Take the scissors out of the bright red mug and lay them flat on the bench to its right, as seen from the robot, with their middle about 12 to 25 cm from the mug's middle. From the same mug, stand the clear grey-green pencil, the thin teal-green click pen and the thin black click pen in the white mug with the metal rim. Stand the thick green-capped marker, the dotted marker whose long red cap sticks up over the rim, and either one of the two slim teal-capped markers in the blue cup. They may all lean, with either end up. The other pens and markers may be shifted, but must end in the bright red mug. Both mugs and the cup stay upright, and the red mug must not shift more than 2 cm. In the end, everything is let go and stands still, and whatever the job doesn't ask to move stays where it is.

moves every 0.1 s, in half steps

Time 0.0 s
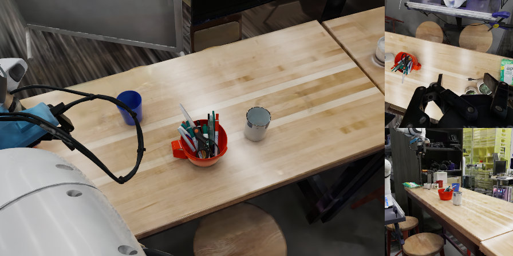C556 R433646327526596494419519445088e497575243

R517514520498500502460
R534530537495500505460
R551544557493498507460
R546540554495498505460
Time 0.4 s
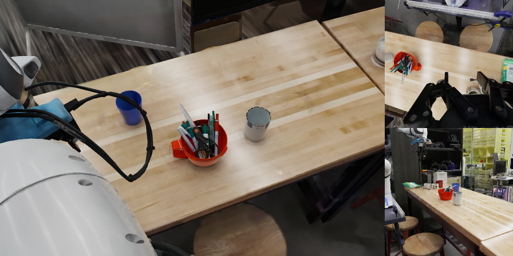C556 R436649329525596492419517444065e497575244

R549544555495498507460
R547544556495496507466
R551546561495496507476
R544538550495496505486
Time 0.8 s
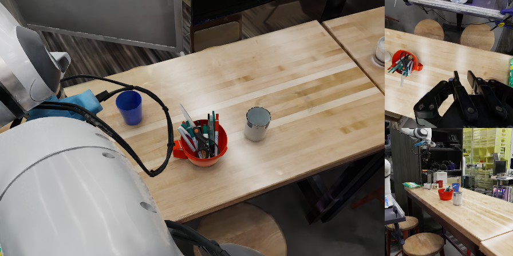C556 R444656338522597488418512444024e497575248

R546540554495498505495
R549542557495496507500
R554546565495496507500
R546538552497496507500
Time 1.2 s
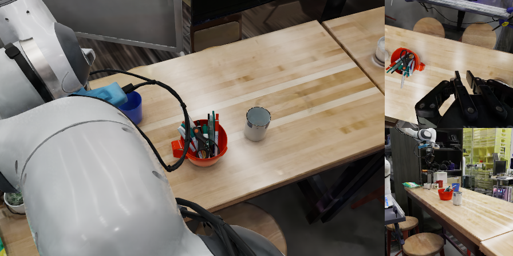C556 R451662346519597485418507443022e496575252

R546540554497498505500
R547542556497496507500
R552544563495496507500
R544536552497496505500
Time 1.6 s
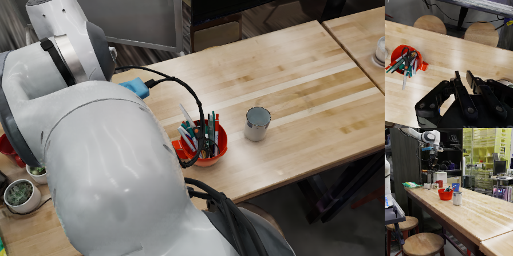C556 R458668353517597482419503442022e495575258

R545538556495498505500
R546538562495496507500
R549540572495496507500
R539532561495498507500
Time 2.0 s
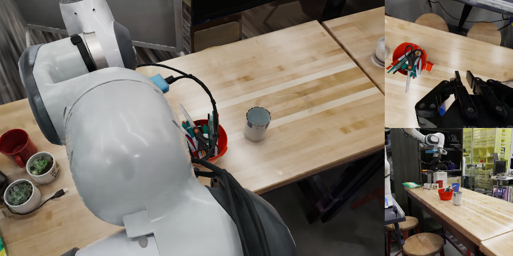C556 R465674360515597479419500441022e494576264

R542534565495498507500
R540536567495498507500
R545540572493498509500
R535532561495498509500
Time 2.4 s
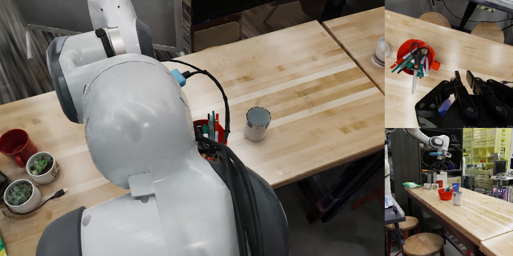C556 R473680367513596476420496441022e494578272

R538536563495498509500
R538538567493498509500
R543542572494498511500
R535534561495500509500
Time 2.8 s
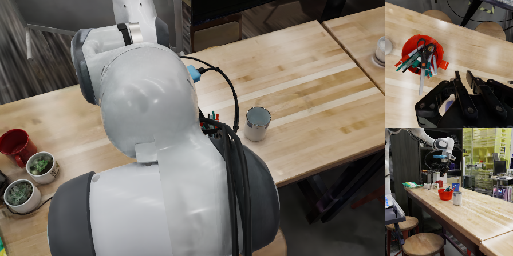C556 R479685375510596473420492440022e493581281

R538538565495500509500
R540538569495498509500
R543540572494498511500
R536534563495498509500
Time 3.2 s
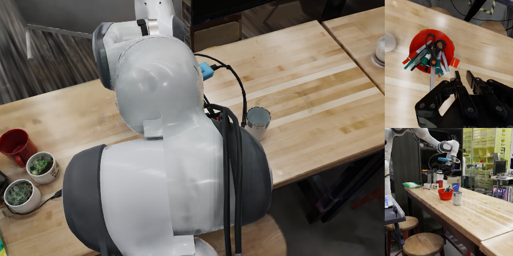C556 R486691382508595471421488440022e493585290

R533532558495500509500
R528526551495500507500
R523518543495498507500
R520514538495498507500
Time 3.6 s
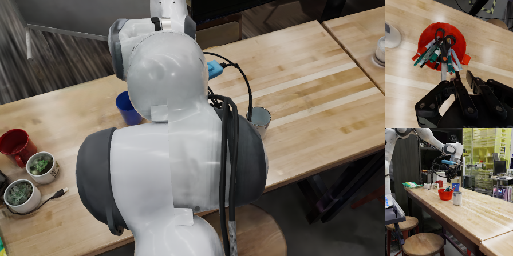C556 R491696389506595470421486440022e494589297

R517510530495498507500
R516506524495500505500
R513504520495500505500
R511502519495500505500
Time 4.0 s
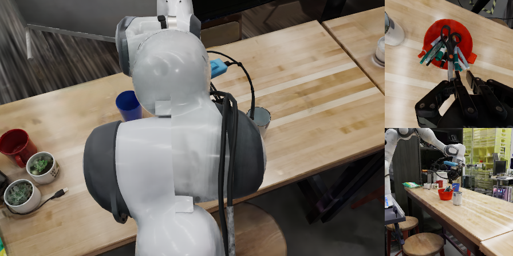C556 R493698392505595469422484440022e494592301

R511502517495500505500
R511502517495500505500
R510500513495500505500
R505498509495500505500
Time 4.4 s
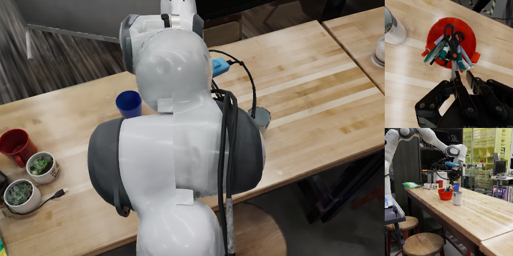C556 R494700394505594468422483440022e494593303

R503496506
R501494504
R500492502
R500492502
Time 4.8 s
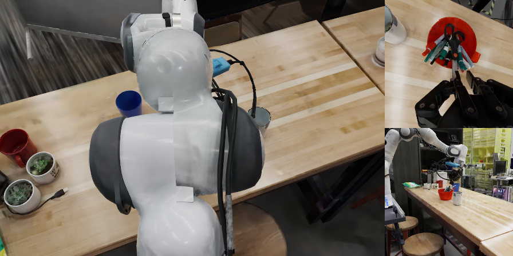C556 R494700394504594467422482440022e495594304

R500494502
R502496502
hold
hold
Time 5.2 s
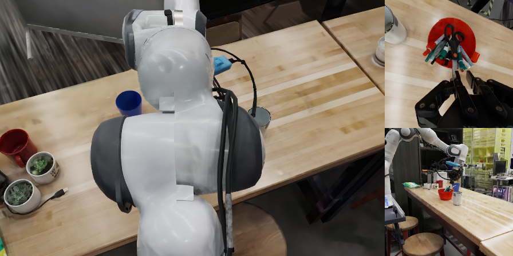C556 R495699395503594466422481440022e495594304

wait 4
R504504487
R509508476502502498500
R510510472
R512514470
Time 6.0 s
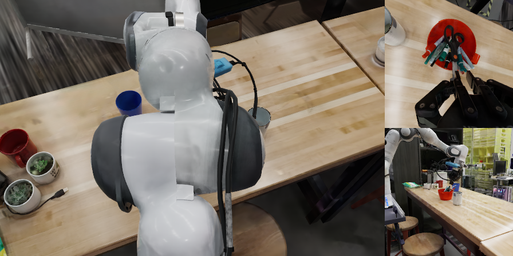C556 R495700393503593464422480441022e495595305

R510514472
R507510479
R505512481506500499500
R504512483506500499500
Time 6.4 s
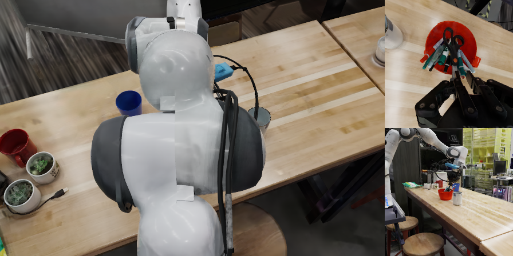C556 R496702391503593463422479442022e495594304

R504510485508500499500
R504510487508500499500
R504512485508500499500
R504508487506500499500
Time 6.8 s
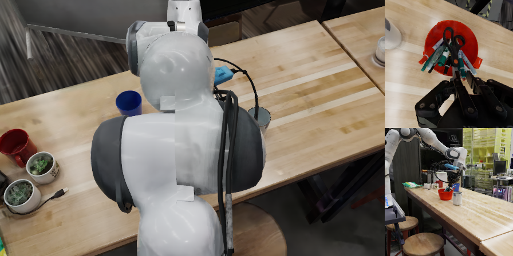C556 R496705390503593464421479442022e495594304

R502504488506500499500
R503500492506500499500
R503498492508500499500
R503498493508500499500
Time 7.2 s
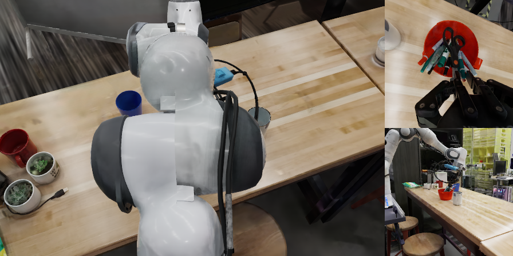C556 R496705390503593463421479442022e495594304

R503498492508500499500
R502496490
R502498490
R501498492
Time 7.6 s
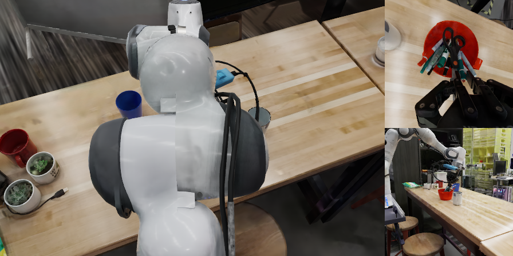C556 R496705389502594466421481441022e495592302

hold
hold
R501504504
R501504504
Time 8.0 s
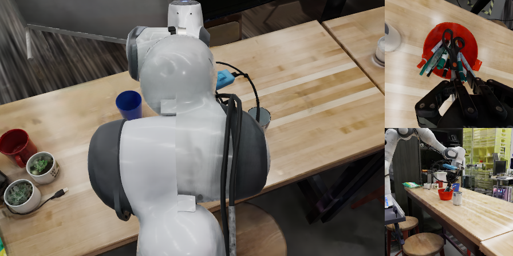C556 R497704388503594467421481441022e495592301

R499502504
R499502504
R499502504
R499502504
R499502504
R499502504
R501502504498500498479
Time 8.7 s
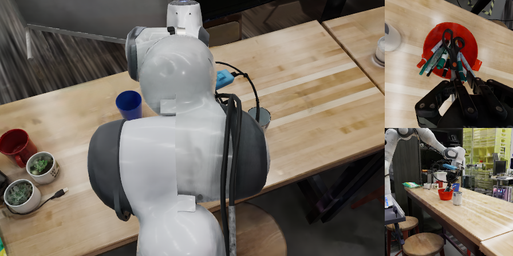C556 R497704388503594467422482441022e495592301

R501504504498500498479
R501504504498500500482
R499502504498500500492
R499500504498500500492
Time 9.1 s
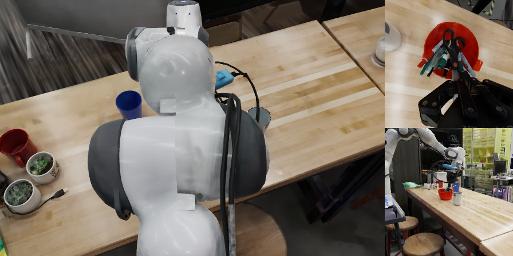C556 R497705389504594467421482441008e495592301

R498500502498500500492
hold
hold
hold
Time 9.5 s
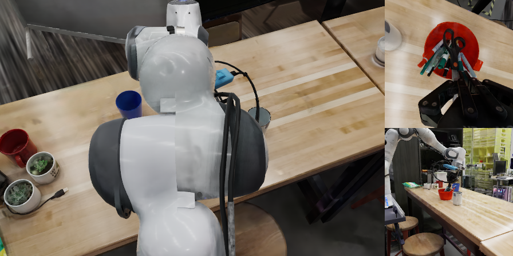C556 R497705389504594466421482441008e495592302

R492486511
R485472524
R477458538
R474450544
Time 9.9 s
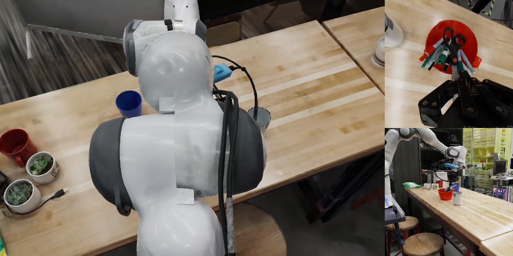C556 R496703392504594466422482441008e495593303

R472446547
R474446544
R483436533509502507492
R491426522518504513492
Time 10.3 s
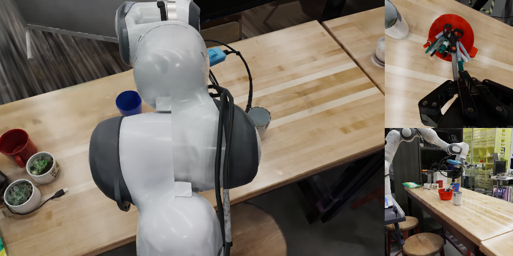C556 R491694399504595468422483440008e494595305

R502410500530504522492
R512396482539504529492
R517394465547504531492
R519398451549502533492
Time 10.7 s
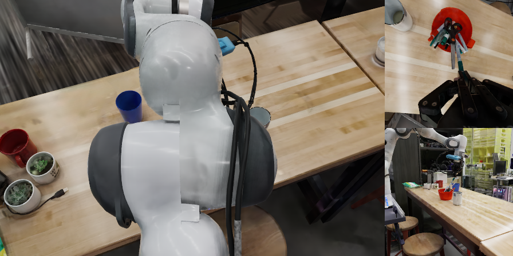C556 R492681403492599485422485440008e497588296

R505412451547504531492
R488424457545504530492
R461454482534504525492
R440478503523504519492
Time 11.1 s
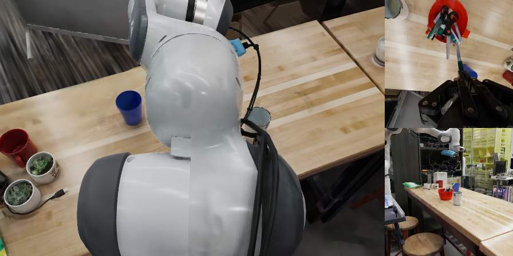C556 R490669401479598503422485440008e499580282

R426496521516504516492
R439506523512502510492
R436508532510504511492
R435506542508508511492
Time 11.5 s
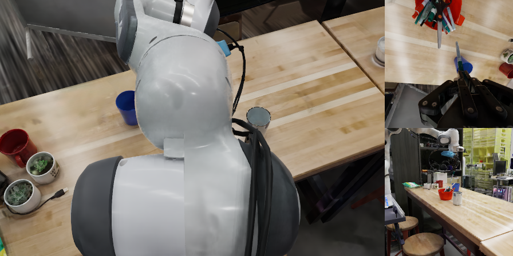C556 R480670404474596508422483440008e498581282

R427504553508510513492
R444500547507508509492
R441500551507508509492
R437500556508508511492
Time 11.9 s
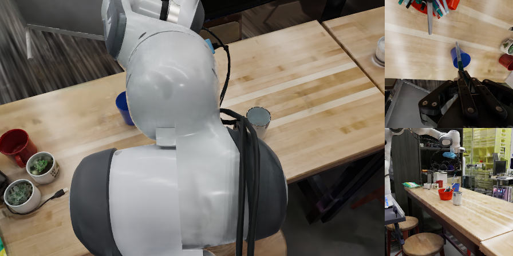C556 R470671410470595510421481442008e496583286

R432498559508508513492
R443500551508508511492
R448500548507506509492
R456500543507506507492
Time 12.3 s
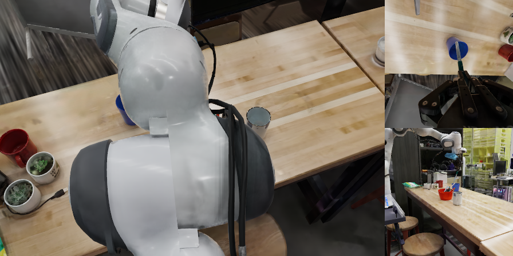C556 R461671416466593512421479443008e494585291

R461496538507506507492
R467496535507506507492
R472496530507506507492
R477496526505506507492
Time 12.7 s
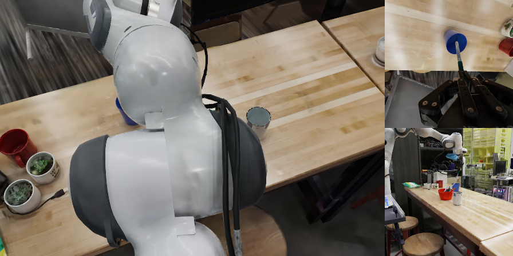C556 R456672420465592514420478444008e493587294

R481496523505506505492
R483494521505504505492
R483494521507504505492
R483494521507504505492
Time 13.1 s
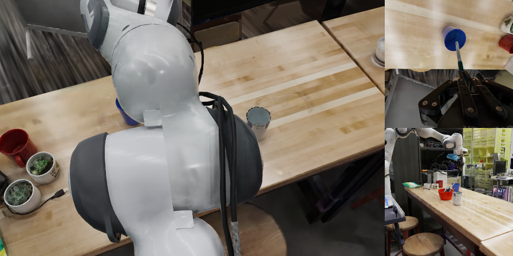C556 R453672421463592514420477444008e492588295

R488494518505504503492
R492494513505504503492
R498494510505504503492
R499494508505504503492
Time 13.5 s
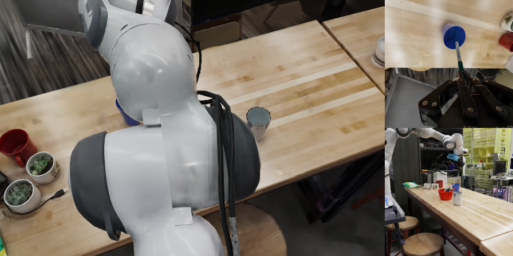C556 R452672423463592515420477445008e492589296

R501494508505504503492
R501494508505504503492
R501496504
hold
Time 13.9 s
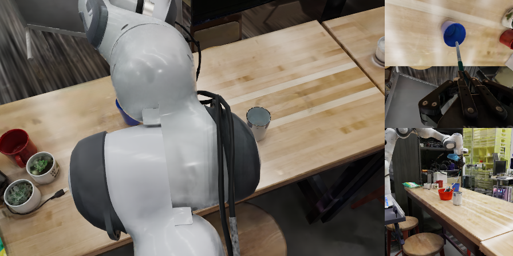C556 R451671424462591517419476446008e492589296

hold
R503502495
R503502493
R503502493
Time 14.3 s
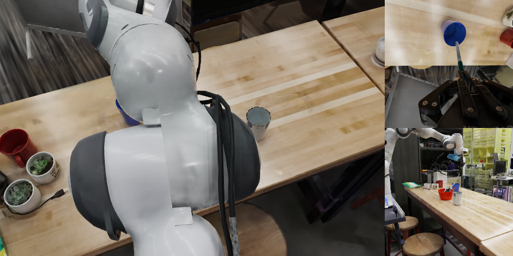C556 R451671424462591517419476446008e492589296

R503500493
R503498495
R501496496
R501496496
R501496496
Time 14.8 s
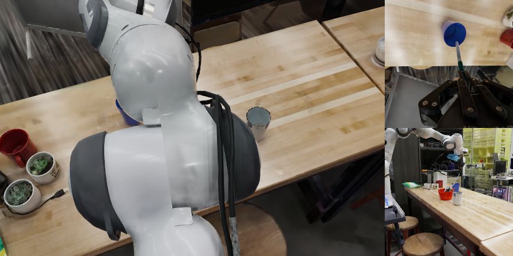C556 R452672424462591517419476446008e492589296

R501496496
R502498498
hold
hold
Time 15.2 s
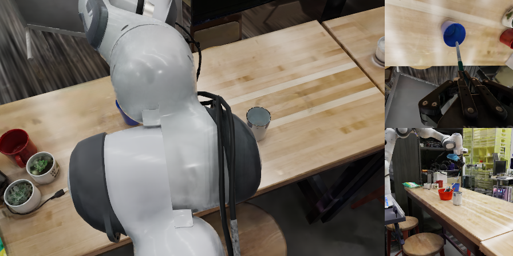C556 R452671424462591517419476446008e492588296

hold
hold
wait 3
R508504473
R518510445
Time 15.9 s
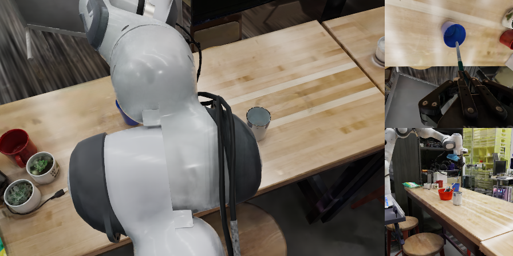C556 R452672423462591517419476446008e492588295

R519510439
R517532453
R514556474
R511558490
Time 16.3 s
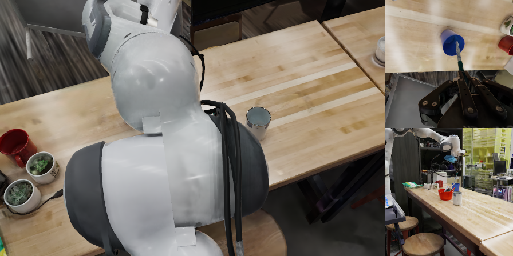C556 R454675417462591517419476446008e493585291

R508576501
R505584509
R504582516
R503576518
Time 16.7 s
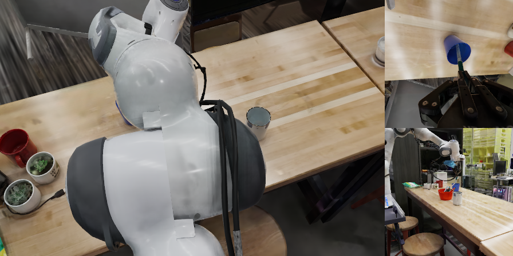C556 R456687415462591517419477446008e492587293

R499562518
R497550519
R494532517
R494518515
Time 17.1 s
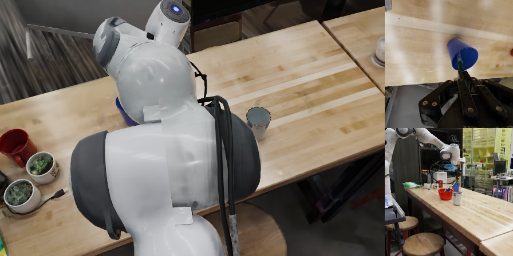C556 R457694416463591517419477446008e492589297

R492508513
R492502513
R494504511500498500518
R496506511500498500518
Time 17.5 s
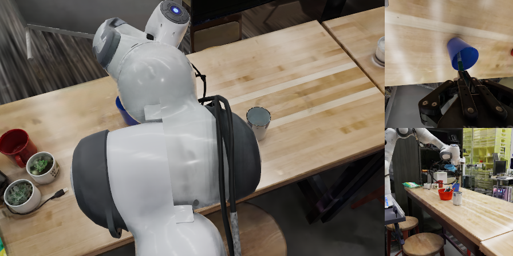C556 R456695417462591517419477446009e492589297

R498506510500500500518
R499506508500500500508
R501504506
R499502504
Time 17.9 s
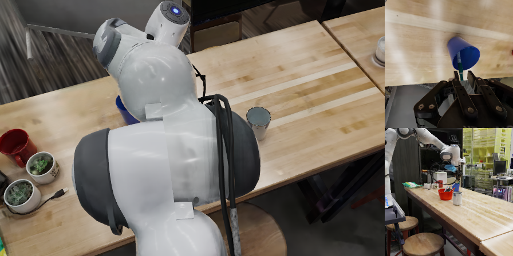C556 R456696418462591517419477446027e492590298

R510482497502500498500
R521462489
R547468473506502487500
R572478453511504476500
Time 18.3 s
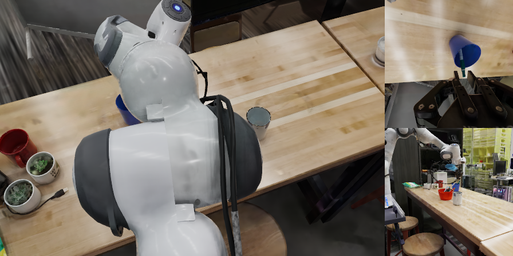C556 R458693419462591519419478446027e493589297

R576490442510506472500
R582502427510508470500
R583508419511510468500
R579508420512510470500
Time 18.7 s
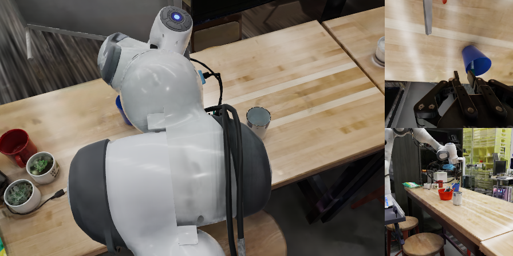C556 R470694414477594527416495446027e494585290

R581508417512510470500
R579506418512510472500
R577504422512510474500
R555500433509510480500
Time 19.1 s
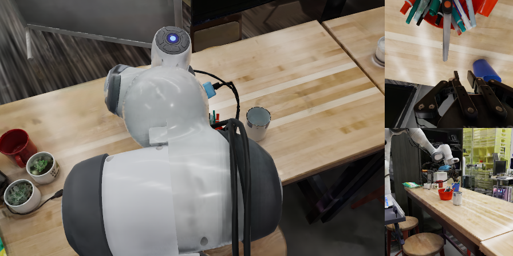C556 R482697407492594533415511449027e495582284

R546498439508508485500
R537496446506508487500
R535498450506506487500
R532498455504506489500
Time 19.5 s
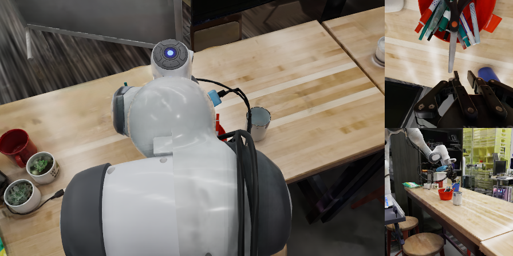C556 R487697403499593537415519451027e496580280

R528498457505506491500
R523496462505506493500
R521496465503506493500
R519496465503506495500
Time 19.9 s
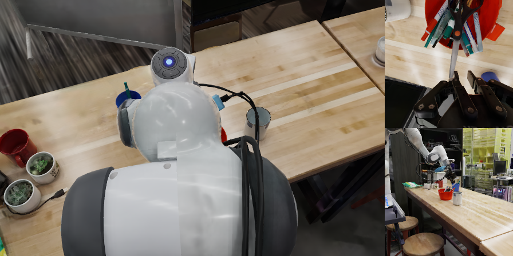C556 R491698400503592539415523452027e497579278

R519496467503506495500
R516494469503504495500
R512494472
R508492475
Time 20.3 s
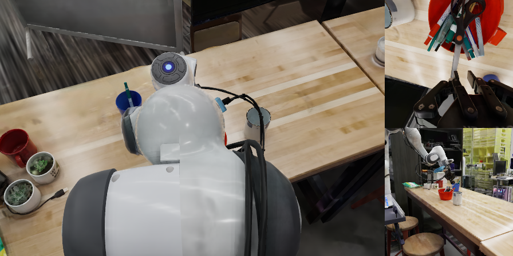C556 R492698399506592540416526453027e497579277

R505492477
R505492477
R505492479
R505494479
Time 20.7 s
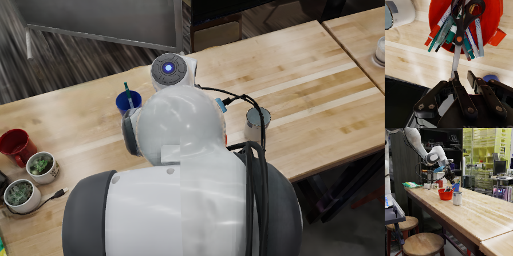C556 R493698398506592540415526453027e497579277

R503494481
R500494486
R499496492
hold
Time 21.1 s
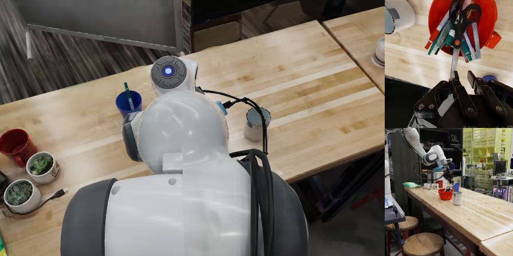C556 R493697396506591540415526454027e498578274

hold
R500504502
R501504504
R501504504
R501502504
R501502504
R501502504
R501502504
R501502504
R501502504
R501502504
R501502504
R501502504
R501500504
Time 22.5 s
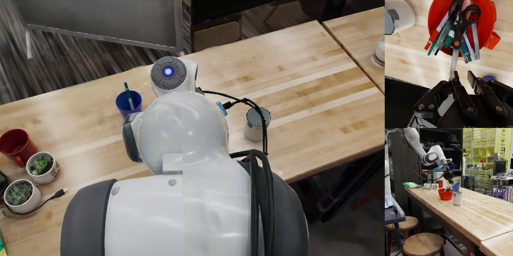C556 R493698396506591540415526454027e498578274

R501500504
hold
hold
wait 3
R506502499504500512500
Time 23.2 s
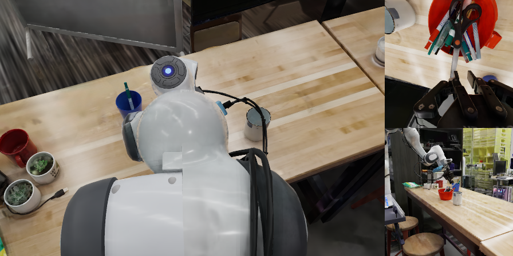C556 R493697396506591540415526454027e498578275

R510504501504500516500
R514506498507500521500
R515510494507498521500
R515510492507498523500
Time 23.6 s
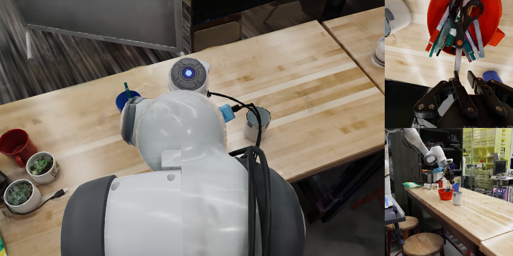C556 R495698397498591542412518457027e497578275

R511510490509496521500
R517510491512496529500
R518512495513496530500
R519514503513496530500
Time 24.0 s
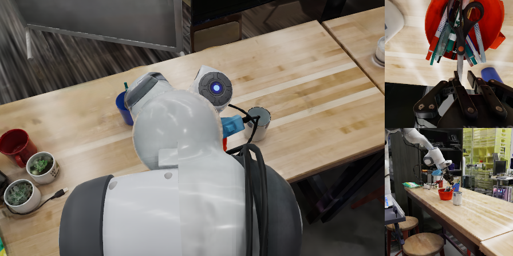C556 R499700396485587547410507458027e497579276

R509510507509496523500
R498508512506496515500
R486510514503494508500
R480512513503494506500
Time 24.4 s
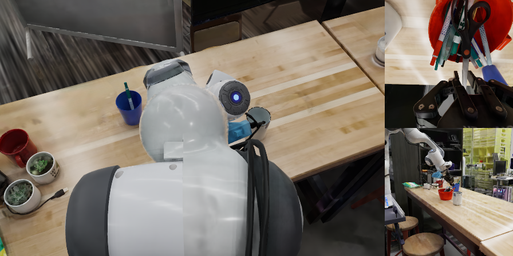C556 R501702397479584549409502458027e497579278

R480516513501496504500
R484518513
R487512510
R489508508
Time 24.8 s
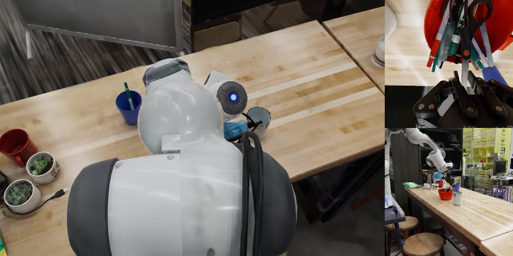C556 R499704398479585549409501458027e497580281

R490502503
R490498501
R492498501
R492498501
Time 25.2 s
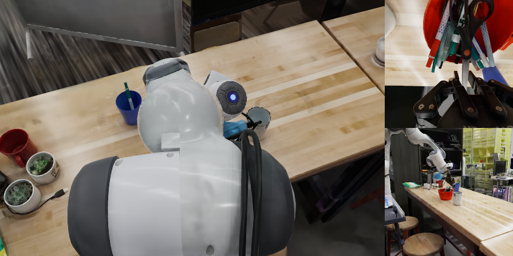C556 R499704398478584549410501457027e497581282

R494498501
R496498499
hold
hold
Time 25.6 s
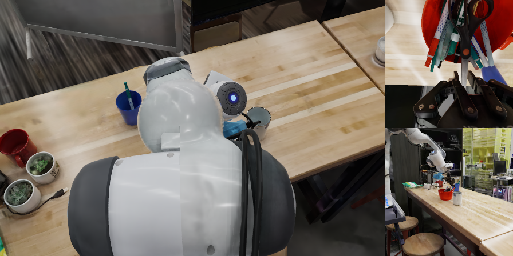C556 R498704399477584549410501457027e497581282

hold
hold
hold
hold
R498498500500500500474
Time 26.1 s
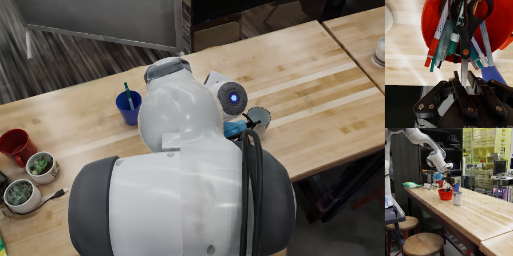C556 R498704399477584549410501457027e497581282

R498500500500500500474
R500500500500500500477
R500500500500500500486
R500500500500500500487
R500500500500500500487
R499472504
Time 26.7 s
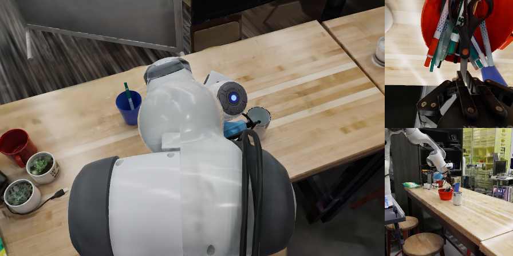C556 R498704399477584549410501457014e497581282

R495444509
R494418511
R494400511
R508408501499512504490
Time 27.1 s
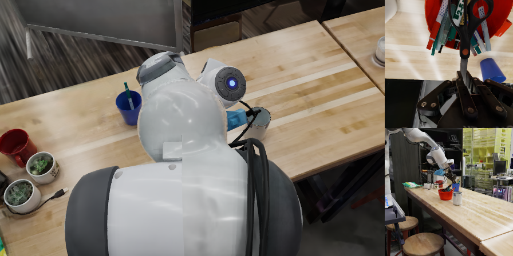C556 R497695402477584549410502456014e498579277

R523424493495522507490
R541452480489536508490
R552476470483544509490
R558490465481550511490
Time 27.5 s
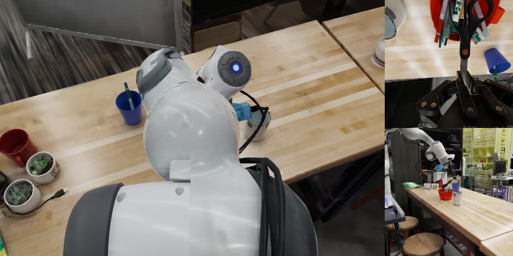C556 R503686402482585549404497471014e499577272

R559494463481552511490
R559494463481552511490
R558494465483552511490
R558494465483554511490
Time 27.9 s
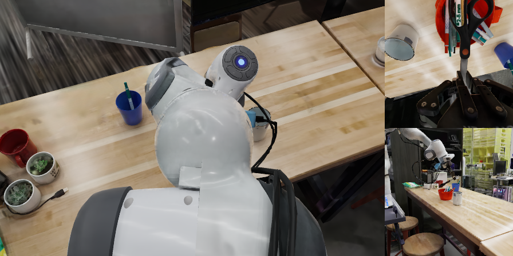C556 R512686399490588546401491496014e500577270

R556494466483554511490
R558498465483554511490
R560500465483554511490
R564502466483554511490
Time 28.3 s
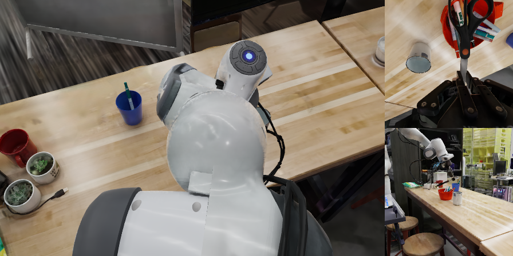C556 R520686396496591541403487520014e501576268

R566504468483554511490
R568506470483554511490
R569508474483554511490
R571512475483554509490
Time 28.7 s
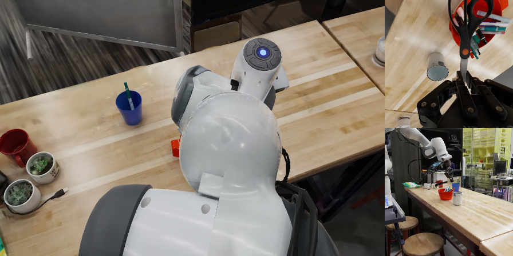C556 R532688390500594533414484548014e503576268

R574516479483554509490
R574520483483554509490
R575522485483554509490
R577524487481554507490
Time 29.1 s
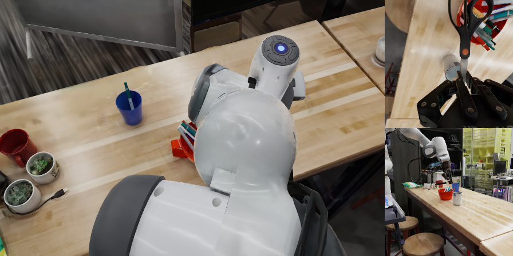C556 R542690386503597525430484570014e505577270

R577524487481554507490
R579524486481554507490
R579524488481554507490
R579524486481554507490
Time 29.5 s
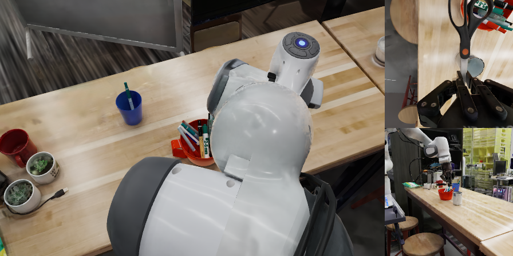C556 R552693383503598517448487585014e507578273

R579524488481554507490
R558518494484538504490
R554518496486536502490
R548516497486534502490
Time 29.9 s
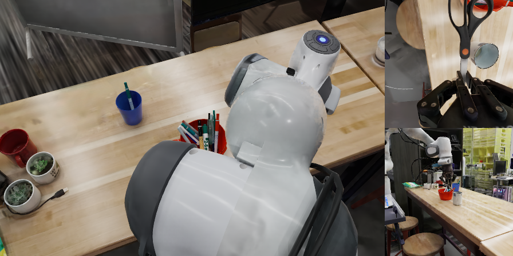C556 R562695380501600509469491595014e510580279

R548516495486534502490
R538512496490526501490
R534510499490524501490
R528510498490522501490
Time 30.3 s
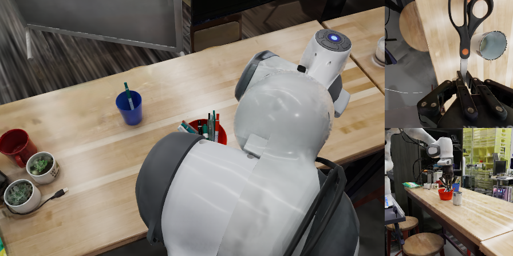C556 R567697379500600505481495598014e512581282

R526508498492520501490
R524508500492520501490
R524510500492518501490
R522510501492518501490
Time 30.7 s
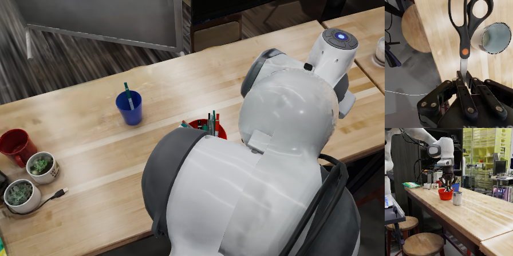C556 R570697378499600503487497599014e512582283

R522510501492518501490
R516508502494516501490
R511506504496512501490
R507504505496508501490
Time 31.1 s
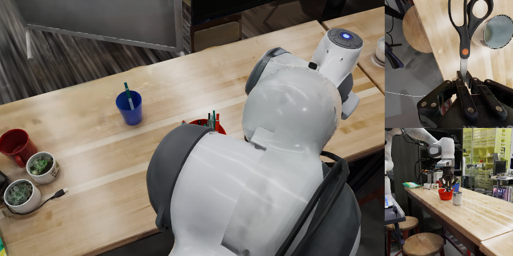C556 R572698377499600501492499600014e513583285

R503504504498508500490
R503504504498506498490
R503504504498506498490
R503504504
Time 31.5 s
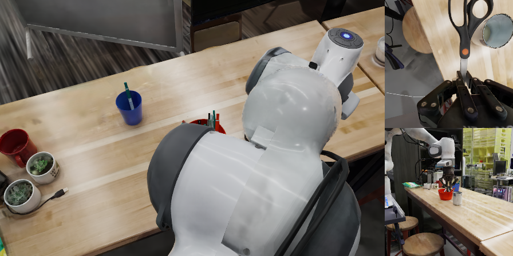C556 R572698378499600501494499600014e514583285

R503502504
hold
hold
hold
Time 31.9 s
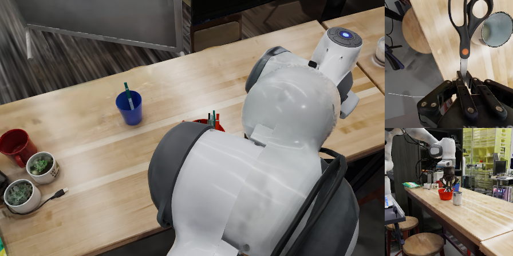C556 R572699378499600500496500600014e514584286

hold
hold
R501500496
hold
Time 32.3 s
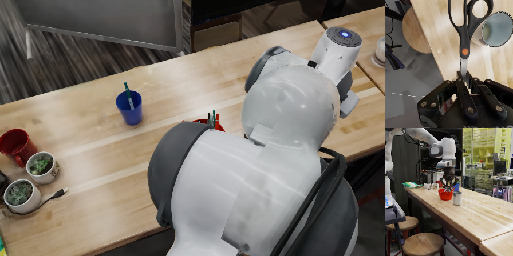C556 R573699378499600500495500600014e514584286

hold
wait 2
R498530498
R497560496
R498578498
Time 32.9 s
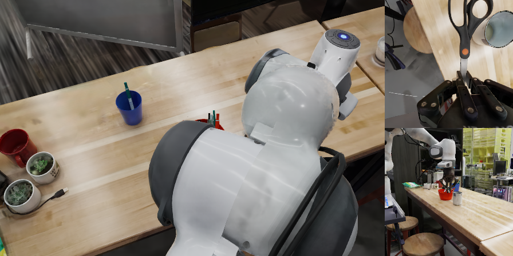C556 R573702377499600498495502600014e514585287

R500596502
R499604508
R498592510
R496588511506500501490
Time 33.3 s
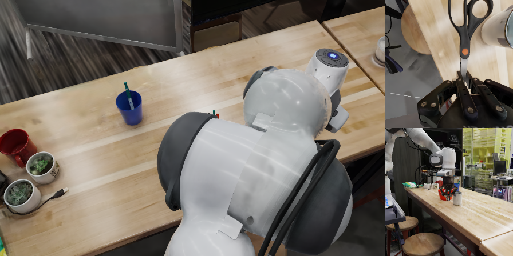C556 R573714376500600497496503600014e515588293

R496584513507498503490
R498570512508498503490
R498560510508496501490
R499548510508496501490
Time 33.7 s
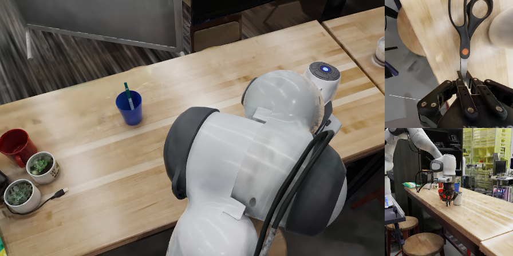C556 R573725376500600496497504600014e517592299

R499538510508498501490
R499526508508498503490
R499516508508498503490
R499508508508496503490
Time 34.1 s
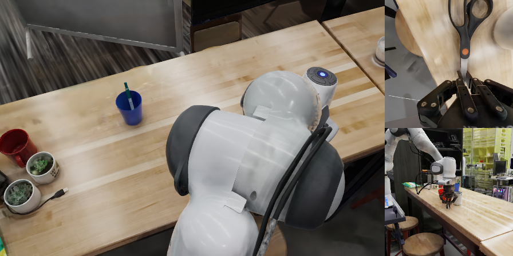C556 R572729376500600496497504600014e517594300

R501504510508496501490
R501506510508498501515
R501508510508498501515
R499508506507498503515
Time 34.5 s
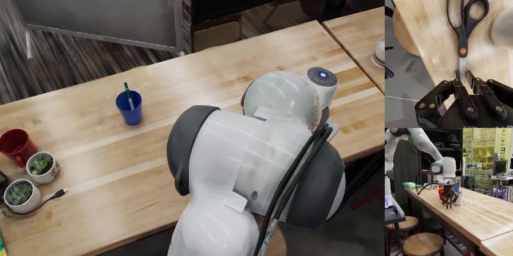C556 R573729378500600498496502600026e518594300

R500508500504498501507
R500508498
R498506498
R494460501
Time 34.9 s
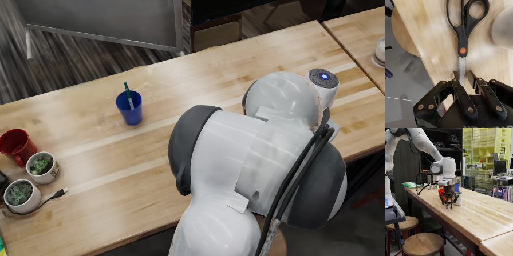C556 R573729378499600499496501600029e518593300

R490412501
R481388507501484506493
R468378505500470512493
R456386506498458514495
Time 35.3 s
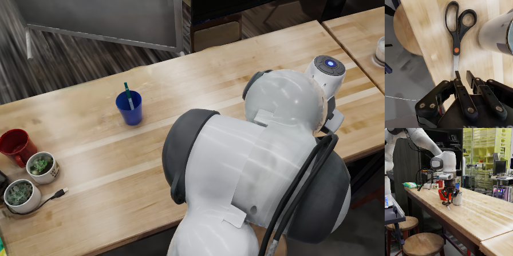C556 R571719380498600501490498599021e517590296

R451402507499452518500
R447414510499448518500
R447420512497448521500
R447426514497448521500
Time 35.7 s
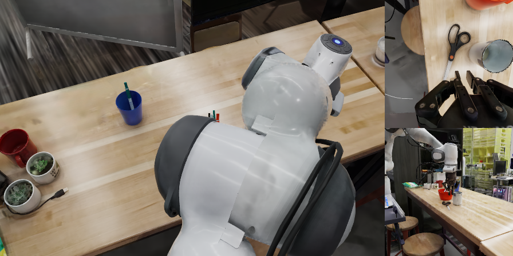C556 R563705383488599500463496593022e515587291

R446428516497448521500
R448434518499448520500
R448440518499448520500
R452448515499448520500
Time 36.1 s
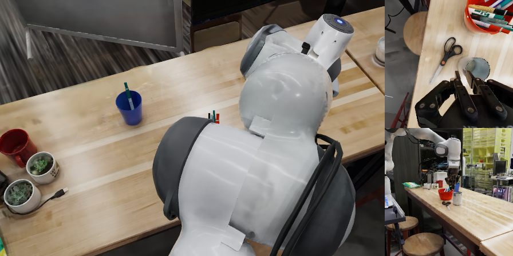C556 R556698386481598497442491581022e515586290

R456454515497446521500
R458462516497446521500
R460470518497448521500
R461478522497448519500
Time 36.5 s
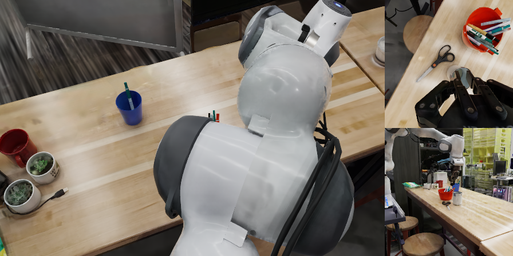C556 R548691388473596492424484563022e515587291

R461482524497448519500
R461484524497448519500
R461486524497448521500
R463488524497448521500
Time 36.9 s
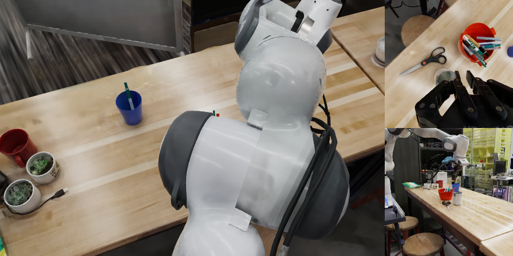C556 R540689391468593483410476537022e516590296

R465492523497448521500
R465496523497448519500
R465498523497448519500
R463506524496448517500
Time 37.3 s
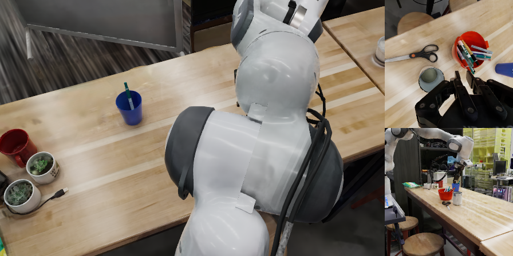C556 R533689394464590476407466512022e518595302

R463512526496446517500
R465522525496446515500
R467528525496446515500
R471534522496448513500
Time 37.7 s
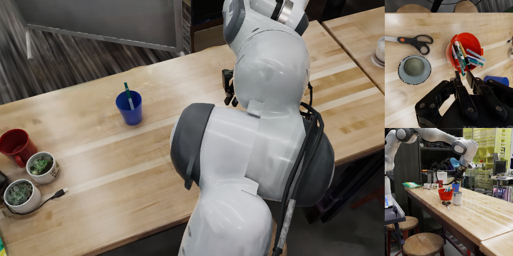C556 R525692398462587467411456487022e519601308

R477534520495454509500
R482530517495460507500
R494518511494474501500
R497512508494478501500
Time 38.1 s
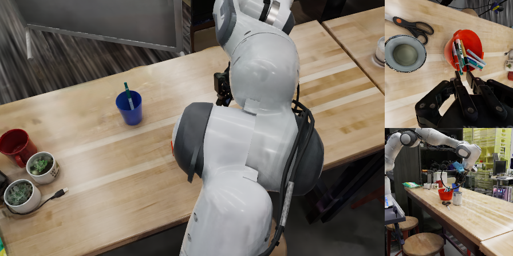C556 R520697400463584461418451471022e519608314

R501506506496480499500
R501506504496480499500
R500508502496480499500
R498510502494482499500
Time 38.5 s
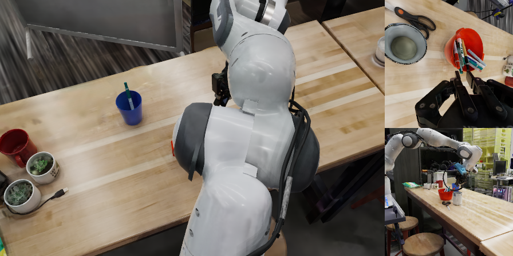C556 R519698401464584459422449463022e519611316

R498510502494482499500
R500508502493484497500
R504506501495488495500
R508502499495492495500
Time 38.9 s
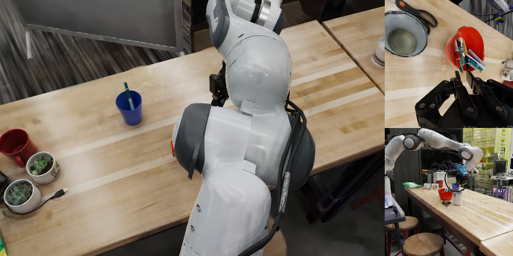C556 R517700402465583457426447459022e519614318

R510498497495496493500
R511496494493496493500
R511496494493498493500
R511496494493498493500
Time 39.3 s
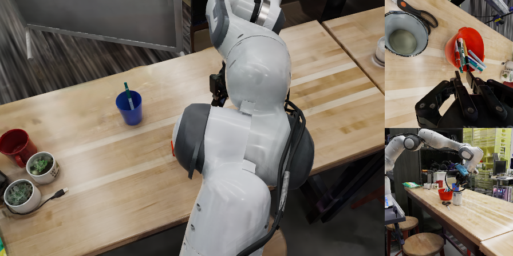C556 R518699402466583456426447458022e519615319

R510498497495498495500
R506500499497500494500
hold
hold
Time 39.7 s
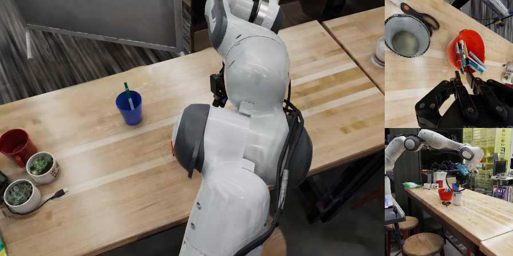C556 R518699402468583454426448458022e519616319

hold
hold
hold
hold
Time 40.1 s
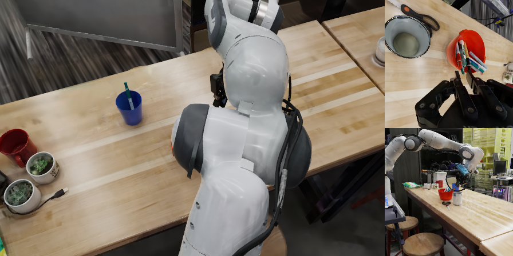C556 R519700402469583454425449459022e518616320

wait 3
R502504486
R507508477498500502500
R508510473
R506514469
R504512471
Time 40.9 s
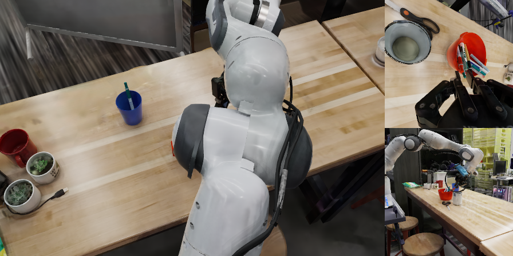C556 R520702399469582452424448461022e519616319

R500510476
R499510480
R497512482507500503500
R496510484507500503500
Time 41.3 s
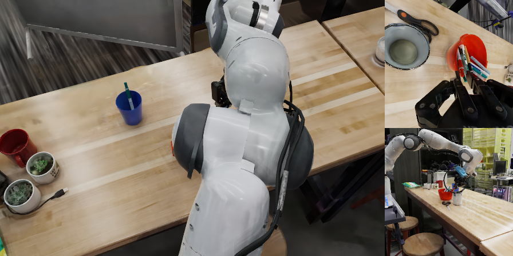C556 R519703397469582451424448461022e519614319

R496510484507498503500
R496510486507498503500
R496508488507498503500
R497504490507498503500
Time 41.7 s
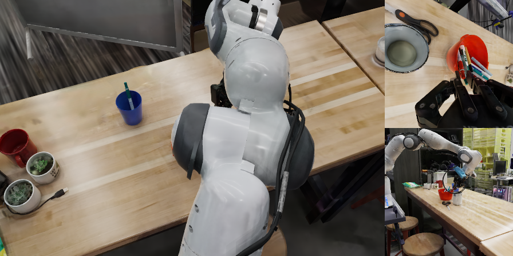C556 R519705396469581451424448462022e518613318

R497502492507498503500
R497500494507498503500
R499500496507498503500
R499500496507498503500
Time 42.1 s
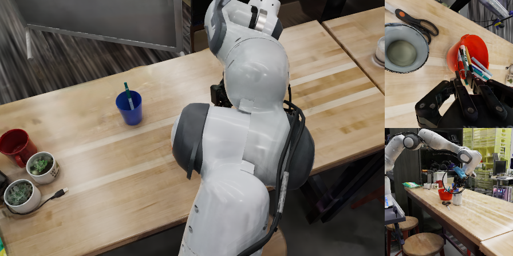C556 R519705396469582452424448461022e518613318

R499500494507498503500
R497500492
R495500493
R495502495
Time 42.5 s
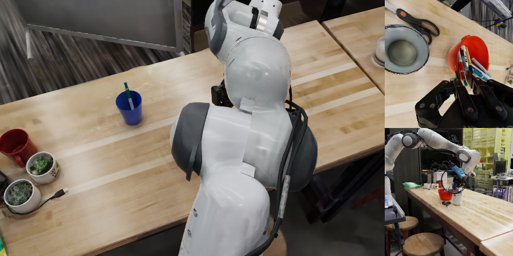C556 R519705395469583454425449459022e518610316

R496502499
R496502503
R497502505
R499500504
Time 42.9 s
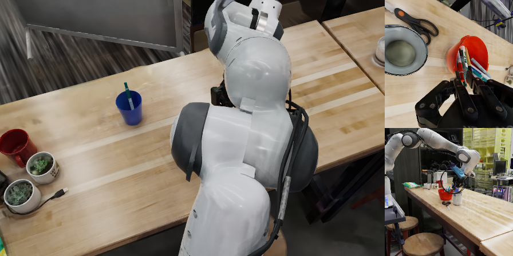C556 R519705395468583454425448459022e518610316

R499500504
R501500504
R501502504
R501502504498502500479
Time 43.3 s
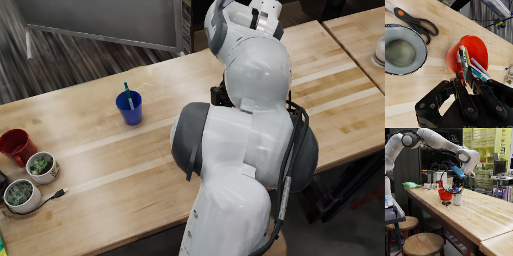C556 R519705395468583454425448459020e518610316

R501502504498502500479
R501502504498502500482
R501502504498502500492
R501502504498500500492
R501502504498500500492
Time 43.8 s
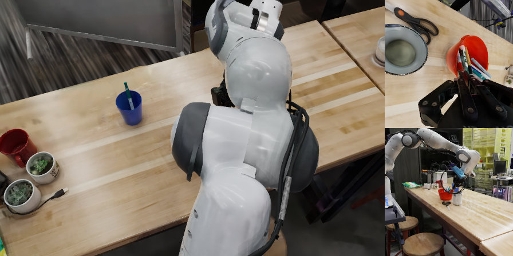C556 R519705395468583454425448459008e519610316

hold
hold
hold
hold
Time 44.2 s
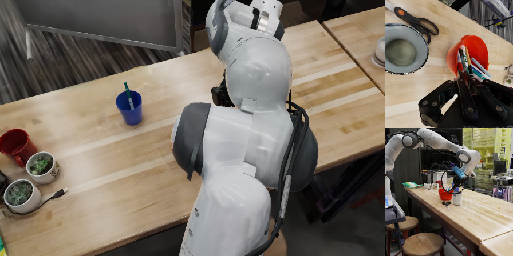C556 R519705395467582453425447459008e519611316

hold
R499482508
R501462518
R502442524504500499492
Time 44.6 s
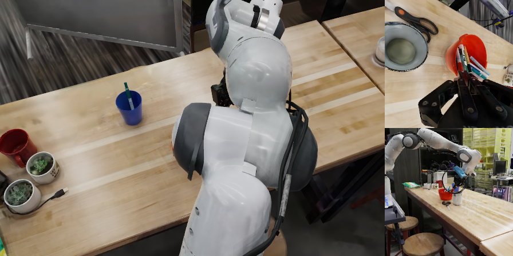C556 R519703397467582453425447460008e519611317

R504430524506500499492
R501416508522500499492
R501406490536500499492
R498396470548500497492
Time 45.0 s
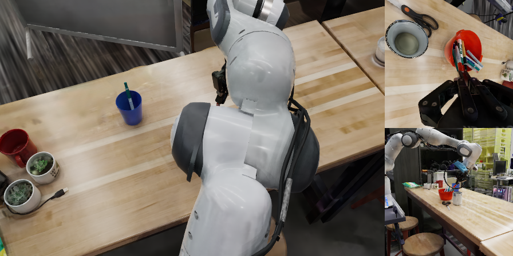C556 R519693402467587463425452455008e518607313

R498392448554500496492
R489400429558498495492
R482414418558498495492
R458442433544498496492
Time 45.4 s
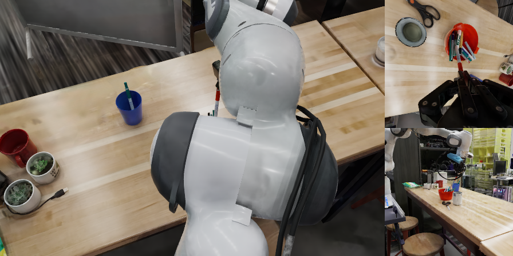C556 R518677401467593487424465445008e513590296

R438464452530498496492
R422478477518498497492
R440494489512498496492
R437498501510500497492
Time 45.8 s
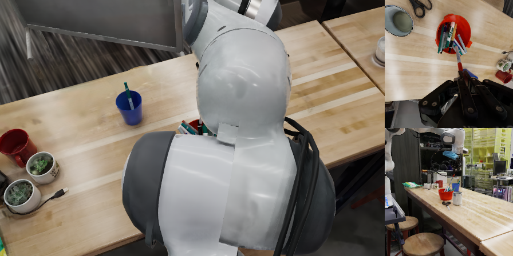C556 R507672399467594495424470442008e508583287

R435498510508500499492
R424494517508502499492
R437494513508502499492
R436492518508502497492
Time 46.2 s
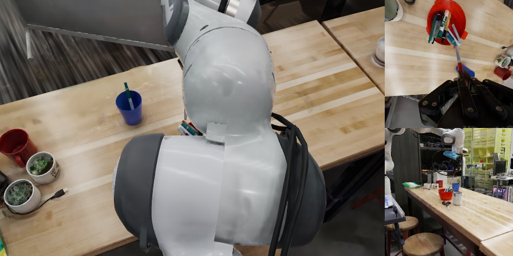C556 R496671402467594496425471441008e506583287

R433490522508502499492
R425488529508502499492
R439490527508502499492
R436492532508502499492
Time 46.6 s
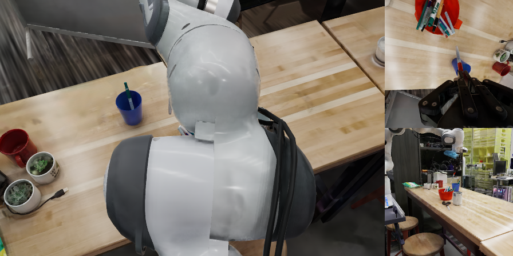C556 R486669405466594498424472441008e504584288

R432494534508502499492
R425492539508502501492
R438494533508500499492
R436494534506500499492
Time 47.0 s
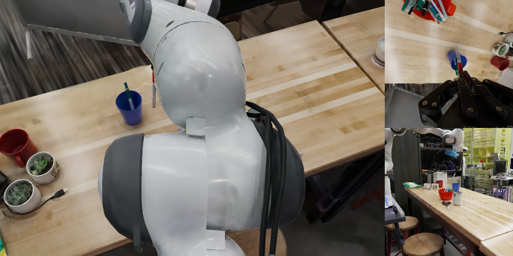C556 R475668409465594500424472441008e502585290

R433494536508500499492
R429494541508502499492
R440496535508500497492
R448496532506500497492
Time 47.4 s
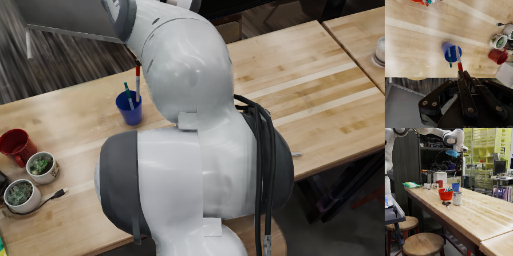C556 R462666413463593501425471441008e500587294

R458498530505500495492
R466498529507500495492
R472500526507500495492
R477500522507500495492
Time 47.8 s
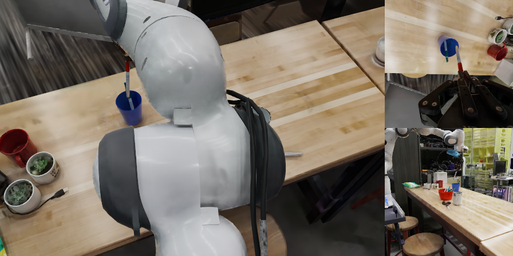C556 R456665416463593502425471441008e499588296

R483500519505500495492
R486500516505500493492
R488502516505500493492
R488502514505500493492
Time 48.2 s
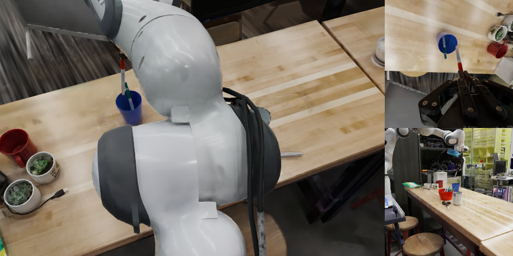C556 R453665418463593503425471441008e498589298

R488502514505500495492
R494502511505500495492
R499502510505500495492
R503502508505498493492
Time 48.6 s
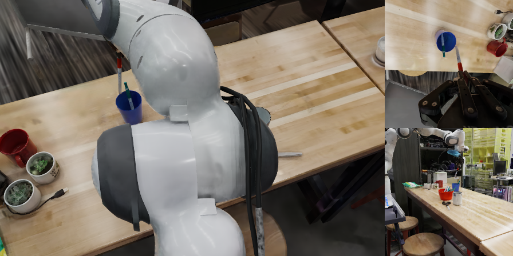C556 R450665419462593503425471441008e498590299

R505504507505498493492
R505504505505498493492
R505504503505500493492
R505502503505500495492
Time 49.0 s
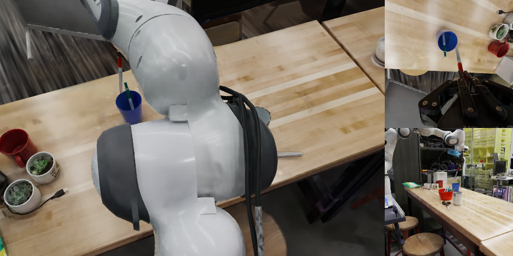C556 R450665420464593504424473440008e498590299

R502502502
R504502497
R505504495
R505504495
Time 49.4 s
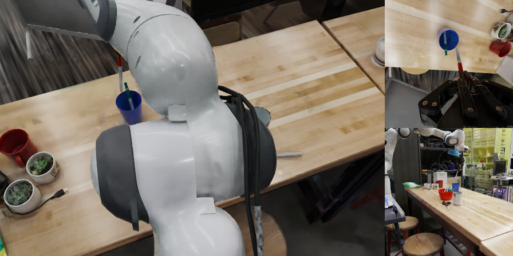C556 R450665420465593505424475440008e497590299

R505502493
R505500495
R503498495
R503496495
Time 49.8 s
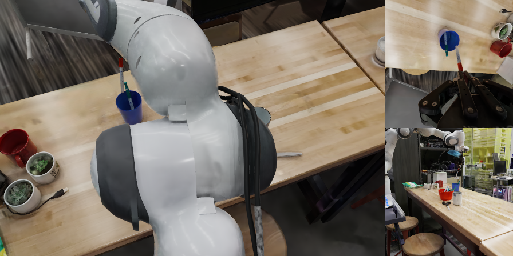C556 R451666420465593505424475440008e497590299

R501496494
R499496496
R499498496
hold
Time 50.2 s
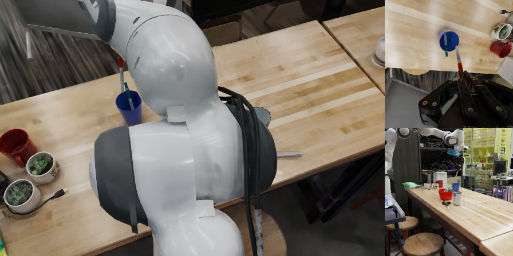C556 R451665420465594505424475440008e497590298

hold
hold
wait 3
R499528494504498499492
R502556488506498497492
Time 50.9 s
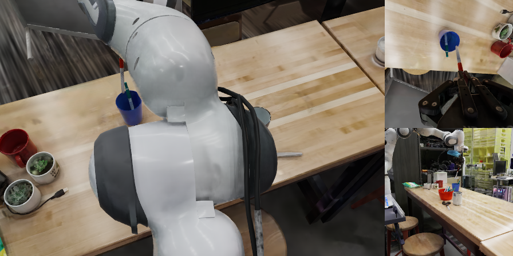C556 R451667420466594506424476440008e497590298

R502558484
R501572482
R502576484
R502560488
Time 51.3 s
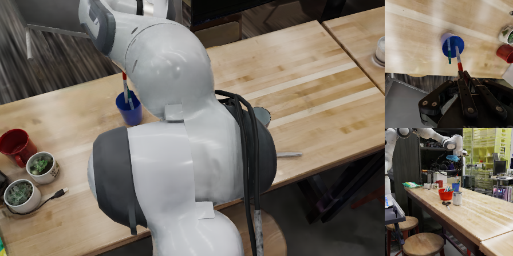C556 R452676418467594507424478440008e497589298

R498566488
R497570492
R493570495
R492566499
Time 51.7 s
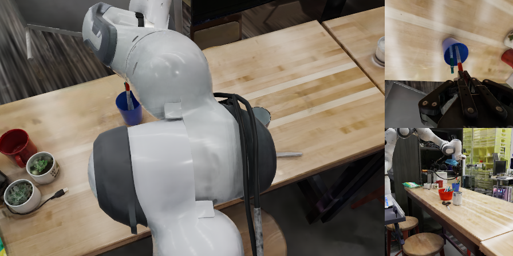C556 R452687415468594508423479440008e497590299

R490556501
R490548503
R491530505
R491518507
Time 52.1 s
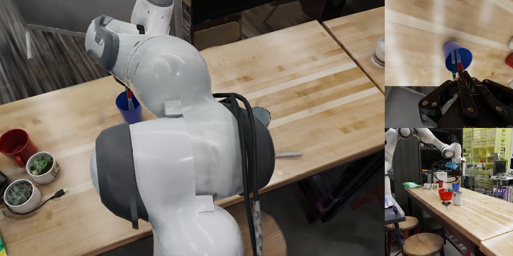C556 R453694415468594507423479440008e497591300

R491508507
R489504508
R489506508501500504514
R489508508501500504511
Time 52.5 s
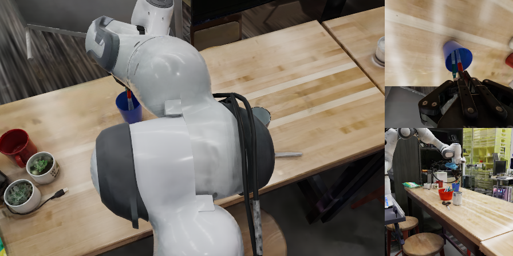C556 R452694415467594508423478440013e497591300

R491508507501498504510
R495506507
R497504505
R497502505
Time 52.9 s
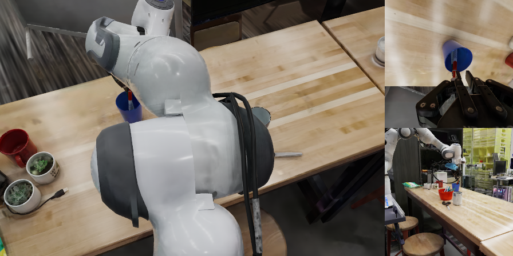C556 R452695415467594508424478439019e497591301

R516482502496500501500
R538464498494498499500
R566468492488498498500
R588476483481496497500
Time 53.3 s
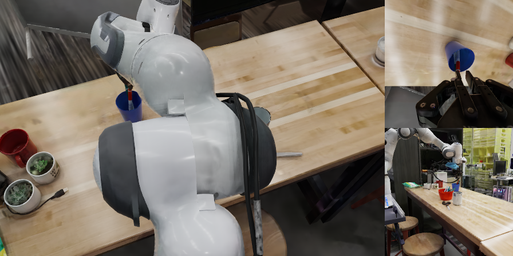C556 R455693416467594507424478439019e498591301

R602488477477494497500
R580494478481494497500
R578500478479494497500
R576504479479494495500
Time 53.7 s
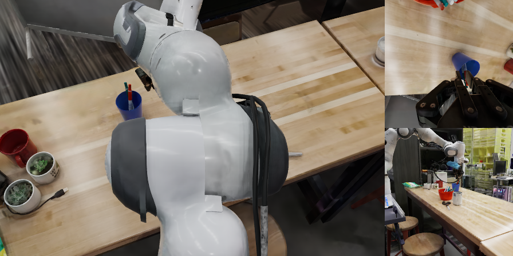C556 R469692413467595498424473441019e501591301

R586508479477492493500
R573508487481494495500
R579510488479494495500
R585510487477494495500
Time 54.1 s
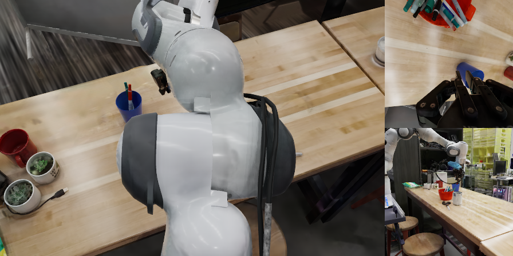C556 R480694410469595490425469442019e504593303

R595510484475492494500
R577508491481494495500
R581508490481494495500
R585508487479494495500
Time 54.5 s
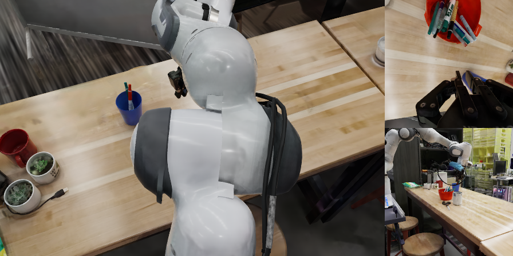C556 R492696408471594481426466443019e507597306

R591508485477494493500
R579506488479494495500
R572504491481496495500
R564504493483496494500
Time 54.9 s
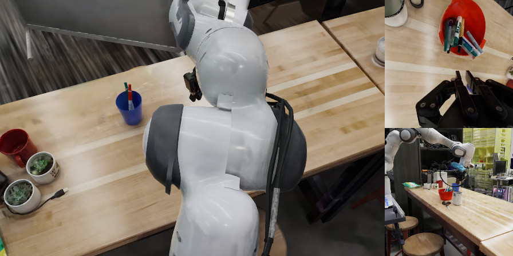C556 R501697407472593474426462444019e510600309

R557502492483496494500
R553500492485496496500
R547500493487496496500
R544498494487496496500
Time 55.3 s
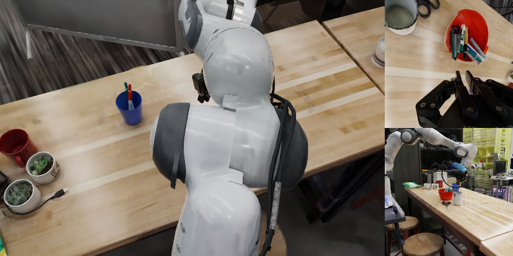C556 R508698406474591469426460445019e512603312

R539498492489498496500
R535498493489498496500
R535498491489498496500
R535496491489498496500
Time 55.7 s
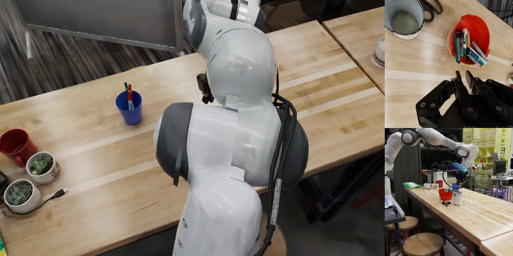C556 R511699406475591467426459446019e513605314

R531496491492498497500
R525494492492498497500
R521494493493498497500
R519494493493498497500
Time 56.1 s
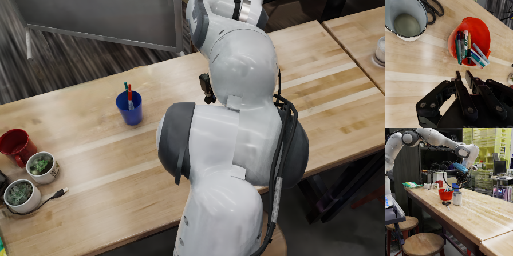C556 R512699406475590466427459446019e514606314

R517494491493498497500
R517494491493498497500
R513496494
R510498499
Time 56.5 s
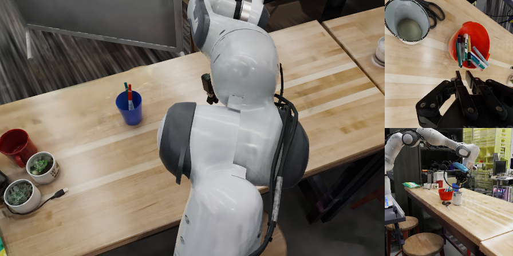C556 R514698405476590463427459446019e514607315

R504498499
hold
R496500501
R494500501
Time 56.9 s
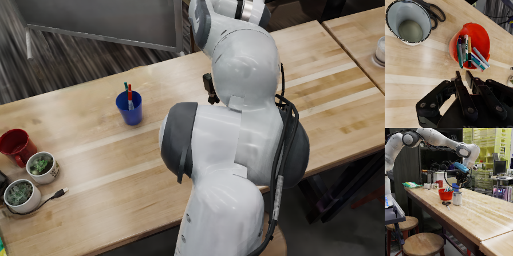C556 R515698405476590463427458446019e514608315

R496500499
hold
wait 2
R504508489
R507514481
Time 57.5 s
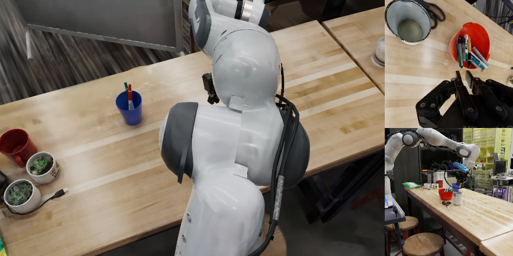C556 R515699404476590463427458446019e515608315

R507516479
R505520477
R501520480
R498516484
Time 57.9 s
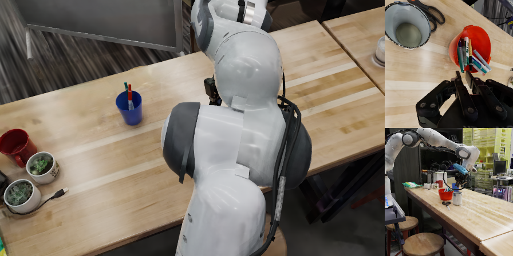C556 R516701402475589461427457448019e515608315

R496514486
R496512486506500497500
R496508488506500497500
R498508488506500497500
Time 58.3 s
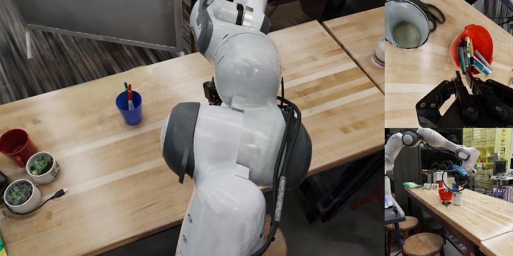C556 R515704401475589461427457448019e515607315

R496508488506500497500
R498506488506500497500
R499502490506498497500
R499498492506498497500
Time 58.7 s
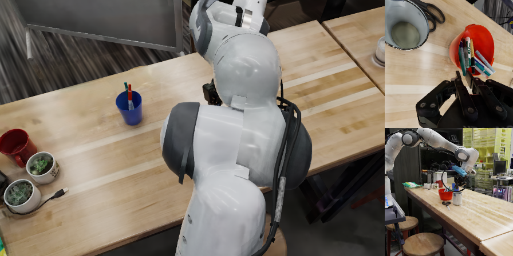C556 R515705401476589461426457448019e515607315

R499496492506498499500
R499496494506500499500
R501498494506500499500
R501498490
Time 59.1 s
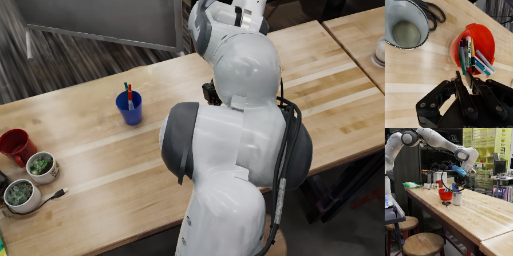C556 R515705401476590463426458447019e515606314

R501500490
R501502490
R499504496
hold
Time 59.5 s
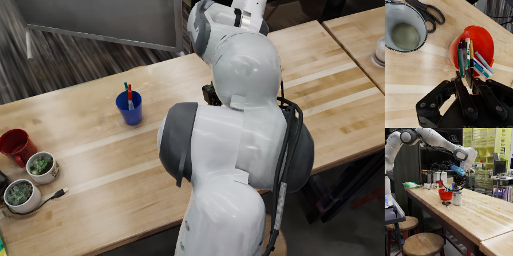C556 R515704399477590463426459446019e514604312

hold
R499502504
R499500504
R499500504
R499500504
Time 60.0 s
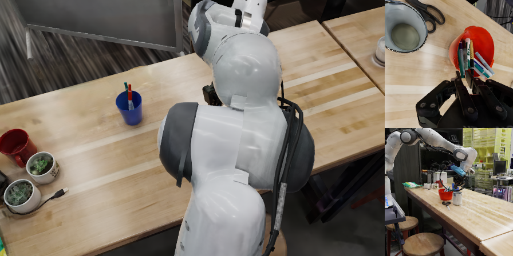C556 R515705399476590463426459446019e514604312

R499500504
R499500504
R499500504
R499500504
R499500504
R499500504
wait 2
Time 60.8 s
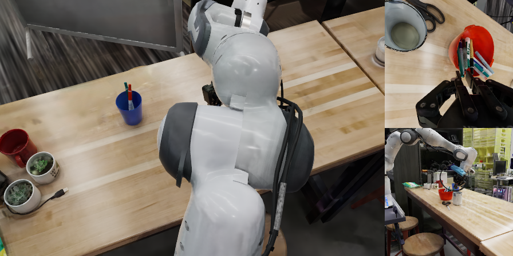C556 R514704400476590464426459446019e514604312

hold
hold
hold
R500504500498500500482
R500502500498500500482
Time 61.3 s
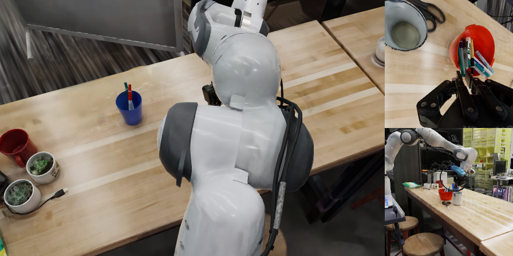C556 R515705400476590464426459446011e514604312

R500500498498500500485
R500498498500500500495
R500498498500500498495
R500498498500500498495
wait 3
R502498498
R502498498
R502498498
R502498498
R502498498
R502498498
R502498498
R502498498
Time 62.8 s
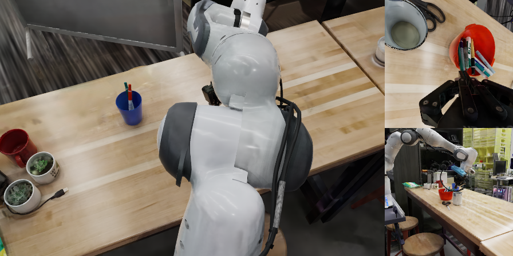C556 R514705400476590463426459446006e514605313

R502498498
R502498498
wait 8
R499482504
R498462510
R497444519
R496432527
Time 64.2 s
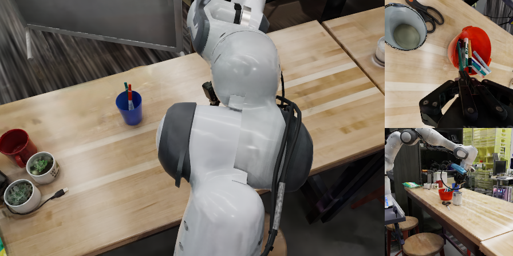C556 R515700401477590463426459446006e514603311

R496416517517498506495
R499408504531498507495
R498400488544498512495
R500396474553496514495
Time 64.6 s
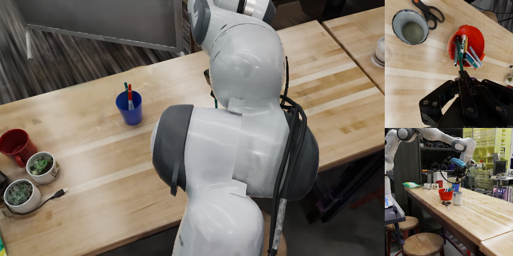C556 R515687403476594475427465441006e513596304

R506406459557496514495
R513416450556496512495
R535440463544494512495
R555456478532492509495
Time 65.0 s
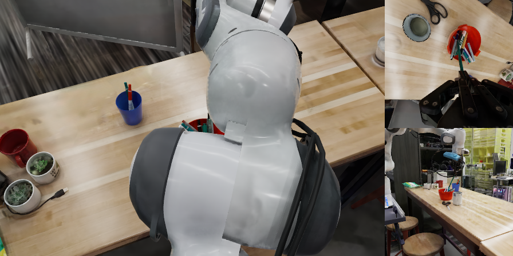C556 R518674398471596495429475434006e510584288

R563472499522492509495
R574486521516490510495
R580496533510490511495
R581496539508490511495
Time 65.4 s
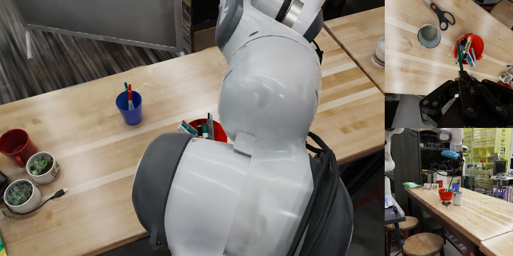C556 R531670396469595501432479430006e512583284

R563496541506490511495
R557496542504490512495
R547496542503490510495
R542496540503490510495
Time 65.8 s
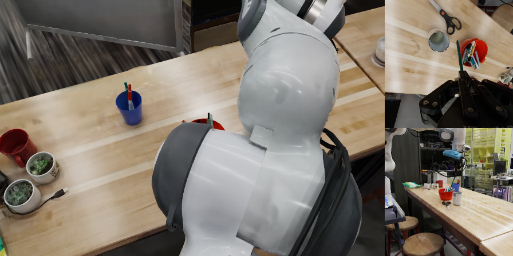C556 R540669398467594501434478429006e516585288

R540496537503492510495
R535498533503492508495
R529498532505492507495
R525498531505492507495
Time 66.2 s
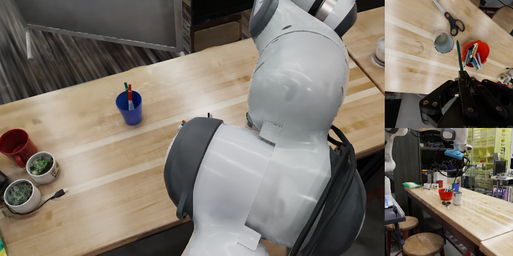C556 R544669399466594501435477428006e518587291

R522498529503492508495
R522498527503494508495
R524500527503494508495
R520502525503494508495
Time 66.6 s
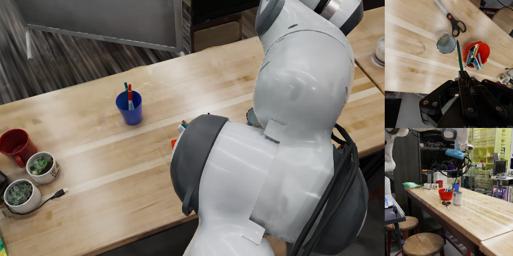C556 R547668400465594500436476427006e520589292

R514502524505494505495
R509502523505494505495
R505502521505494505495
R505500521505494505495
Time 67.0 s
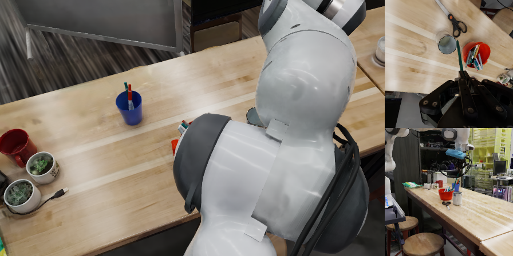C556 R548669400465594500436477426006e521589293

R505502521503496506495
R503502520503496506495
R502502514
R501502508
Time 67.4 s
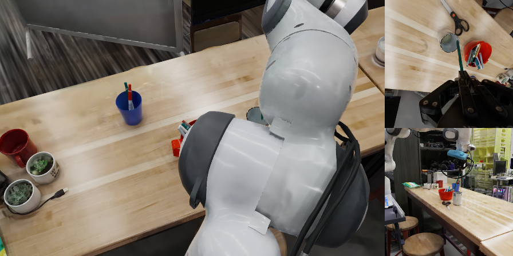C556 R549669403463593501438476425006e522591295

R499498504
R496496501
R496496499
R495496497
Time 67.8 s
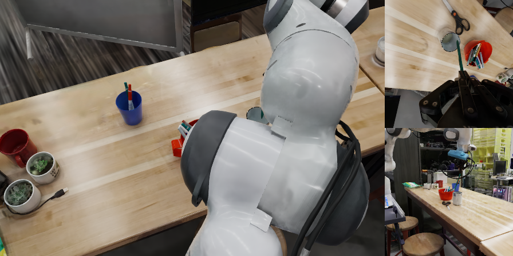C556 R549669403463593501439476425006e522592296

R497498496
R497500494
R499500494
R499500494
R499500494
R499500494
R497500496
R497500496
R497500496
R499500496
hold
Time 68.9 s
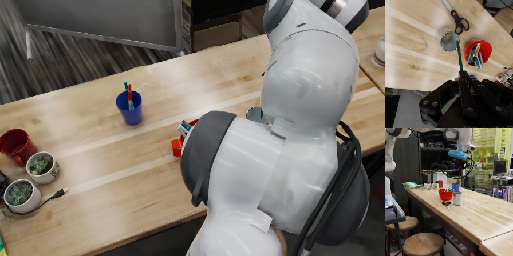C556 R548669403462593501439476425006e522592295

hold
hold
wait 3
R515528508501500496495
R529554516505498493495
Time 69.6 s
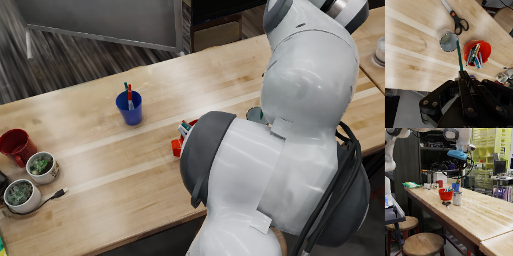C556 R548669403462593501439476425006e522591295

R531560520505498491495
R529580516505496493495
R522592513503496495495
R516588512503494495495
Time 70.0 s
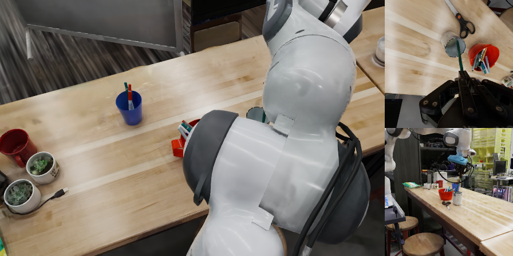C556 R551679403465593502437478426006e523593296

R514586510504494497495
R514582510504494497495
R512572510504494497495
R510564511504496497495
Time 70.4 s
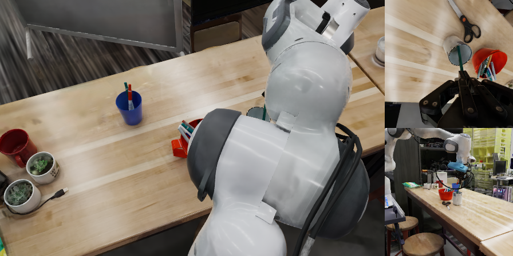C556 R552690403465594501437477425006e524594298

R510544513504496497495
R508528513506496497495
R508514515506494497495
R506510515506494497495
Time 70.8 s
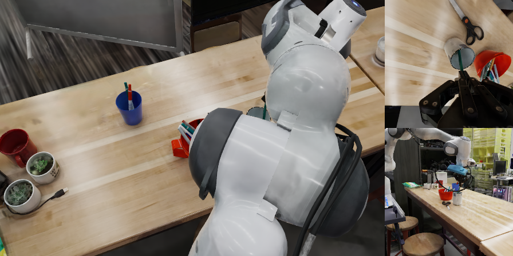C556 R552693402465594501437477425006e525595299

R506510513504494497516
R506512513504496497516
R504512514504496497514
R504512512502498498505
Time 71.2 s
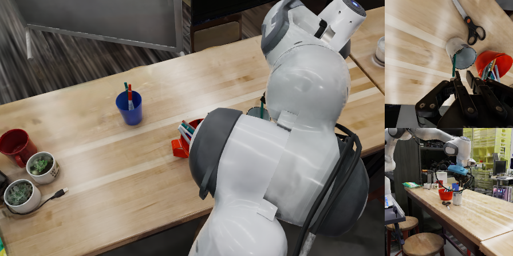C556 R552694403465594502438479424021e525595299

R503510508
R503508508
R499484504500502498500
R496460503495504495500
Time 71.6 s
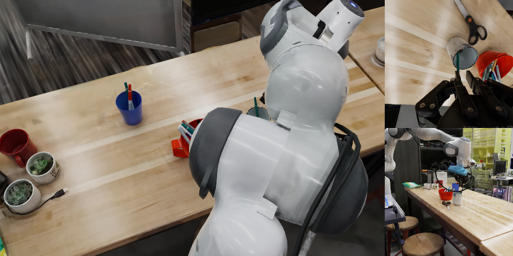C556 R552694404466594502438480424021e524595299

R484454500488516488500
R469452494479528481500
R450458487470536476500
R439466481468540472500
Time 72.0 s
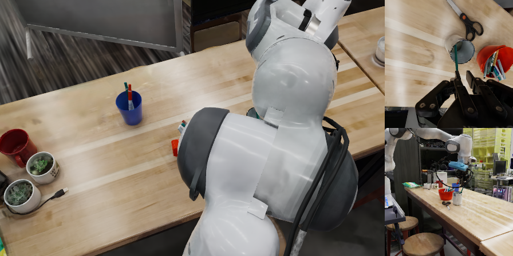C556 R548690406475597499428480433021e521594300

R436476477466540473500
R439484473466542473500
R445492470466544473500
R451496471465544471500
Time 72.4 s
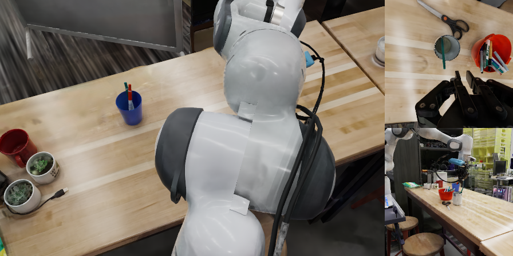C556 R537689405487598488415482450021e514593301

R454498474465544471500
R454500478465544471500
R455508484465546471500
R458514490465546471500
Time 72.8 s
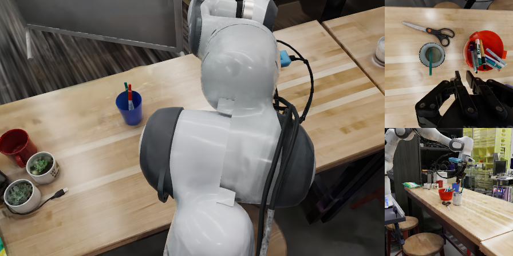C556 R528690402496597475405488470021e509595304

R456524492465546469500
R455530495465544469500
R457534496467542468500
R461532498472538472500
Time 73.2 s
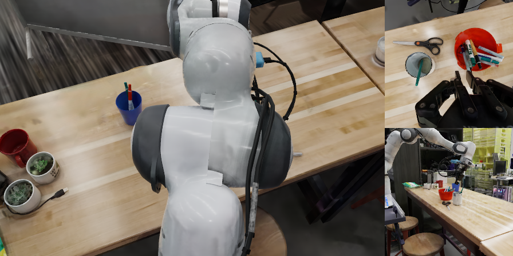C556 R519696400502592461400498490021e505601311

R472528500476532475500
R486514500481524481500
R494508499484522484500
R495504497486520486500
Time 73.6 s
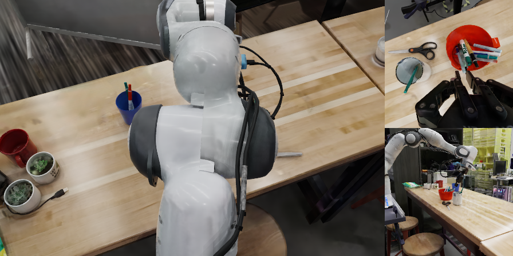C556 R515701400504589454400505500021e503608317

R493502497486518486500
R491504495486516486500
R489504496486516488500
R491504495488516488500
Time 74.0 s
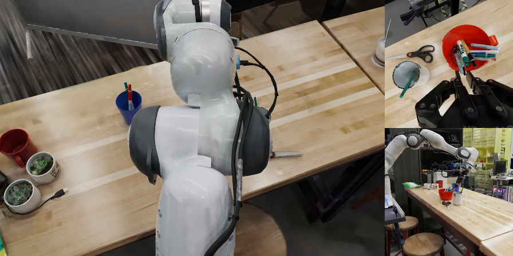C556 R513702400505587450401509505021e502611319

R491504495488516488500
R495500495488514490500
R497496496491510491500
R501492496493508493500
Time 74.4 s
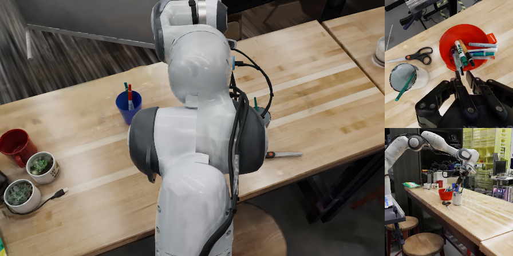C556 R512704400506585447401512509021e501614321

R503490495493508495500
R503488493493508495500
R503488493495506495500
R501490496495506497500
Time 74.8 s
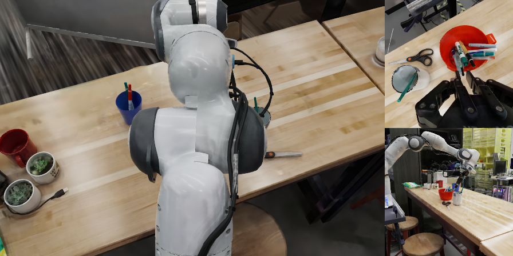C556 R512703400506584446402514511021e501615322

R499494496
R500498498
hold
hold
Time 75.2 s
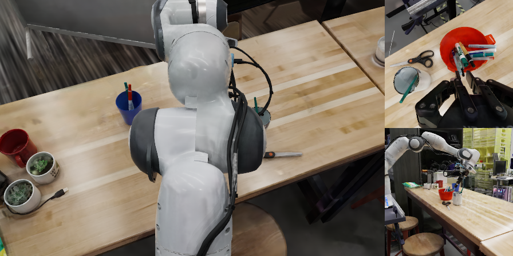C556 R512703400506583445402515512021e501616322

hold
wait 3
R498500484502498498500
R496500472501496496500
R495502468501496496500
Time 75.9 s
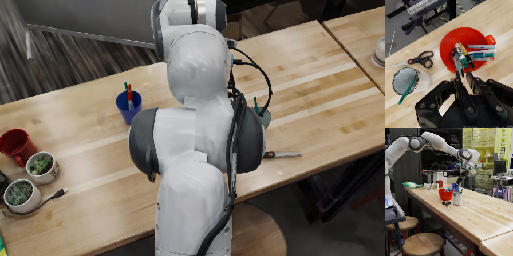C556 R512703399506583444402515511021e501616322

R497504466503496495500
R501506467505498495500
R506506471505498495500
R506508473505498495500
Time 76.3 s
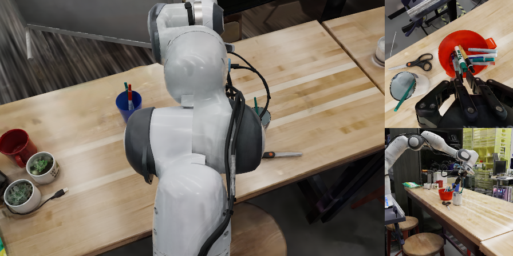C556 R511705396507582444402516511021e500613321

R507510477506498497500
R507510481506498497500
R507510481504496497500
R507512481504496497500
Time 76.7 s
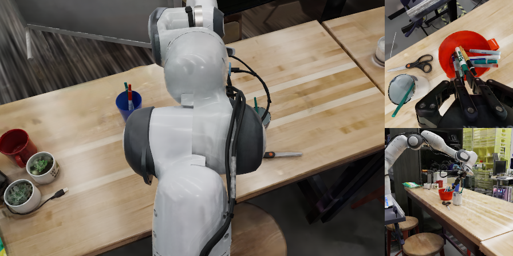C556 R511706394507582444402517511021e500612320

R506508483506496497500
R504504487506496497500
R504500489506498497500
R505496491506498497500
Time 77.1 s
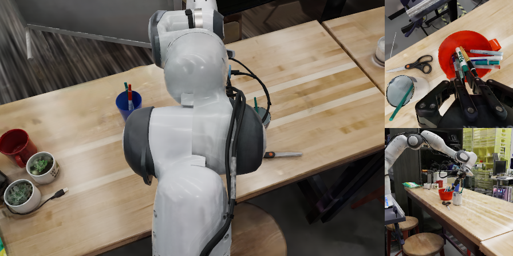C556 R511707394508582443402517511021e500611319

R505498491506498497500
R505498491506498497500
R502500488
R500502486
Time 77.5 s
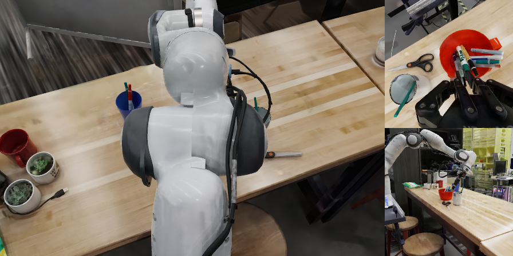C556 R512706394509584446402517511021e500609318

R500506486
R499508490
R499508496
R500506500
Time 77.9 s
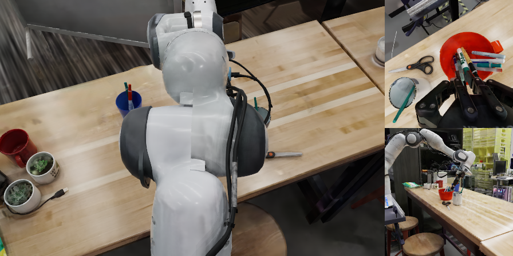C556 R512707392509583446402518511021e500608317

R501502504
R499500506
R499500506
R499500506
R499500506
R499500506
R499500506
R499500504
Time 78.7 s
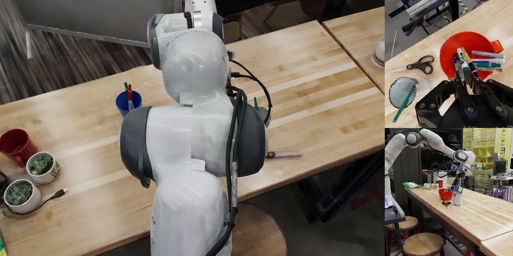C556 R512707392509584446402518511021e500608317

hold
hold
hold
hold
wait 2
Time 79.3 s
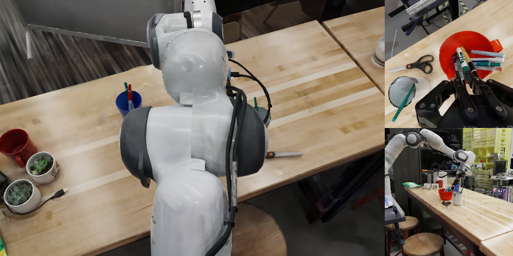C556 R512707393509584446402518511021e500608317

hold
hold
hold
hold
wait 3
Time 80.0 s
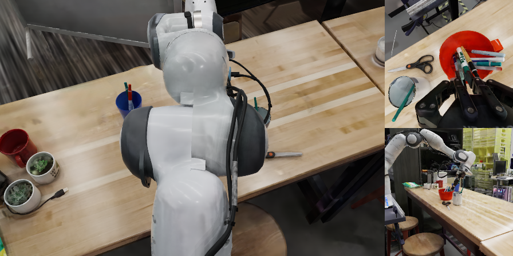C556 R512707393509583446402518511021e500608317

hold
hold
R500500500500498500480
R500500500500498500480
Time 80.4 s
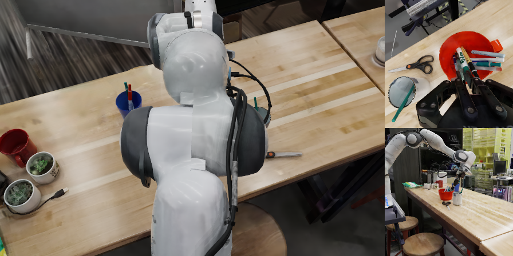C556 R512707392509583446402518511013e500608317

R502500500500500500483
R502500500500500500493
R502500500500500500494
R502500500500500500494
R501482508
R500464516
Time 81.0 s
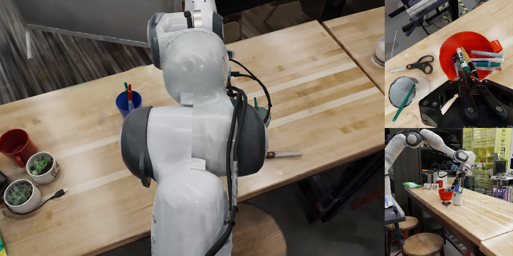C556 R512706393509583445402518511007e500608317

R500450524
R498442531
R499432520514498502494
R501424508529498504494
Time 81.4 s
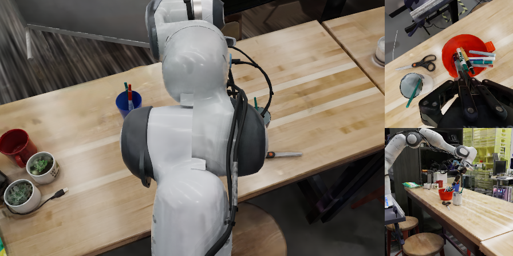C556 R512698396509584447402518511007e500608317

R501414490541498504494
R500404474551498505494
R501404455553498506494
R503412441555498506494
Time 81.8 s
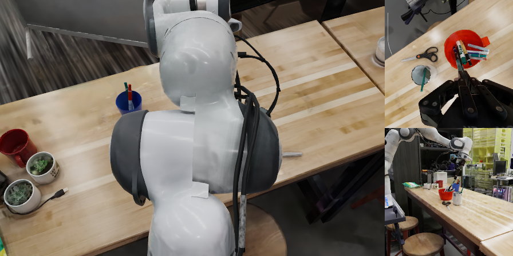C556 R513684399509594468402514515007e500594303

R521424450550500507494
R537436464541500506494
R557454488529500506494
R570472512521498507494
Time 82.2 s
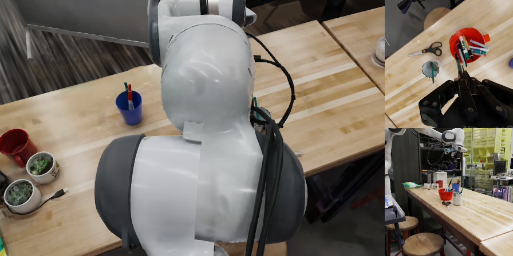C556 R519672396508599485402511518007e502583288

R575486529515498506494
R577492543513498506494
R577488553511498506494
R572486560511498506494
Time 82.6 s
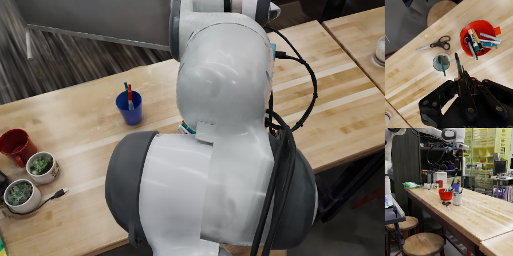C556 R532669399508599490402509519007e504584288

R552492553509498507494
R543494548507496505494
R534494541505496505494
R532494538505496505494
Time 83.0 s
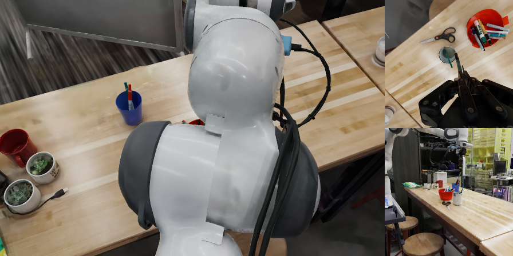C556 R539667405507599493402509520007e506586293

R529492532505498505494
R526494526503498506494
R521494521503498506494
R517496520503496506494
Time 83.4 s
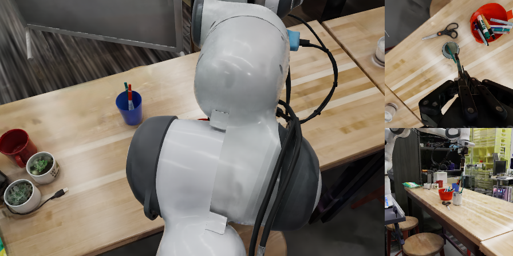C556 R543666407507600494402508520007e508588295

R515496518503496506494
R514496516501496506494
R514496516
R510498513
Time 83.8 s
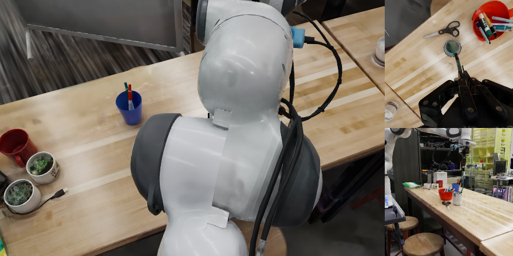C556 R545666409507600494402508520007e508589297

R504500512
R499502508
R499502506
R499500506
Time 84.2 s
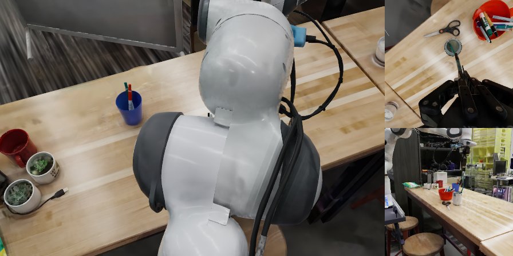C556 R546666410507600494402508520007e509590297

R499500506
R499500504
hold
hold
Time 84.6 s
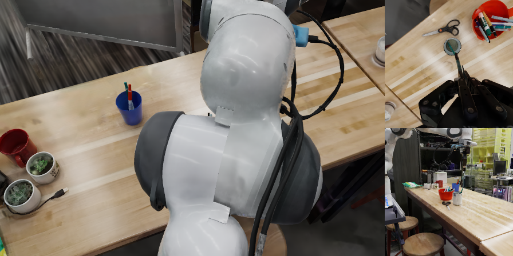C556 R546666410504600495402505519007e509590298

hold
hold
hold
hold
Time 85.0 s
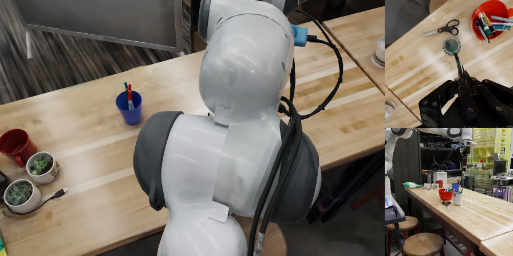C556 R546666410504600495402505518007e509590298

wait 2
R508524483498502502494
R511548466497502505494
R513556462497502505494
R511574462
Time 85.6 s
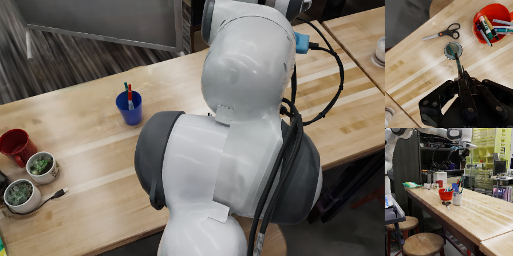C556 R547671407503600491402505519007e509590298

R509584468
R504574475
R502580473
R502582475
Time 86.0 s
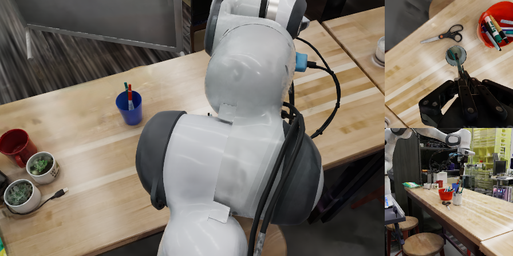C556 R548681404503600490402504519007e509590298

R501564480
R501560482
R502554484
R502552486
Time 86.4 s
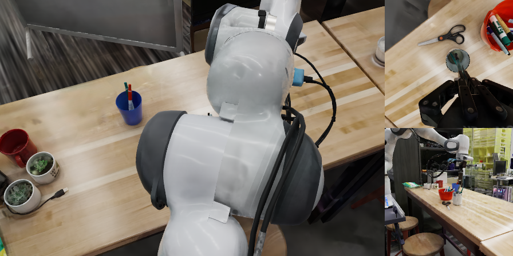C556 R549691401502600491402504520007e510590298

R504550487
R503536492
R501522496
R500510498
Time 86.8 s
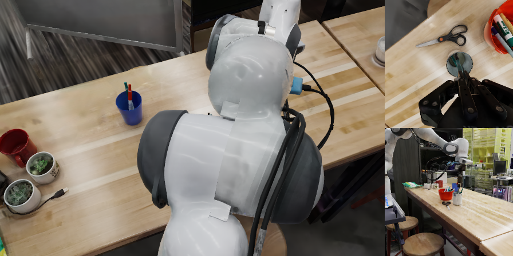C556 R549696400502600490402504520007e510591298

R500506500
R499506496504500501515
R497504494502500502515
R495500495500500502514
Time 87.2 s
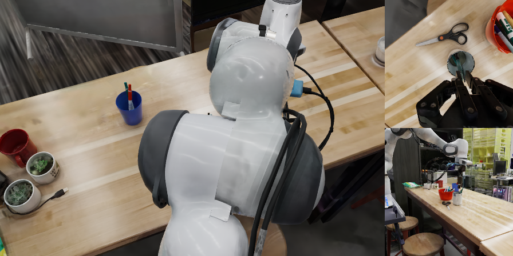C556 R550697400502600492402504520019e510591298

R493496497500498500505
R493496497
R493496497
R486468498498498500500
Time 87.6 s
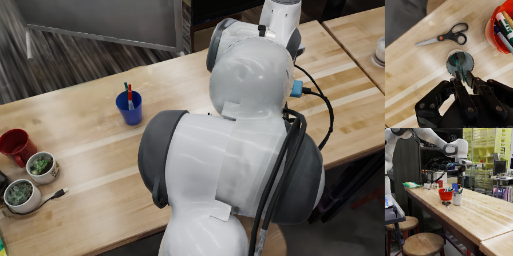C556 R549698400502600492402504519022e510590298

R479442497496496501500
R457432496486490502500
R437428495476484504500
R427436499472482504500
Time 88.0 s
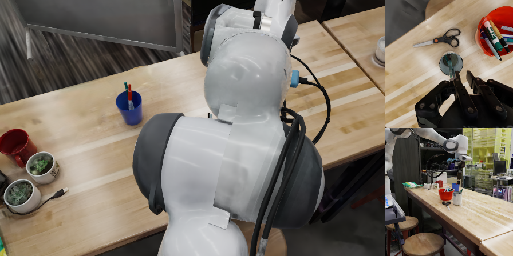C556 R544690400500599490401502516022e509589296

R419460502468478503500
R418482504464476501500
R432500508466478501500
R435520514466478501500
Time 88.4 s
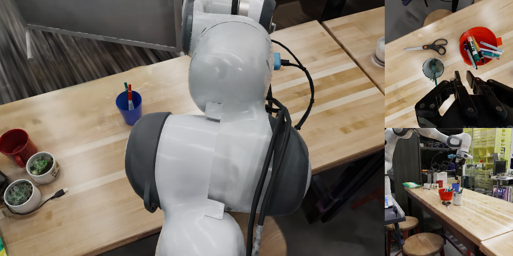C556 R527684398498597475400498503022e506591300

R436532516464476501500
R443536514465478499500
R444546516467480499500
R444554516469480498500
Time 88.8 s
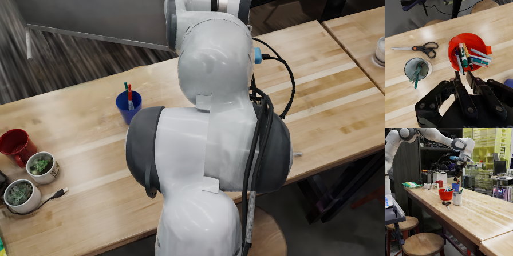C556 R516689398498592461400495492022e504598309

R448558516471482498500
R466546515479486497500
R476542514481488495500
R483536511483490494500
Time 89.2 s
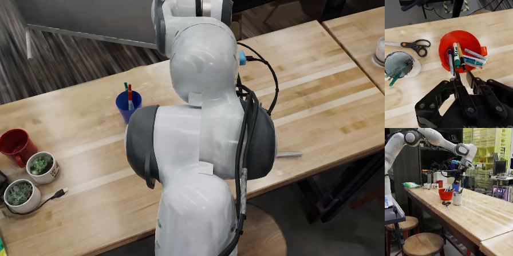C556 R508697399499588453401492486022e502606316

R485532508485492496500
R487530508487492496500
R489526508487494494500
R493522505489494494500
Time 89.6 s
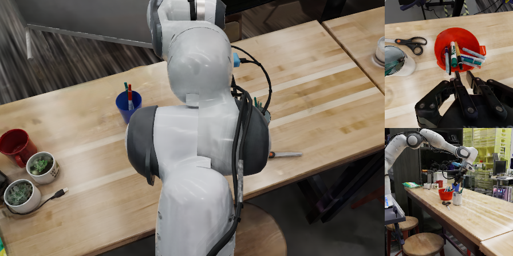C556 R505701400500586450402490483022e501611319

R495520505489494494500
R497518505489494494500
R497516505489496494500
R497518505491496493500
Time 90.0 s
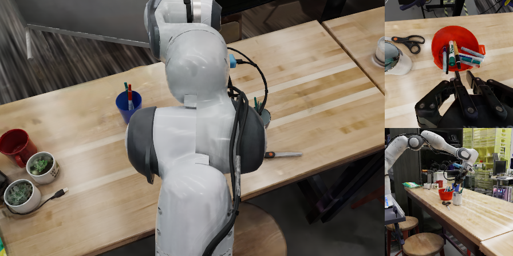C556 R503703400500585447402489482022e501613321

R501514504491496493500
R505510503493496493500
R507504503493498493500
R508502503495498493500
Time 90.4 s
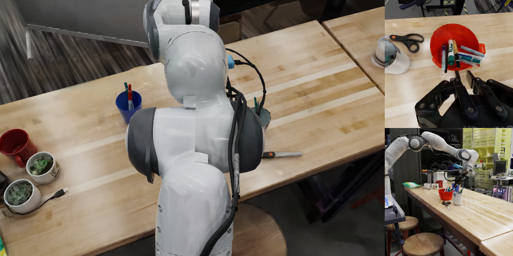C556 R502705400500585447402489481022e500615322

R508500501495498493500
R508502501495498493500
R506502501495498493500
R503502504
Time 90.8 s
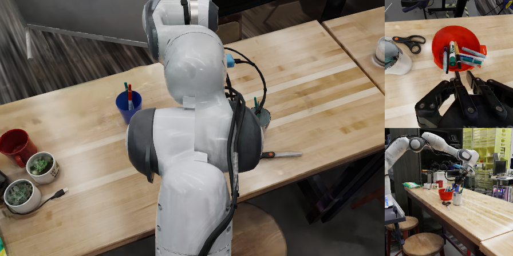C556 R503705400503583445403490480022e500617323

R501502504
R501500504
hold
R504496499
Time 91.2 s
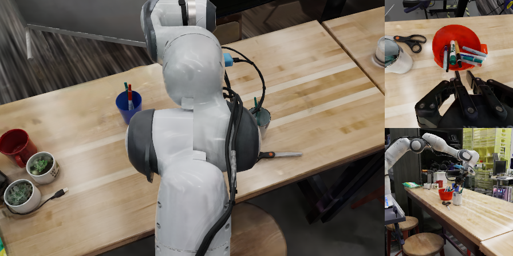C556 R503705401504583444403491479022e500618324

R502496498
hold
hold
R497500496
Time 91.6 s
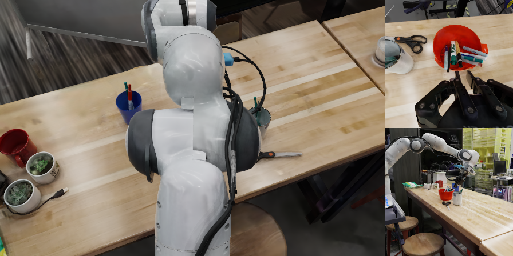C556 R503705401504583444402492480022e500618324

hold
hold
hold
hold
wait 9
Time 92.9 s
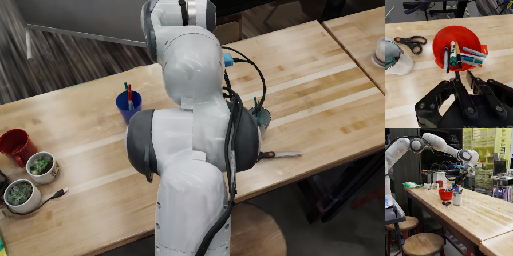C556 R503705400504583444402492480022e500618323

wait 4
R501502504
R501502504
R504502489
R507502479502502502500
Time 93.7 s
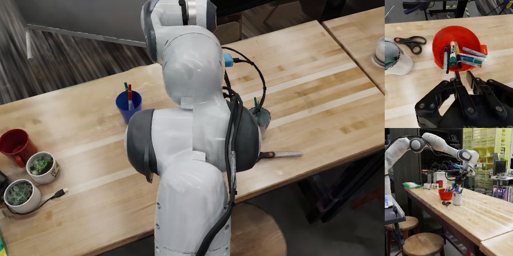C556 R503705400504583444402492480022e500617323

R508502473
R508502471
R506504471
R503506477
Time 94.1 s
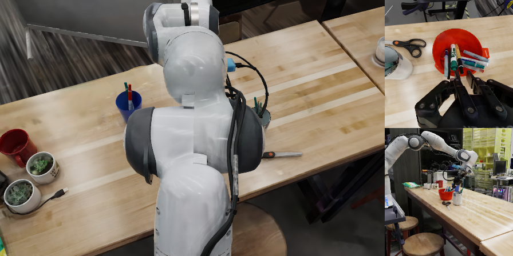C556 R504706396503583445402492481022e500613321

R501510482
R500512484
R500510488
R501510490
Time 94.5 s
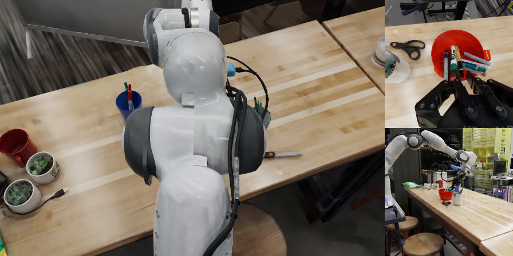C556 R504708394503583444402491481022e500611319

R501510490
R501508494
R501504496
hold
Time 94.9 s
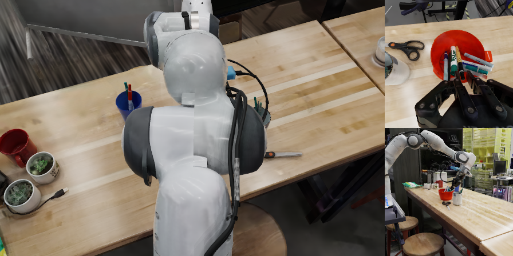C556 R505709393503583444402491482022e500610319

hold
hold
hold
hold
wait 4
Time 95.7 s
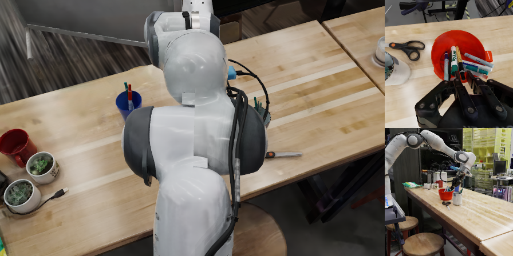C556 R505709393503583445402492482022e500610318

R498500500498500500479
R498502500498500500479
R498500500498500500482
R498500500498500500492
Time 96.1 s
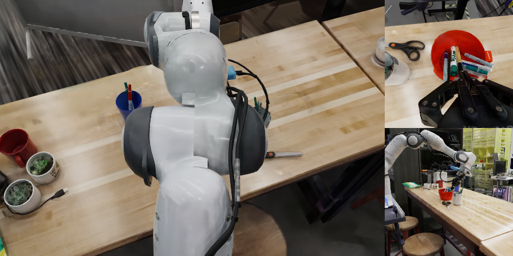C556 R505709393503583445402492482008e500610318

R500500500498500500493
R500500500498500500493
R498484502
R498468502
R499452504
R501442504
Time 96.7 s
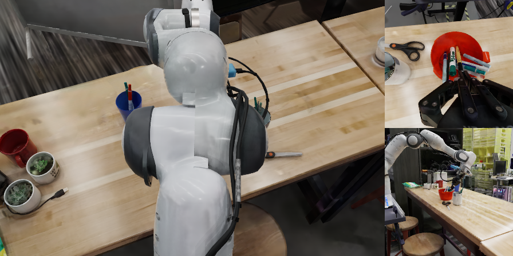C556 R504707393503583445402491482008e500610318

R492442497512494498493
R482446490522488497493
R473452480531484493493
R471456468535480491493
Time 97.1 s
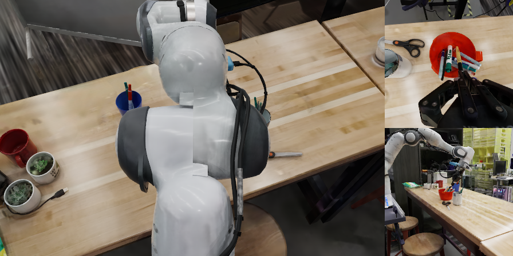C556 R502700395503587451403492478008e500604314

R473462457537478489493
R477466451539478488493
R478472449539478488493
R480474446539480488493
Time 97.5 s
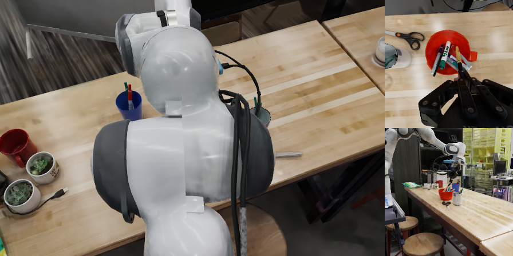C556 R495695392511595470406501467008e497590299

R478480447538480486493
R474482449538480486493
R471488452538478484493
R469490454538478484493
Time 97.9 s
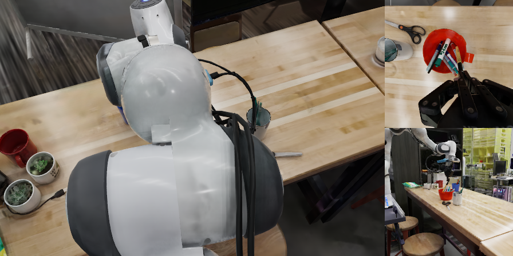C556 R490693387519598489410512457008e495582284

R478498461532484487493
R487506466527488490493
R500516476517494493493
R510522484512498496493
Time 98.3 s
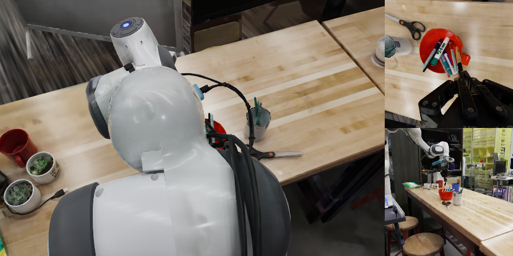C556 R487695382523597500414520453008e495579276

R511516492508500497493
R510508501508500497493
R509498505508500497493
R509494507506500497493
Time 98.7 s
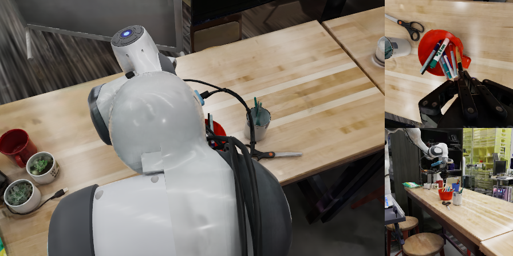C556 R488697381523597501415521453008e495578275

R509496507506502497514
R507496505506502497514
R507498505506502499514
R507498503
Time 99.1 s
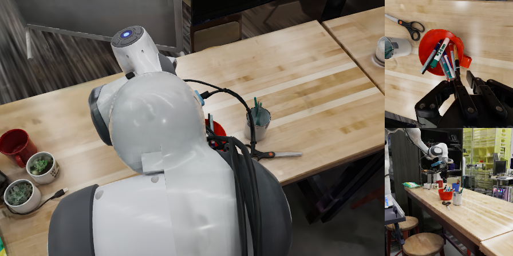C556 R488697381523597502414522453022e495578275

R507496503
R507496503
R505470505
R501444506502502498500
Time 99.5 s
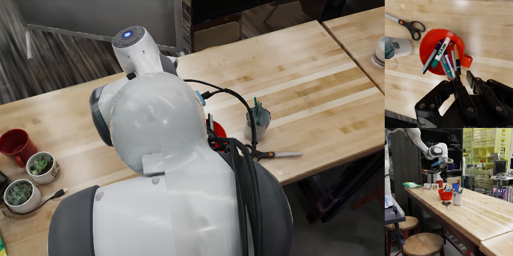C556 R488696381523597503414522454022e495578275

R510446513493516495500
R519458517484530490500
R528482528478542489500
R532506542474546488500
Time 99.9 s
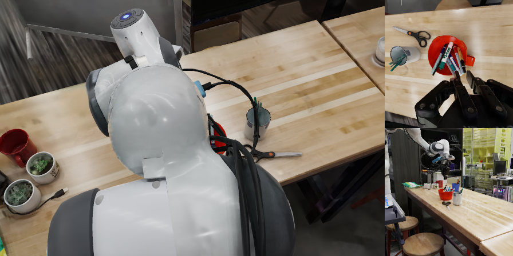C556 R492689382527596497410524465022e495579276

R536528549472548488500
R534542554470550488500
R533548556470550488500
R528550554470552490500
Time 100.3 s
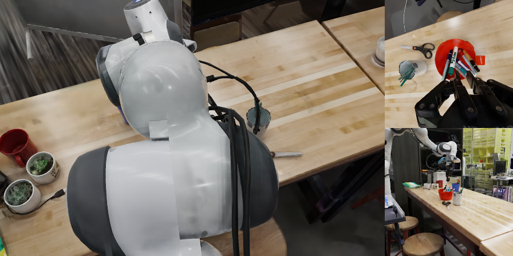C556 R499692387531593479405528484022e495585290

R524552553471550492500
R521550549473544494500
R517546546477538495500
R512542539481532495500
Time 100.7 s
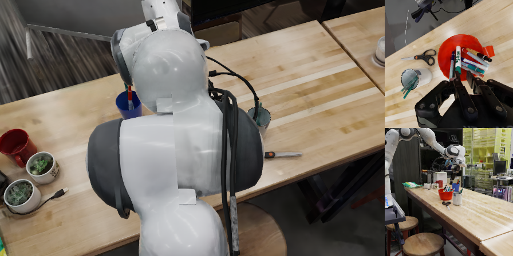C556 R504699392529589464405531501022e494594304

R505534532483526496500
R500528524486522498500
R497524521486518500500
R496522517488518500500
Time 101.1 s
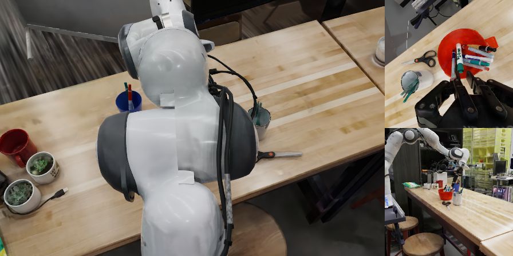C556 R506702395528586458406534509022e494601311

R498522516488516502500
R498522514488516502500
R496520513488514502500
R493516509490510501500
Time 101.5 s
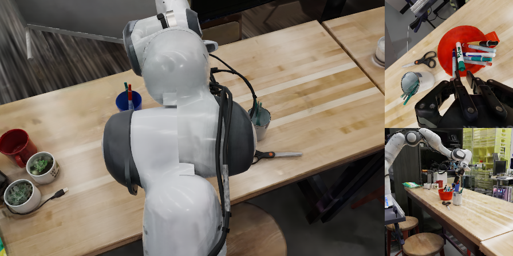C556 R508704396526585454407535513022e495605314

R489512506492508503500
R488510504492506503500
R488506500492504503500
R488506500492504503500
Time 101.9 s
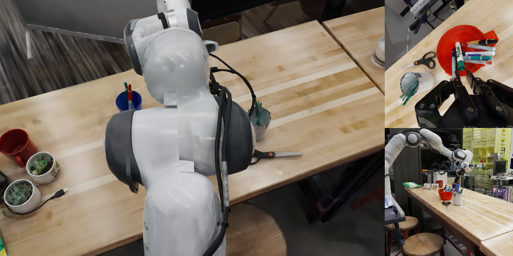C556 R507705396525584452408535514022e495607316

R490506503494504503500
R493506505
R497504505
hold
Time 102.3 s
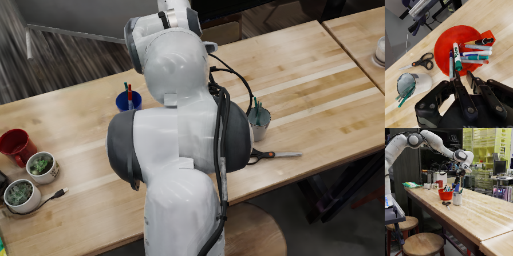C556 R506706397523583450407535514022e495609318

hold
R502496498
R501496496
R499498496
R499498496
R499498496
R499498496
R499498496
R499498496
R499498496
R499498496
R499498496
R499498496
R499498496
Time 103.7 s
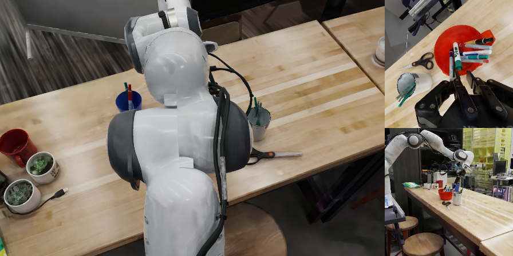C556 R506706397523583450407535515022e495610318

hold
hold
hold
hold
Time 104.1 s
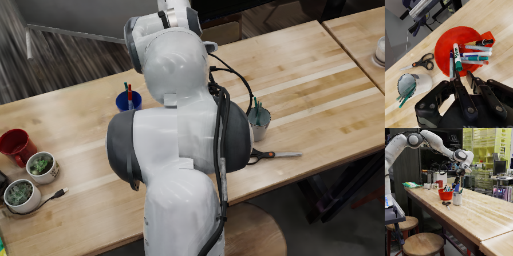C556 R506705397523583450407535514022e495609318

hold
hold
R502510488503502495500
R505516477505504493500
R504518473505506491500
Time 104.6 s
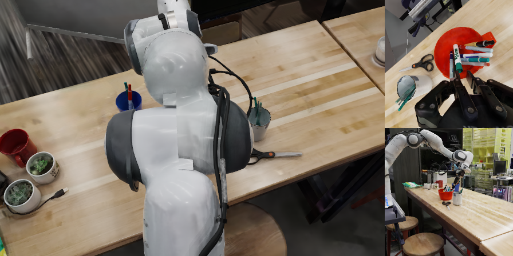C556 R506706395524583450408536516022e494608317

R506518473505504491500
R507516477505504493500
R508514485505502493500
R508512489503502495500
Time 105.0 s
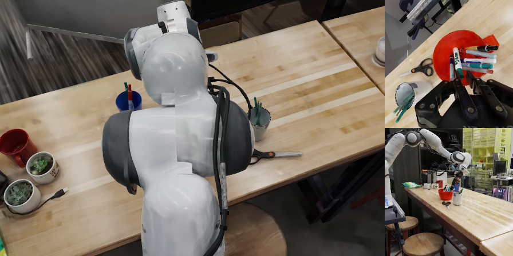C556 R506709391524583449409537518022e494605315

R509514493
R510514497
R510516497
R510516497
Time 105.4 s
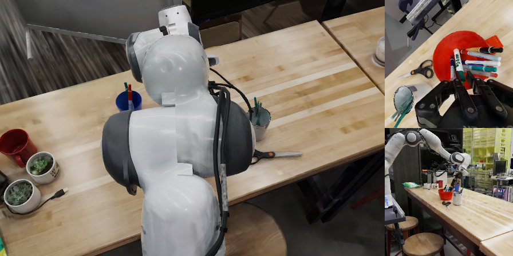C556 R507711389524583449409537518022e494605314

R508512499
R507506503
R505502505505498495500
R505500507505498495500
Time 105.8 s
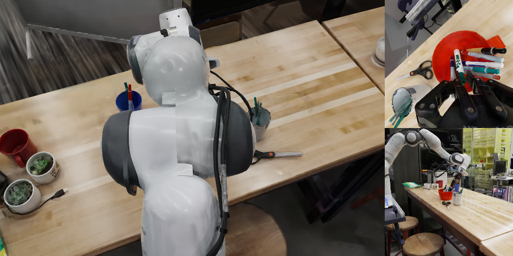C556 R508712388524583449409537518022e494604314

R505500507
R505500507
R503500506
R501500504
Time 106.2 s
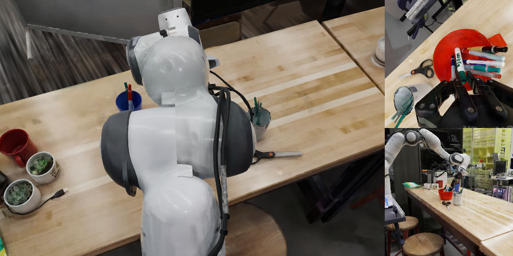C556 R508712389526583451410539518022e494604314

hold
hold
hold
hold
hold
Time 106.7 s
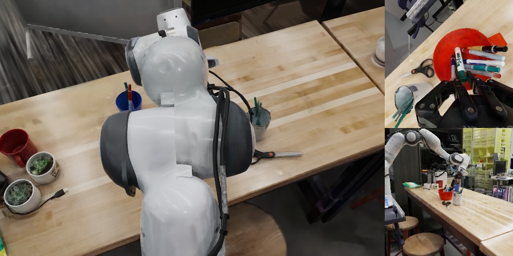C556 R508712389526583451410539518022e494604313

R500502500498500502479
R500502500498500502478
R500502500498500502482
R502502500498500502484
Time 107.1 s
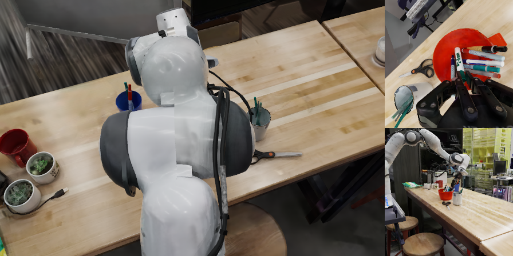C556 R508712389526583451410539518017e494604313

R502502500498500502484
R502502500498500502484
hold
hold
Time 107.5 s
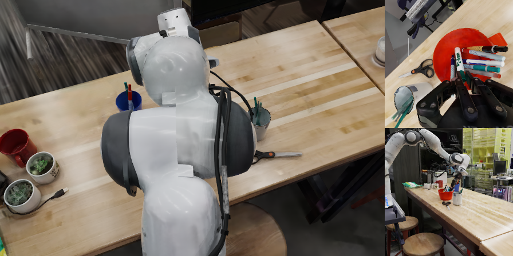C556 R508712389526583451410539518017e494604314

hold
R498480500
R498460500
R498440502
R498422502500500500490
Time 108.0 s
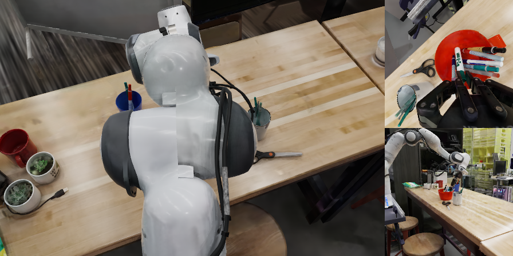C556 R508709390526583451410539518017e495602312

R498398500516500502490
R498382498531500504490
R499368490543500504490
R499364482549500505490
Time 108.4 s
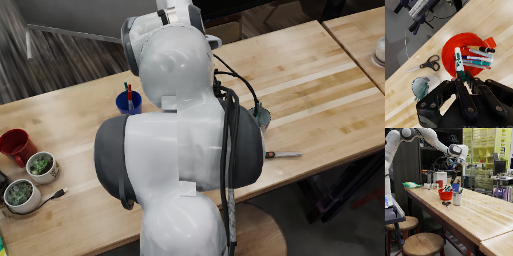C556 R508693393525589463409534522017e495594303

R500370472553500504490
R499378466555500504490
R486396472553500504490
R474410477551500505490
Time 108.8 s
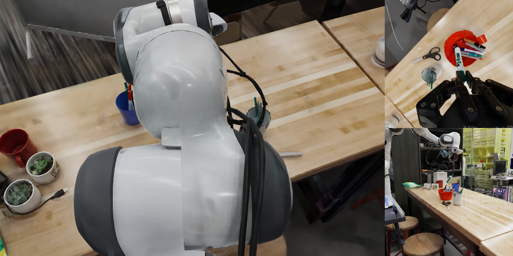C556 R507674392522597487407524529017e497582284

R451444495541500502490
R431472512529500502490
R415492527520500501490
R435504528514502500490
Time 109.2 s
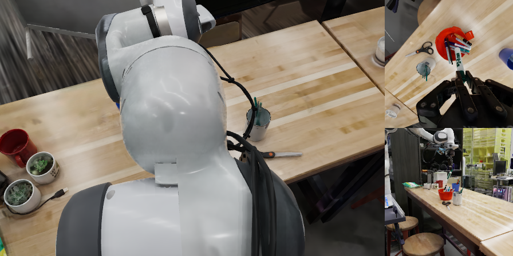C556 R497668393520598502406518530017e497578274

R437508536512502500490
R436508544512502500490
R425508552514502500490
R442506545512502500490
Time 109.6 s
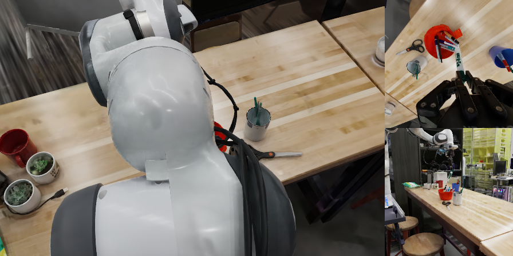C556 R488669396518598507406516531017e495578275

R437504550512502500490
R431502555512502500490
R420500562514500500490
R437500554510500501490
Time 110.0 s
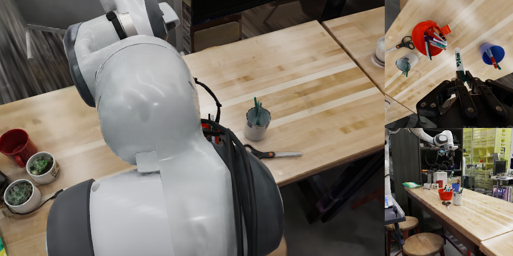C556 R478669401518598512406513530017e493579278

R433502554510502501490
R430504559512502500490
R419504565514502500490
R435504554510502501490
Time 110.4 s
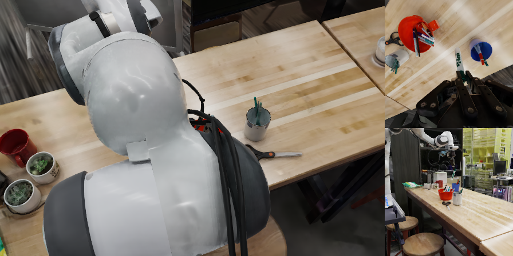C556 R468670406517597516405511530017e491581282

R431504555510502501490
R428504559512502500490
R422502562514500502490
R433504554512500500490
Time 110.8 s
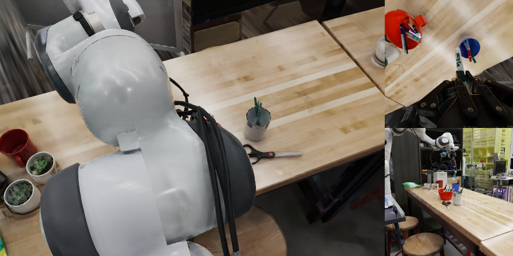C556 R459670410516597520405510529017e489583286

R441504549510502501490
R450504546508502501490
R454502545508502501490
R458502543508502501490
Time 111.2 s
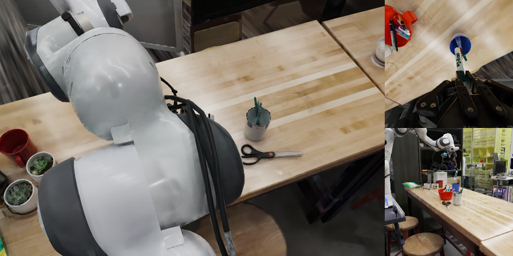C556 R451671415515596523404508529017e487585290

R461502538508502501490
R466502533508502501490
R470502531506502501490
R472500528506504501490
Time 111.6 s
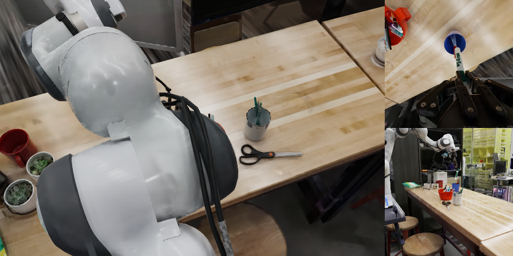C556 R447671417514596525404507528017e485587292

R474500528506504499490
R474502528506502499490
R477502526506502499490
R483502523
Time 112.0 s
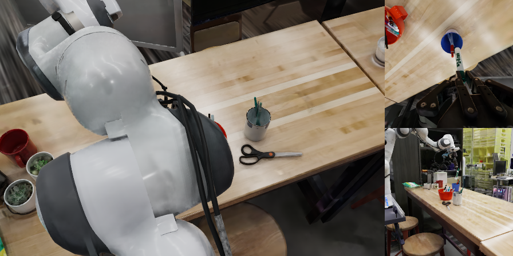C556 R445671418514595526404507528017e484588293

R489502520
R490500518
R490500518
R492500515
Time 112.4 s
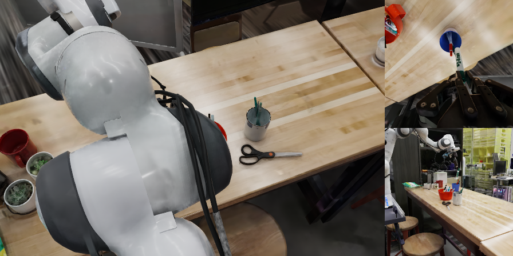C556 R444671420514595527404506529017e484588293

R494502511
R499502508
R503500504
R504498501
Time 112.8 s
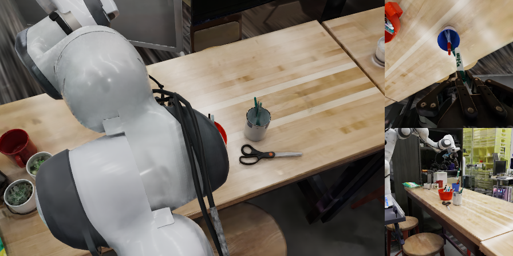C556 R443671421515595528405506530017e483589294

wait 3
R499500496
R501500496
R501500496
R501500496
R501500496
R501500496
R501500496
R501500496
R501500496
R501500496
R501500496
R501500496
R500528486503502495490
R496554476509502493490
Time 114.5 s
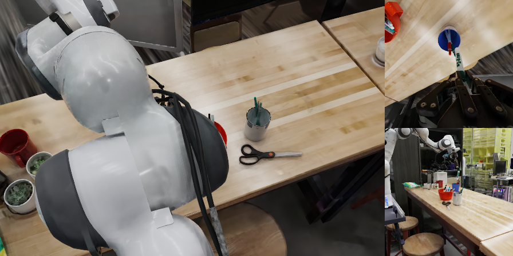C556 R444673421516594529405507530017e483589294

R496556476511502492490
R498570476509502495490
R505576479506502497490
R508560487
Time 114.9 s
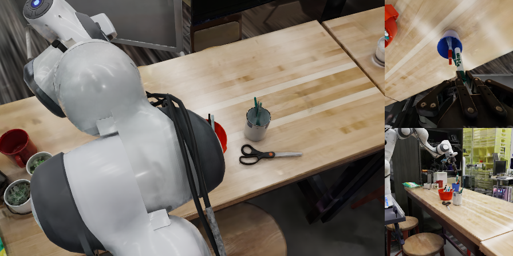C556 R443684417519593532405509530017e482589294

R509566491
R505572495
R504572497
R500570500
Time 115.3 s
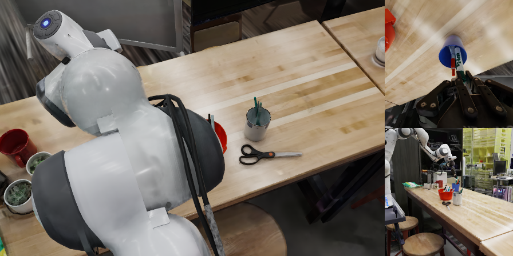C556 R445692415519593532405509530017e482589294

R498560502
R499550504
R497532507
R495518509
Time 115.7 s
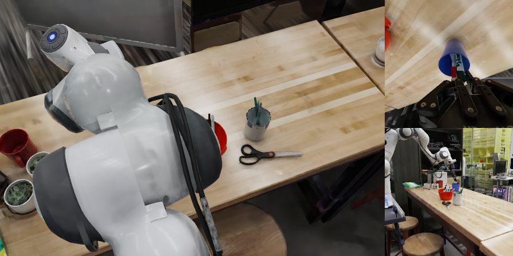C556 R445700414519593532405509530017e481591296

R496508511
R494504511
R496506511502502502514
R496508511502502502514
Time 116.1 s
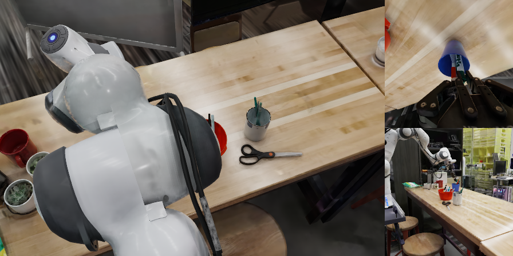C556 R445700414519593532405509531021e481591297

R496508511502500500514
R495508509502500500505
R495506509
R497504507
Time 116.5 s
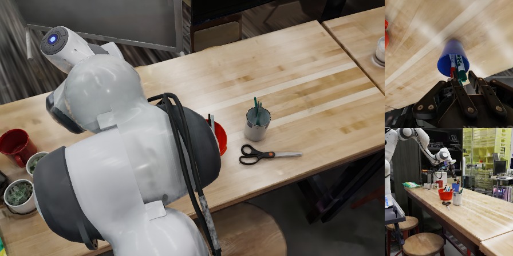C556 R445701414519593532405509531031e481591297

R505484503498498502487
R512462498496496503487
R536460495487486510491
R561462489478474515500
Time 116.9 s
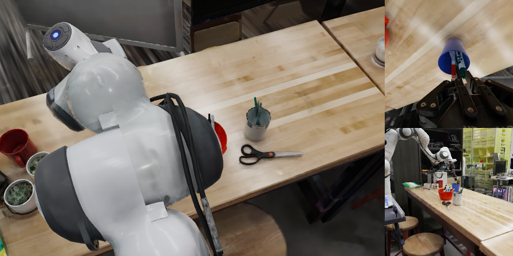C556 R447698415516594531404507528018e483590296

R584470483470466519500
R599480475469462521500
R571488471476472516500
R563492464474470516500
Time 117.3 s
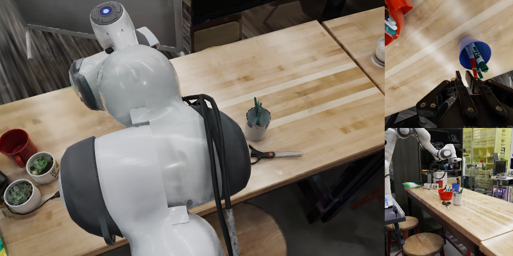C556 R460696417505597523401502515018e489589296

R559496461472466518500
R565496460467462521500
R576494467467460523500
R579494474467458525500
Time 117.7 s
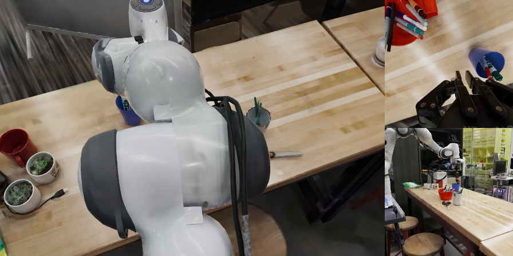C556 R474697412495600508400495499018e495589297

R574496481468458527500
R567502488468458529500
R562508493466458529500
R562514497468458531500
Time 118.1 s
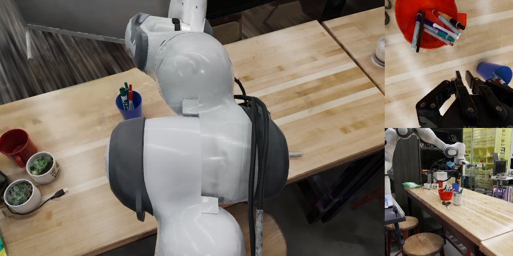C556 R488698408486598490403484482018e502592301

R565516501468458531500
R541510506478468528500
R538508509478472528500
R531506507479474525500
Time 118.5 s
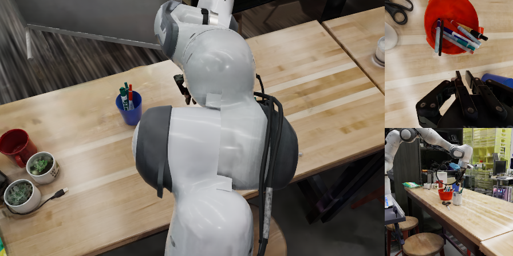C556 R499702407480595475408473471018e507599309

R531504506481474525500
R521500507487480522500
R521500507489482520500
R517496506488484518500
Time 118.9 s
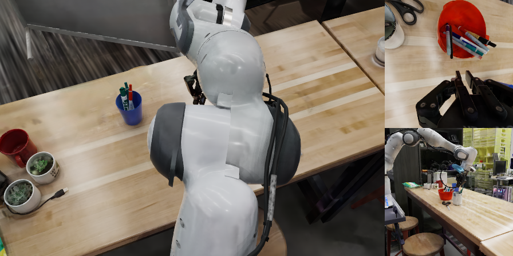C556 R504704406477591466413465466018e511606315

R515494504488484516500
R515494504490484516500
R515494504492486513500
R517494504492486513500
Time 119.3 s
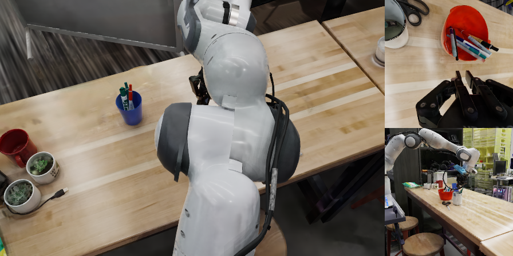C556 R507705406475589461415461464018e513611318

R516494502494488513500
R516494502494488513500
R510492501494490513500
R504490501496492511500
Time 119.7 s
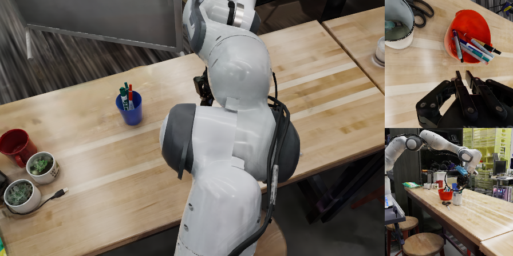C556 R509706406475587458417458462018e514615320

R500488502498492510500
R498486500499494508500
R496484501499494508500
R496484499499494508500
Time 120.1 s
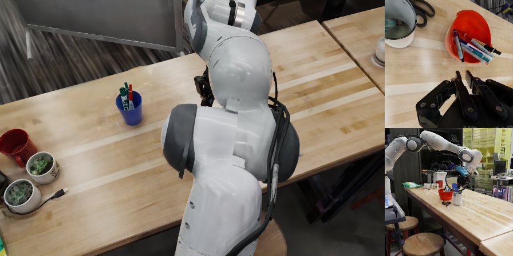C556 R510706406474587457418457462018e514616321

R498488498499496508500
R500494500499498506500
hold
hold
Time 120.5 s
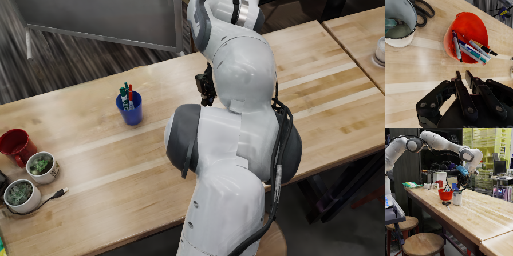C556 R510704406472586456421454460018e516617321

hold
R496500501
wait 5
R506500485
R510502474502500498500
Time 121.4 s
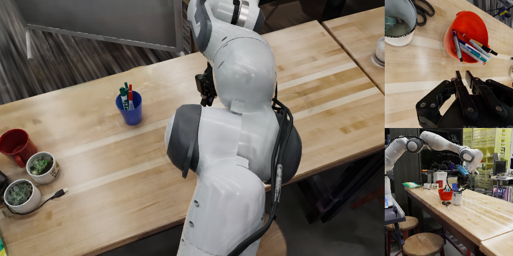C556 R510705407472585456421454460018e516618321

R514502470
R513506466
R514508470
R510508474
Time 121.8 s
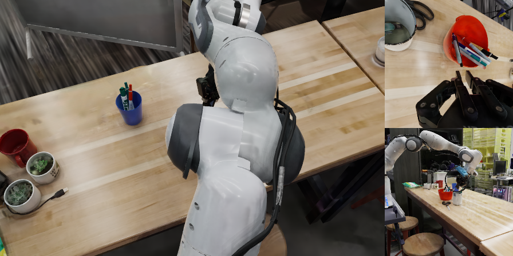C556 R510705404472585455421453461018e516616320

R507512477
R503514479
R504512483
R504512483
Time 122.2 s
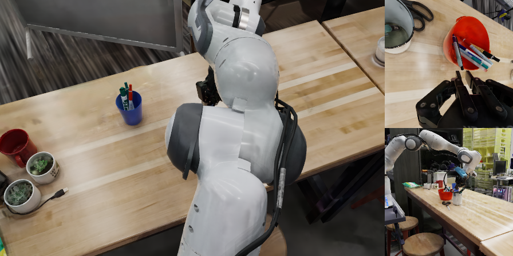C556 R510707402472585455421453461018e516614319

R504514483
R504510487
R504506489
R507502491
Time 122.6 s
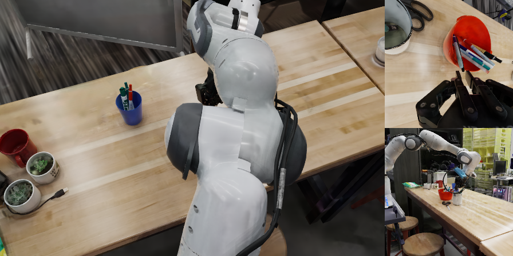C556 R510709401472585455421453461018e516614319

R507500491
R507500491
R504500489
R502502488
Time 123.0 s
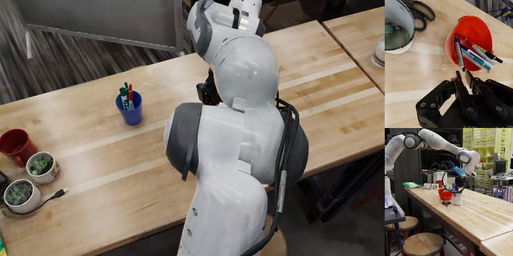C556 R511708401473586457420455460018e516612318

R498506488
R497508492
R495508497
R496504501
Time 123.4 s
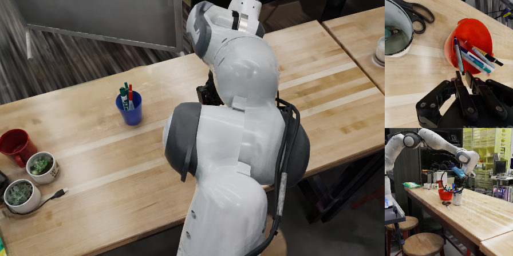C556 R511709399473586457420455460018e516610317

R497500505
R499498506
R499498506
R501498506
R501498506
R501498506
R501500504
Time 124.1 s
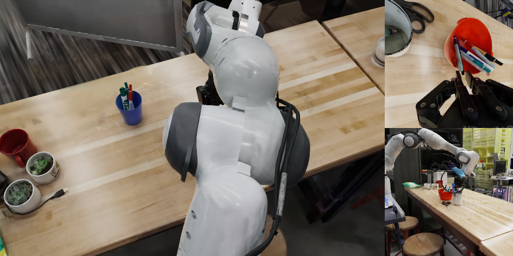C556 R511709400473586457420455460018e516610317

hold
hold
hold
R500502500498498500482
R500504500498498500482
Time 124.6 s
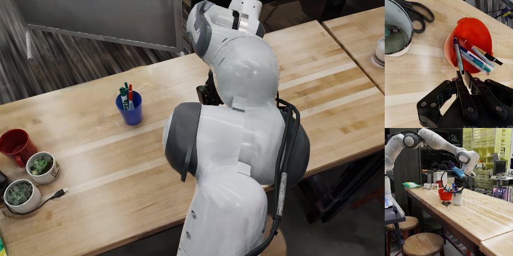C556 R511708400473586457420455459010e516610317

R500504500498498500486
R500504500498498500495
R500502498498500500495
R500502498498500500495
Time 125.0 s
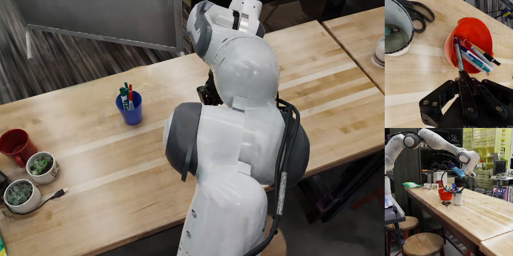C556 R511709400473586457421455459005e516611317

hold
hold
hold
R499484510
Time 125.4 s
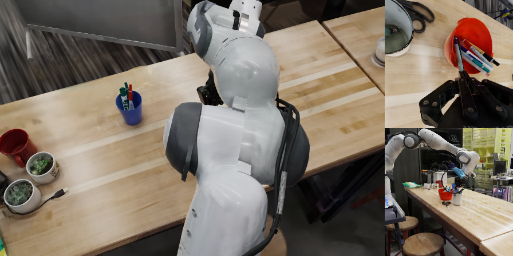C556 R511709400473586456421454460005e516611317

R499466520
R498450527
R498440531
R499424520514502500495
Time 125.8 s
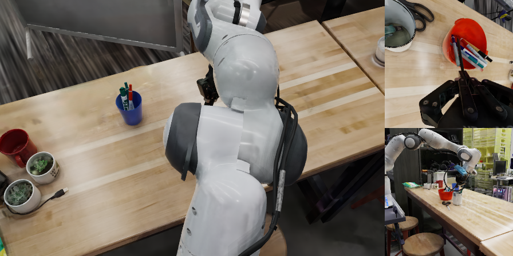C556 R511703403473586457422454458005e515611317

R499412508528502500495
R499398490541502502495
R500386472549502501495
R505386451551502503495
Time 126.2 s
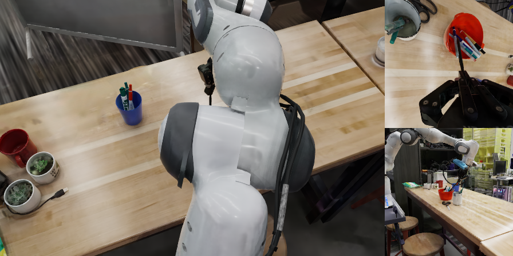C556 R511692408471591470422460452005e515604312

R506394434553502500495
R521408434549502501495
R535422438544502500495
R558444455532502499495
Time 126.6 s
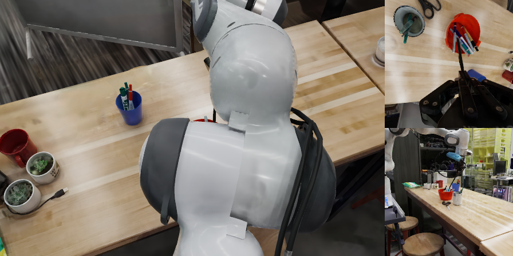C556 R515674404469595495423472443005e512587293

R575462473524502498495
R581476488518502499495
R585484502514502502495
R586484509512502502495
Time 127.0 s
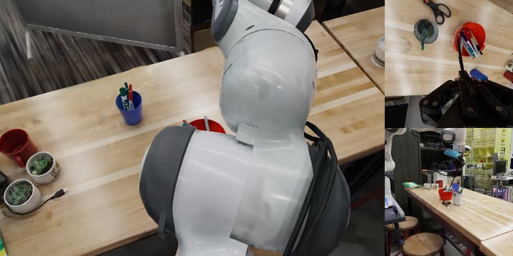C556 R527669402469595502422476442005e513585288

R582480518512502502495
R559482518510500501495
R549484517508500501495
R541488514507498503495
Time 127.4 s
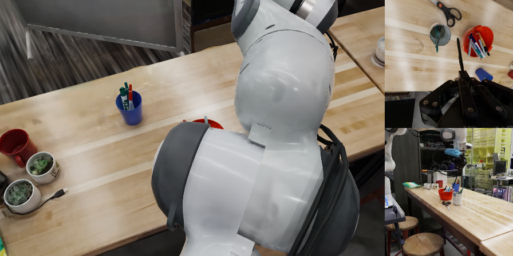C556 R537667404470595507422479441005e515586289

R536488513
R534488509
R529490506
R525490504503500504495
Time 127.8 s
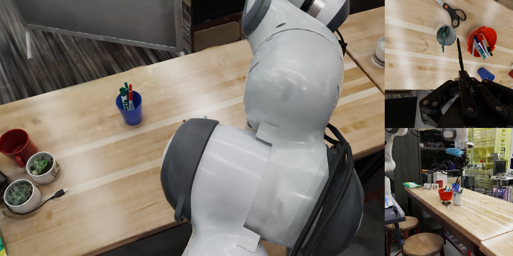C556 R542666406469595508422480440005e517587290

R521490505
R519490503
R519490503502500502495
R516492502
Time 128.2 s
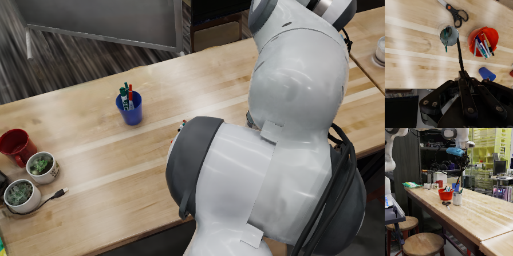C556 R545665407469595509422480440005e519588291

R512494500
R508494497
R504496497
R501496496
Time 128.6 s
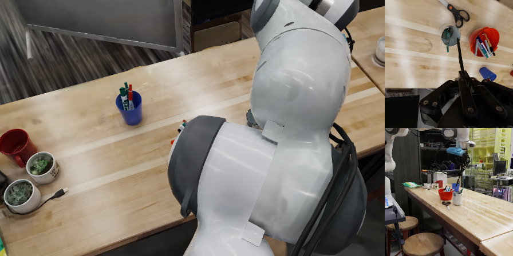C556 R546665407469595509422480440005e519588292

R501496496
R501496496
R501496496
R500496498
R500498498
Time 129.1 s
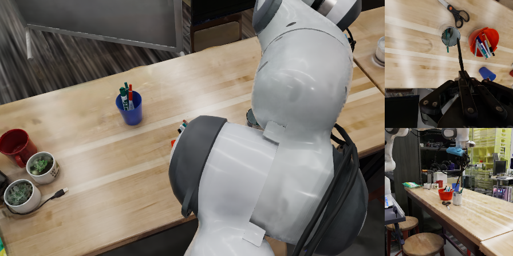C556 R547664407468594509422480440005e519588292

hold
hold
hold
hold
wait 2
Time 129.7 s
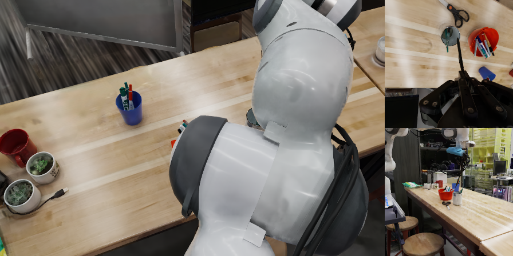C556 R547664407468594509423480440005e519588292

hold
R486526504502498498495
R475554510
R473558512503498495495
R483580509503500495495
R492592503503500495495
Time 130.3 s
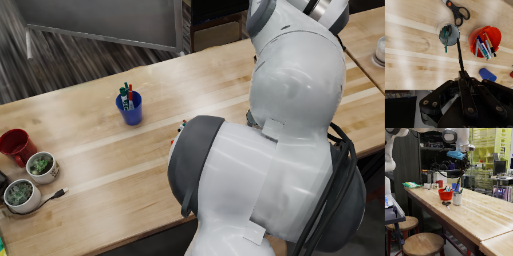C556 R543672408468594509423479439005e519589292

R500578500
R504584497
R506588497
R506584497503502495495
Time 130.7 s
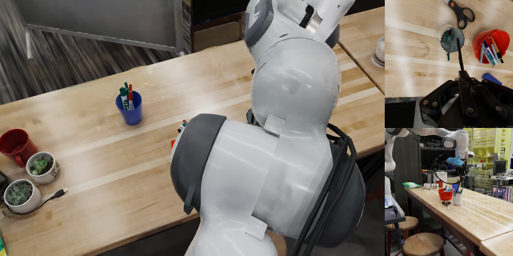C556 R543683406468594508423479439005e520590294

R506578497
R506564499
R504554499505500495495
R504536501505500495495
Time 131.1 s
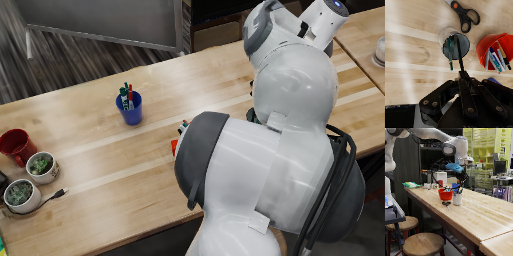C556 R544692405468594508423479439005e521591295

R503522504505500495495
R503512504
R503508506
R503510506504502497514
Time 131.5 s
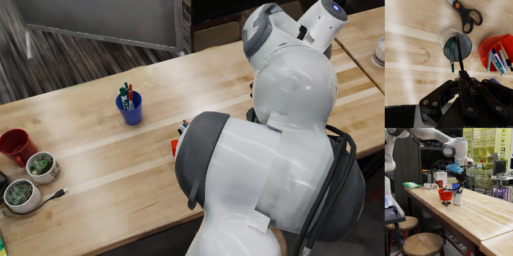C556 R544694406469595509423480439006e521591295

R500510502504502497514
R500508500502500498513
R502504498
hold
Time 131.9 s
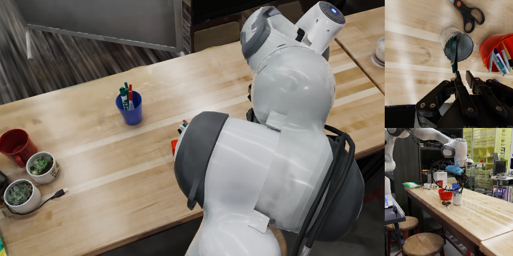C556 R544695406469595510423481439019e521591296

hold
R506478497
R508456497
R506422497500500500540
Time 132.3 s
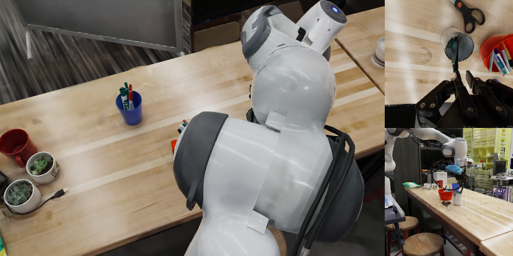C556 R544694406470595511423482439019e520591295

R503394495498500500540
R499374494496500501540
R499366492496502501540
R499404490494502501540
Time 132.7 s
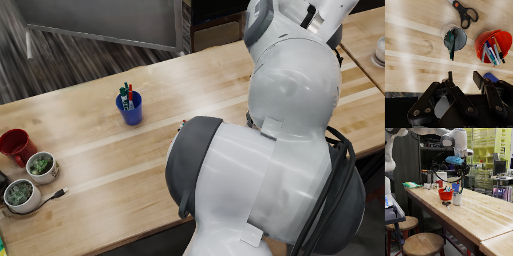C556 R545677407470595513423484438055e518588291

R499444490494502501530
R501480490492502501521
R501498492490504501512
R501502492490504501500
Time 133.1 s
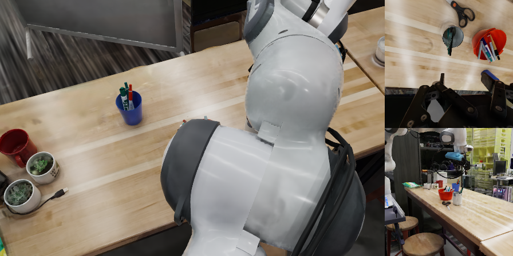C556 R545672406470595513424485437080e517586290

R501500494492504501500
R504500497494502501500
R506500499
R506500501
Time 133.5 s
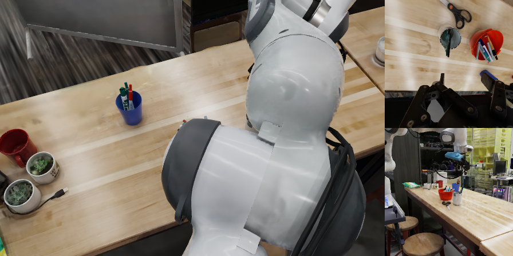C556 R545672405469595511423482439080e518587290

R505500503
hold
hold
hold
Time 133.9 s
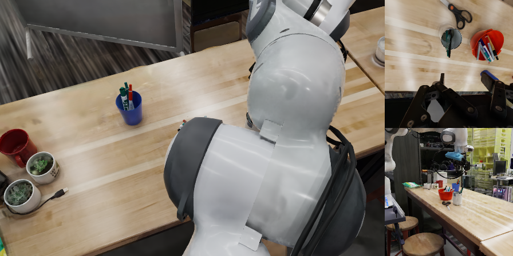C556 R545672406469595510423482439080e518587291

hold
hold
hold
hold
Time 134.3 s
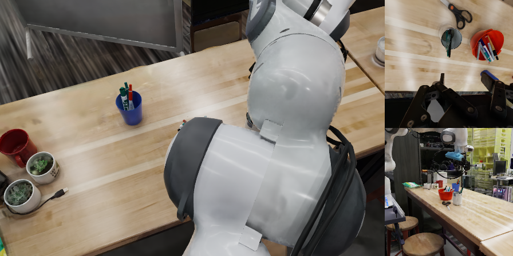C556 R545672406469595510423482439080e518587291

hold
hold
hold
hold
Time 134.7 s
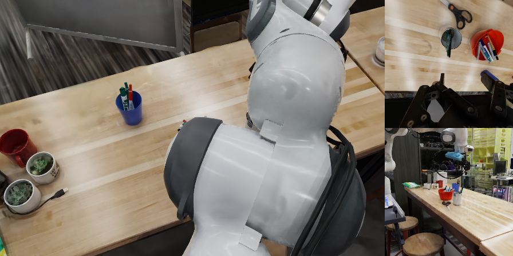C556 R545672406469595510423482439080e518587291

hold
hold
hold
hold
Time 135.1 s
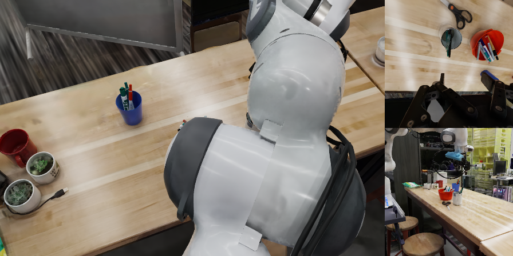C556 R545672406469595510423482439080e518587291

done
